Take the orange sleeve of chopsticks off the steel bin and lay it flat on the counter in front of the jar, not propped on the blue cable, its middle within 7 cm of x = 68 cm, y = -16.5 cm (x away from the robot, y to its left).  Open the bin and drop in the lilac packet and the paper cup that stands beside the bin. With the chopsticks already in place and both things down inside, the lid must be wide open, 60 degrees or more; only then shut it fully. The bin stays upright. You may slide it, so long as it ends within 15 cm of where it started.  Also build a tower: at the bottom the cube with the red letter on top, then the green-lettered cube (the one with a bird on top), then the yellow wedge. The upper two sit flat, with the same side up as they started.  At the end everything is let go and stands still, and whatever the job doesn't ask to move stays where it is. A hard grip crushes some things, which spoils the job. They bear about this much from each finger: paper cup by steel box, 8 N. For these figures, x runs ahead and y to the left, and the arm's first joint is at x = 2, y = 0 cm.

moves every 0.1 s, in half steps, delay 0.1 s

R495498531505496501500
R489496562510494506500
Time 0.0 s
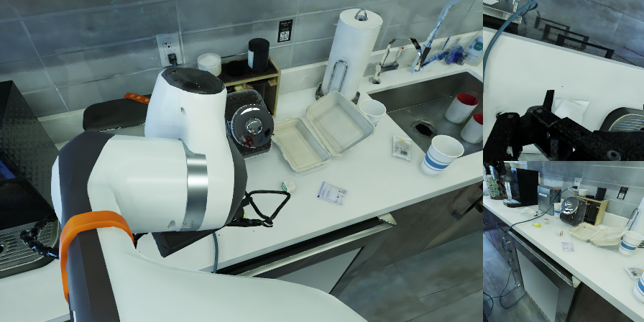C550 R462635316470595494424473441088e522550209

R481494615519488510491
R472490659524484514491
R465490688527480515488
R461492705527478515495
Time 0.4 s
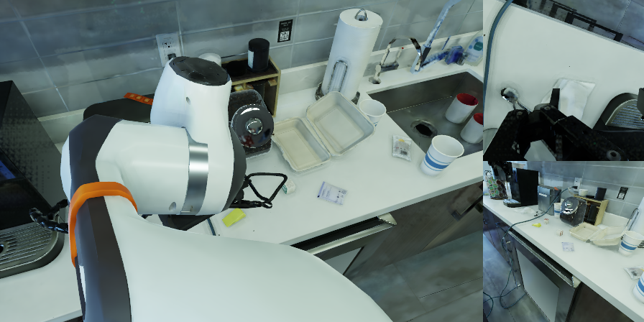C550 R461634332465594503429476434078e518550218

R457494710529478514491
R456492712529478514495
R456490712531478514490
R457488714533476513494
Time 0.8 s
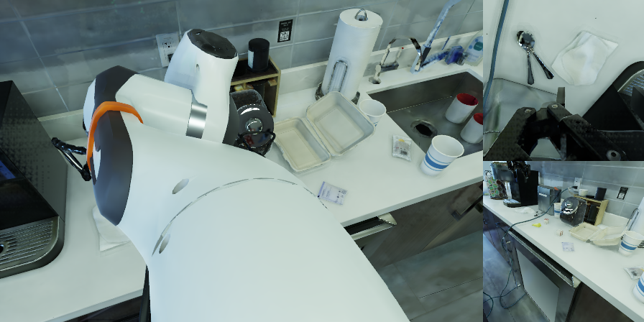C550 R456633359457590512437480425068e510552236

R460488715533476513480
R463488715533478513485
R464488714533478513487
R465488712533478513500
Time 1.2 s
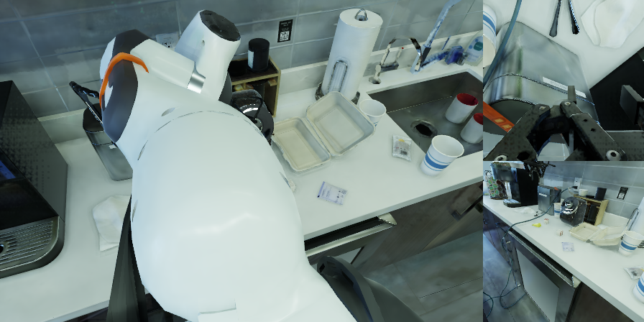C550 R451632387450584521446488417048e502560255

R465488691530478513500
R465488668525480511500
R471488630519482510500
R476486602514486508500
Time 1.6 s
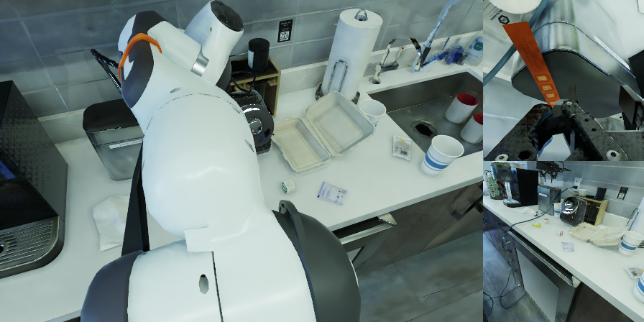C550 R447632410444578527453497412048e498572272

R482484566510490506500
R486482540507492505500
R490482522505494504500
R491482512505494504500
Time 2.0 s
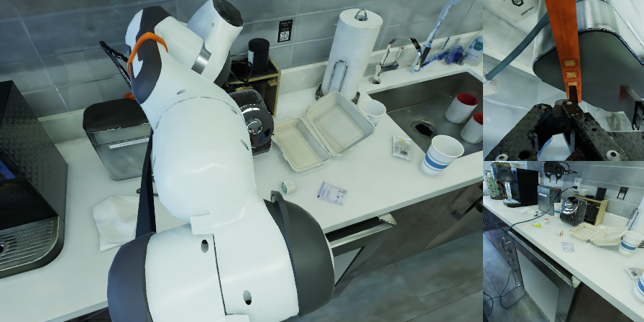C550 R446632417443577528455499411048e498579279

R493484508502494503500
R495488507502494503500
R497492506
R499496505
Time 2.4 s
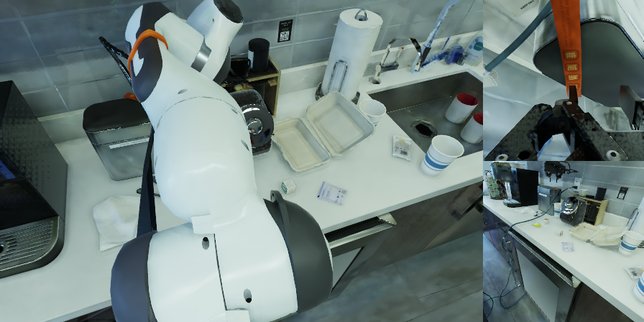C550 R445630418441576528457500410048e498580280

hold
hold
hold
hold
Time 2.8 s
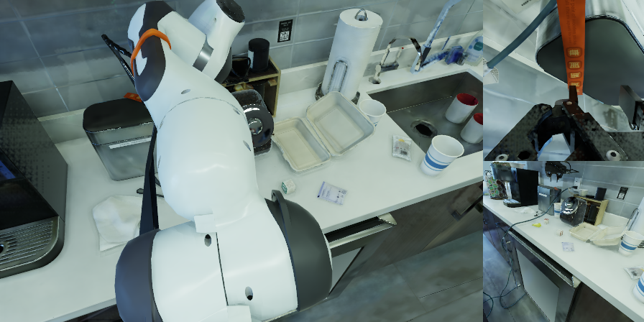C550 R445630418441576528458500409048e498582281

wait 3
R495514515498512497500
R489526529497520495500
R485534541496528493500
R486534540498526492500
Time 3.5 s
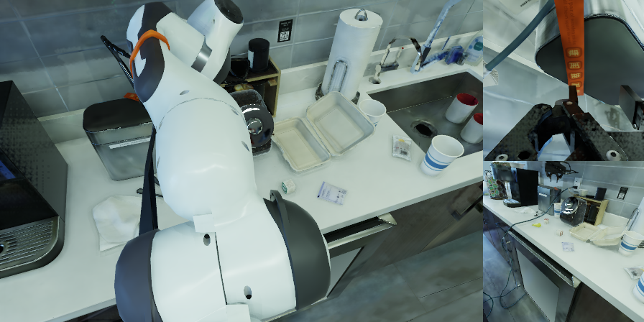C550 R444631420441576529453498412048e497583282

R490536536499522491500
R496532530501516490500
R502528527501514490500
R505524525501514490500
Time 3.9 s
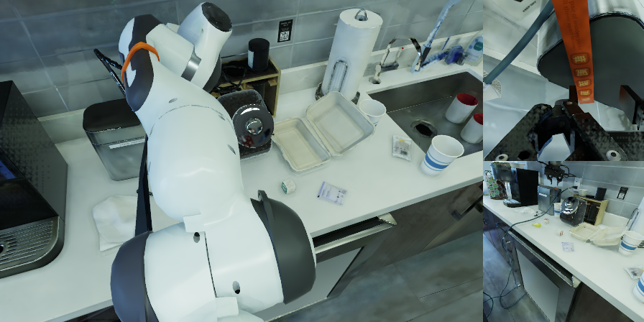C550 R441636423444577531448497414048e495586283

R506522522502512492500
R505516520502512492500
R504516519502510492500
R504518519502512492500
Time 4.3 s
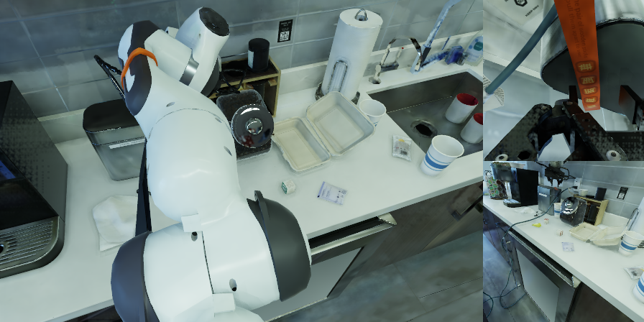C550 R441639424445577532447497416048e494588284

R504518519502512492500
R505514516502510492500
R505510513502508492500
R507506512502508492500
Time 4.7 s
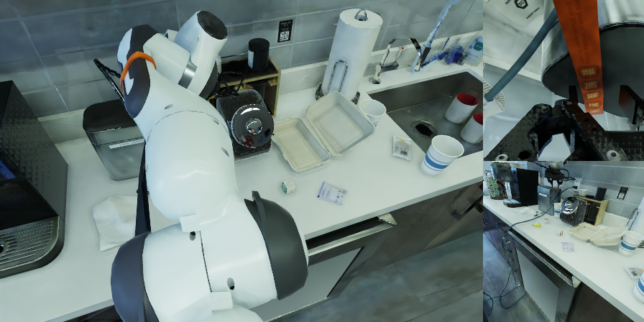C550 R441641425446577532445497416048e494589285

R507502512502508492500
R507502512502508492500
R503502510503506494500
R501504506502504496500
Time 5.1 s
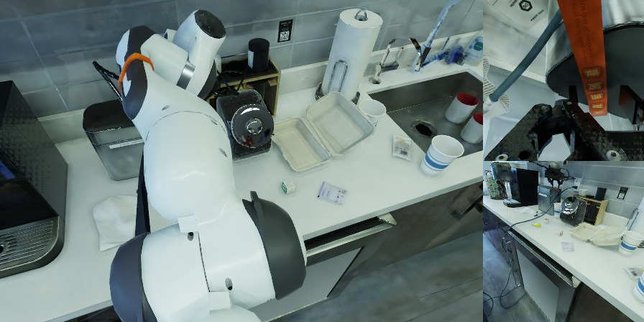C550 R441641425448578534444498417048e493589285

R502504503
R504504502
R504502500
hold
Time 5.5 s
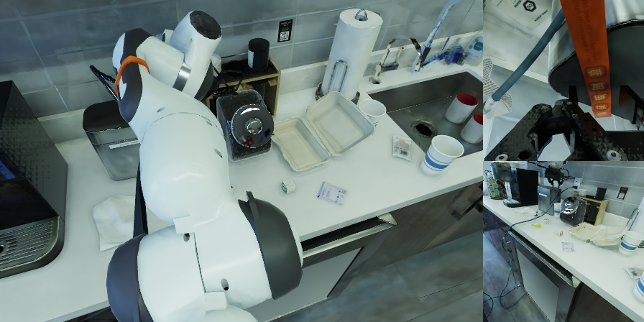C550 R441641426450579535442500418048e492589285

hold
hold
hold
R499498498500500500482
R499500498500500500482
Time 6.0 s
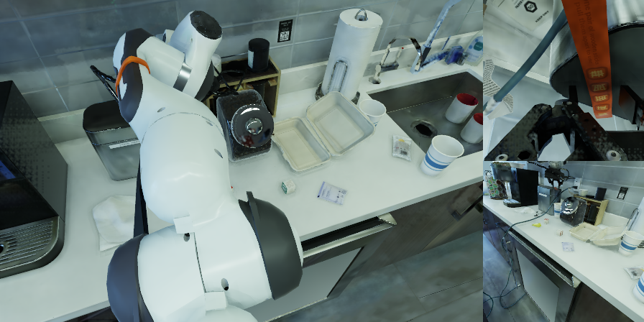C550 R442641426450579535442500418045e492589285

R499500498500500500485
R499500498500500500495
hold
hold
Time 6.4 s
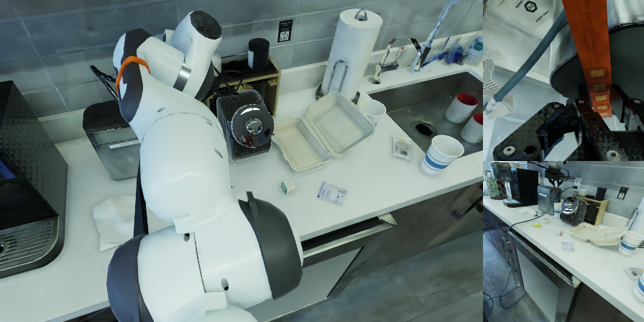C550 R442641426450579535442500418029e492589285

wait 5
R501520497
R501522497
R501524497498500501470
R501520497498498501470
R502520496498498501473
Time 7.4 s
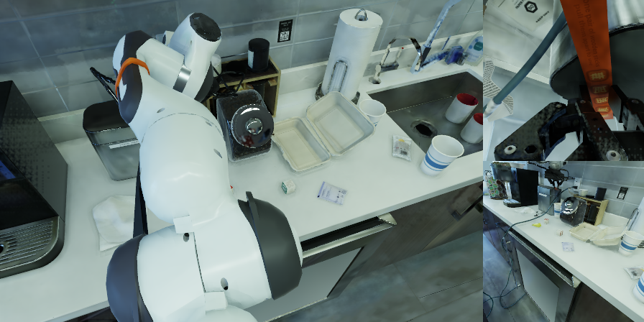C550 R441642427450579536442500419019e492589285

R505520497500498500481
R505520497500498500481
R505520497498498501481
R504520495
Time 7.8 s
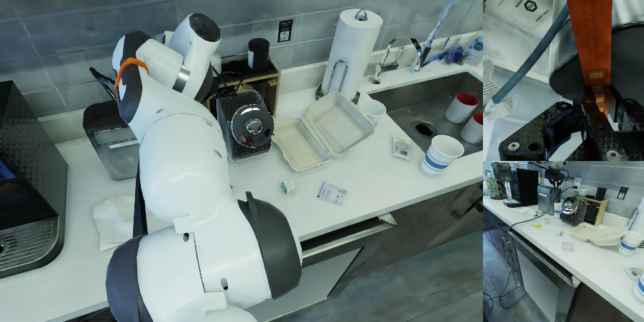C550 R441642427450579536442500419018e492589285

R504520495
R504520495
R504520495
R504520495
R504520495
R504520495
R504520495
R500500500500500500490
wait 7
R503472489499502498490
R507444480497504499490
R527414447495510496490
R549394416493516495490
R574408381487520494490
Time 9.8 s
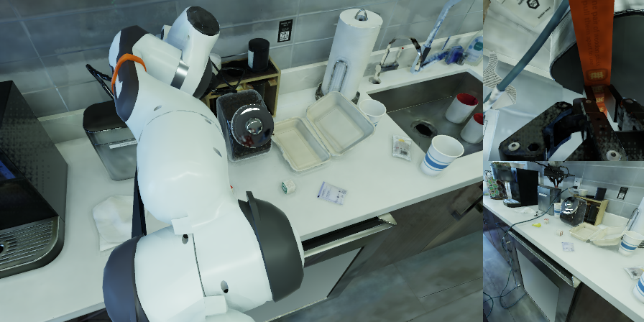C550 R442636426452579538440501420018e493585282

R591432358485520495490
R613468343485522495490
R625494336485524495490
R635518334485526495490
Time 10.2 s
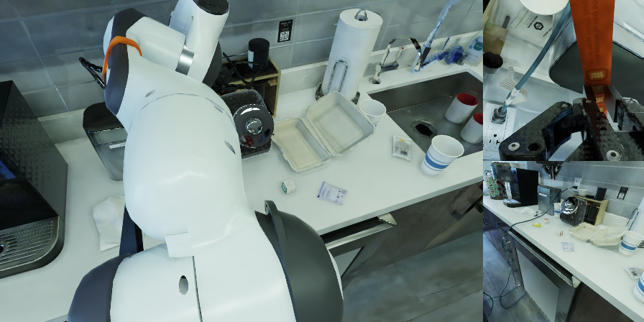C550 R457626409460583539431500428018e497567265

R639530337485526495490
R643542351486526496490
R643550364486526496490
R642570393486526496490
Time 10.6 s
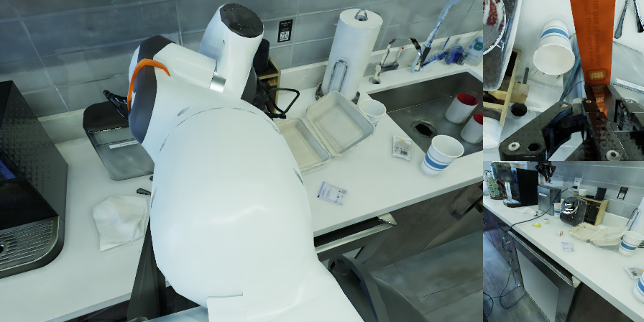C550 R476631392468587537423499436018e505557251

R639584420488528495490
R628604461490528494490
R622618495490526494490
R600636517492526493490
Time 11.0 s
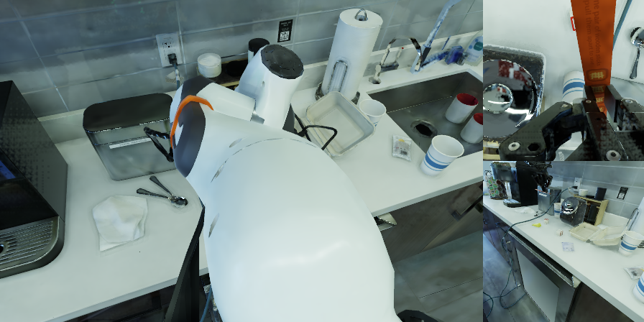C550 R497645381476591535415497447018e510554245

R582650531492524493490
R558666536492524493490
R544676537492524493490
R529668534493522492490
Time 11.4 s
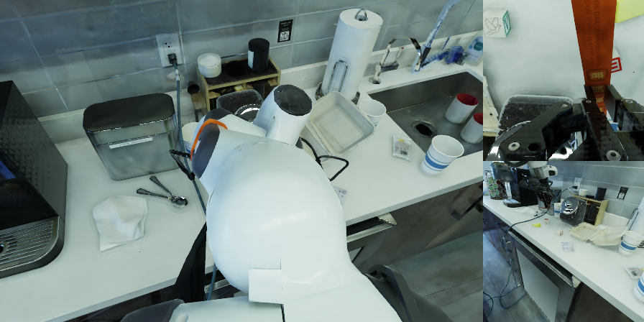C550 R510671381484594531409498460018e506559256

R518656531494520494490
R509614532498514497490
R506574534500512500490
R504538535501508502490
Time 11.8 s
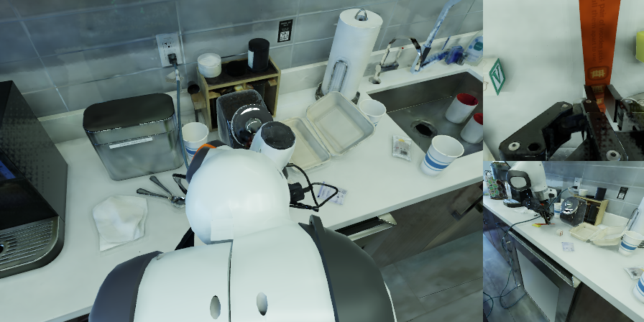C550 R511693381491596528406501466017e501566266

R506516534502508503483
R505506532502506503483
R503504529502506503484
R502502527502506503490
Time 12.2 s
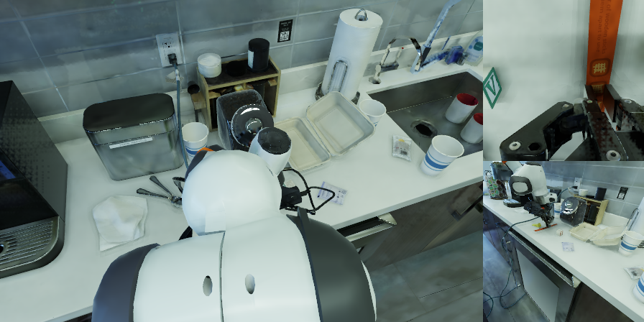C550 R512696382492596528406501467016e500569269

R501502525503506505490
R502502524503506505490
R502502524502504503490
R502500524
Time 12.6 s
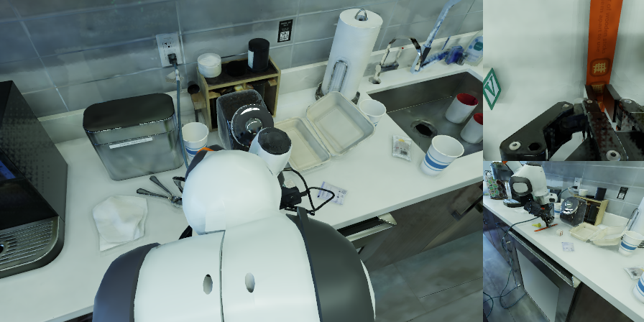C550 R511696382491596528405501468016e500569270

R501500522
R500500516
R499498510
R499498503
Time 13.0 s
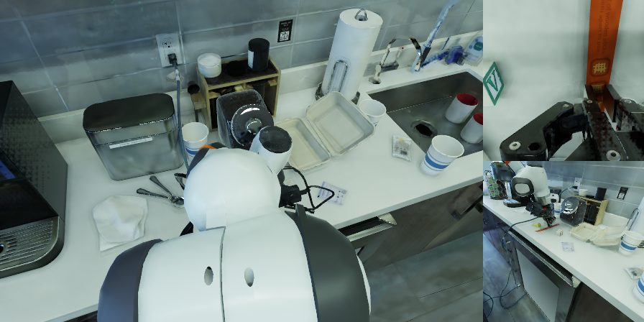C550 R512696385491595529405500469016e500570271

hold
R497498495
R497498495
R497498495
R498498497
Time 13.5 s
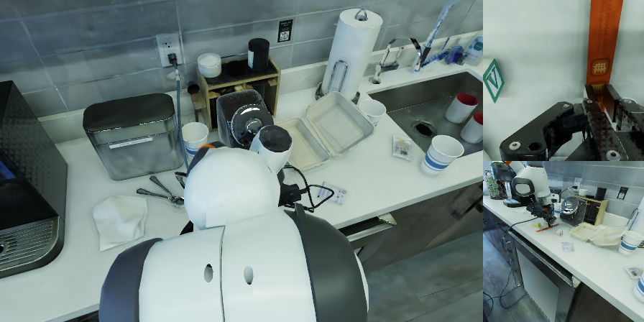C550 R512696385491595529405500469016e500571271

R500498496
R500498496
R500498496
R500498496
R500498496
R501496497
R501496497
R501496497
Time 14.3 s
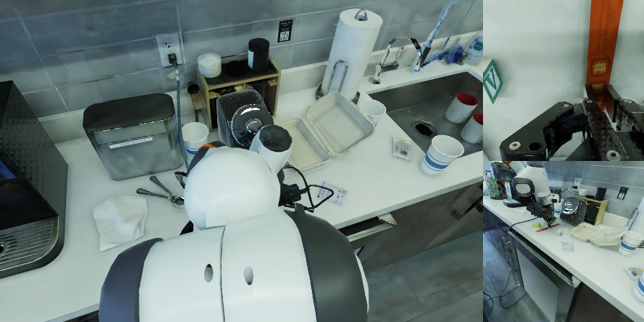C550 R512696385491595529405500469016e500571271

hold
hold
hold
hold
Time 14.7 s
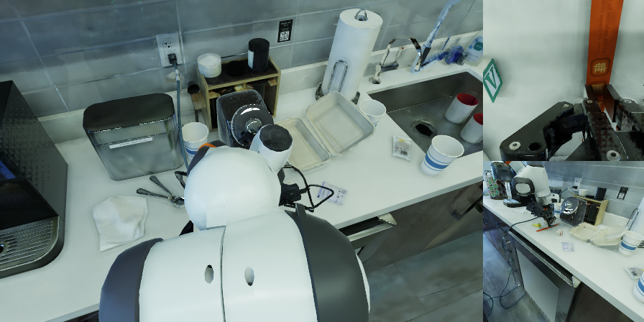C550 R512696385490595529405500469016e500571271

hold
R502502496
R502502496
R502502496502500499524
R501500497502500499524
R502500499502500499524
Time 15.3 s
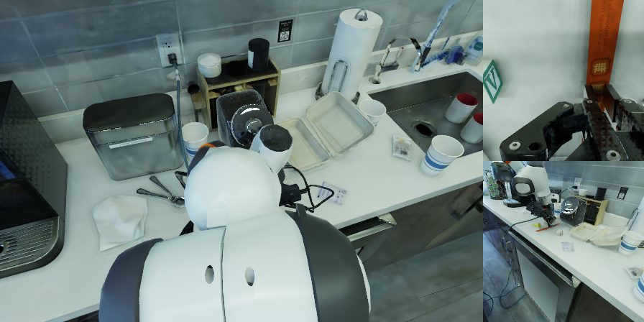C550 R512696385490595529405499469020e500570271

R501498502502500499515
R501500502502500499506
hold
hold
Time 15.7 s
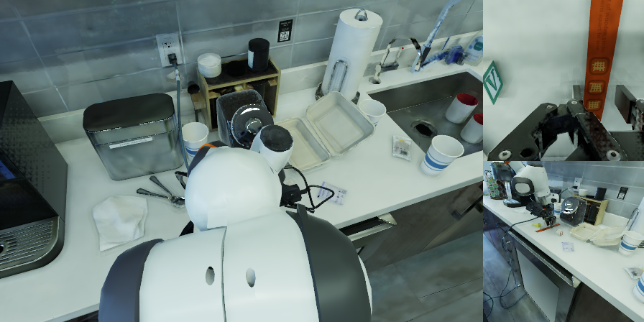C550 R512696385490595529405499469040e501570271

hold
hold
hold
hold
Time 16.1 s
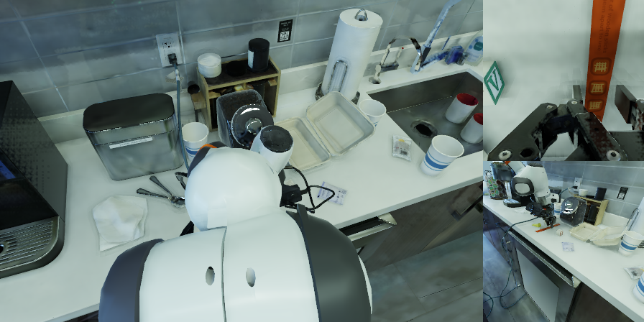C550 R512696385491595529405500469040e501570271

hold
R497472502503500501500
R494444501505500501500
R463404500511502503500
R435376496515502505500
R394382487515502505500
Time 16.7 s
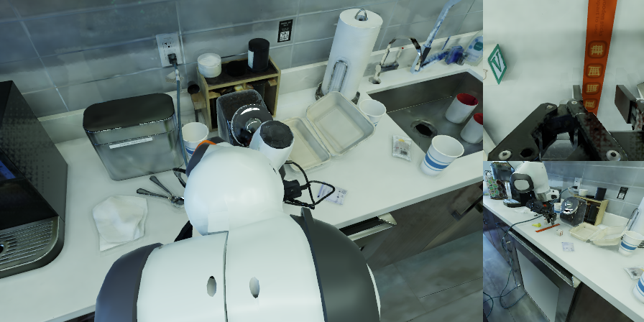C550 R510689387490594533405500469040e501568268

R362402480516504507500
R346426478515504505483
R343444480516506504483
R348450484515506503479
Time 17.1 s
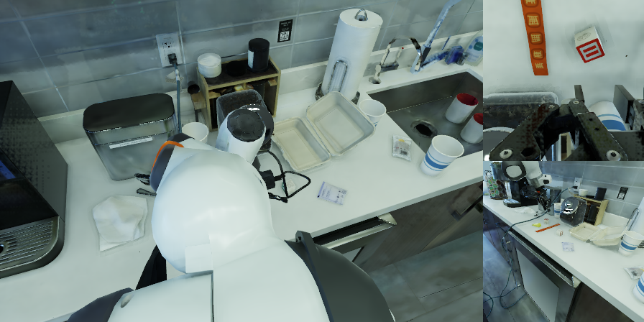C550 R485672386485589543405500469027e498561257

R351450489515506503490
R354448492516506504477
R354446494516506504483
R355444496516506504484
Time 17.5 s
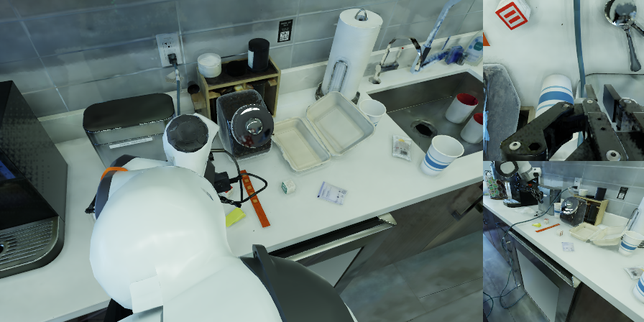C550 R461664384484584551405500470006e493559252

R353444497516506504493
R368452523516508504500
R382458552515508503500
R422476577513508499500
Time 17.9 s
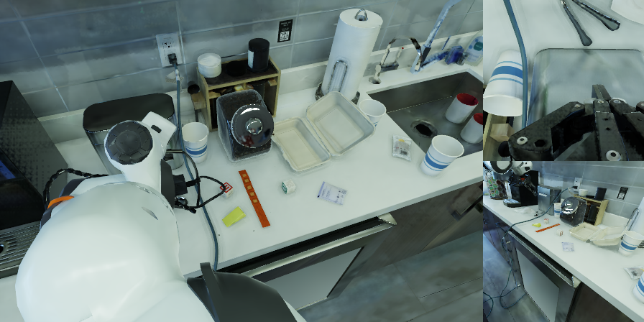C550 R438656382480579557405497470000e487560249

R454490593512506497500
R480502578509506495500
R490508559505506497500
R492508542
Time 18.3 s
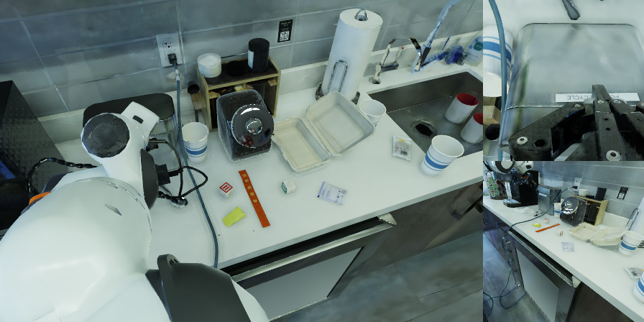C550 R434654390482577561404500471000e482563251

R489506529
R490504522
R490502519
R492504518
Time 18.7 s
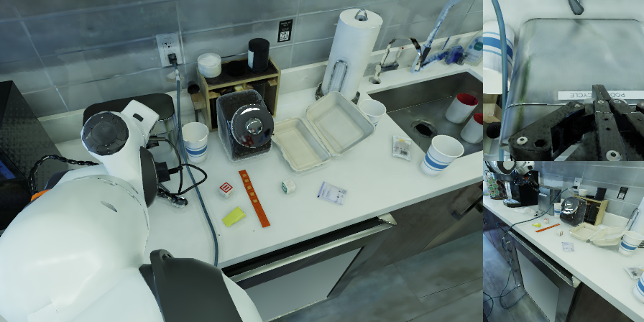C550 R433654392482576562404500472000e480565253

R494504513
R498504508
hold
hold
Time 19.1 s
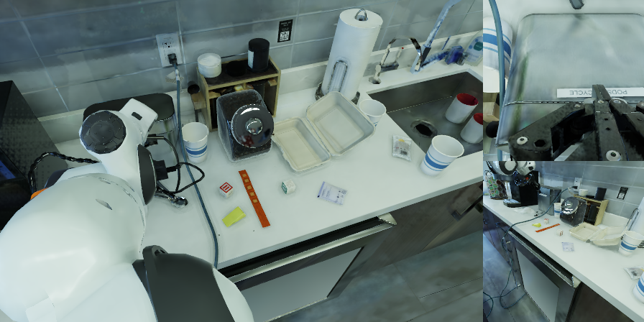C550 R432655394483576563404500473000e479566254

R501498495
R501498495
R501500495
R501500495
R501498495
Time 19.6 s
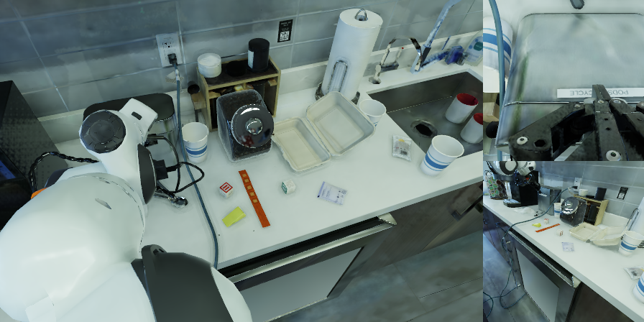C550 R432655394483576563404500473000e478566254

R501498495
R501496495
R500496496
R500496496
R500498496
hold
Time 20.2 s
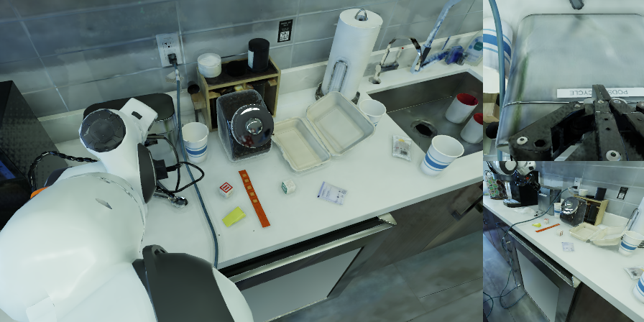C550 R432655394483576562404500473000e479566254

R501502497
R501502497
R501502497
R497496511
R491490521
R491488524
R490486531
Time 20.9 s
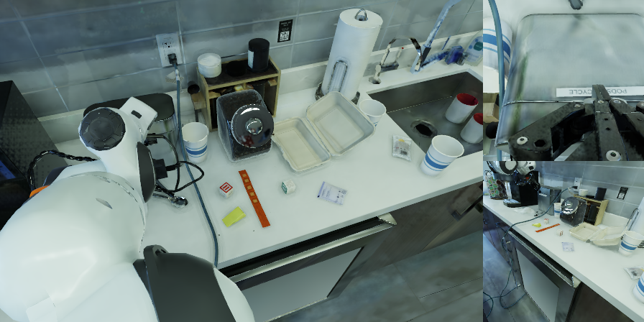C550 R432654394483577562404500473000e479566254

R490488536
R491490537
R490492538
R490498536
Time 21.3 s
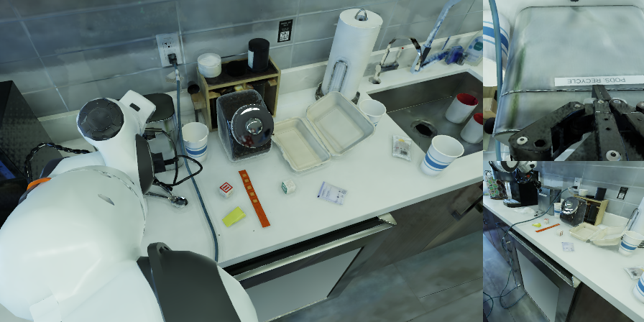C550 R431651396482577561404498473000e479566255

R491494533
R491492533
R494494529
R494498526
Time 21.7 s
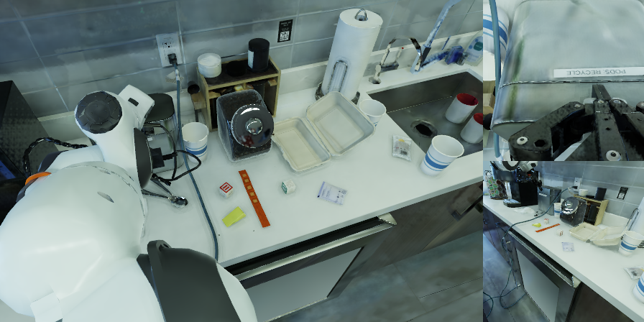C550 R430649398482577561404498473000e479567255

R497502523
R496506521
R498506520
R498506520
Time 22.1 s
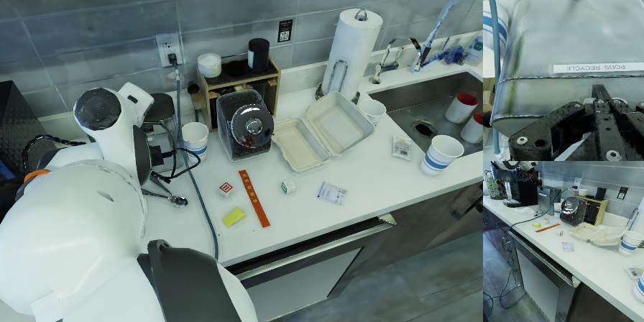C550 R430648399482577561404499473000e479567256

R498506520
R497504515
R498502508
hold
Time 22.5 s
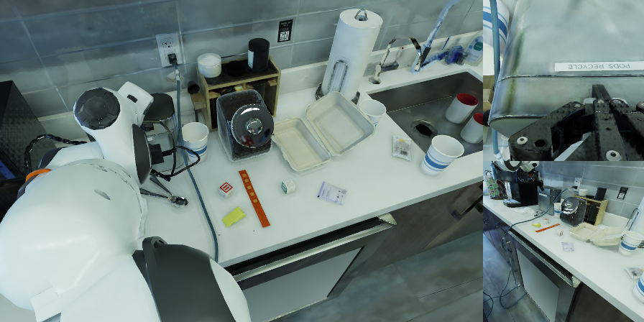C550 R430650401483577562404500473000e478569257

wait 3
R501488502
R499482503
R500472507
R498466508
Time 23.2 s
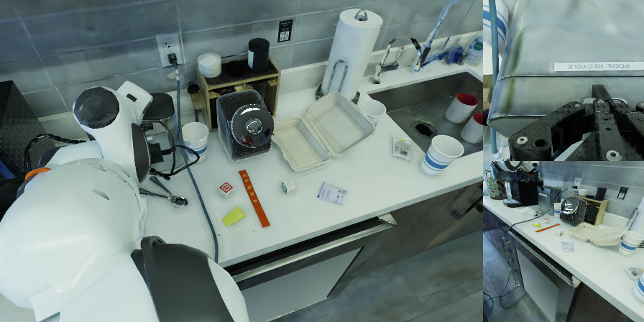C550 R430649401483577562404500473000e477569257

R499458514
R500452516
R499440526503502501500
R497430534
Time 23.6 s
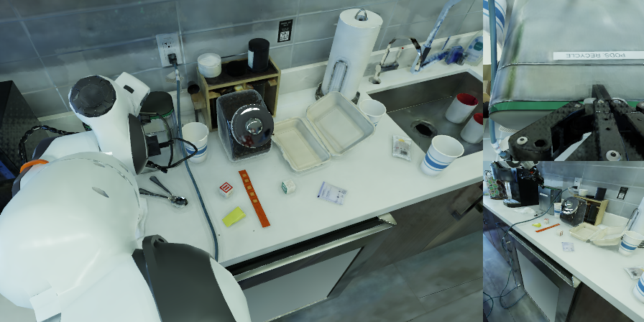C550 R428643403482577562404499473000e478569258

R494424545507502500500
R491424556509502499500
R489432569511502498500
R485440578511502498500
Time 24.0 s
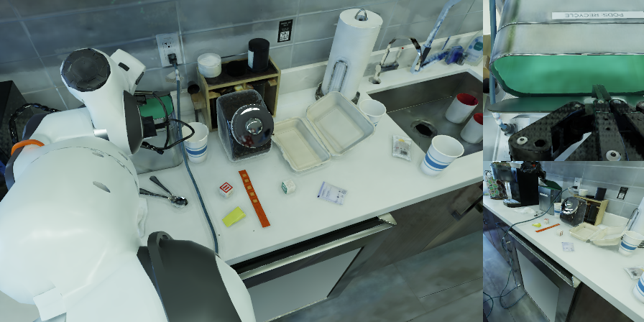C550 R427632409481574564404499473000e478570259

R484456581511502498500
R481472575510502501500
R482482566507502500500
R484492548
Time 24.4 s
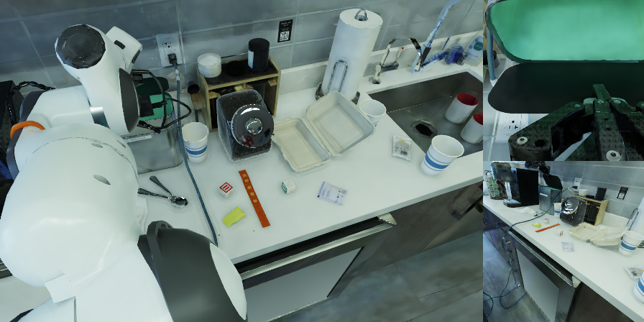C550 R425625419481571568404500473000e476575265

R486494540504500500500
R487494533
R489494529
R490494527503500501500
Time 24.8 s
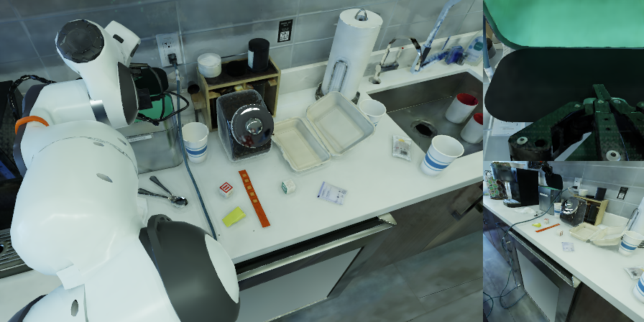C550 R424624425481570569404501473000e475580269

R492494526
R492494523504502502500
R492496523
R494496517
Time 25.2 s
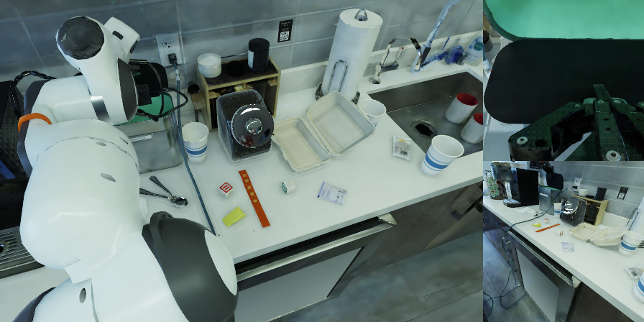C550 R423623427481569570404501473000e475583272

R495498512
R497498506
R498498504
hold
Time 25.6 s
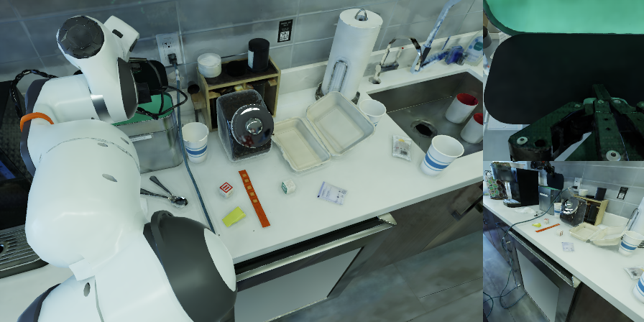C550 R422623429481568571404501473000e474585273

hold
hold
hold
hold
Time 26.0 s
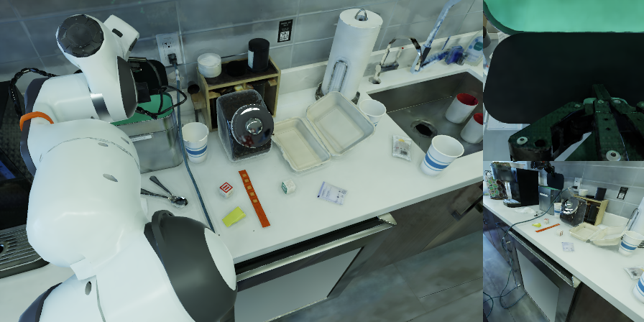C550 R422623429481568571404500474000e474585273

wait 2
R507502480498498497500
R511502463495496496500
R525504423493490492500
R540504385490486490500
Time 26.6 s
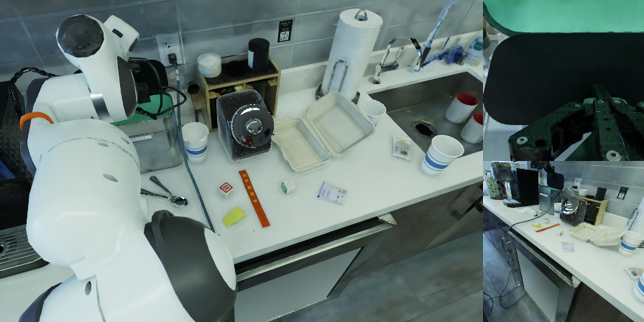C550 R422623429481569570403500474000e475584272

R565510349486480487500
R588516325482476485500
R620534324478472482514
R643548332476468482508
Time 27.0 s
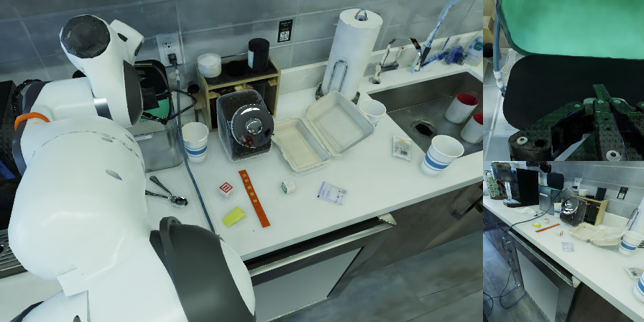C550 R429623416481574565405504468001e480573264

R661564359476468482513
R667574381474468483500
R667578406475468484513
R664578424479468487507
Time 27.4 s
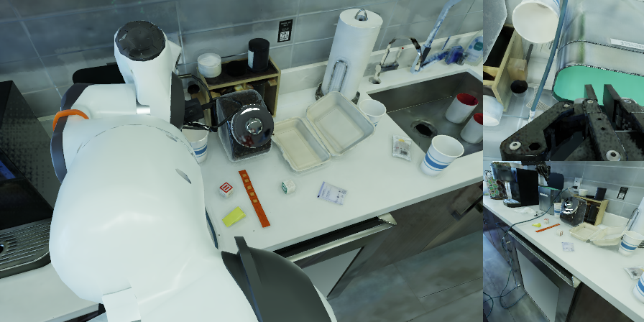C550 R453631402481582553411509456016e492561255

R658578437480468489513
R654576443480468489507
R651574450481470488513
R649572454481470488507
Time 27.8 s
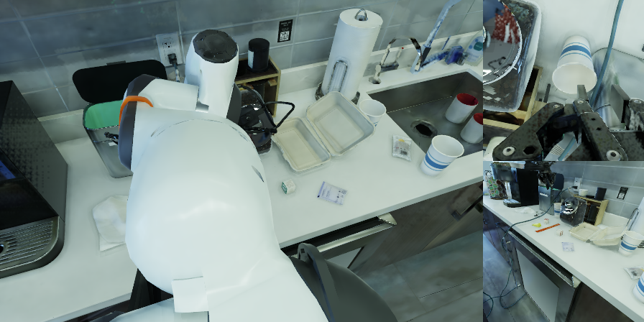C550 R480642397482589541418510444030e500559255

R649572458481470488515
R649574463481472488510
R652576468481472488515
R654576476481472488507
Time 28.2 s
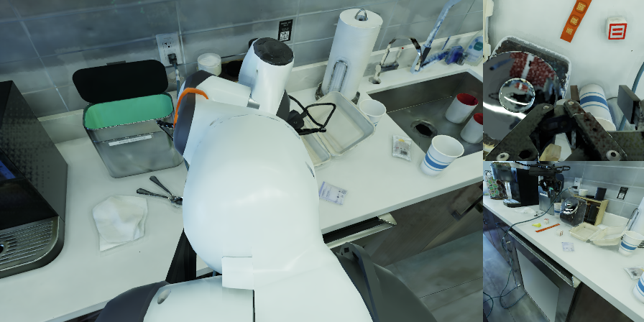C550 R507653391485595528428509432045e506560258

R656574482483472487514
R656574486483472487507
R655574489482474485513
R656574491482474485507
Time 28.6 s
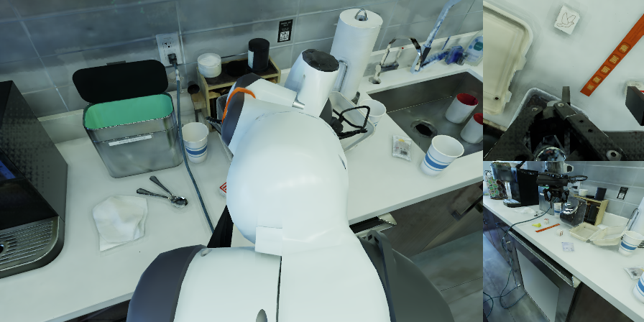C550 R529662388488598519436507424061e510564264

R659572491481472483521
R662572492481472483516
R656568491481474483514
R647562491483474482500
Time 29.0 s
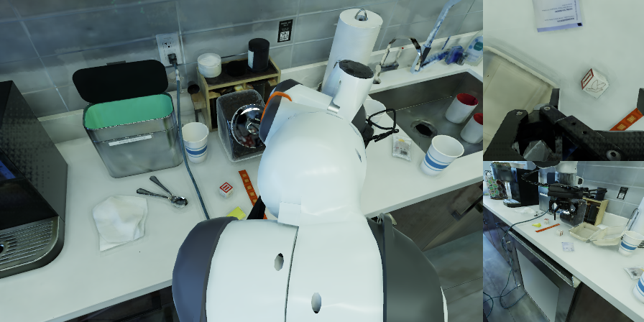C550 R552673385492599509445503416081e515571273

R617550495485478486500
R591538498489482488500
R554520501492486491500
R529508502496490493500
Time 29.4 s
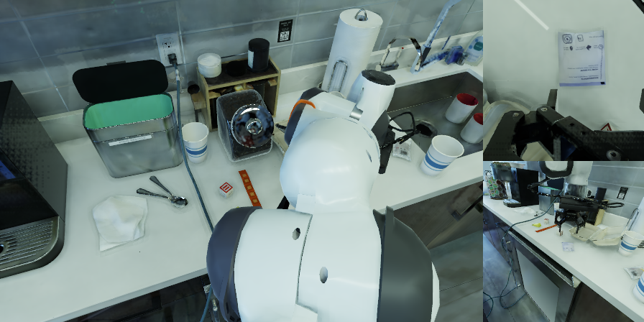C550 R571681384498600501453500412083e520579280

R512500500497492495500
R505496497498494497500
R506496494498494497500
R505496493498494497500
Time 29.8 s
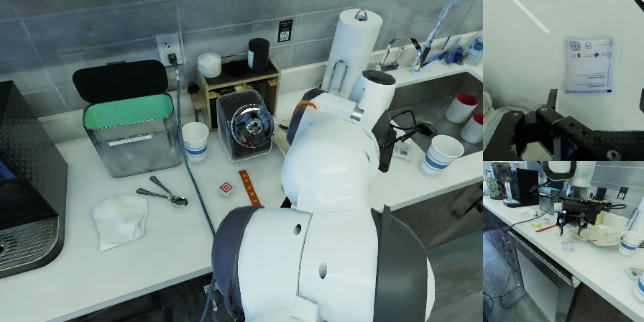C550 R572681385499600501454500411083e521581282

R505498493
R503498494
R501498495
R500498496
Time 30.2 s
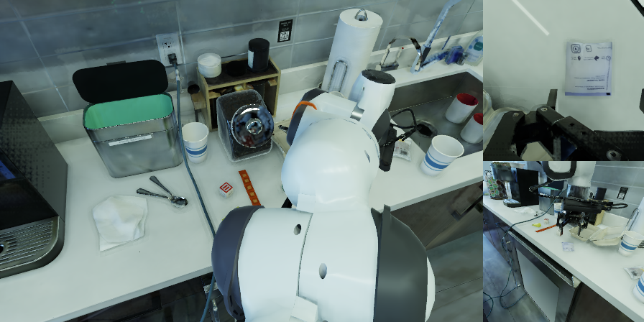C550 R573681385500600500456500410083e521581282

R498498497
R496500498
R496500498
hold
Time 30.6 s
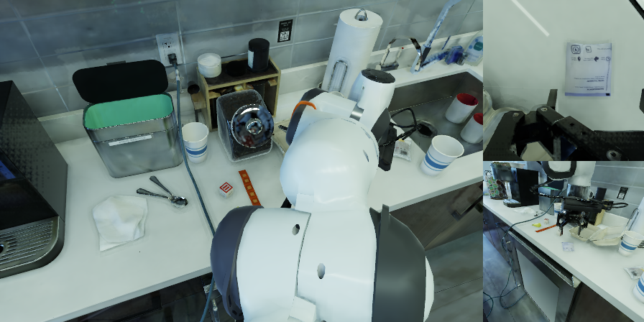C550 R572681385500600500456500410083e520581282

R500502496
R500502496
hold
hold
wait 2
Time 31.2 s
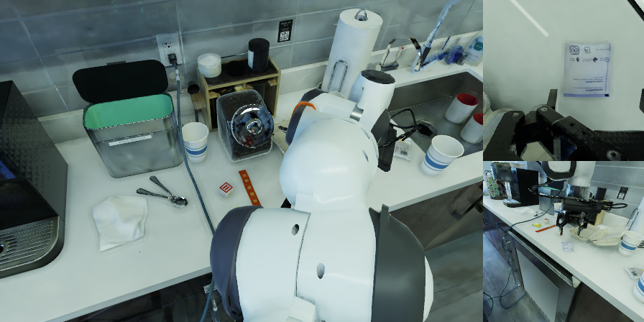C550 R572681384500600500456500410083e520581282

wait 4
R503526501500498500500
R503550501500494500500
R506568503500492500500
R507570508503492501500
R505568513503494501500
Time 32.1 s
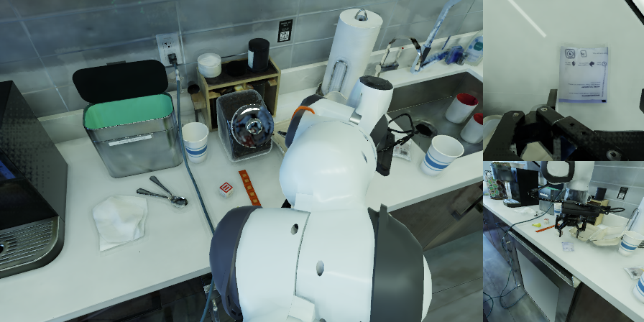C550 R572686382500600498458499409083e520581282

R506558515
R506548518
R506542518
R504536519505498504500
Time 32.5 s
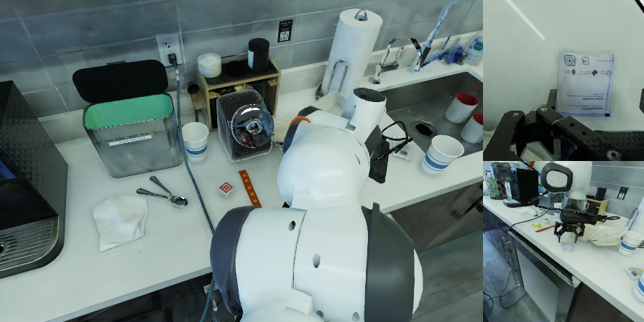C550 R573693382501600497460498409083e520584284

R504532519505498504500
R504530519505500504500
R504532519505500504500
R502534520506500503500
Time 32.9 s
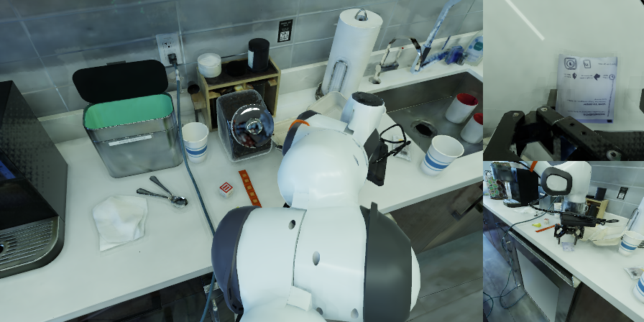C550 R573696382502600497460498408083e520585285

R503530521506500503500
R502526520505500504500
R503520517505500504500
R504516519505500504500
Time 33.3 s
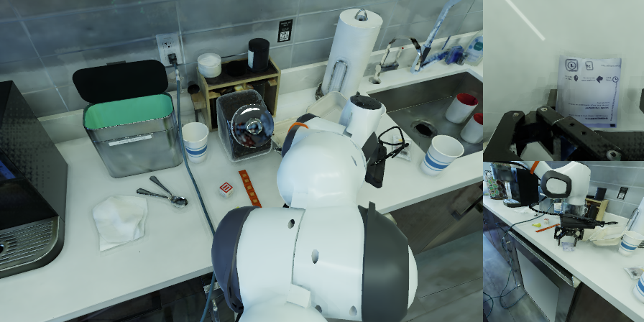C550 R573698382502600497460498408083e520586285

R504514519505500504500
R504514519505500504500
R504514519
R505510516
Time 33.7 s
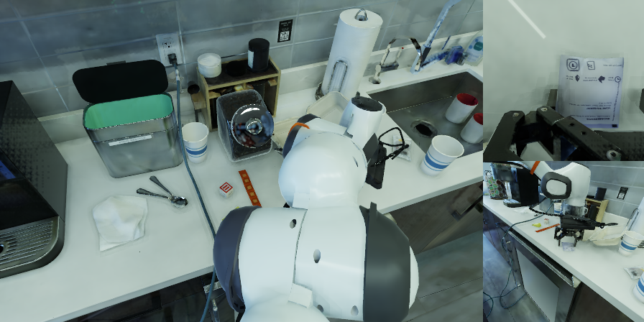C550 R573699383500600499460499408083e521587286

R503506512
R501502509
R499498505
hold
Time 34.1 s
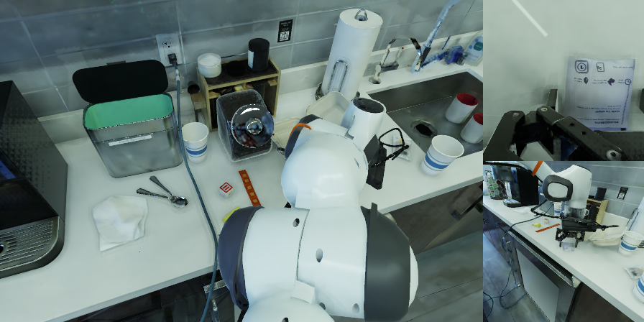C550 R573700384500600500460500408083e522588286

hold
R500498496
R500498496
R500498496
R500498496
R500500496
R500498496
R500498496
R500498496
R499498494
R500498496
R500498496
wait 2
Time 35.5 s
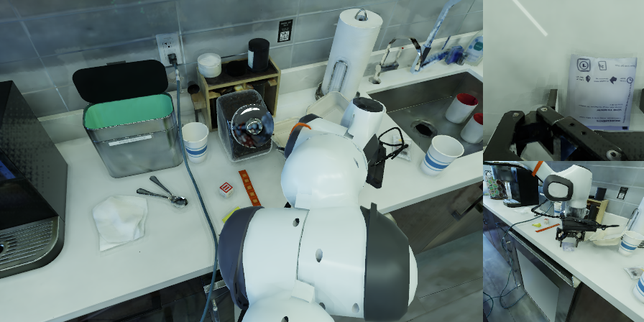C550 R573700384500600499460499408083e522588287

R499498498500500500460
R499502498500500500460
R499502498500500500460
R499506494500500500460
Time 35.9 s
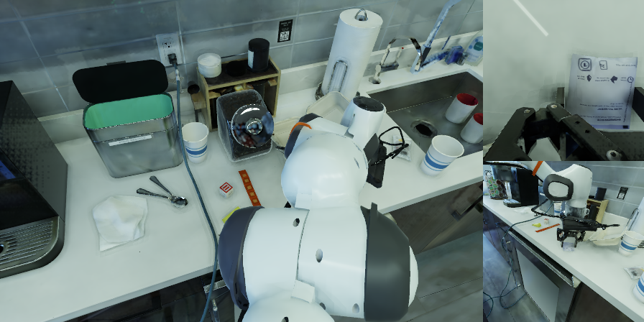C550 R573699385500600500460500408060e522588286

R499510494498500501460
R499510494498500501460
R499510494500500500460
R499510494500500500460
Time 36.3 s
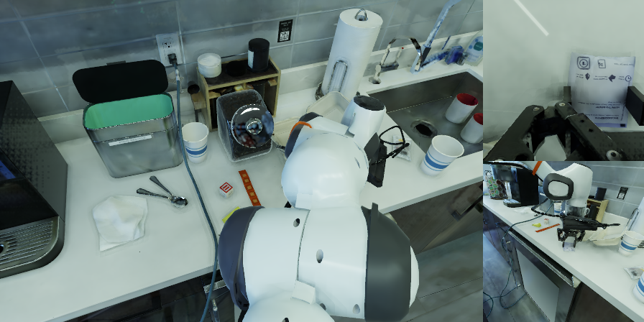C550 R573699385500600500460500408058e522587286

R499510494
R499510494
R499510494
R499510494
R499510494
R499512494
R499516494
R499518494
R500500500
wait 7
R500470500501504502490
R500440500504506502490
R494386501506512506490
R489336502509518508490
R473302502512522509490
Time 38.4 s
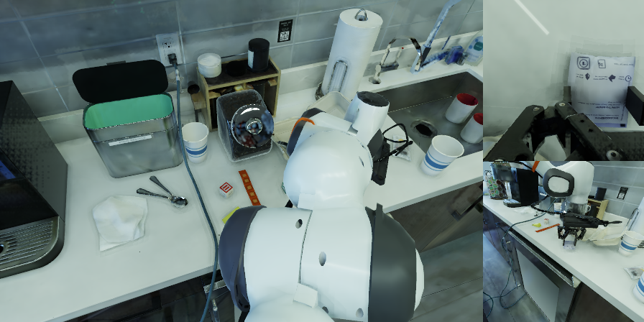C550 R574693385499600501458500409058e522585284

R462290501513524511490
R441298497513526511490
R424312496512526509490
R401334492512526509490
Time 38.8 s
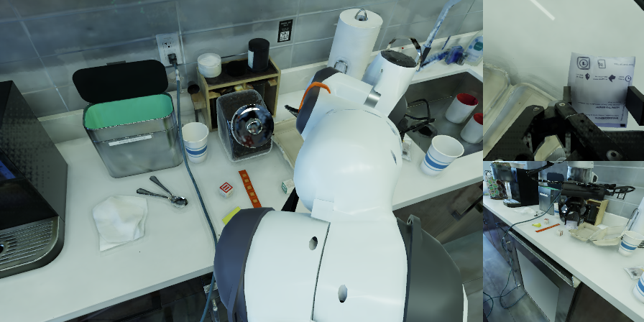C550 R569664387493599509447504415058e521574275

R386348490509526508490
R368370488509524508490
R358384485509524508490
R346404485508524507490
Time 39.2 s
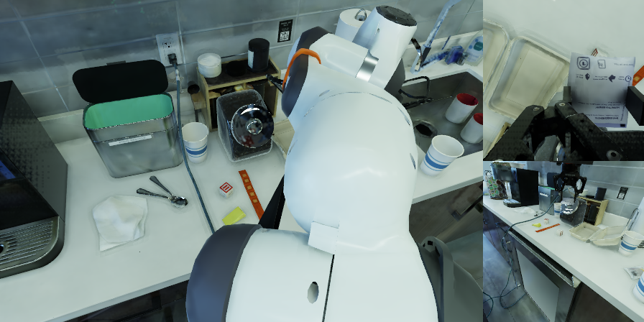C550 R548640388487598517436505423058e517564264

R340416486510524506490
R335428491513524506490
R333434495513526506490
R333442499515526505490
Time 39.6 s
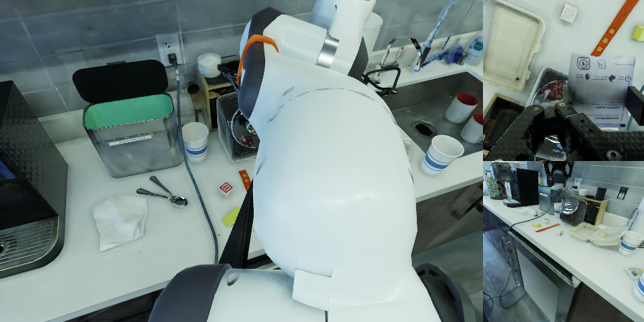C550 R526630387485597521429504430058e513558255

R334448501515526505490
R333456506516524507490
R333462511516524507490
R333472515516526507490
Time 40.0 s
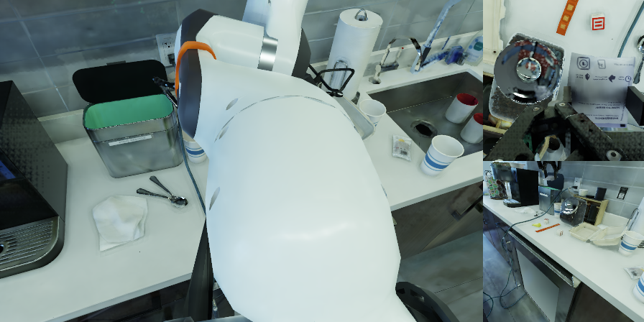C550 R495623387483594528421504439058e509555249

R334478520516526507490
R334486524516526507490
R334492529516524507490
R334498536516524507490
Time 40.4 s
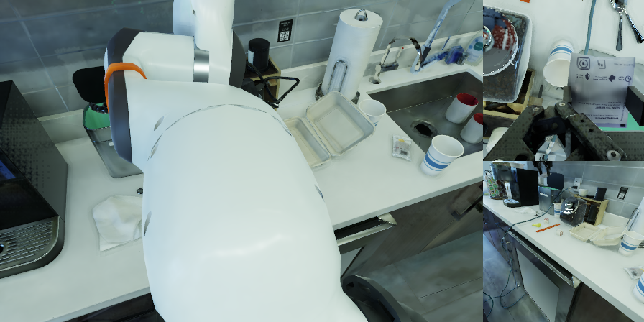C550 R472622388482592534415503448058e505555248

R332502541516526507490
R331506556517526506490
R331508572517528506490
R343522600518528508490
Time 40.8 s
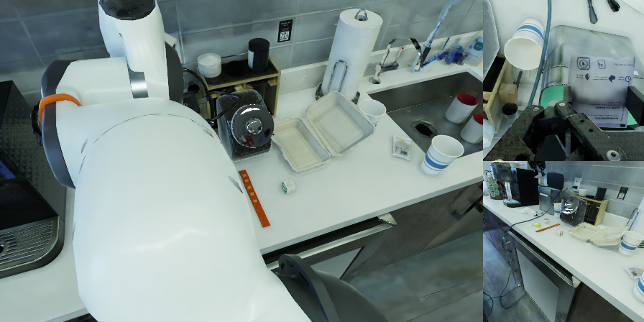C550 R446624390482590541409501458058e497558251

R355536625518528508490
R387548644517524506490
R411556655516522504490
R439544639515518503490
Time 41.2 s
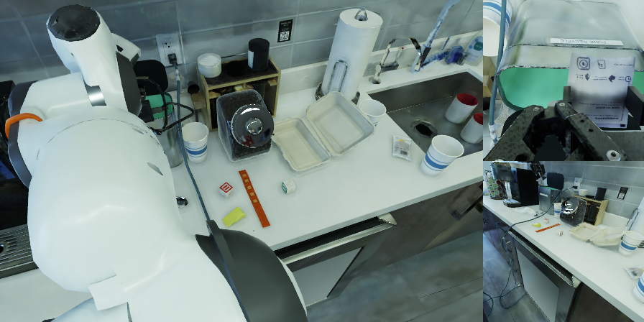C550 R425633403484587547405498470058e485569263

R457530622515514503490
R472506588514508504490
R478488559511504503490
R483478538509502504490
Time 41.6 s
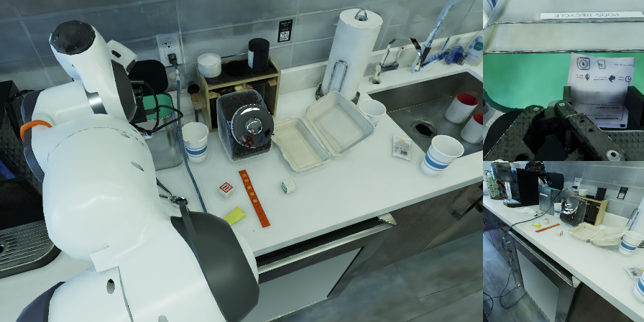C550 R422640415486585551403499475058e480580272

R483474526506502503490
R483478519506502503490
R487482517
R489490513
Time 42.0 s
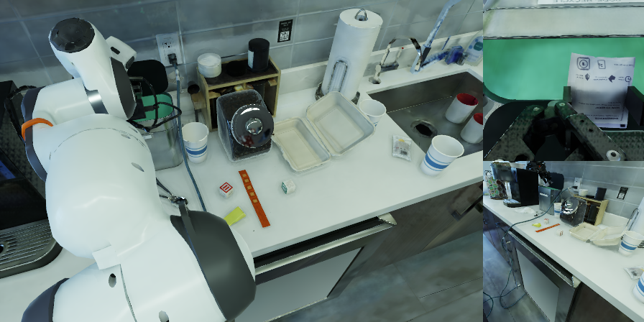C550 R421637417485584553403499475058e479582274

R493494511
R497498506
hold
hold
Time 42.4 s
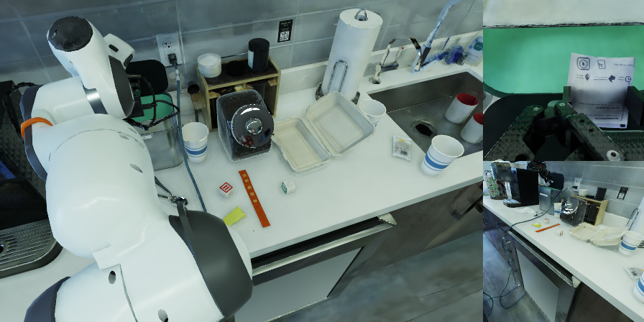C550 R420637419485583554403499475058e478583274

R500498496
R500498496
R500498496
R502500496
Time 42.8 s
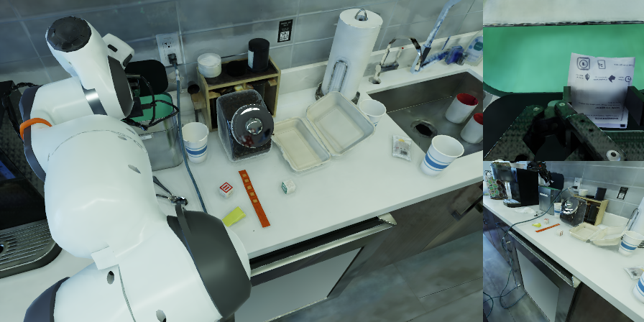C550 R420637419485583554403499475058e478584274

R502500496
R502500496
R502500496
R502500496
R502500496
R502500496
R502500496
R502500496
R502500496
R502500496
R502500496498500501522
R502500496498500501522
R501500497499500498522
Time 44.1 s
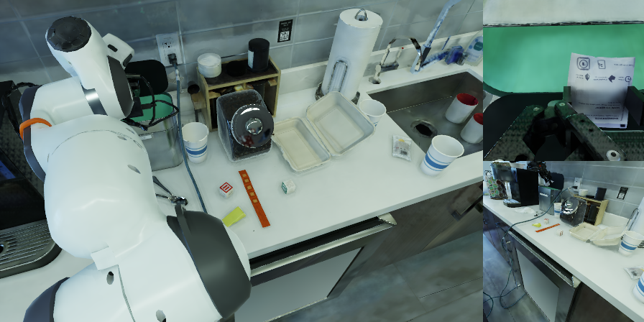C550 R420637418485583554403499476065e478584274

R501500497499500498515
R501502497499500498506
hold
hold
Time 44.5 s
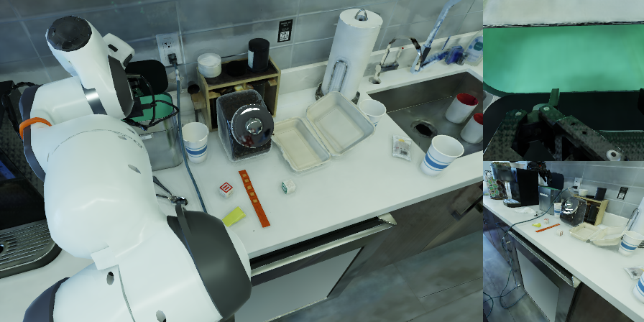C550 R420637418485583554403499476080e478583274

hold
hold
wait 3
R506490483500504500500
R511482466499510503500
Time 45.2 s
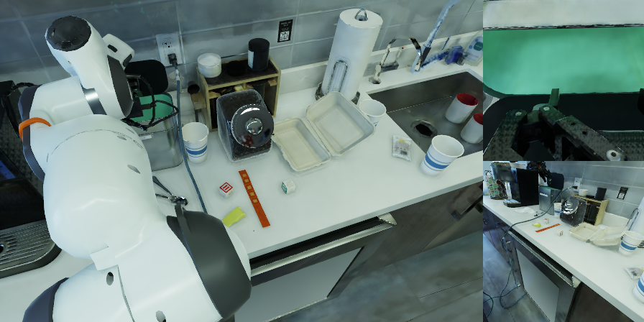C550 R420637418485583554403499476080e478583273

R529468430496520505500
R544454401495528507500
R577454386493540511500
R606460379492546514500
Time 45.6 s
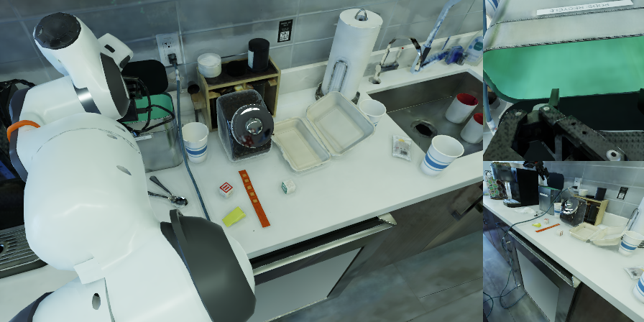C550 R424631409491584553401496488080e481574266

R636480399488550516474
R655498420488552516474
R659522459487554517460
R655538492488556516465
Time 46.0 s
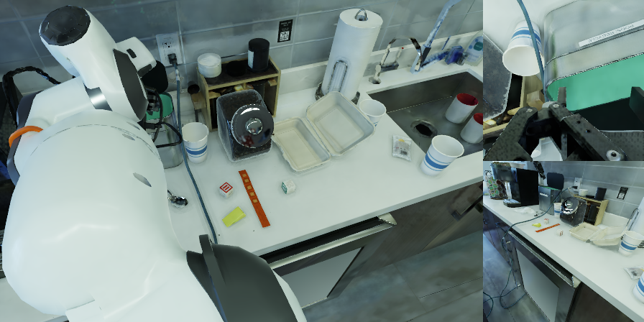C550 R443628398498587550401490512062e487563255

R633554534488556516475
R615564568491556517485
R591582590491558517495
R577594610492560514500
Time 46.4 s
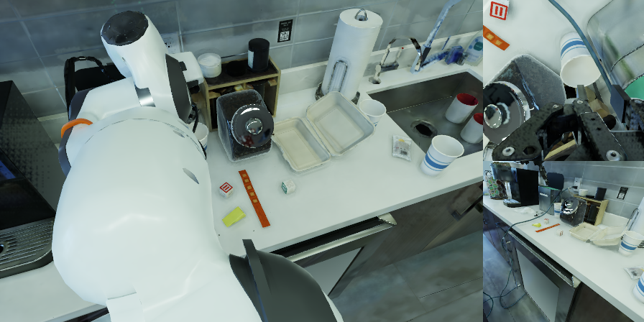C550 R468637399504591542412484544031e491563257

R550608607493556511500
R529616599494550510500
R505604578496538509500
R493586560499530505500
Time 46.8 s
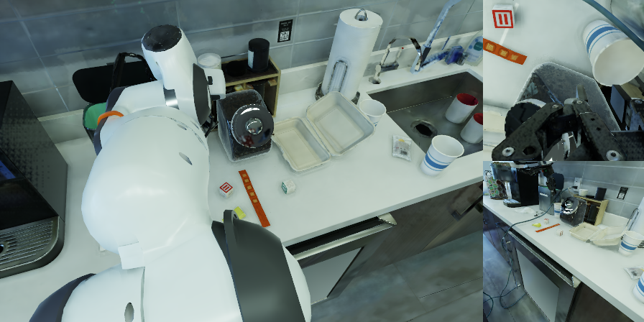C550 R478654408510593535427483567032e487572268

R487550545500518504500
R484520537502510503500
R486500531502506503500
R490494527
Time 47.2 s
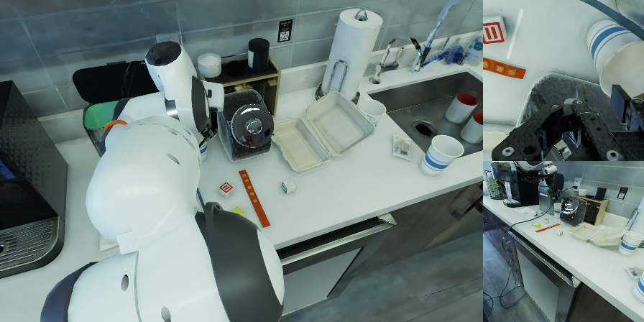C550 R477661411512594533432483572032e485577272

R492496526
R492500526
R493502525
R493502520
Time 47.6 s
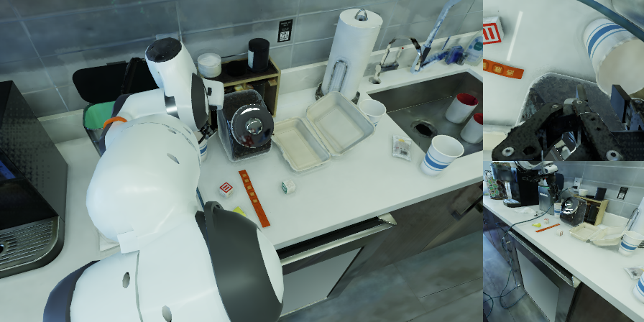C550 R477660412511594533434482573032e485578273

R495500515
R495498507
R497496502
R499496498
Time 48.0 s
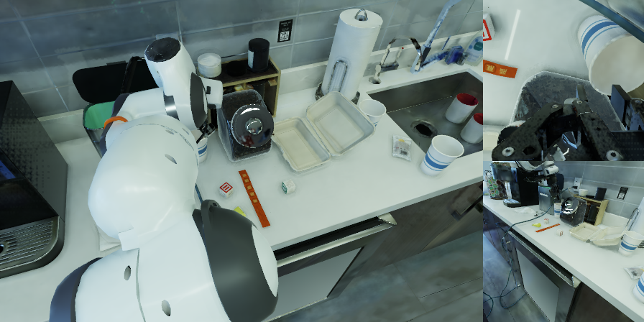C550 R476661414511593534434482572032e484580275

R500496496
R501498495
R501498495
R500498496
R499498494
R499498494
R499498494
R499498494
R499498494
R499500494
R499500494
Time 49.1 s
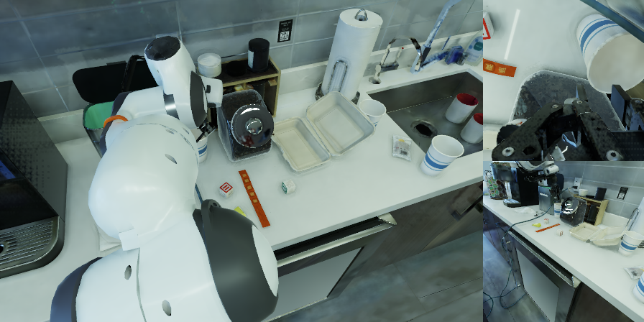C550 R476660415511593534434481572032e484580275

R500502496
R500502496
R501502497
hold
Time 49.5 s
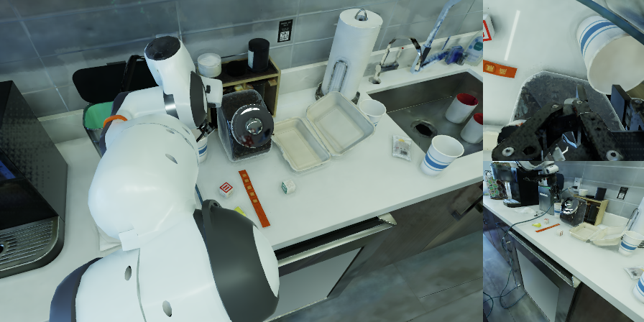C550 R476660414511594534434482573032e484580275

hold
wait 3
R499522505
R496542509
R495554512
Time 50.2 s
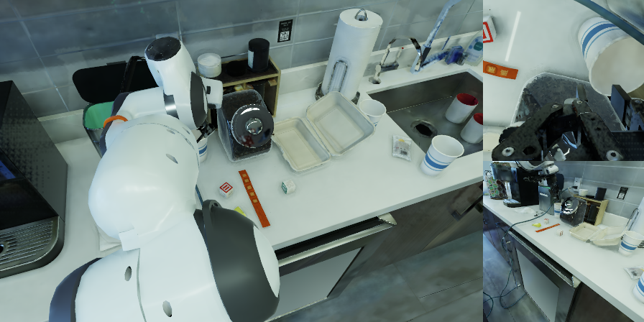C550 R476661413511594533434482573032e484580275

R497552518
R500550523
R502544524
R501538522
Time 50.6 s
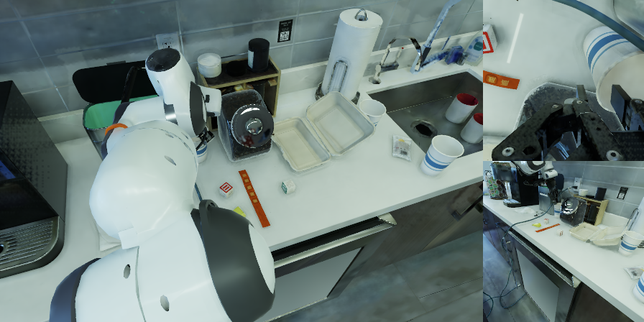C550 R475667413511594532433483572032e483581276

R501532522
R500528521
R500528521
R500528521
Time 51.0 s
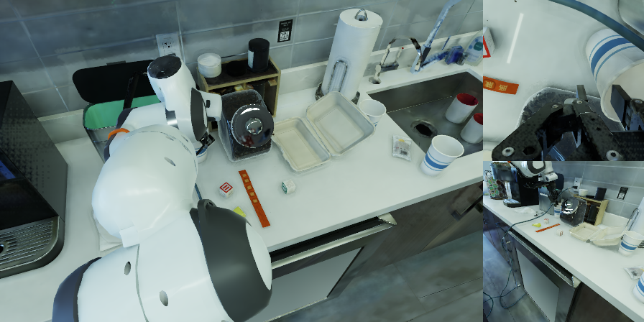C550 R475671413511594532433483572032e483583277

R500528521
R500522521
R502516520
R502512520
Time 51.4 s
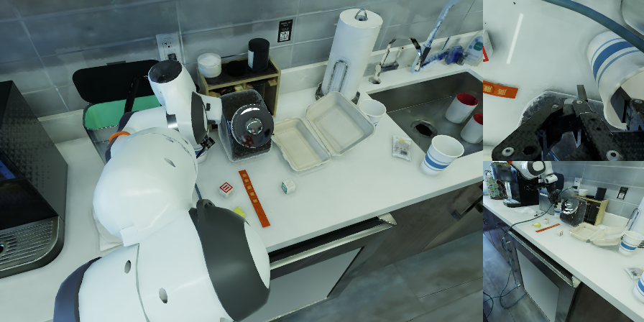C550 R475673413511594532433483572032e483584277

R502510520
R501510518
R499510519
R500510516
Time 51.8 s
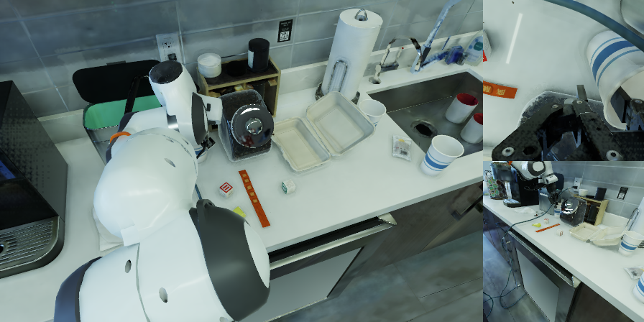C550 R475674414511594533433482573032e483584277

R501506513
R500502512
R498498508
R497496506
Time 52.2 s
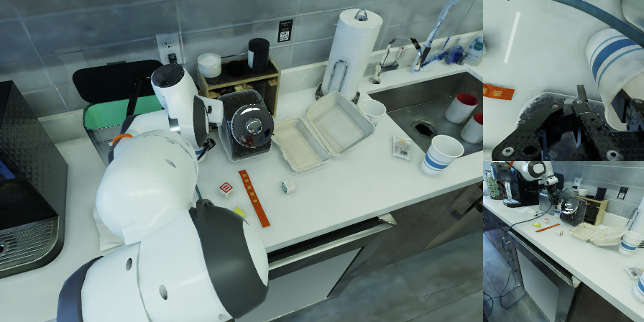C550 R476675415511594534434482573032e482585278

R498496504
hold
hold
hold
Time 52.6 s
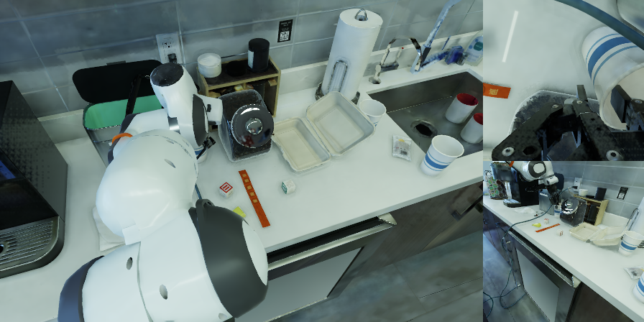C550 R475674416511593534434481572032e482586278

hold
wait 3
R501500497500500500475
R501500497500500500475
R501500497500500500478
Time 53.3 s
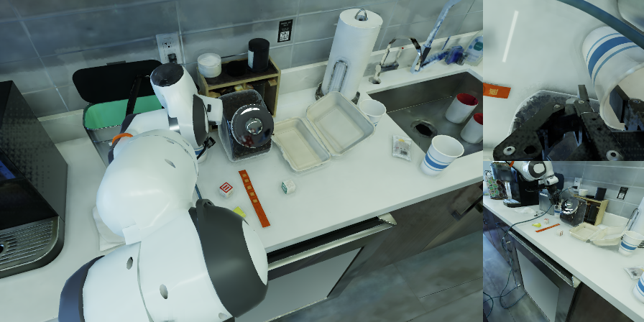C550 R475675416511593534434481572024e482586278

R501500497500500500488
hold
hold
hold
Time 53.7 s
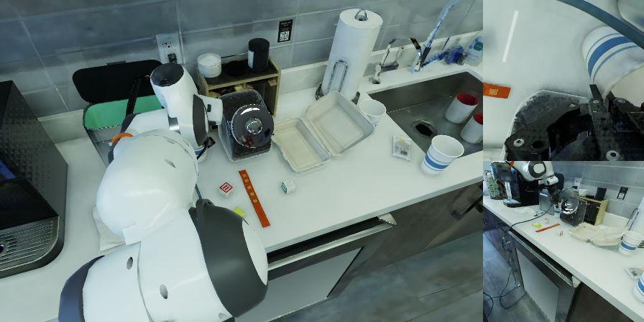C550 R475675416511593534434481572007e483585278

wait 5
R508498498509500508500
R515494498517500518500
R522488499527498526500
R528482493530498529500
R524464486529498527500
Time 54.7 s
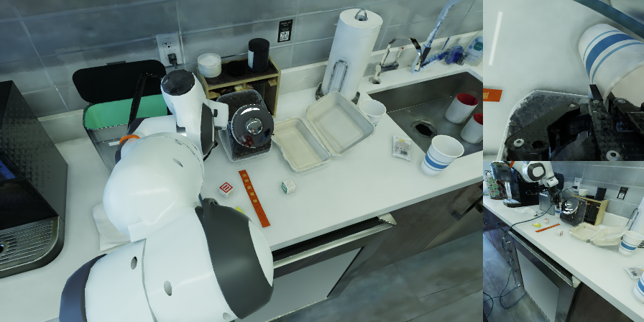C550 R477675418504590542436469571007e484583278

R518450483527496526500
R509424472518496520500
R505404465511496512500
R502418467506496506500
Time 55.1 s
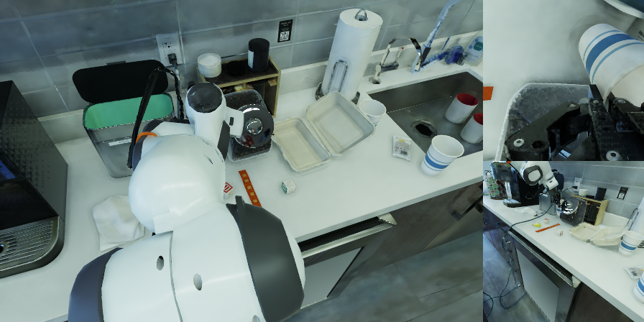C550 R480670418494585553441454566007e490577275

R497444471
R497476474
R498498480
R498504485
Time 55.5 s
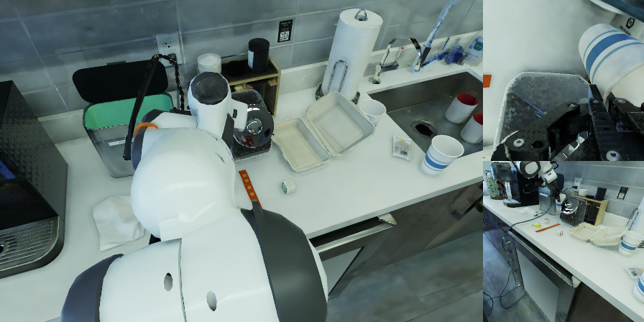C550 R480661415491583555442451565007e493572271

R499500491
R500494496
R502490499
R503490501
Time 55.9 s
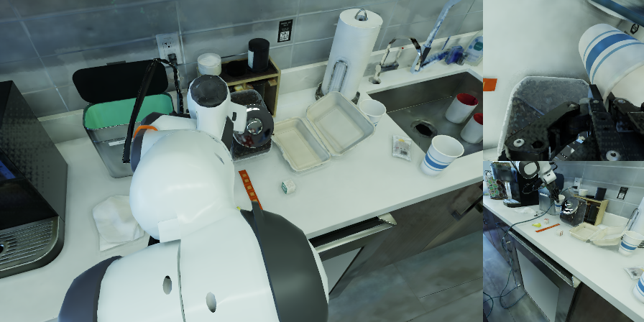C550 R480662414491584554441452565007e493571270

R503494501
hold
hold
R502502503
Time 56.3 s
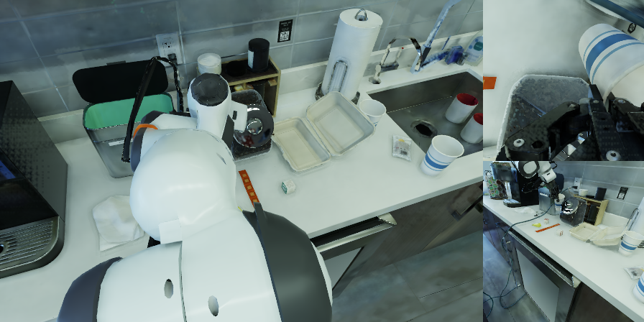C550 R480661414491584554441452564007e493571269

R502502503
R500502504
R500502504
R500502504
R500502504
R500502504
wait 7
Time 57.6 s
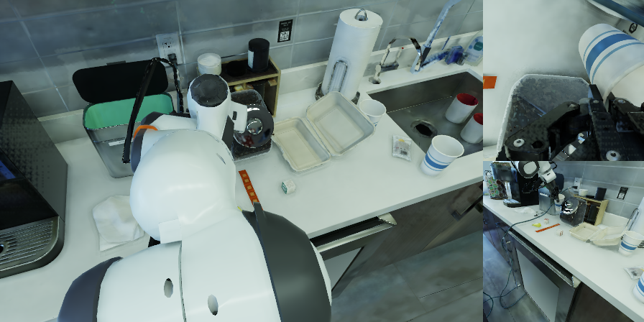C550 R480661414491583554440452564007e493571269

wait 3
R502452496
R503406489
R505366481
R503344466
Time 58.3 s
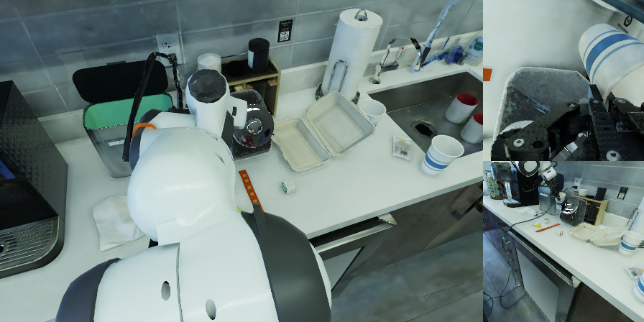C550 R481655416492582556440451564007e493570268

R498336457495500503500
R491340452493500504500
R461358453492498502500
R435376455492498502500
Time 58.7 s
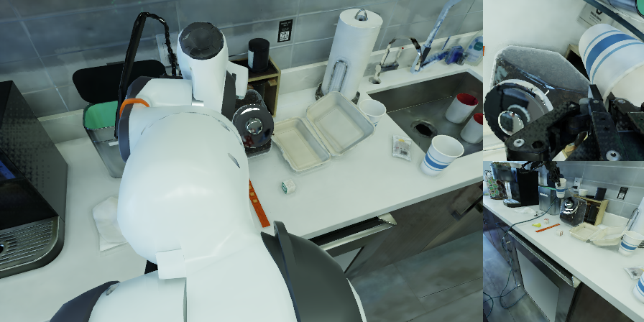C550 R480631413492582557441450563007e496563260

R414414462494498501500
R404448470494500501500
R405472476493500500500
R438490485495500499500
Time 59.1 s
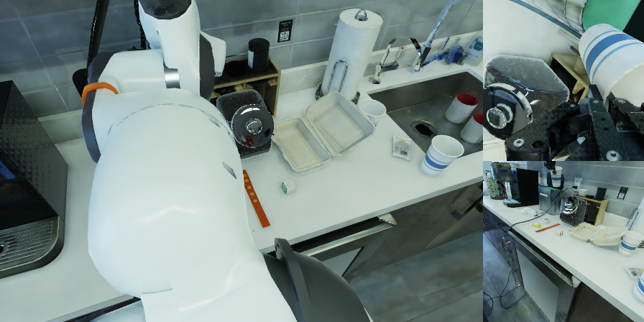C550 R465616408491582556441450563007e495560255

R439494491
R437498495
R423498494
R437498495
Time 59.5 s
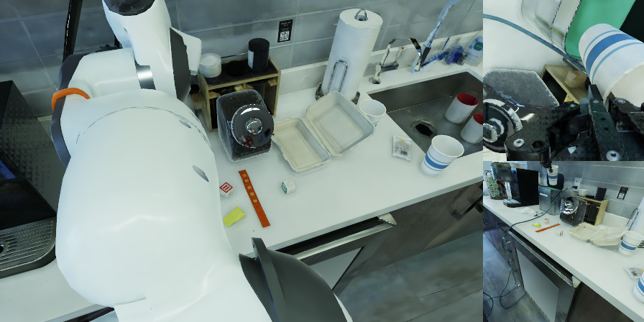C550 R456615407491582557441450563007e493561255

R432508502
R430516510
R446516510
R452538521494500497500
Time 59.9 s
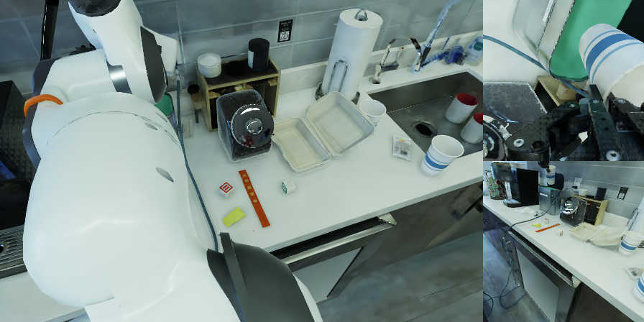C550 R444616407491582557441450563007e488564257

R461558529493500495500
R474572531490500494500
R483576531487500494500
R490568527486500496500
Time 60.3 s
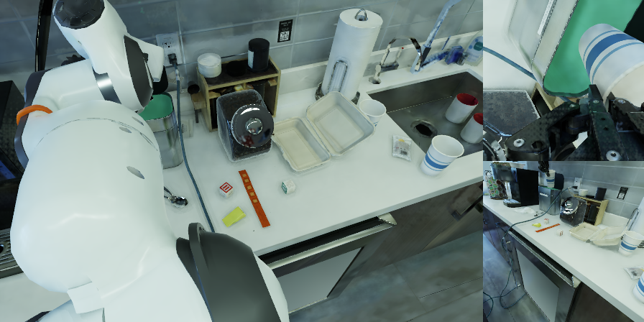C550 R440623410494583555439453564007e483568261

R492544518490500499500
R492532514490498499500
R492526507489498502500
R491526505489498502500
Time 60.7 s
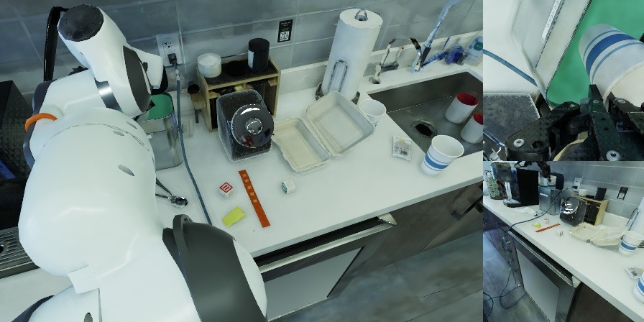C550 R440632413498585553438457565007e480574266

R493526504489498502500
R493524504489498502500
R493524504490498503500
R493522504490498503500
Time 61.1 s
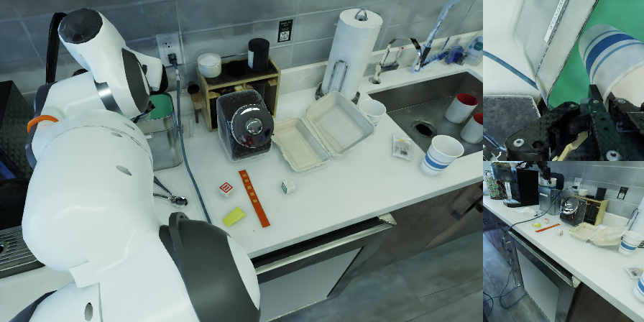C550 R439635414499586552437459566007e479576268

R495522503490498503500
R494518501490496503500
R495512499491496505500
R495506499493496504500
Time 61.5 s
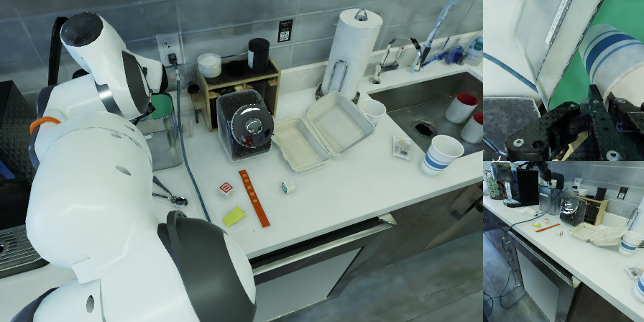C550 R439638415500586551437460567007e479577269

R495504496493496504500
R495502496493496504500
R495502496493496504500
R498502497493496504500
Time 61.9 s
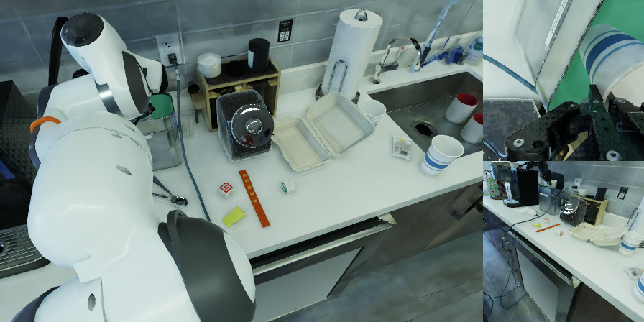C550 R439638415499587550437460567007e479578269

hold
hold
hold
R497502499
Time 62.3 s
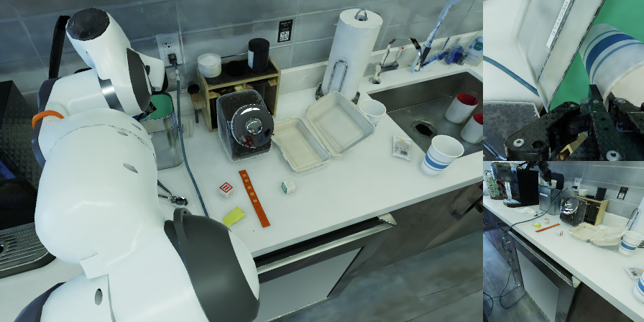C550 R439638415497588548437461567007e479578270

hold
hold
hold
hold
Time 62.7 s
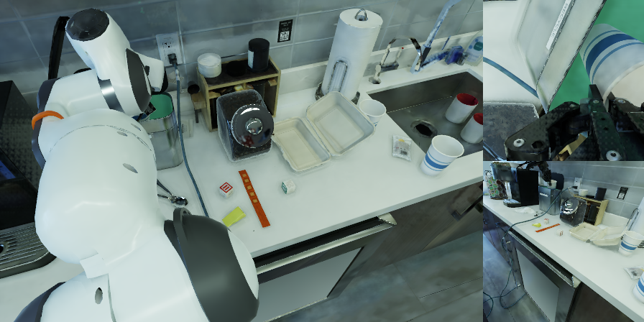C550 R438638415497588548437461567007e479578270

hold
R502500499500502500523
R502500499500502500523
R502500499500502500520
R502500499500502500510
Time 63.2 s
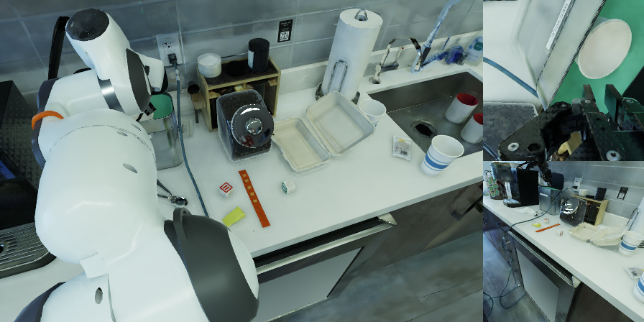C550 R438638415497588548437461567029e479578270

hold
hold
hold
hold
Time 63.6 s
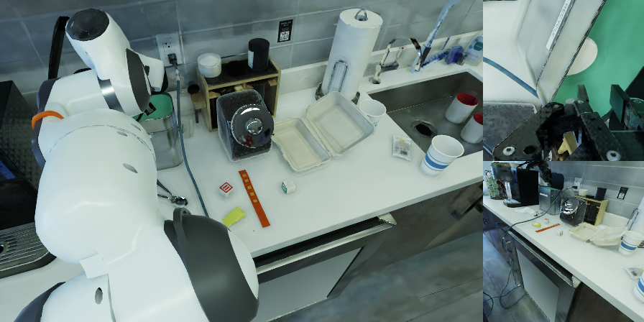C550 R438638415497588548437461567030e479578270

hold
hold
hold
hold
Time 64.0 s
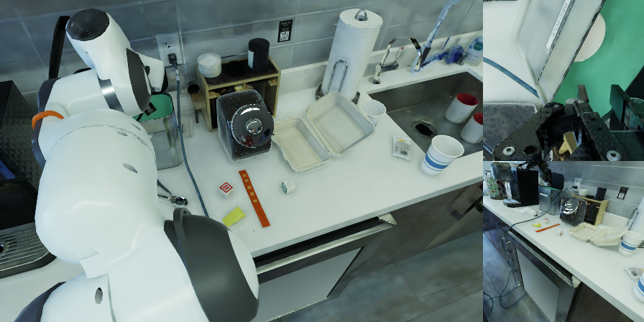C550 R439638415497588548437461568030e479578270

R486482499506506510514
R473466502512514521514
R462448501517520529526
R458440499520522535516
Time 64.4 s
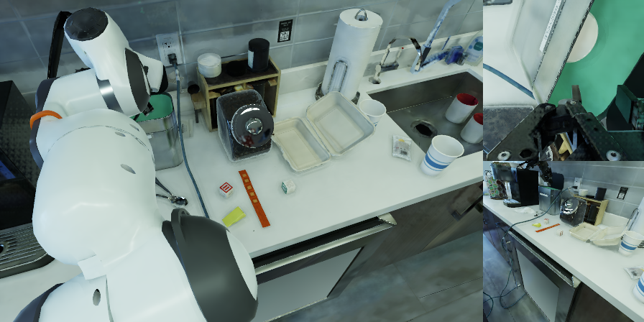C550 R436635416494586551444455569044e479578269

R460440495519524537528
R463442491519524537521
R466448494519524537526
R468452497519524540517
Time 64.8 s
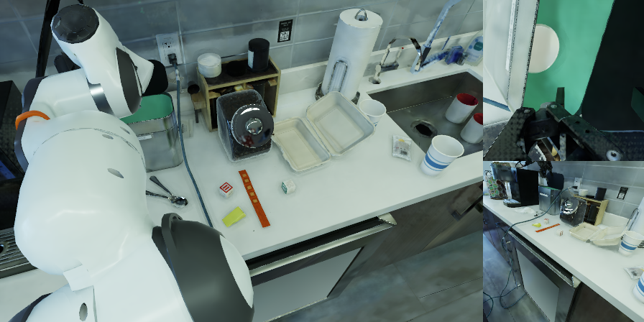C550 R429626418488579560460441570071e478576267

R473466513514518531515
R480480525511514524509
R485488534509510516500
R486492543508506509500
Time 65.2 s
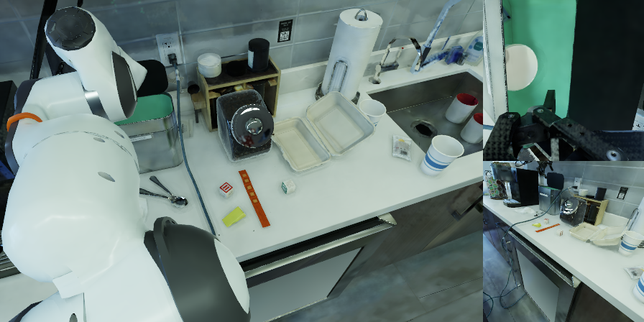C550 R425621419483573566477432570088e477576266

R486496547507504508500
R489498548507502505500
R491500544505502504500
R490500538505502504500
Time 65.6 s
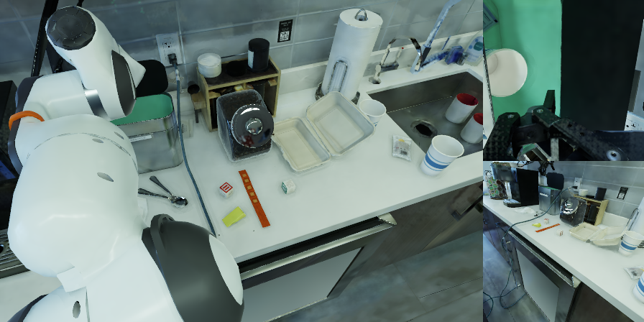C550 R424621423482571568479430568088e476579269

R488500535
R488500532
R492500530
R493500525
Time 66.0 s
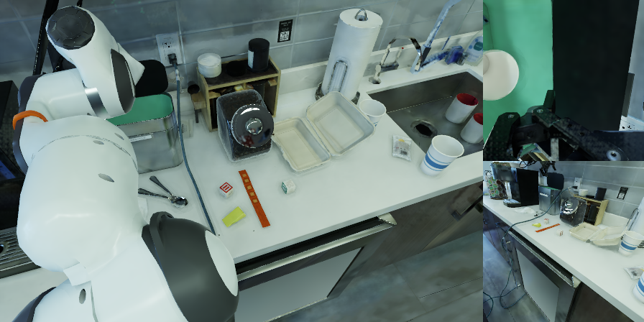C550 R423621427483570569480429568088e475583272

R495500519
R496500514
R497500511
R498500508
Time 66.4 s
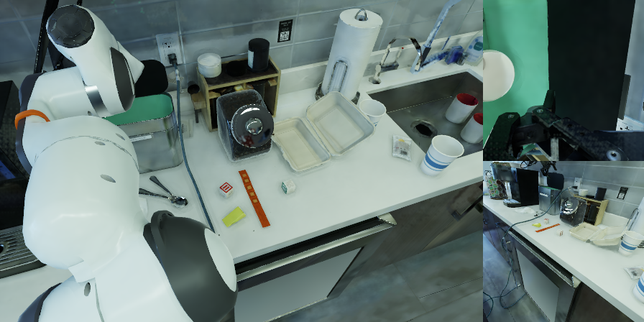C550 R422621428483570569480429567088e475585273

R500500507
R500502504
hold
hold
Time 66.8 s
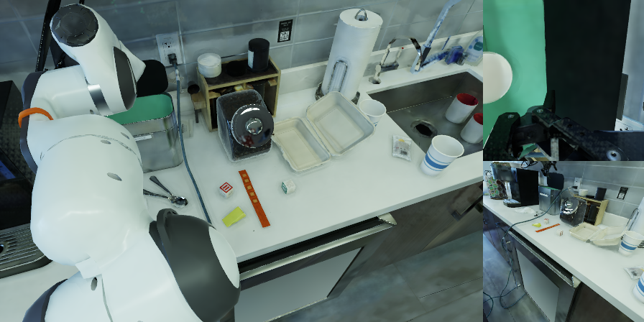C550 R422621429482570569481429567088e475586274

hold
hold
hold
hold
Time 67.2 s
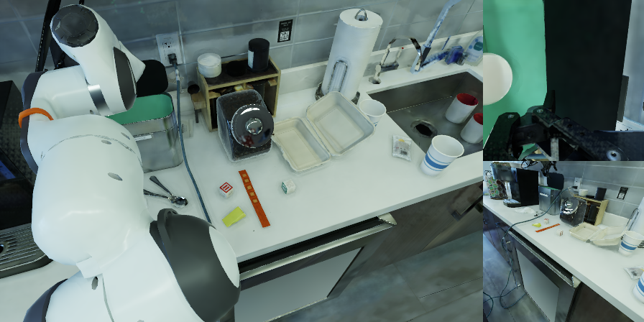C550 R422621429482570569481429567088e475586274

R501520497
R502542496
R507550475
R512548456
R518530432501500502483
R526510409501500502483
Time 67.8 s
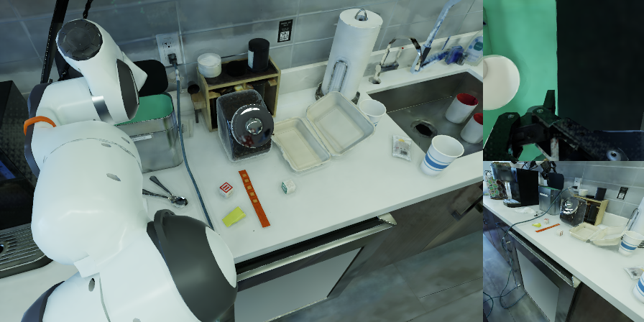C550 R422628428482569570482428567086e475584272

R533510393498500501460
R538516386497500499468
R539538392496498498460
R539558399496498498465
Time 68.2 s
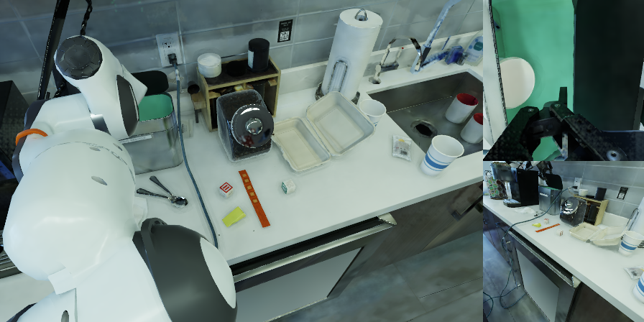C550 R423628420481569570483427566060e475577266

R540562401498500497475
R540560401499500498485
R541542391499500498513
R541526379500500500519
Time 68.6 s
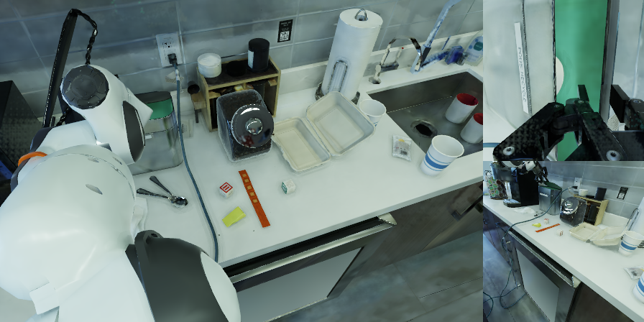C550 R427638409482570569482428567033e476570258

R535510397500498500516
R532492396492496498528
R531482401486494496521
R532476408484494496519
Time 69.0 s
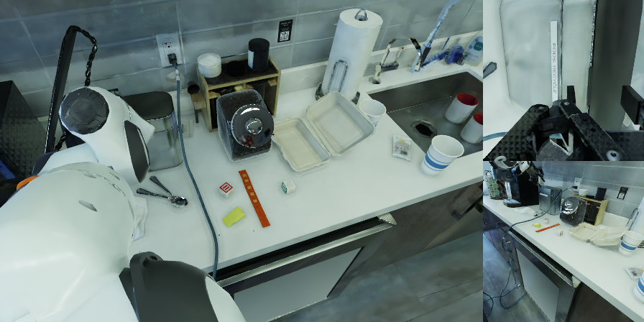C550 R429638399482570569480429567056e478565252

R527486422485496497509
R529480414476492491518
R533474400465490483518
R527478415471492486515
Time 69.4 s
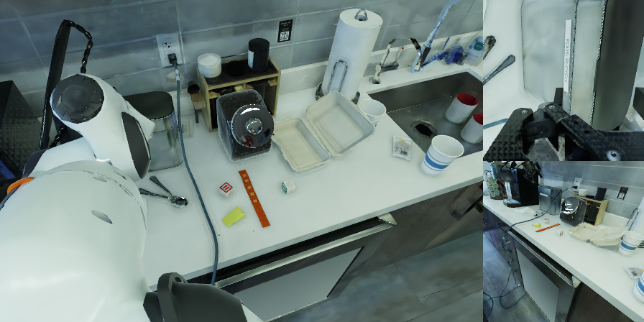C550 R432634391484576563475435572078e484560246

R520480438480494493506
R516492463491498496500
R514506476495498496500
R511512482
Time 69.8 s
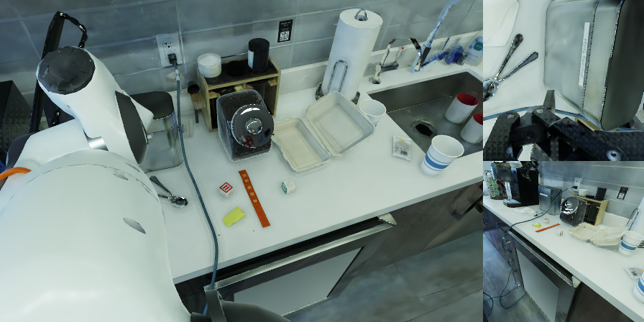C550 R434630384485582555471443577088e490556243

R509512483
R510510485
R506506487
R506500490
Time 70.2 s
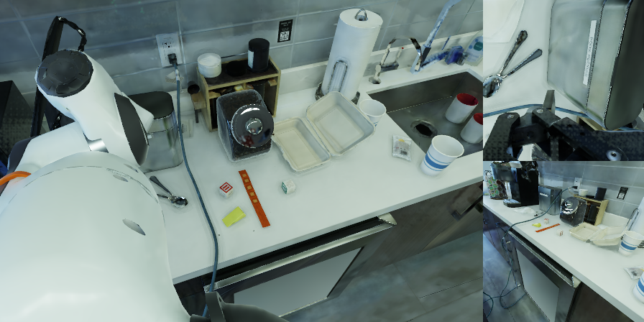C550 R435631383486583554469445577088e490556242

R502496492
R500496496
hold
hold
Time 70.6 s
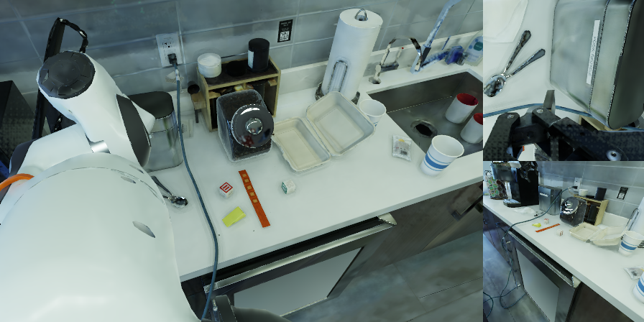C550 R435631382486583554469445578088e491556242

hold
R498502504
R498500504
R499500505
R499500505
R499500505
R499500505
R499500505
R499500505
R499500505
R499500505
R499500505
R526512506497500499500
R553522508493502500500
R598542510485502497495
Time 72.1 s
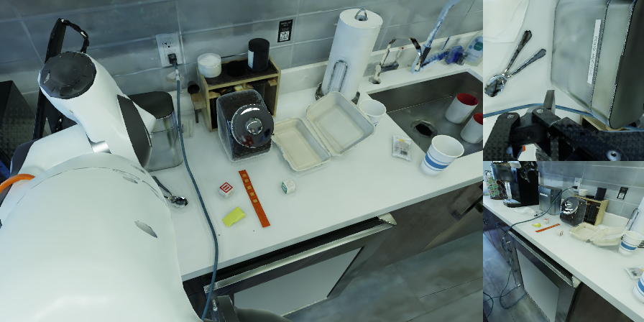C550 R437632382487583553470445578088e492556242

R633558506479500496495
R653570502474498494493
R659572499472498495500
R655572496470496496494
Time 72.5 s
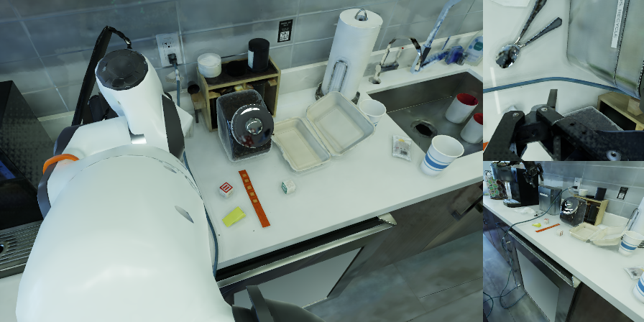C550 R460641385491589545471454584080e494556245

R649572495470496496500
R646574497470496496494
R643572500472496495500
R644570505472496495483
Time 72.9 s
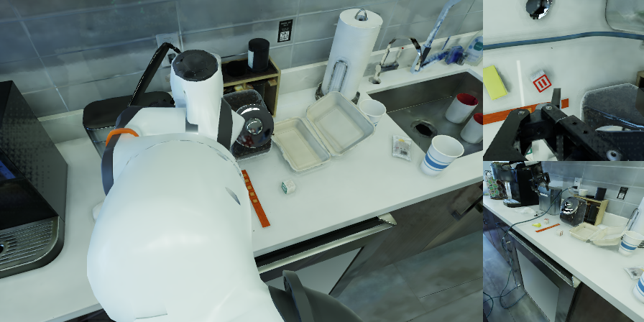C550 R485652385493594532471467590073e496558250

R642568510472496495487
R644568514472496495488
R643568517472496495500
R644570518472496495500
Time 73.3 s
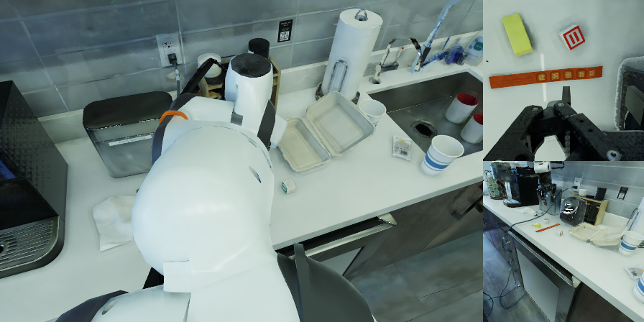C550 R509662385497598520471480594060e497563259

R644570521472498495500
R635566522473498497500
R624560523476496498500
R595548521479496500500
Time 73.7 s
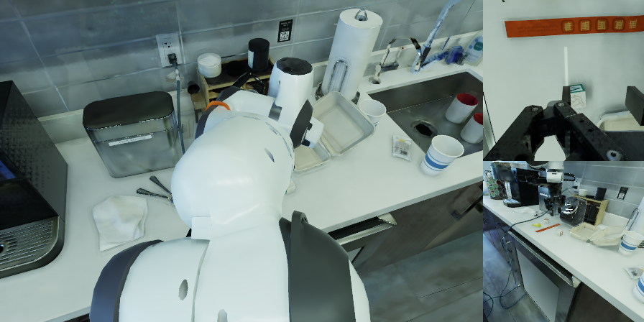C550 R530671386500600508472492596060e499570270

R572536521484496500500
R533520518489494502500
R506506515493494504500
R490496510496494505500
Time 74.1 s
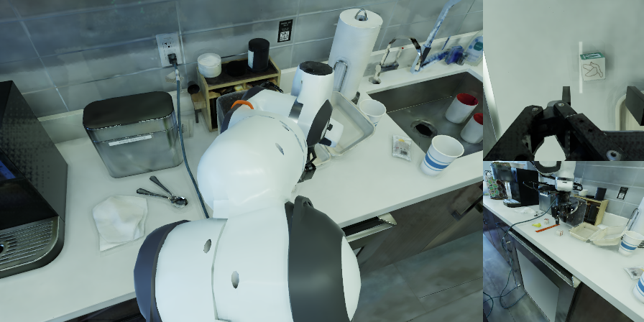C550 R543678388503600501472500596060e502578278

R485492506497496506500
R488490503499496505500
R491492501499496505500
R495494499499496505500
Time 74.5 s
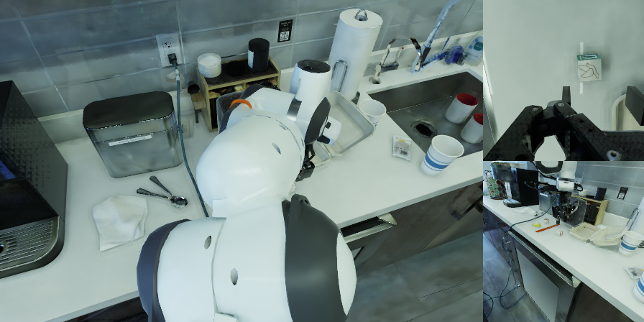C550 R542678389502600500471501596060e502579279

R497496499
hold
hold
hold
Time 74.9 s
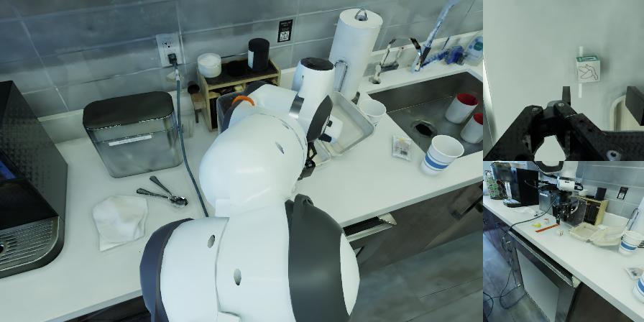C550 R542677389500600500469500595060e502579280

hold
hold
hold
hold
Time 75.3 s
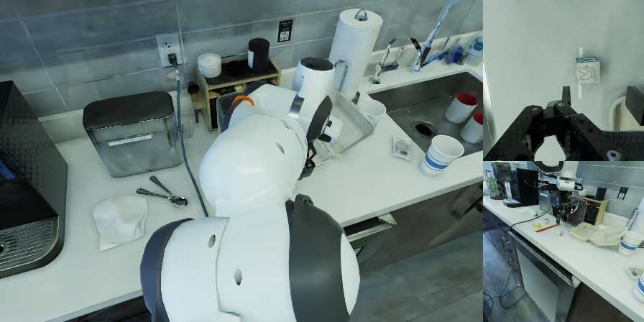C550 R541677389500600499469500595060e502579280

hold
R498530497500496500500
R495554496500492500500
R494574494500490500500
R498572497502490499500
R502566499503492498500
R503552501503496498500
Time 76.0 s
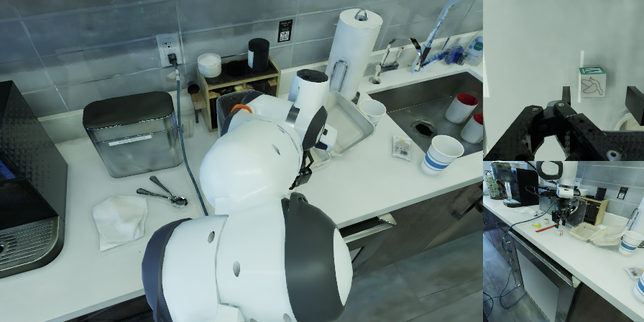C550 R540687388499600498464502593060e502582282

R503540501
R503532501
R503526501
R502524499
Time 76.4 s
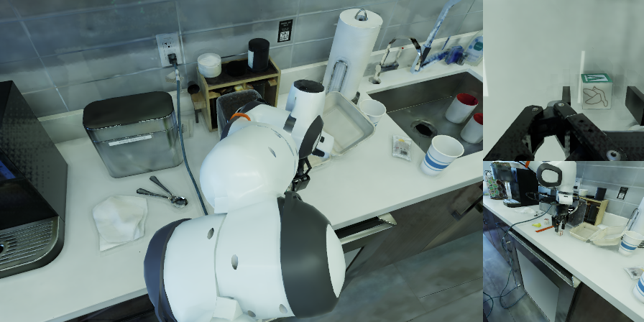C550 R540692388500600497464502593060e502584284

R502524499
R502524499
R503524498506498499500
R504518500
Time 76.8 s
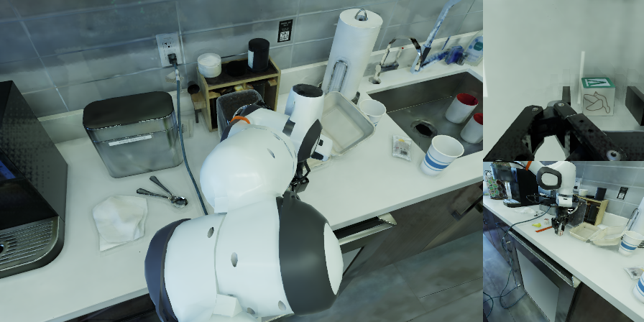C550 R540695388500600497464502593060e502585284

R503512498
R503506498
R502504499
R502504499
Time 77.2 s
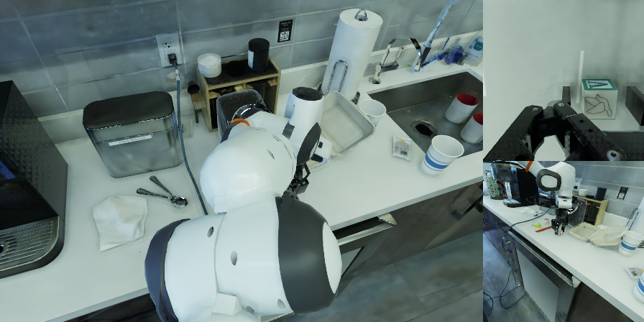C550 R540696388500600498463502593060e501586285

R502504499
R502502496
R500500496
R498496497
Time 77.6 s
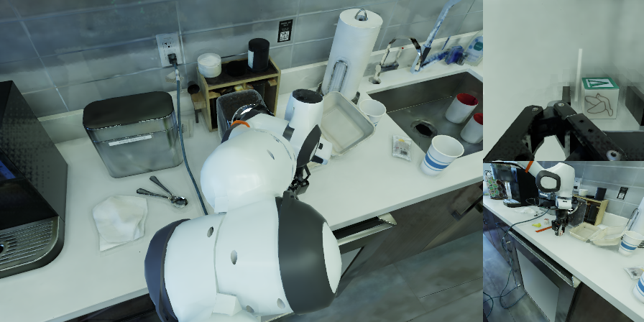C550 R541697389501600500463501593060e501586285

R495494496
R495492496
R496494498
R498496497
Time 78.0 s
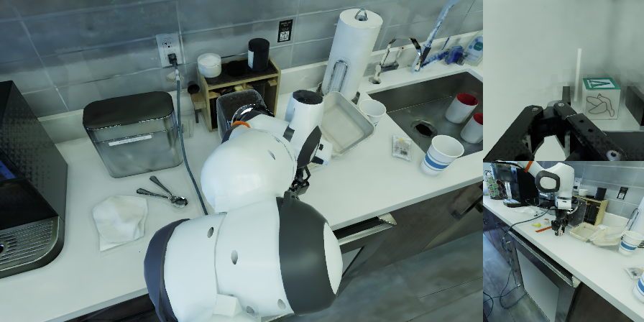C550 R540697388500600500463500593060e501585284

hold
hold
hold
hold
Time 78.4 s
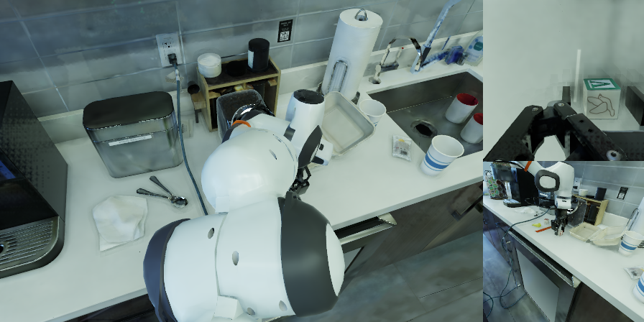C550 R540696388500600500463500593060e502584284

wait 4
R504500502499500498460
R503500501499500498460
R503500501499500498460
R503500501499500498460
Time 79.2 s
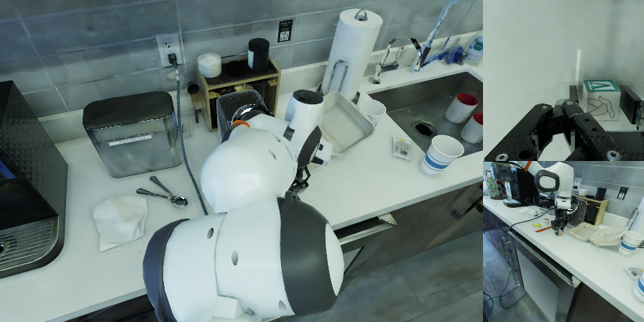C550 R540696388500600500463500593042e501584284

R503500501499500498463
R503500501499500498470
R503500501499500498470
R503500501499500498470
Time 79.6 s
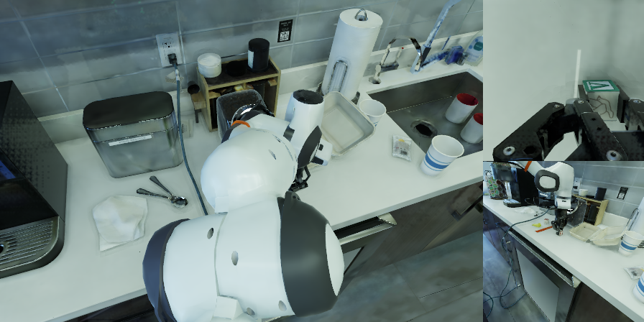C550 R540696388500600500463500593030e501584284

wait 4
R503474501499496498490
R501448502500494500490
R470416501498484501490
R439390494498476504490
R392404488499468505490
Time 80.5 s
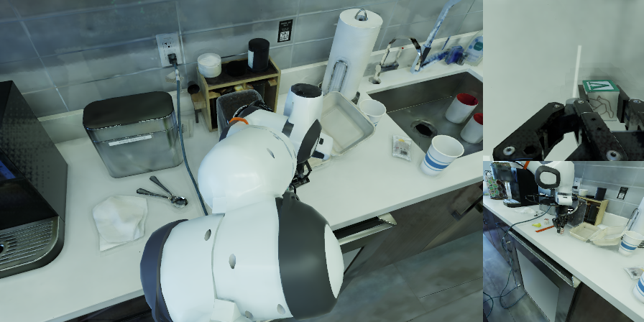C550 R539689389503600500458501591030e500582282

R359430484499466505490
R340460479499464505490
R333484471496464505490
R346494469496466505490
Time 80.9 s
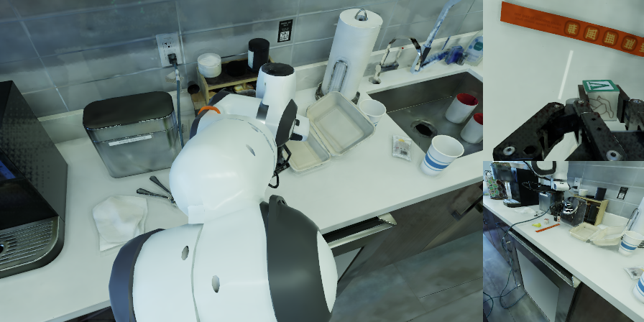C550 R520680390502600501445500583030e496577277

R361494471496468505490
R394492476498474504490
R419490480499478505490
R454490480499486505490
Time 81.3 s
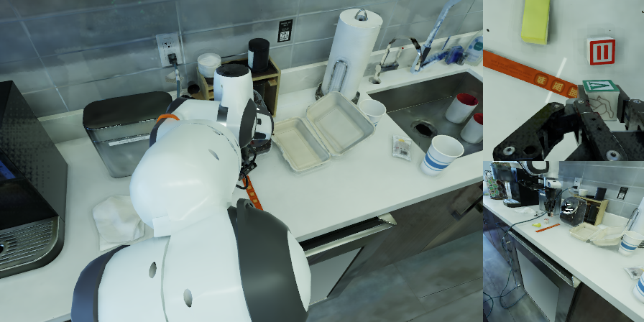C550 R498680388503600500432502573030e490576274

R479490484499492505490
R494490485499496505490
R496492486499496505490
R496492486499496505490
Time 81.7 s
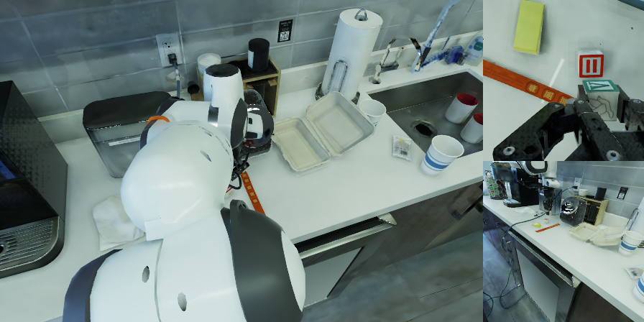C550 R496680388503600500431502572030e489576273

R498492485499496505490
R496492486
R497494490
R496496493
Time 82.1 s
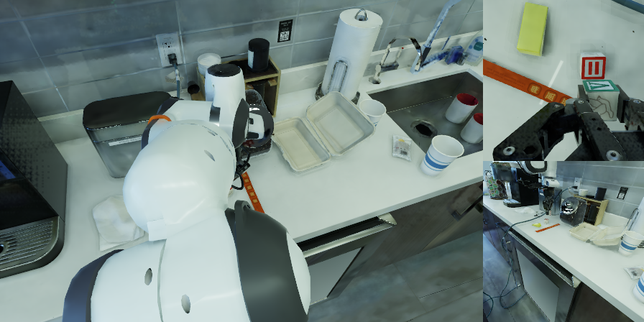C550 R496679386501600500429501571030e490575272

hold
hold
R501504502
R502504503
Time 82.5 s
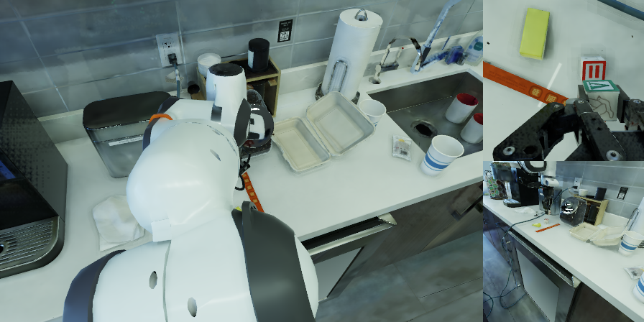C550 R495678385500600500429500571030e491574272

R503504505
R503502505
R501502506
R501502506
R500502504
R500502504
R500502504
R500502504
R500502504
R500502504
R500502504
R501500506
R501500506
R500498504
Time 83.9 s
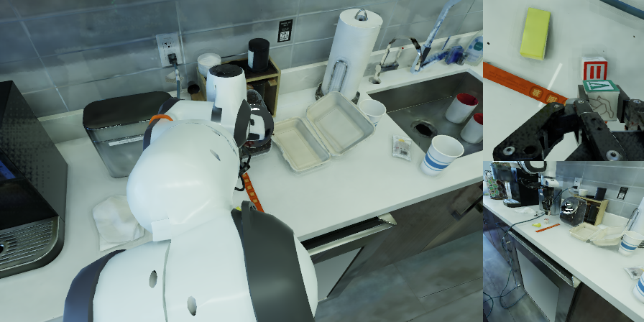C550 R495679385500600499429500571030e491574272

hold
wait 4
R495514499
R491526496
R485534495
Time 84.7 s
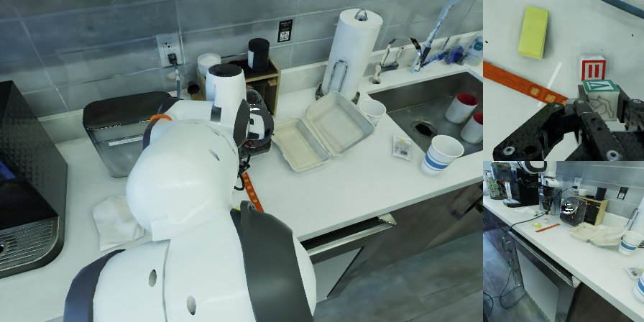C550 R495679386500600500429501570030e491574272

R482532492
R481530490
R483526491
R485522490
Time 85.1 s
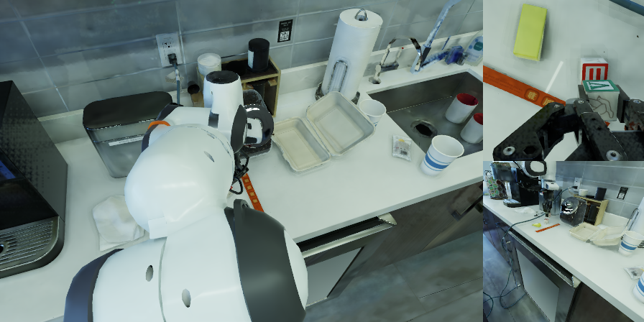C550 R495684386502600500428502570030e490576274

R487522489
R486516487
R484518488500504504490
R484518488501504506490
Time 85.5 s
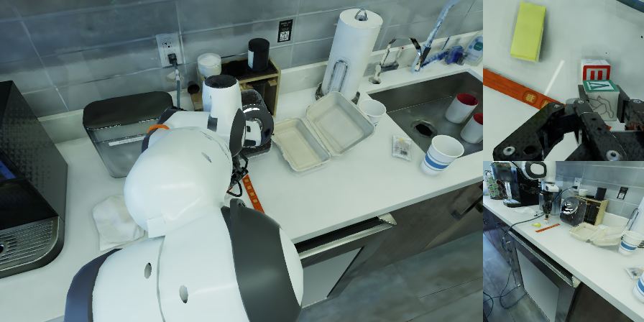C550 R495686386503600500428502570030e489577274

R484514488501504506490
R484510488501504506490
R484506488500504507490
R483504487500504507490
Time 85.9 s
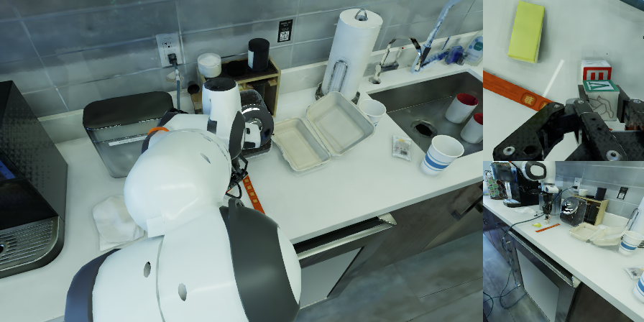C550 R495687386503600500428502570030e489577274

R483504487500504507490
R486504487500504507490
R489502488
R492500491
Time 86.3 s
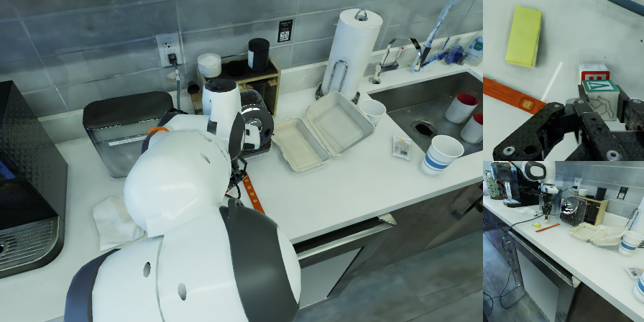C550 R493688386501600500429501571030e489577274

R495496491
R496494493
R497494495
R498494497
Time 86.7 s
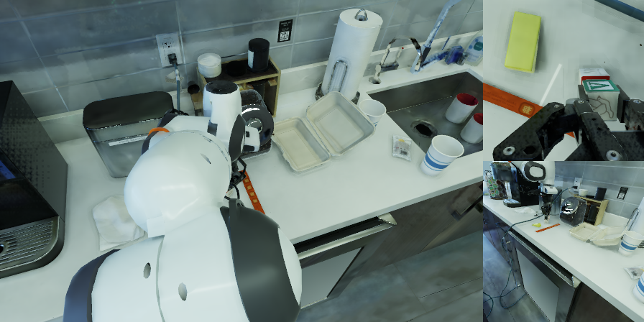C550 R493688385500600500430500571030e489577274

hold
hold
hold
hold
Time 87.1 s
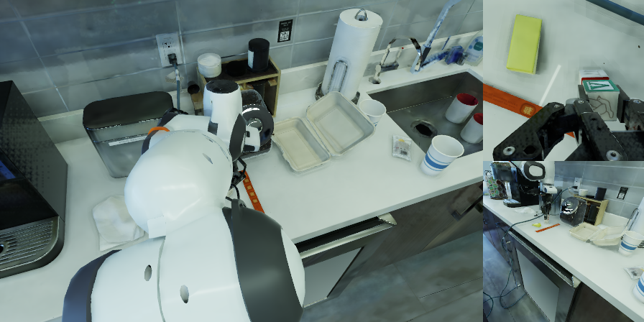C550 R493688385499600500430500571030e489576274

hold
R501502502501498497538
R501502502501498497538
R501502502499498498538
R503502501499500498529
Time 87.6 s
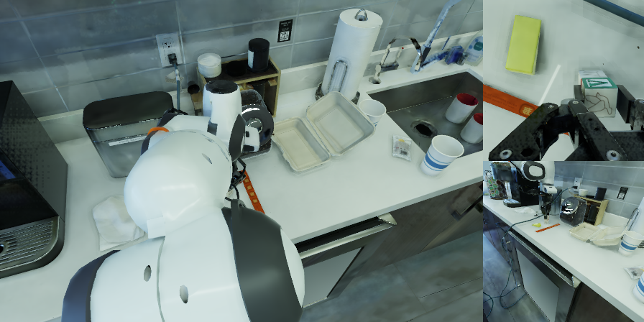C550 R492688385499600500430500571047e489576273

R505502501499500498520
R505502501499500498511
R505502501
R505502501
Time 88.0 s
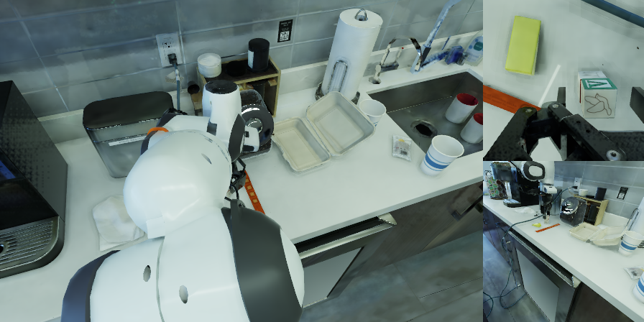C550 R492688385499600500429500571068e489576273

R505502501
R505502501
R505502501
R505502501
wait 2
R501472502
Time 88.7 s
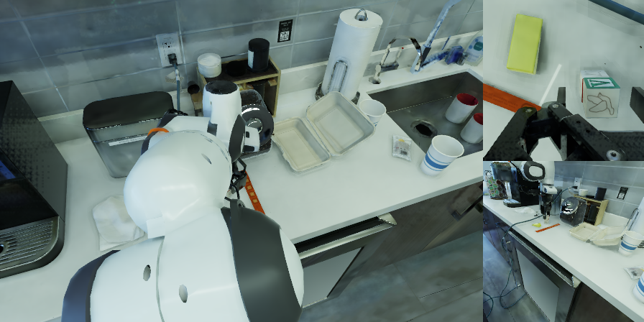C550 R493688385500600500429500571068e489576274

R498446501500504500500
R503404485500510500500
R504370467499516503500
R513390423499518503500
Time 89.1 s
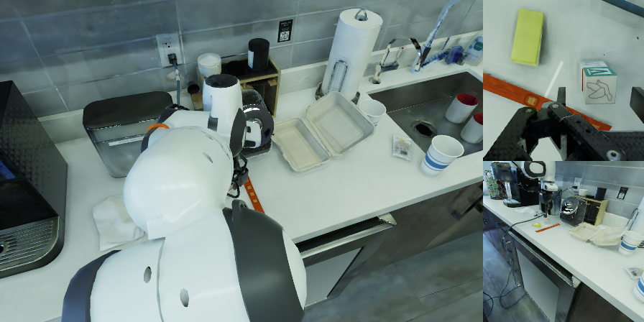C550 R495682385502600500432501573068e490574272

R523424388499520505500
R526492369499520505492
R525544368497518506492
R513566402501514506494
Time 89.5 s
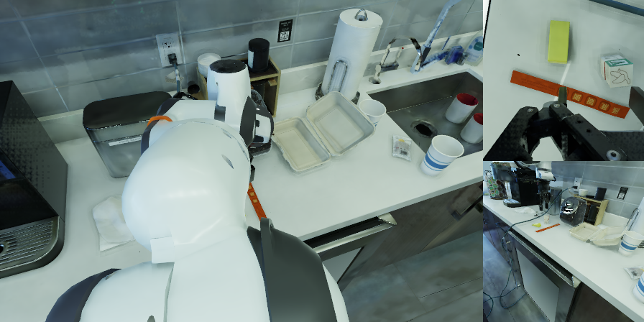C550 R500673373502600499440502580059e494565262

R505570433502512503500
R496544461502506503500
R488520479504504502500
R485502490505502504500
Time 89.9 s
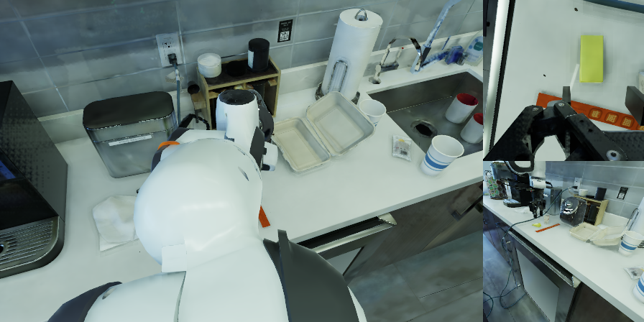C550 R503681366502600498444503583059e495563259

R485496495505502504500
R485496495505500504500
R487496494503500505500
R489496493
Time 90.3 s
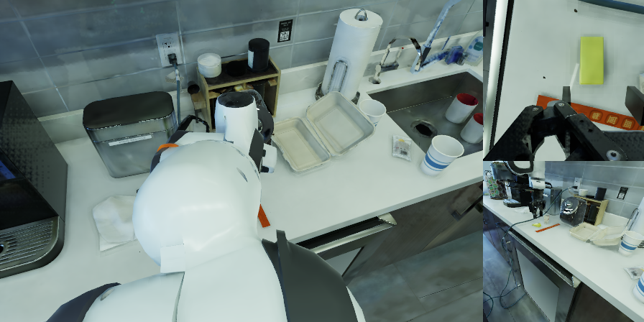C550 R502682366502600499444502583059e495563259

R492496493
R494496497
R496498498
hold
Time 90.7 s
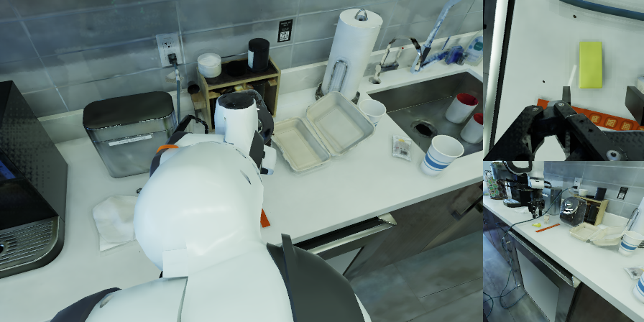C550 R501681365500600499445501583059e496562258

hold
hold
hold
hold
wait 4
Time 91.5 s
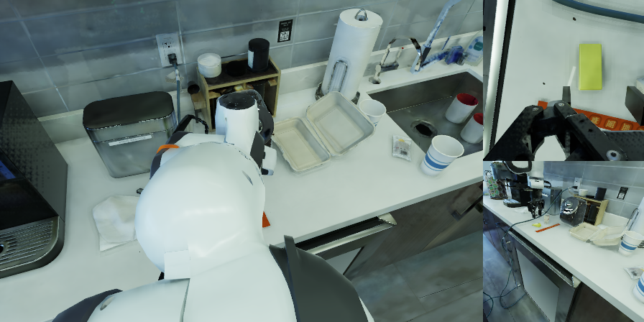C550 R501681364500600499444500583059e496562258

R502502503
hold
hold
hold
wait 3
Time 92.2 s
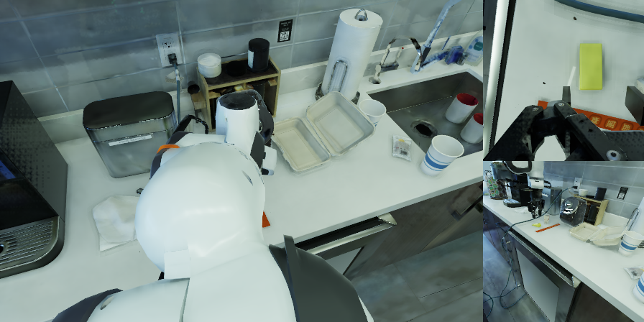C550 R501681364500600499444500583059e496562258

hold
hold
R499498503
hold
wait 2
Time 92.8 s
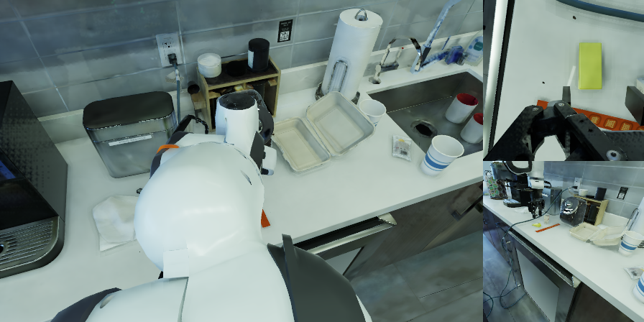C550 R501681365500600500444500583059e496562258

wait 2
R496516498500500500490
R495530496500500500490
R493538495500500500492
R493538495
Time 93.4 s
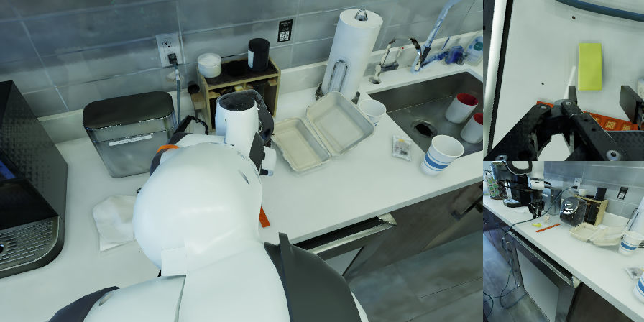C550 R501684365500600499444501583049e495563259

R492536493
R492530493
R493526492
R495524491
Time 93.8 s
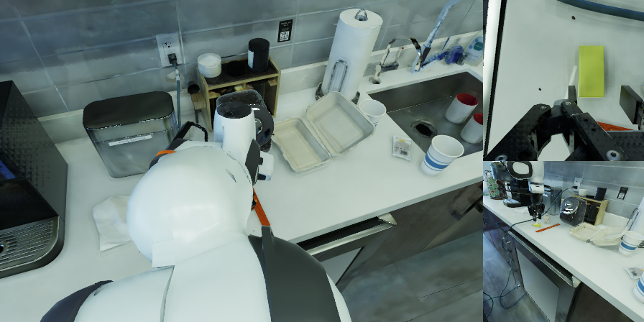C550 R500688365501600499445501583049e493565261

R495524491
R495524491
R495518491
R498514492
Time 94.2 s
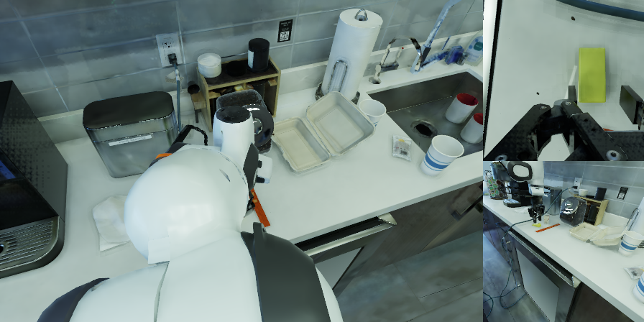C550 R500691365501600499444501583049e492565262

R498508492
R498506492
R498504492
R498504492
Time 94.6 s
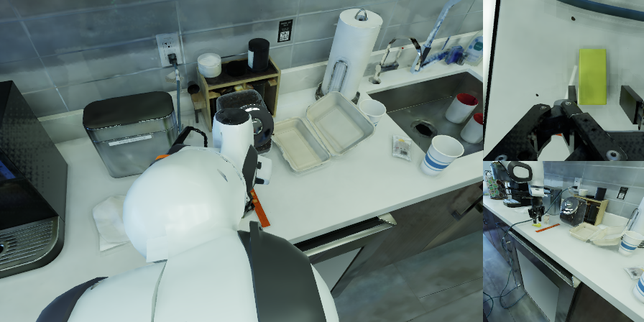C550 R500691365501600499444502583049e492566262

R498504492
R498500492
R496496493
R496494493
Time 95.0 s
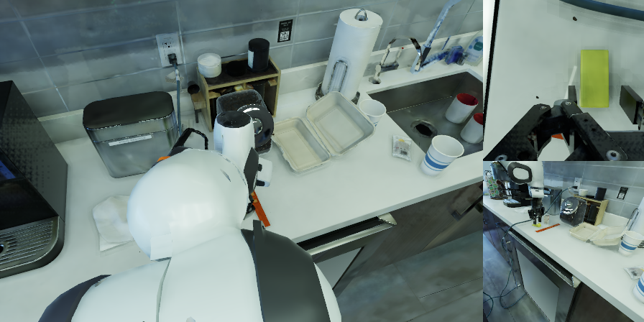C550 R500693365501600499444501583049e492566263

R497492495
R498494497
R501496497
hold
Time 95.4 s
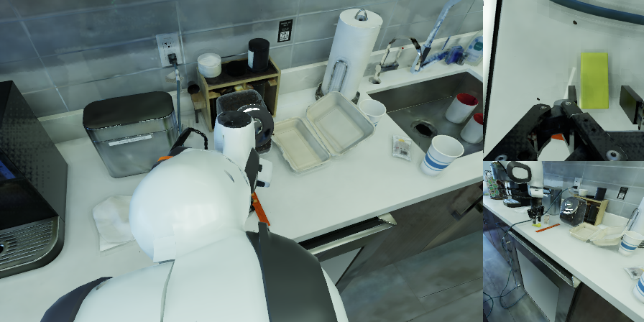C550 R500692364500600500444500583049e493565262

hold
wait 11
R501508502
R501516502
R501520502
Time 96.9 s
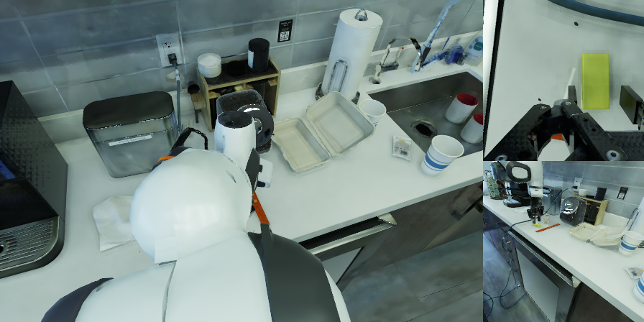C550 R500692364500600499444500583049e493565262

R500524504
R499522503
R499522503
R498522504
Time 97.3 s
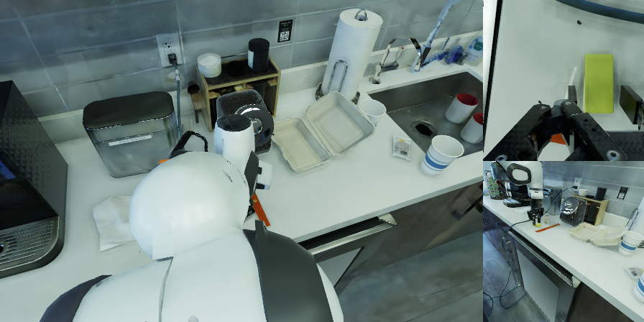C550 R500695363501600499444501583049e492566263

R498518504
R496512505
R495508503
R493504504
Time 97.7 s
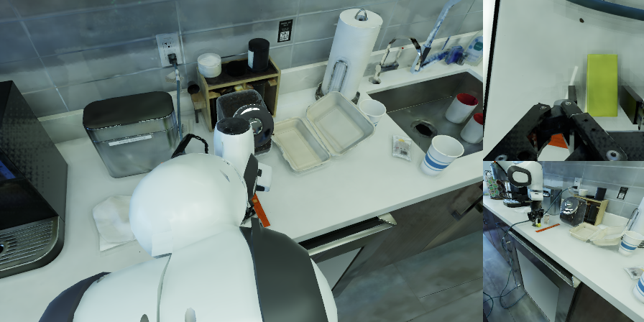C550 R501696363502600499444502583049e492567264

R493504504
R493504504
R495504503
R498502504
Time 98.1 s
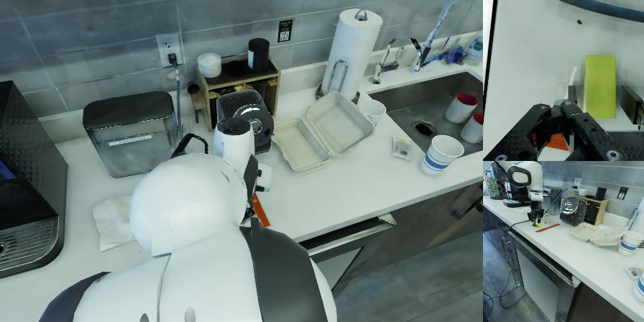C550 R500697364500600499444501583049e492567264

hold
hold
hold
hold
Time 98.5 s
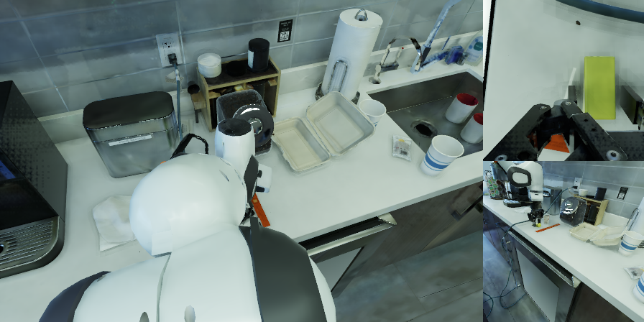C550 R500697364500600499444500583049e492567264

R499500503500500500460
R499500503500500500460
R501500502500500500460
R501500502500500500463
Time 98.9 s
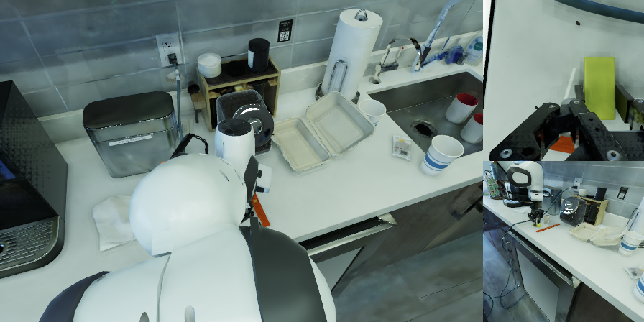C550 R500697364500600500444500583029e492567264

R501500502500500500471
R500500500500500500471
R498500501500500500471
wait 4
R500470500500498500490
R500440500500496500490
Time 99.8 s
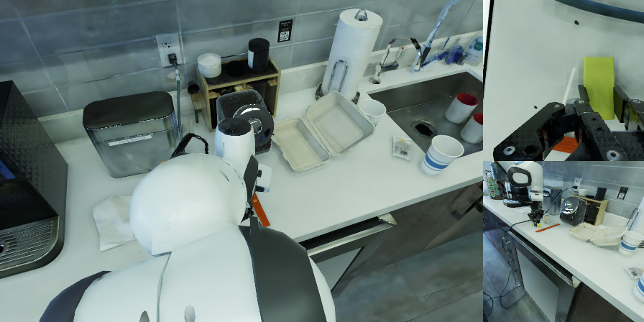C550 R500697364500600500444500583029e492567264

R498390513500490500490
R498346520497484499490
R489346553497480499490
R483362583497478499490
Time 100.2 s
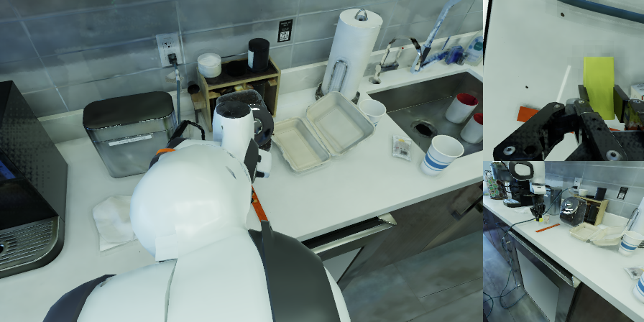C550 R498685369499600501440498580029e493565263

R483416600496478498490
R487466609494480494490
R490506596493486492490
R491526581493490492490
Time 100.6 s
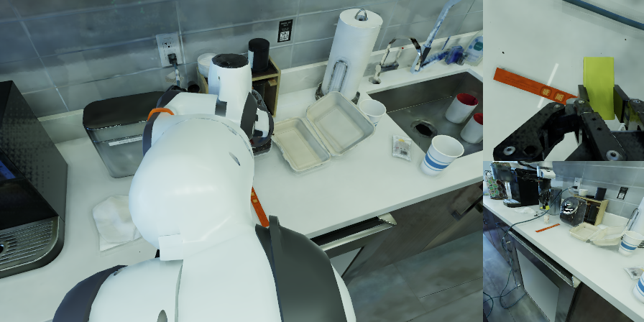C550 R495669384497600503432496573029e494568266

R496524553494494494490
R498512529495496496490
R500498512
R501488502
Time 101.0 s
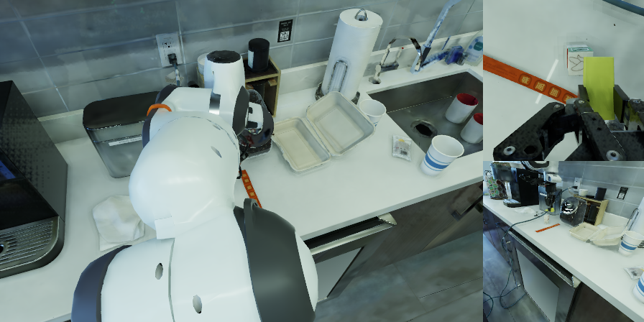C550 R494673391500600502430499571029e492575274

R501486497
R501488495
R501492495
R501496495
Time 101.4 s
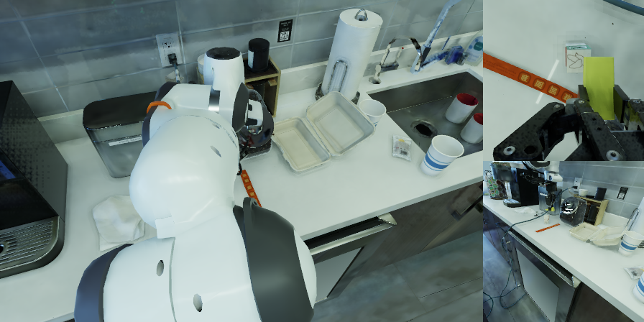C550 R494672392500600501430499571029e492576274

R500500496
hold
hold
hold
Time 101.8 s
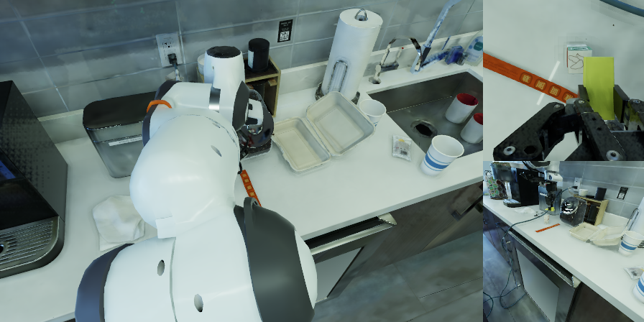C550 R494672391500600500430500571029e492576274

R498512485
R496522472499498498490
R495528464
R492528463
R495524471
R498520476
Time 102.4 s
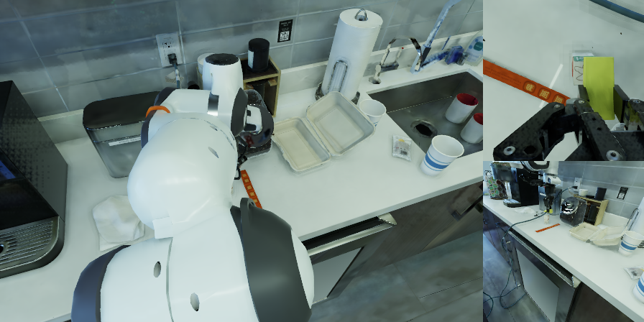C550 R493676388500600497429502571029e491576274

R501516481
R502514483
R501512486
R499512487
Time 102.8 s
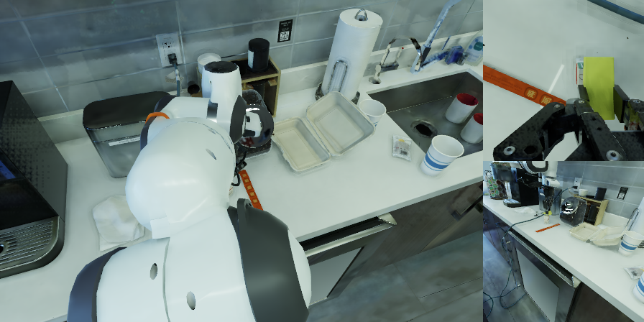C550 R493679387501600497429502571029e490576274

R496512486505498501490
R496508489505498501490
R494504490
R495500491
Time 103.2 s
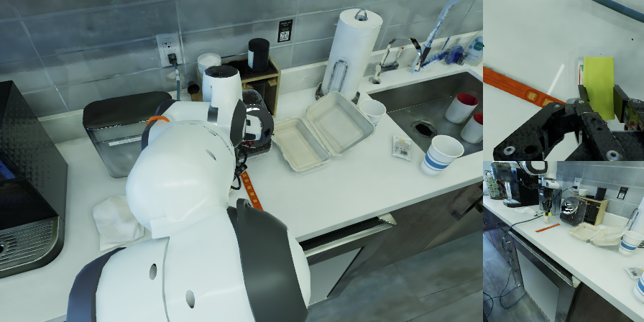C550 R494681386501600497429502570029e490576274

R495498491
R495498491
R497498490
R497498490
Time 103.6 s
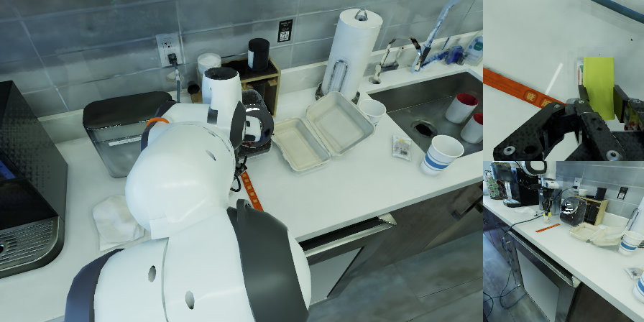C550 R493681386501600499429501570029e490575273

R499498494
hold
hold
hold
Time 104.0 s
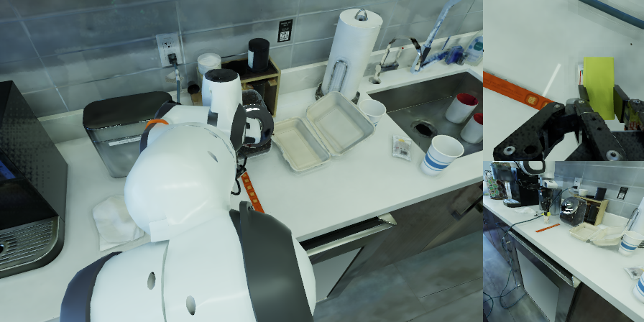C550 R493681384500600500429500570029e491574271

R502502503
R502502503
R502502503
R502502503
R502502503
R502502503
R502502503
R502502503
R502502503
R502502503
R502502503
R502502503
R502502503
R500500504
R500500504
R500498504
hold
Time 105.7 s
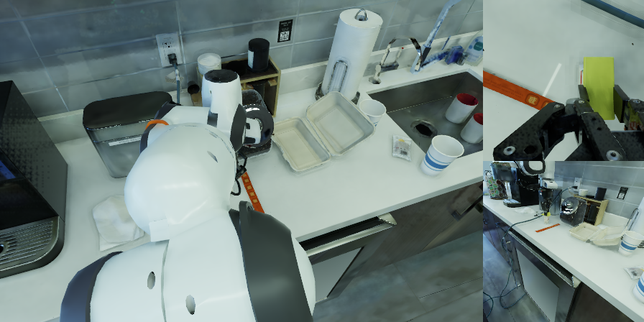C550 R493681385500600500429500570029e491574272

hold
hold
hold
hold
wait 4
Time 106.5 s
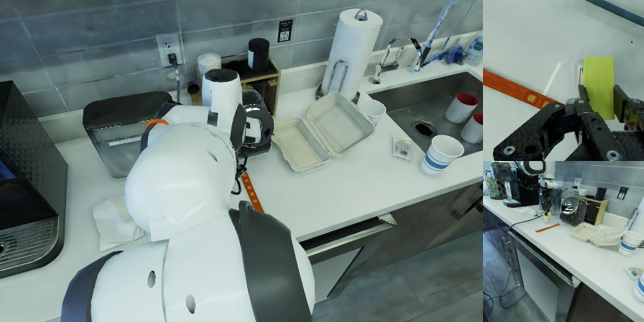C550 R493681385500600500429500570029e491574272

R499500498500500500539
R499500498500500500539
R499500498500500500539
R499500498500500500530
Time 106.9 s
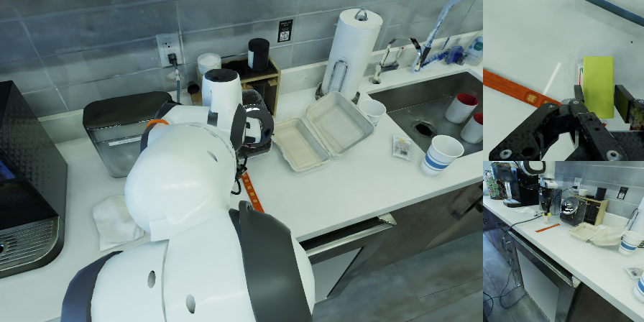C550 R493681385500600500429500570042e491574272

R499500498500500500521
R499500498500500500511
hold
hold
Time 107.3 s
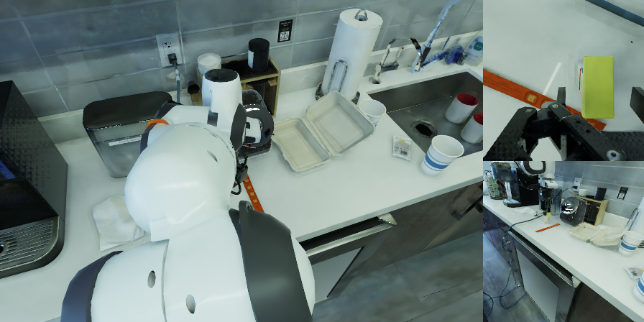C550 R493681385500600500429500570068e491574272

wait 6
R499470498
R501442497
R503392482
R509352463
R516340440
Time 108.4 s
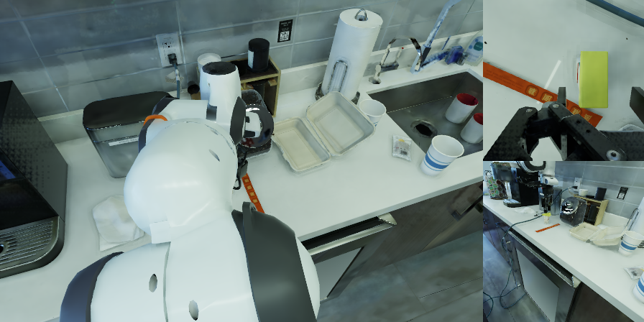C550 R493674386502600501428501569067e492572270

R518346423
R517380421498502504521
R513416423496502505521
R507458440496502505518
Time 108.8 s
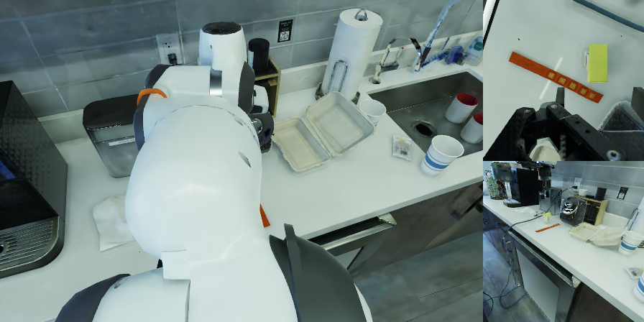C550 R496652379502600502428500569075e497563260

R501486458495502503509
R499502470
R499508478
R499506482
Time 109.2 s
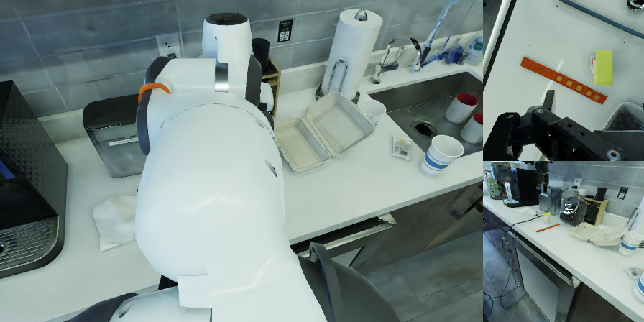C550 R497648375500600501428500570088e500560256

R500502484
R500500488
R501496490
R500496493
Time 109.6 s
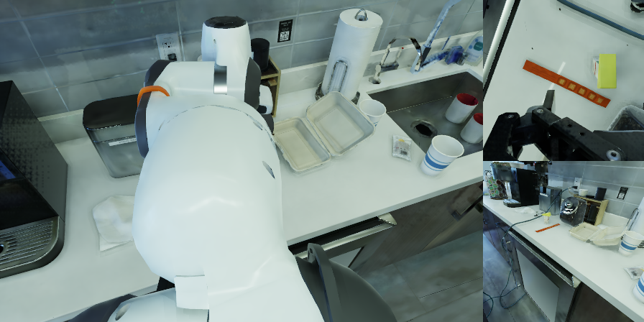C550 R497649374501600500429501570088e499560256

R500496496
hold
hold
hold
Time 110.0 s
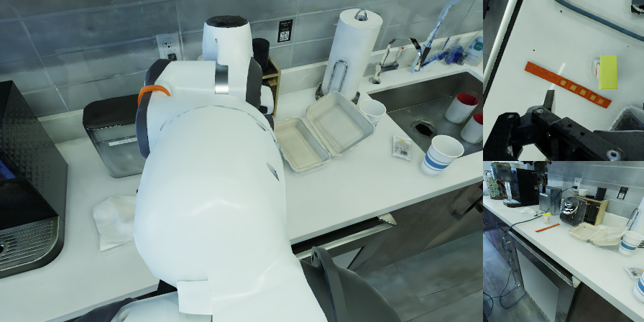C550 R497648373500600499429501570088e500559255

hold
hold
hold
hold
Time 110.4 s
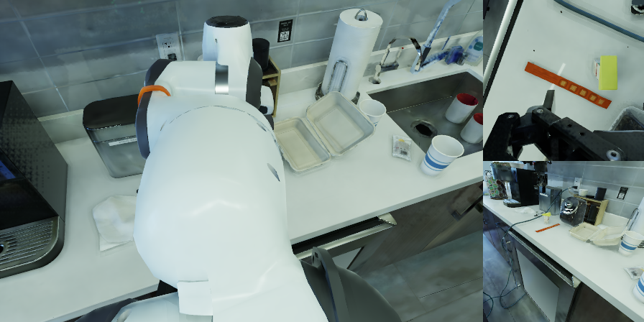C550 R497648373500600499429501570088e500559255

hold
hold
hold
hold
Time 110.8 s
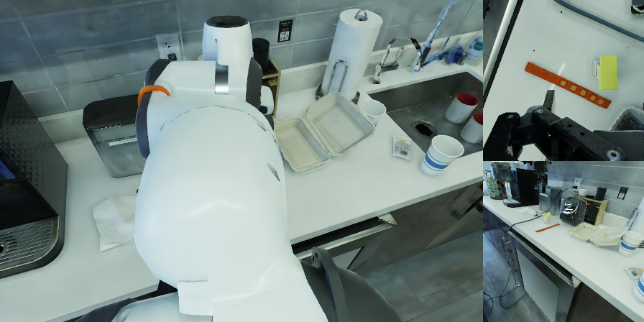C550 R497648373500600499429501570088e500559255

hold
hold
hold
hold
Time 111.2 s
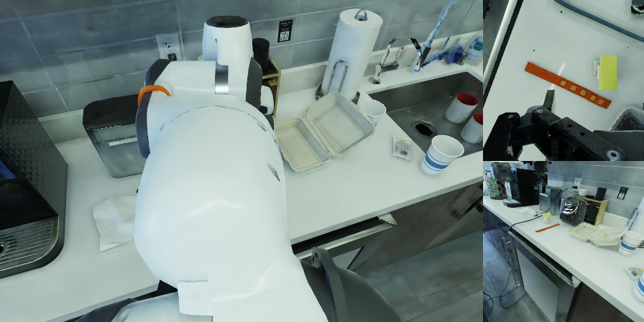C550 R497648373500600499429501570088e500559255

done
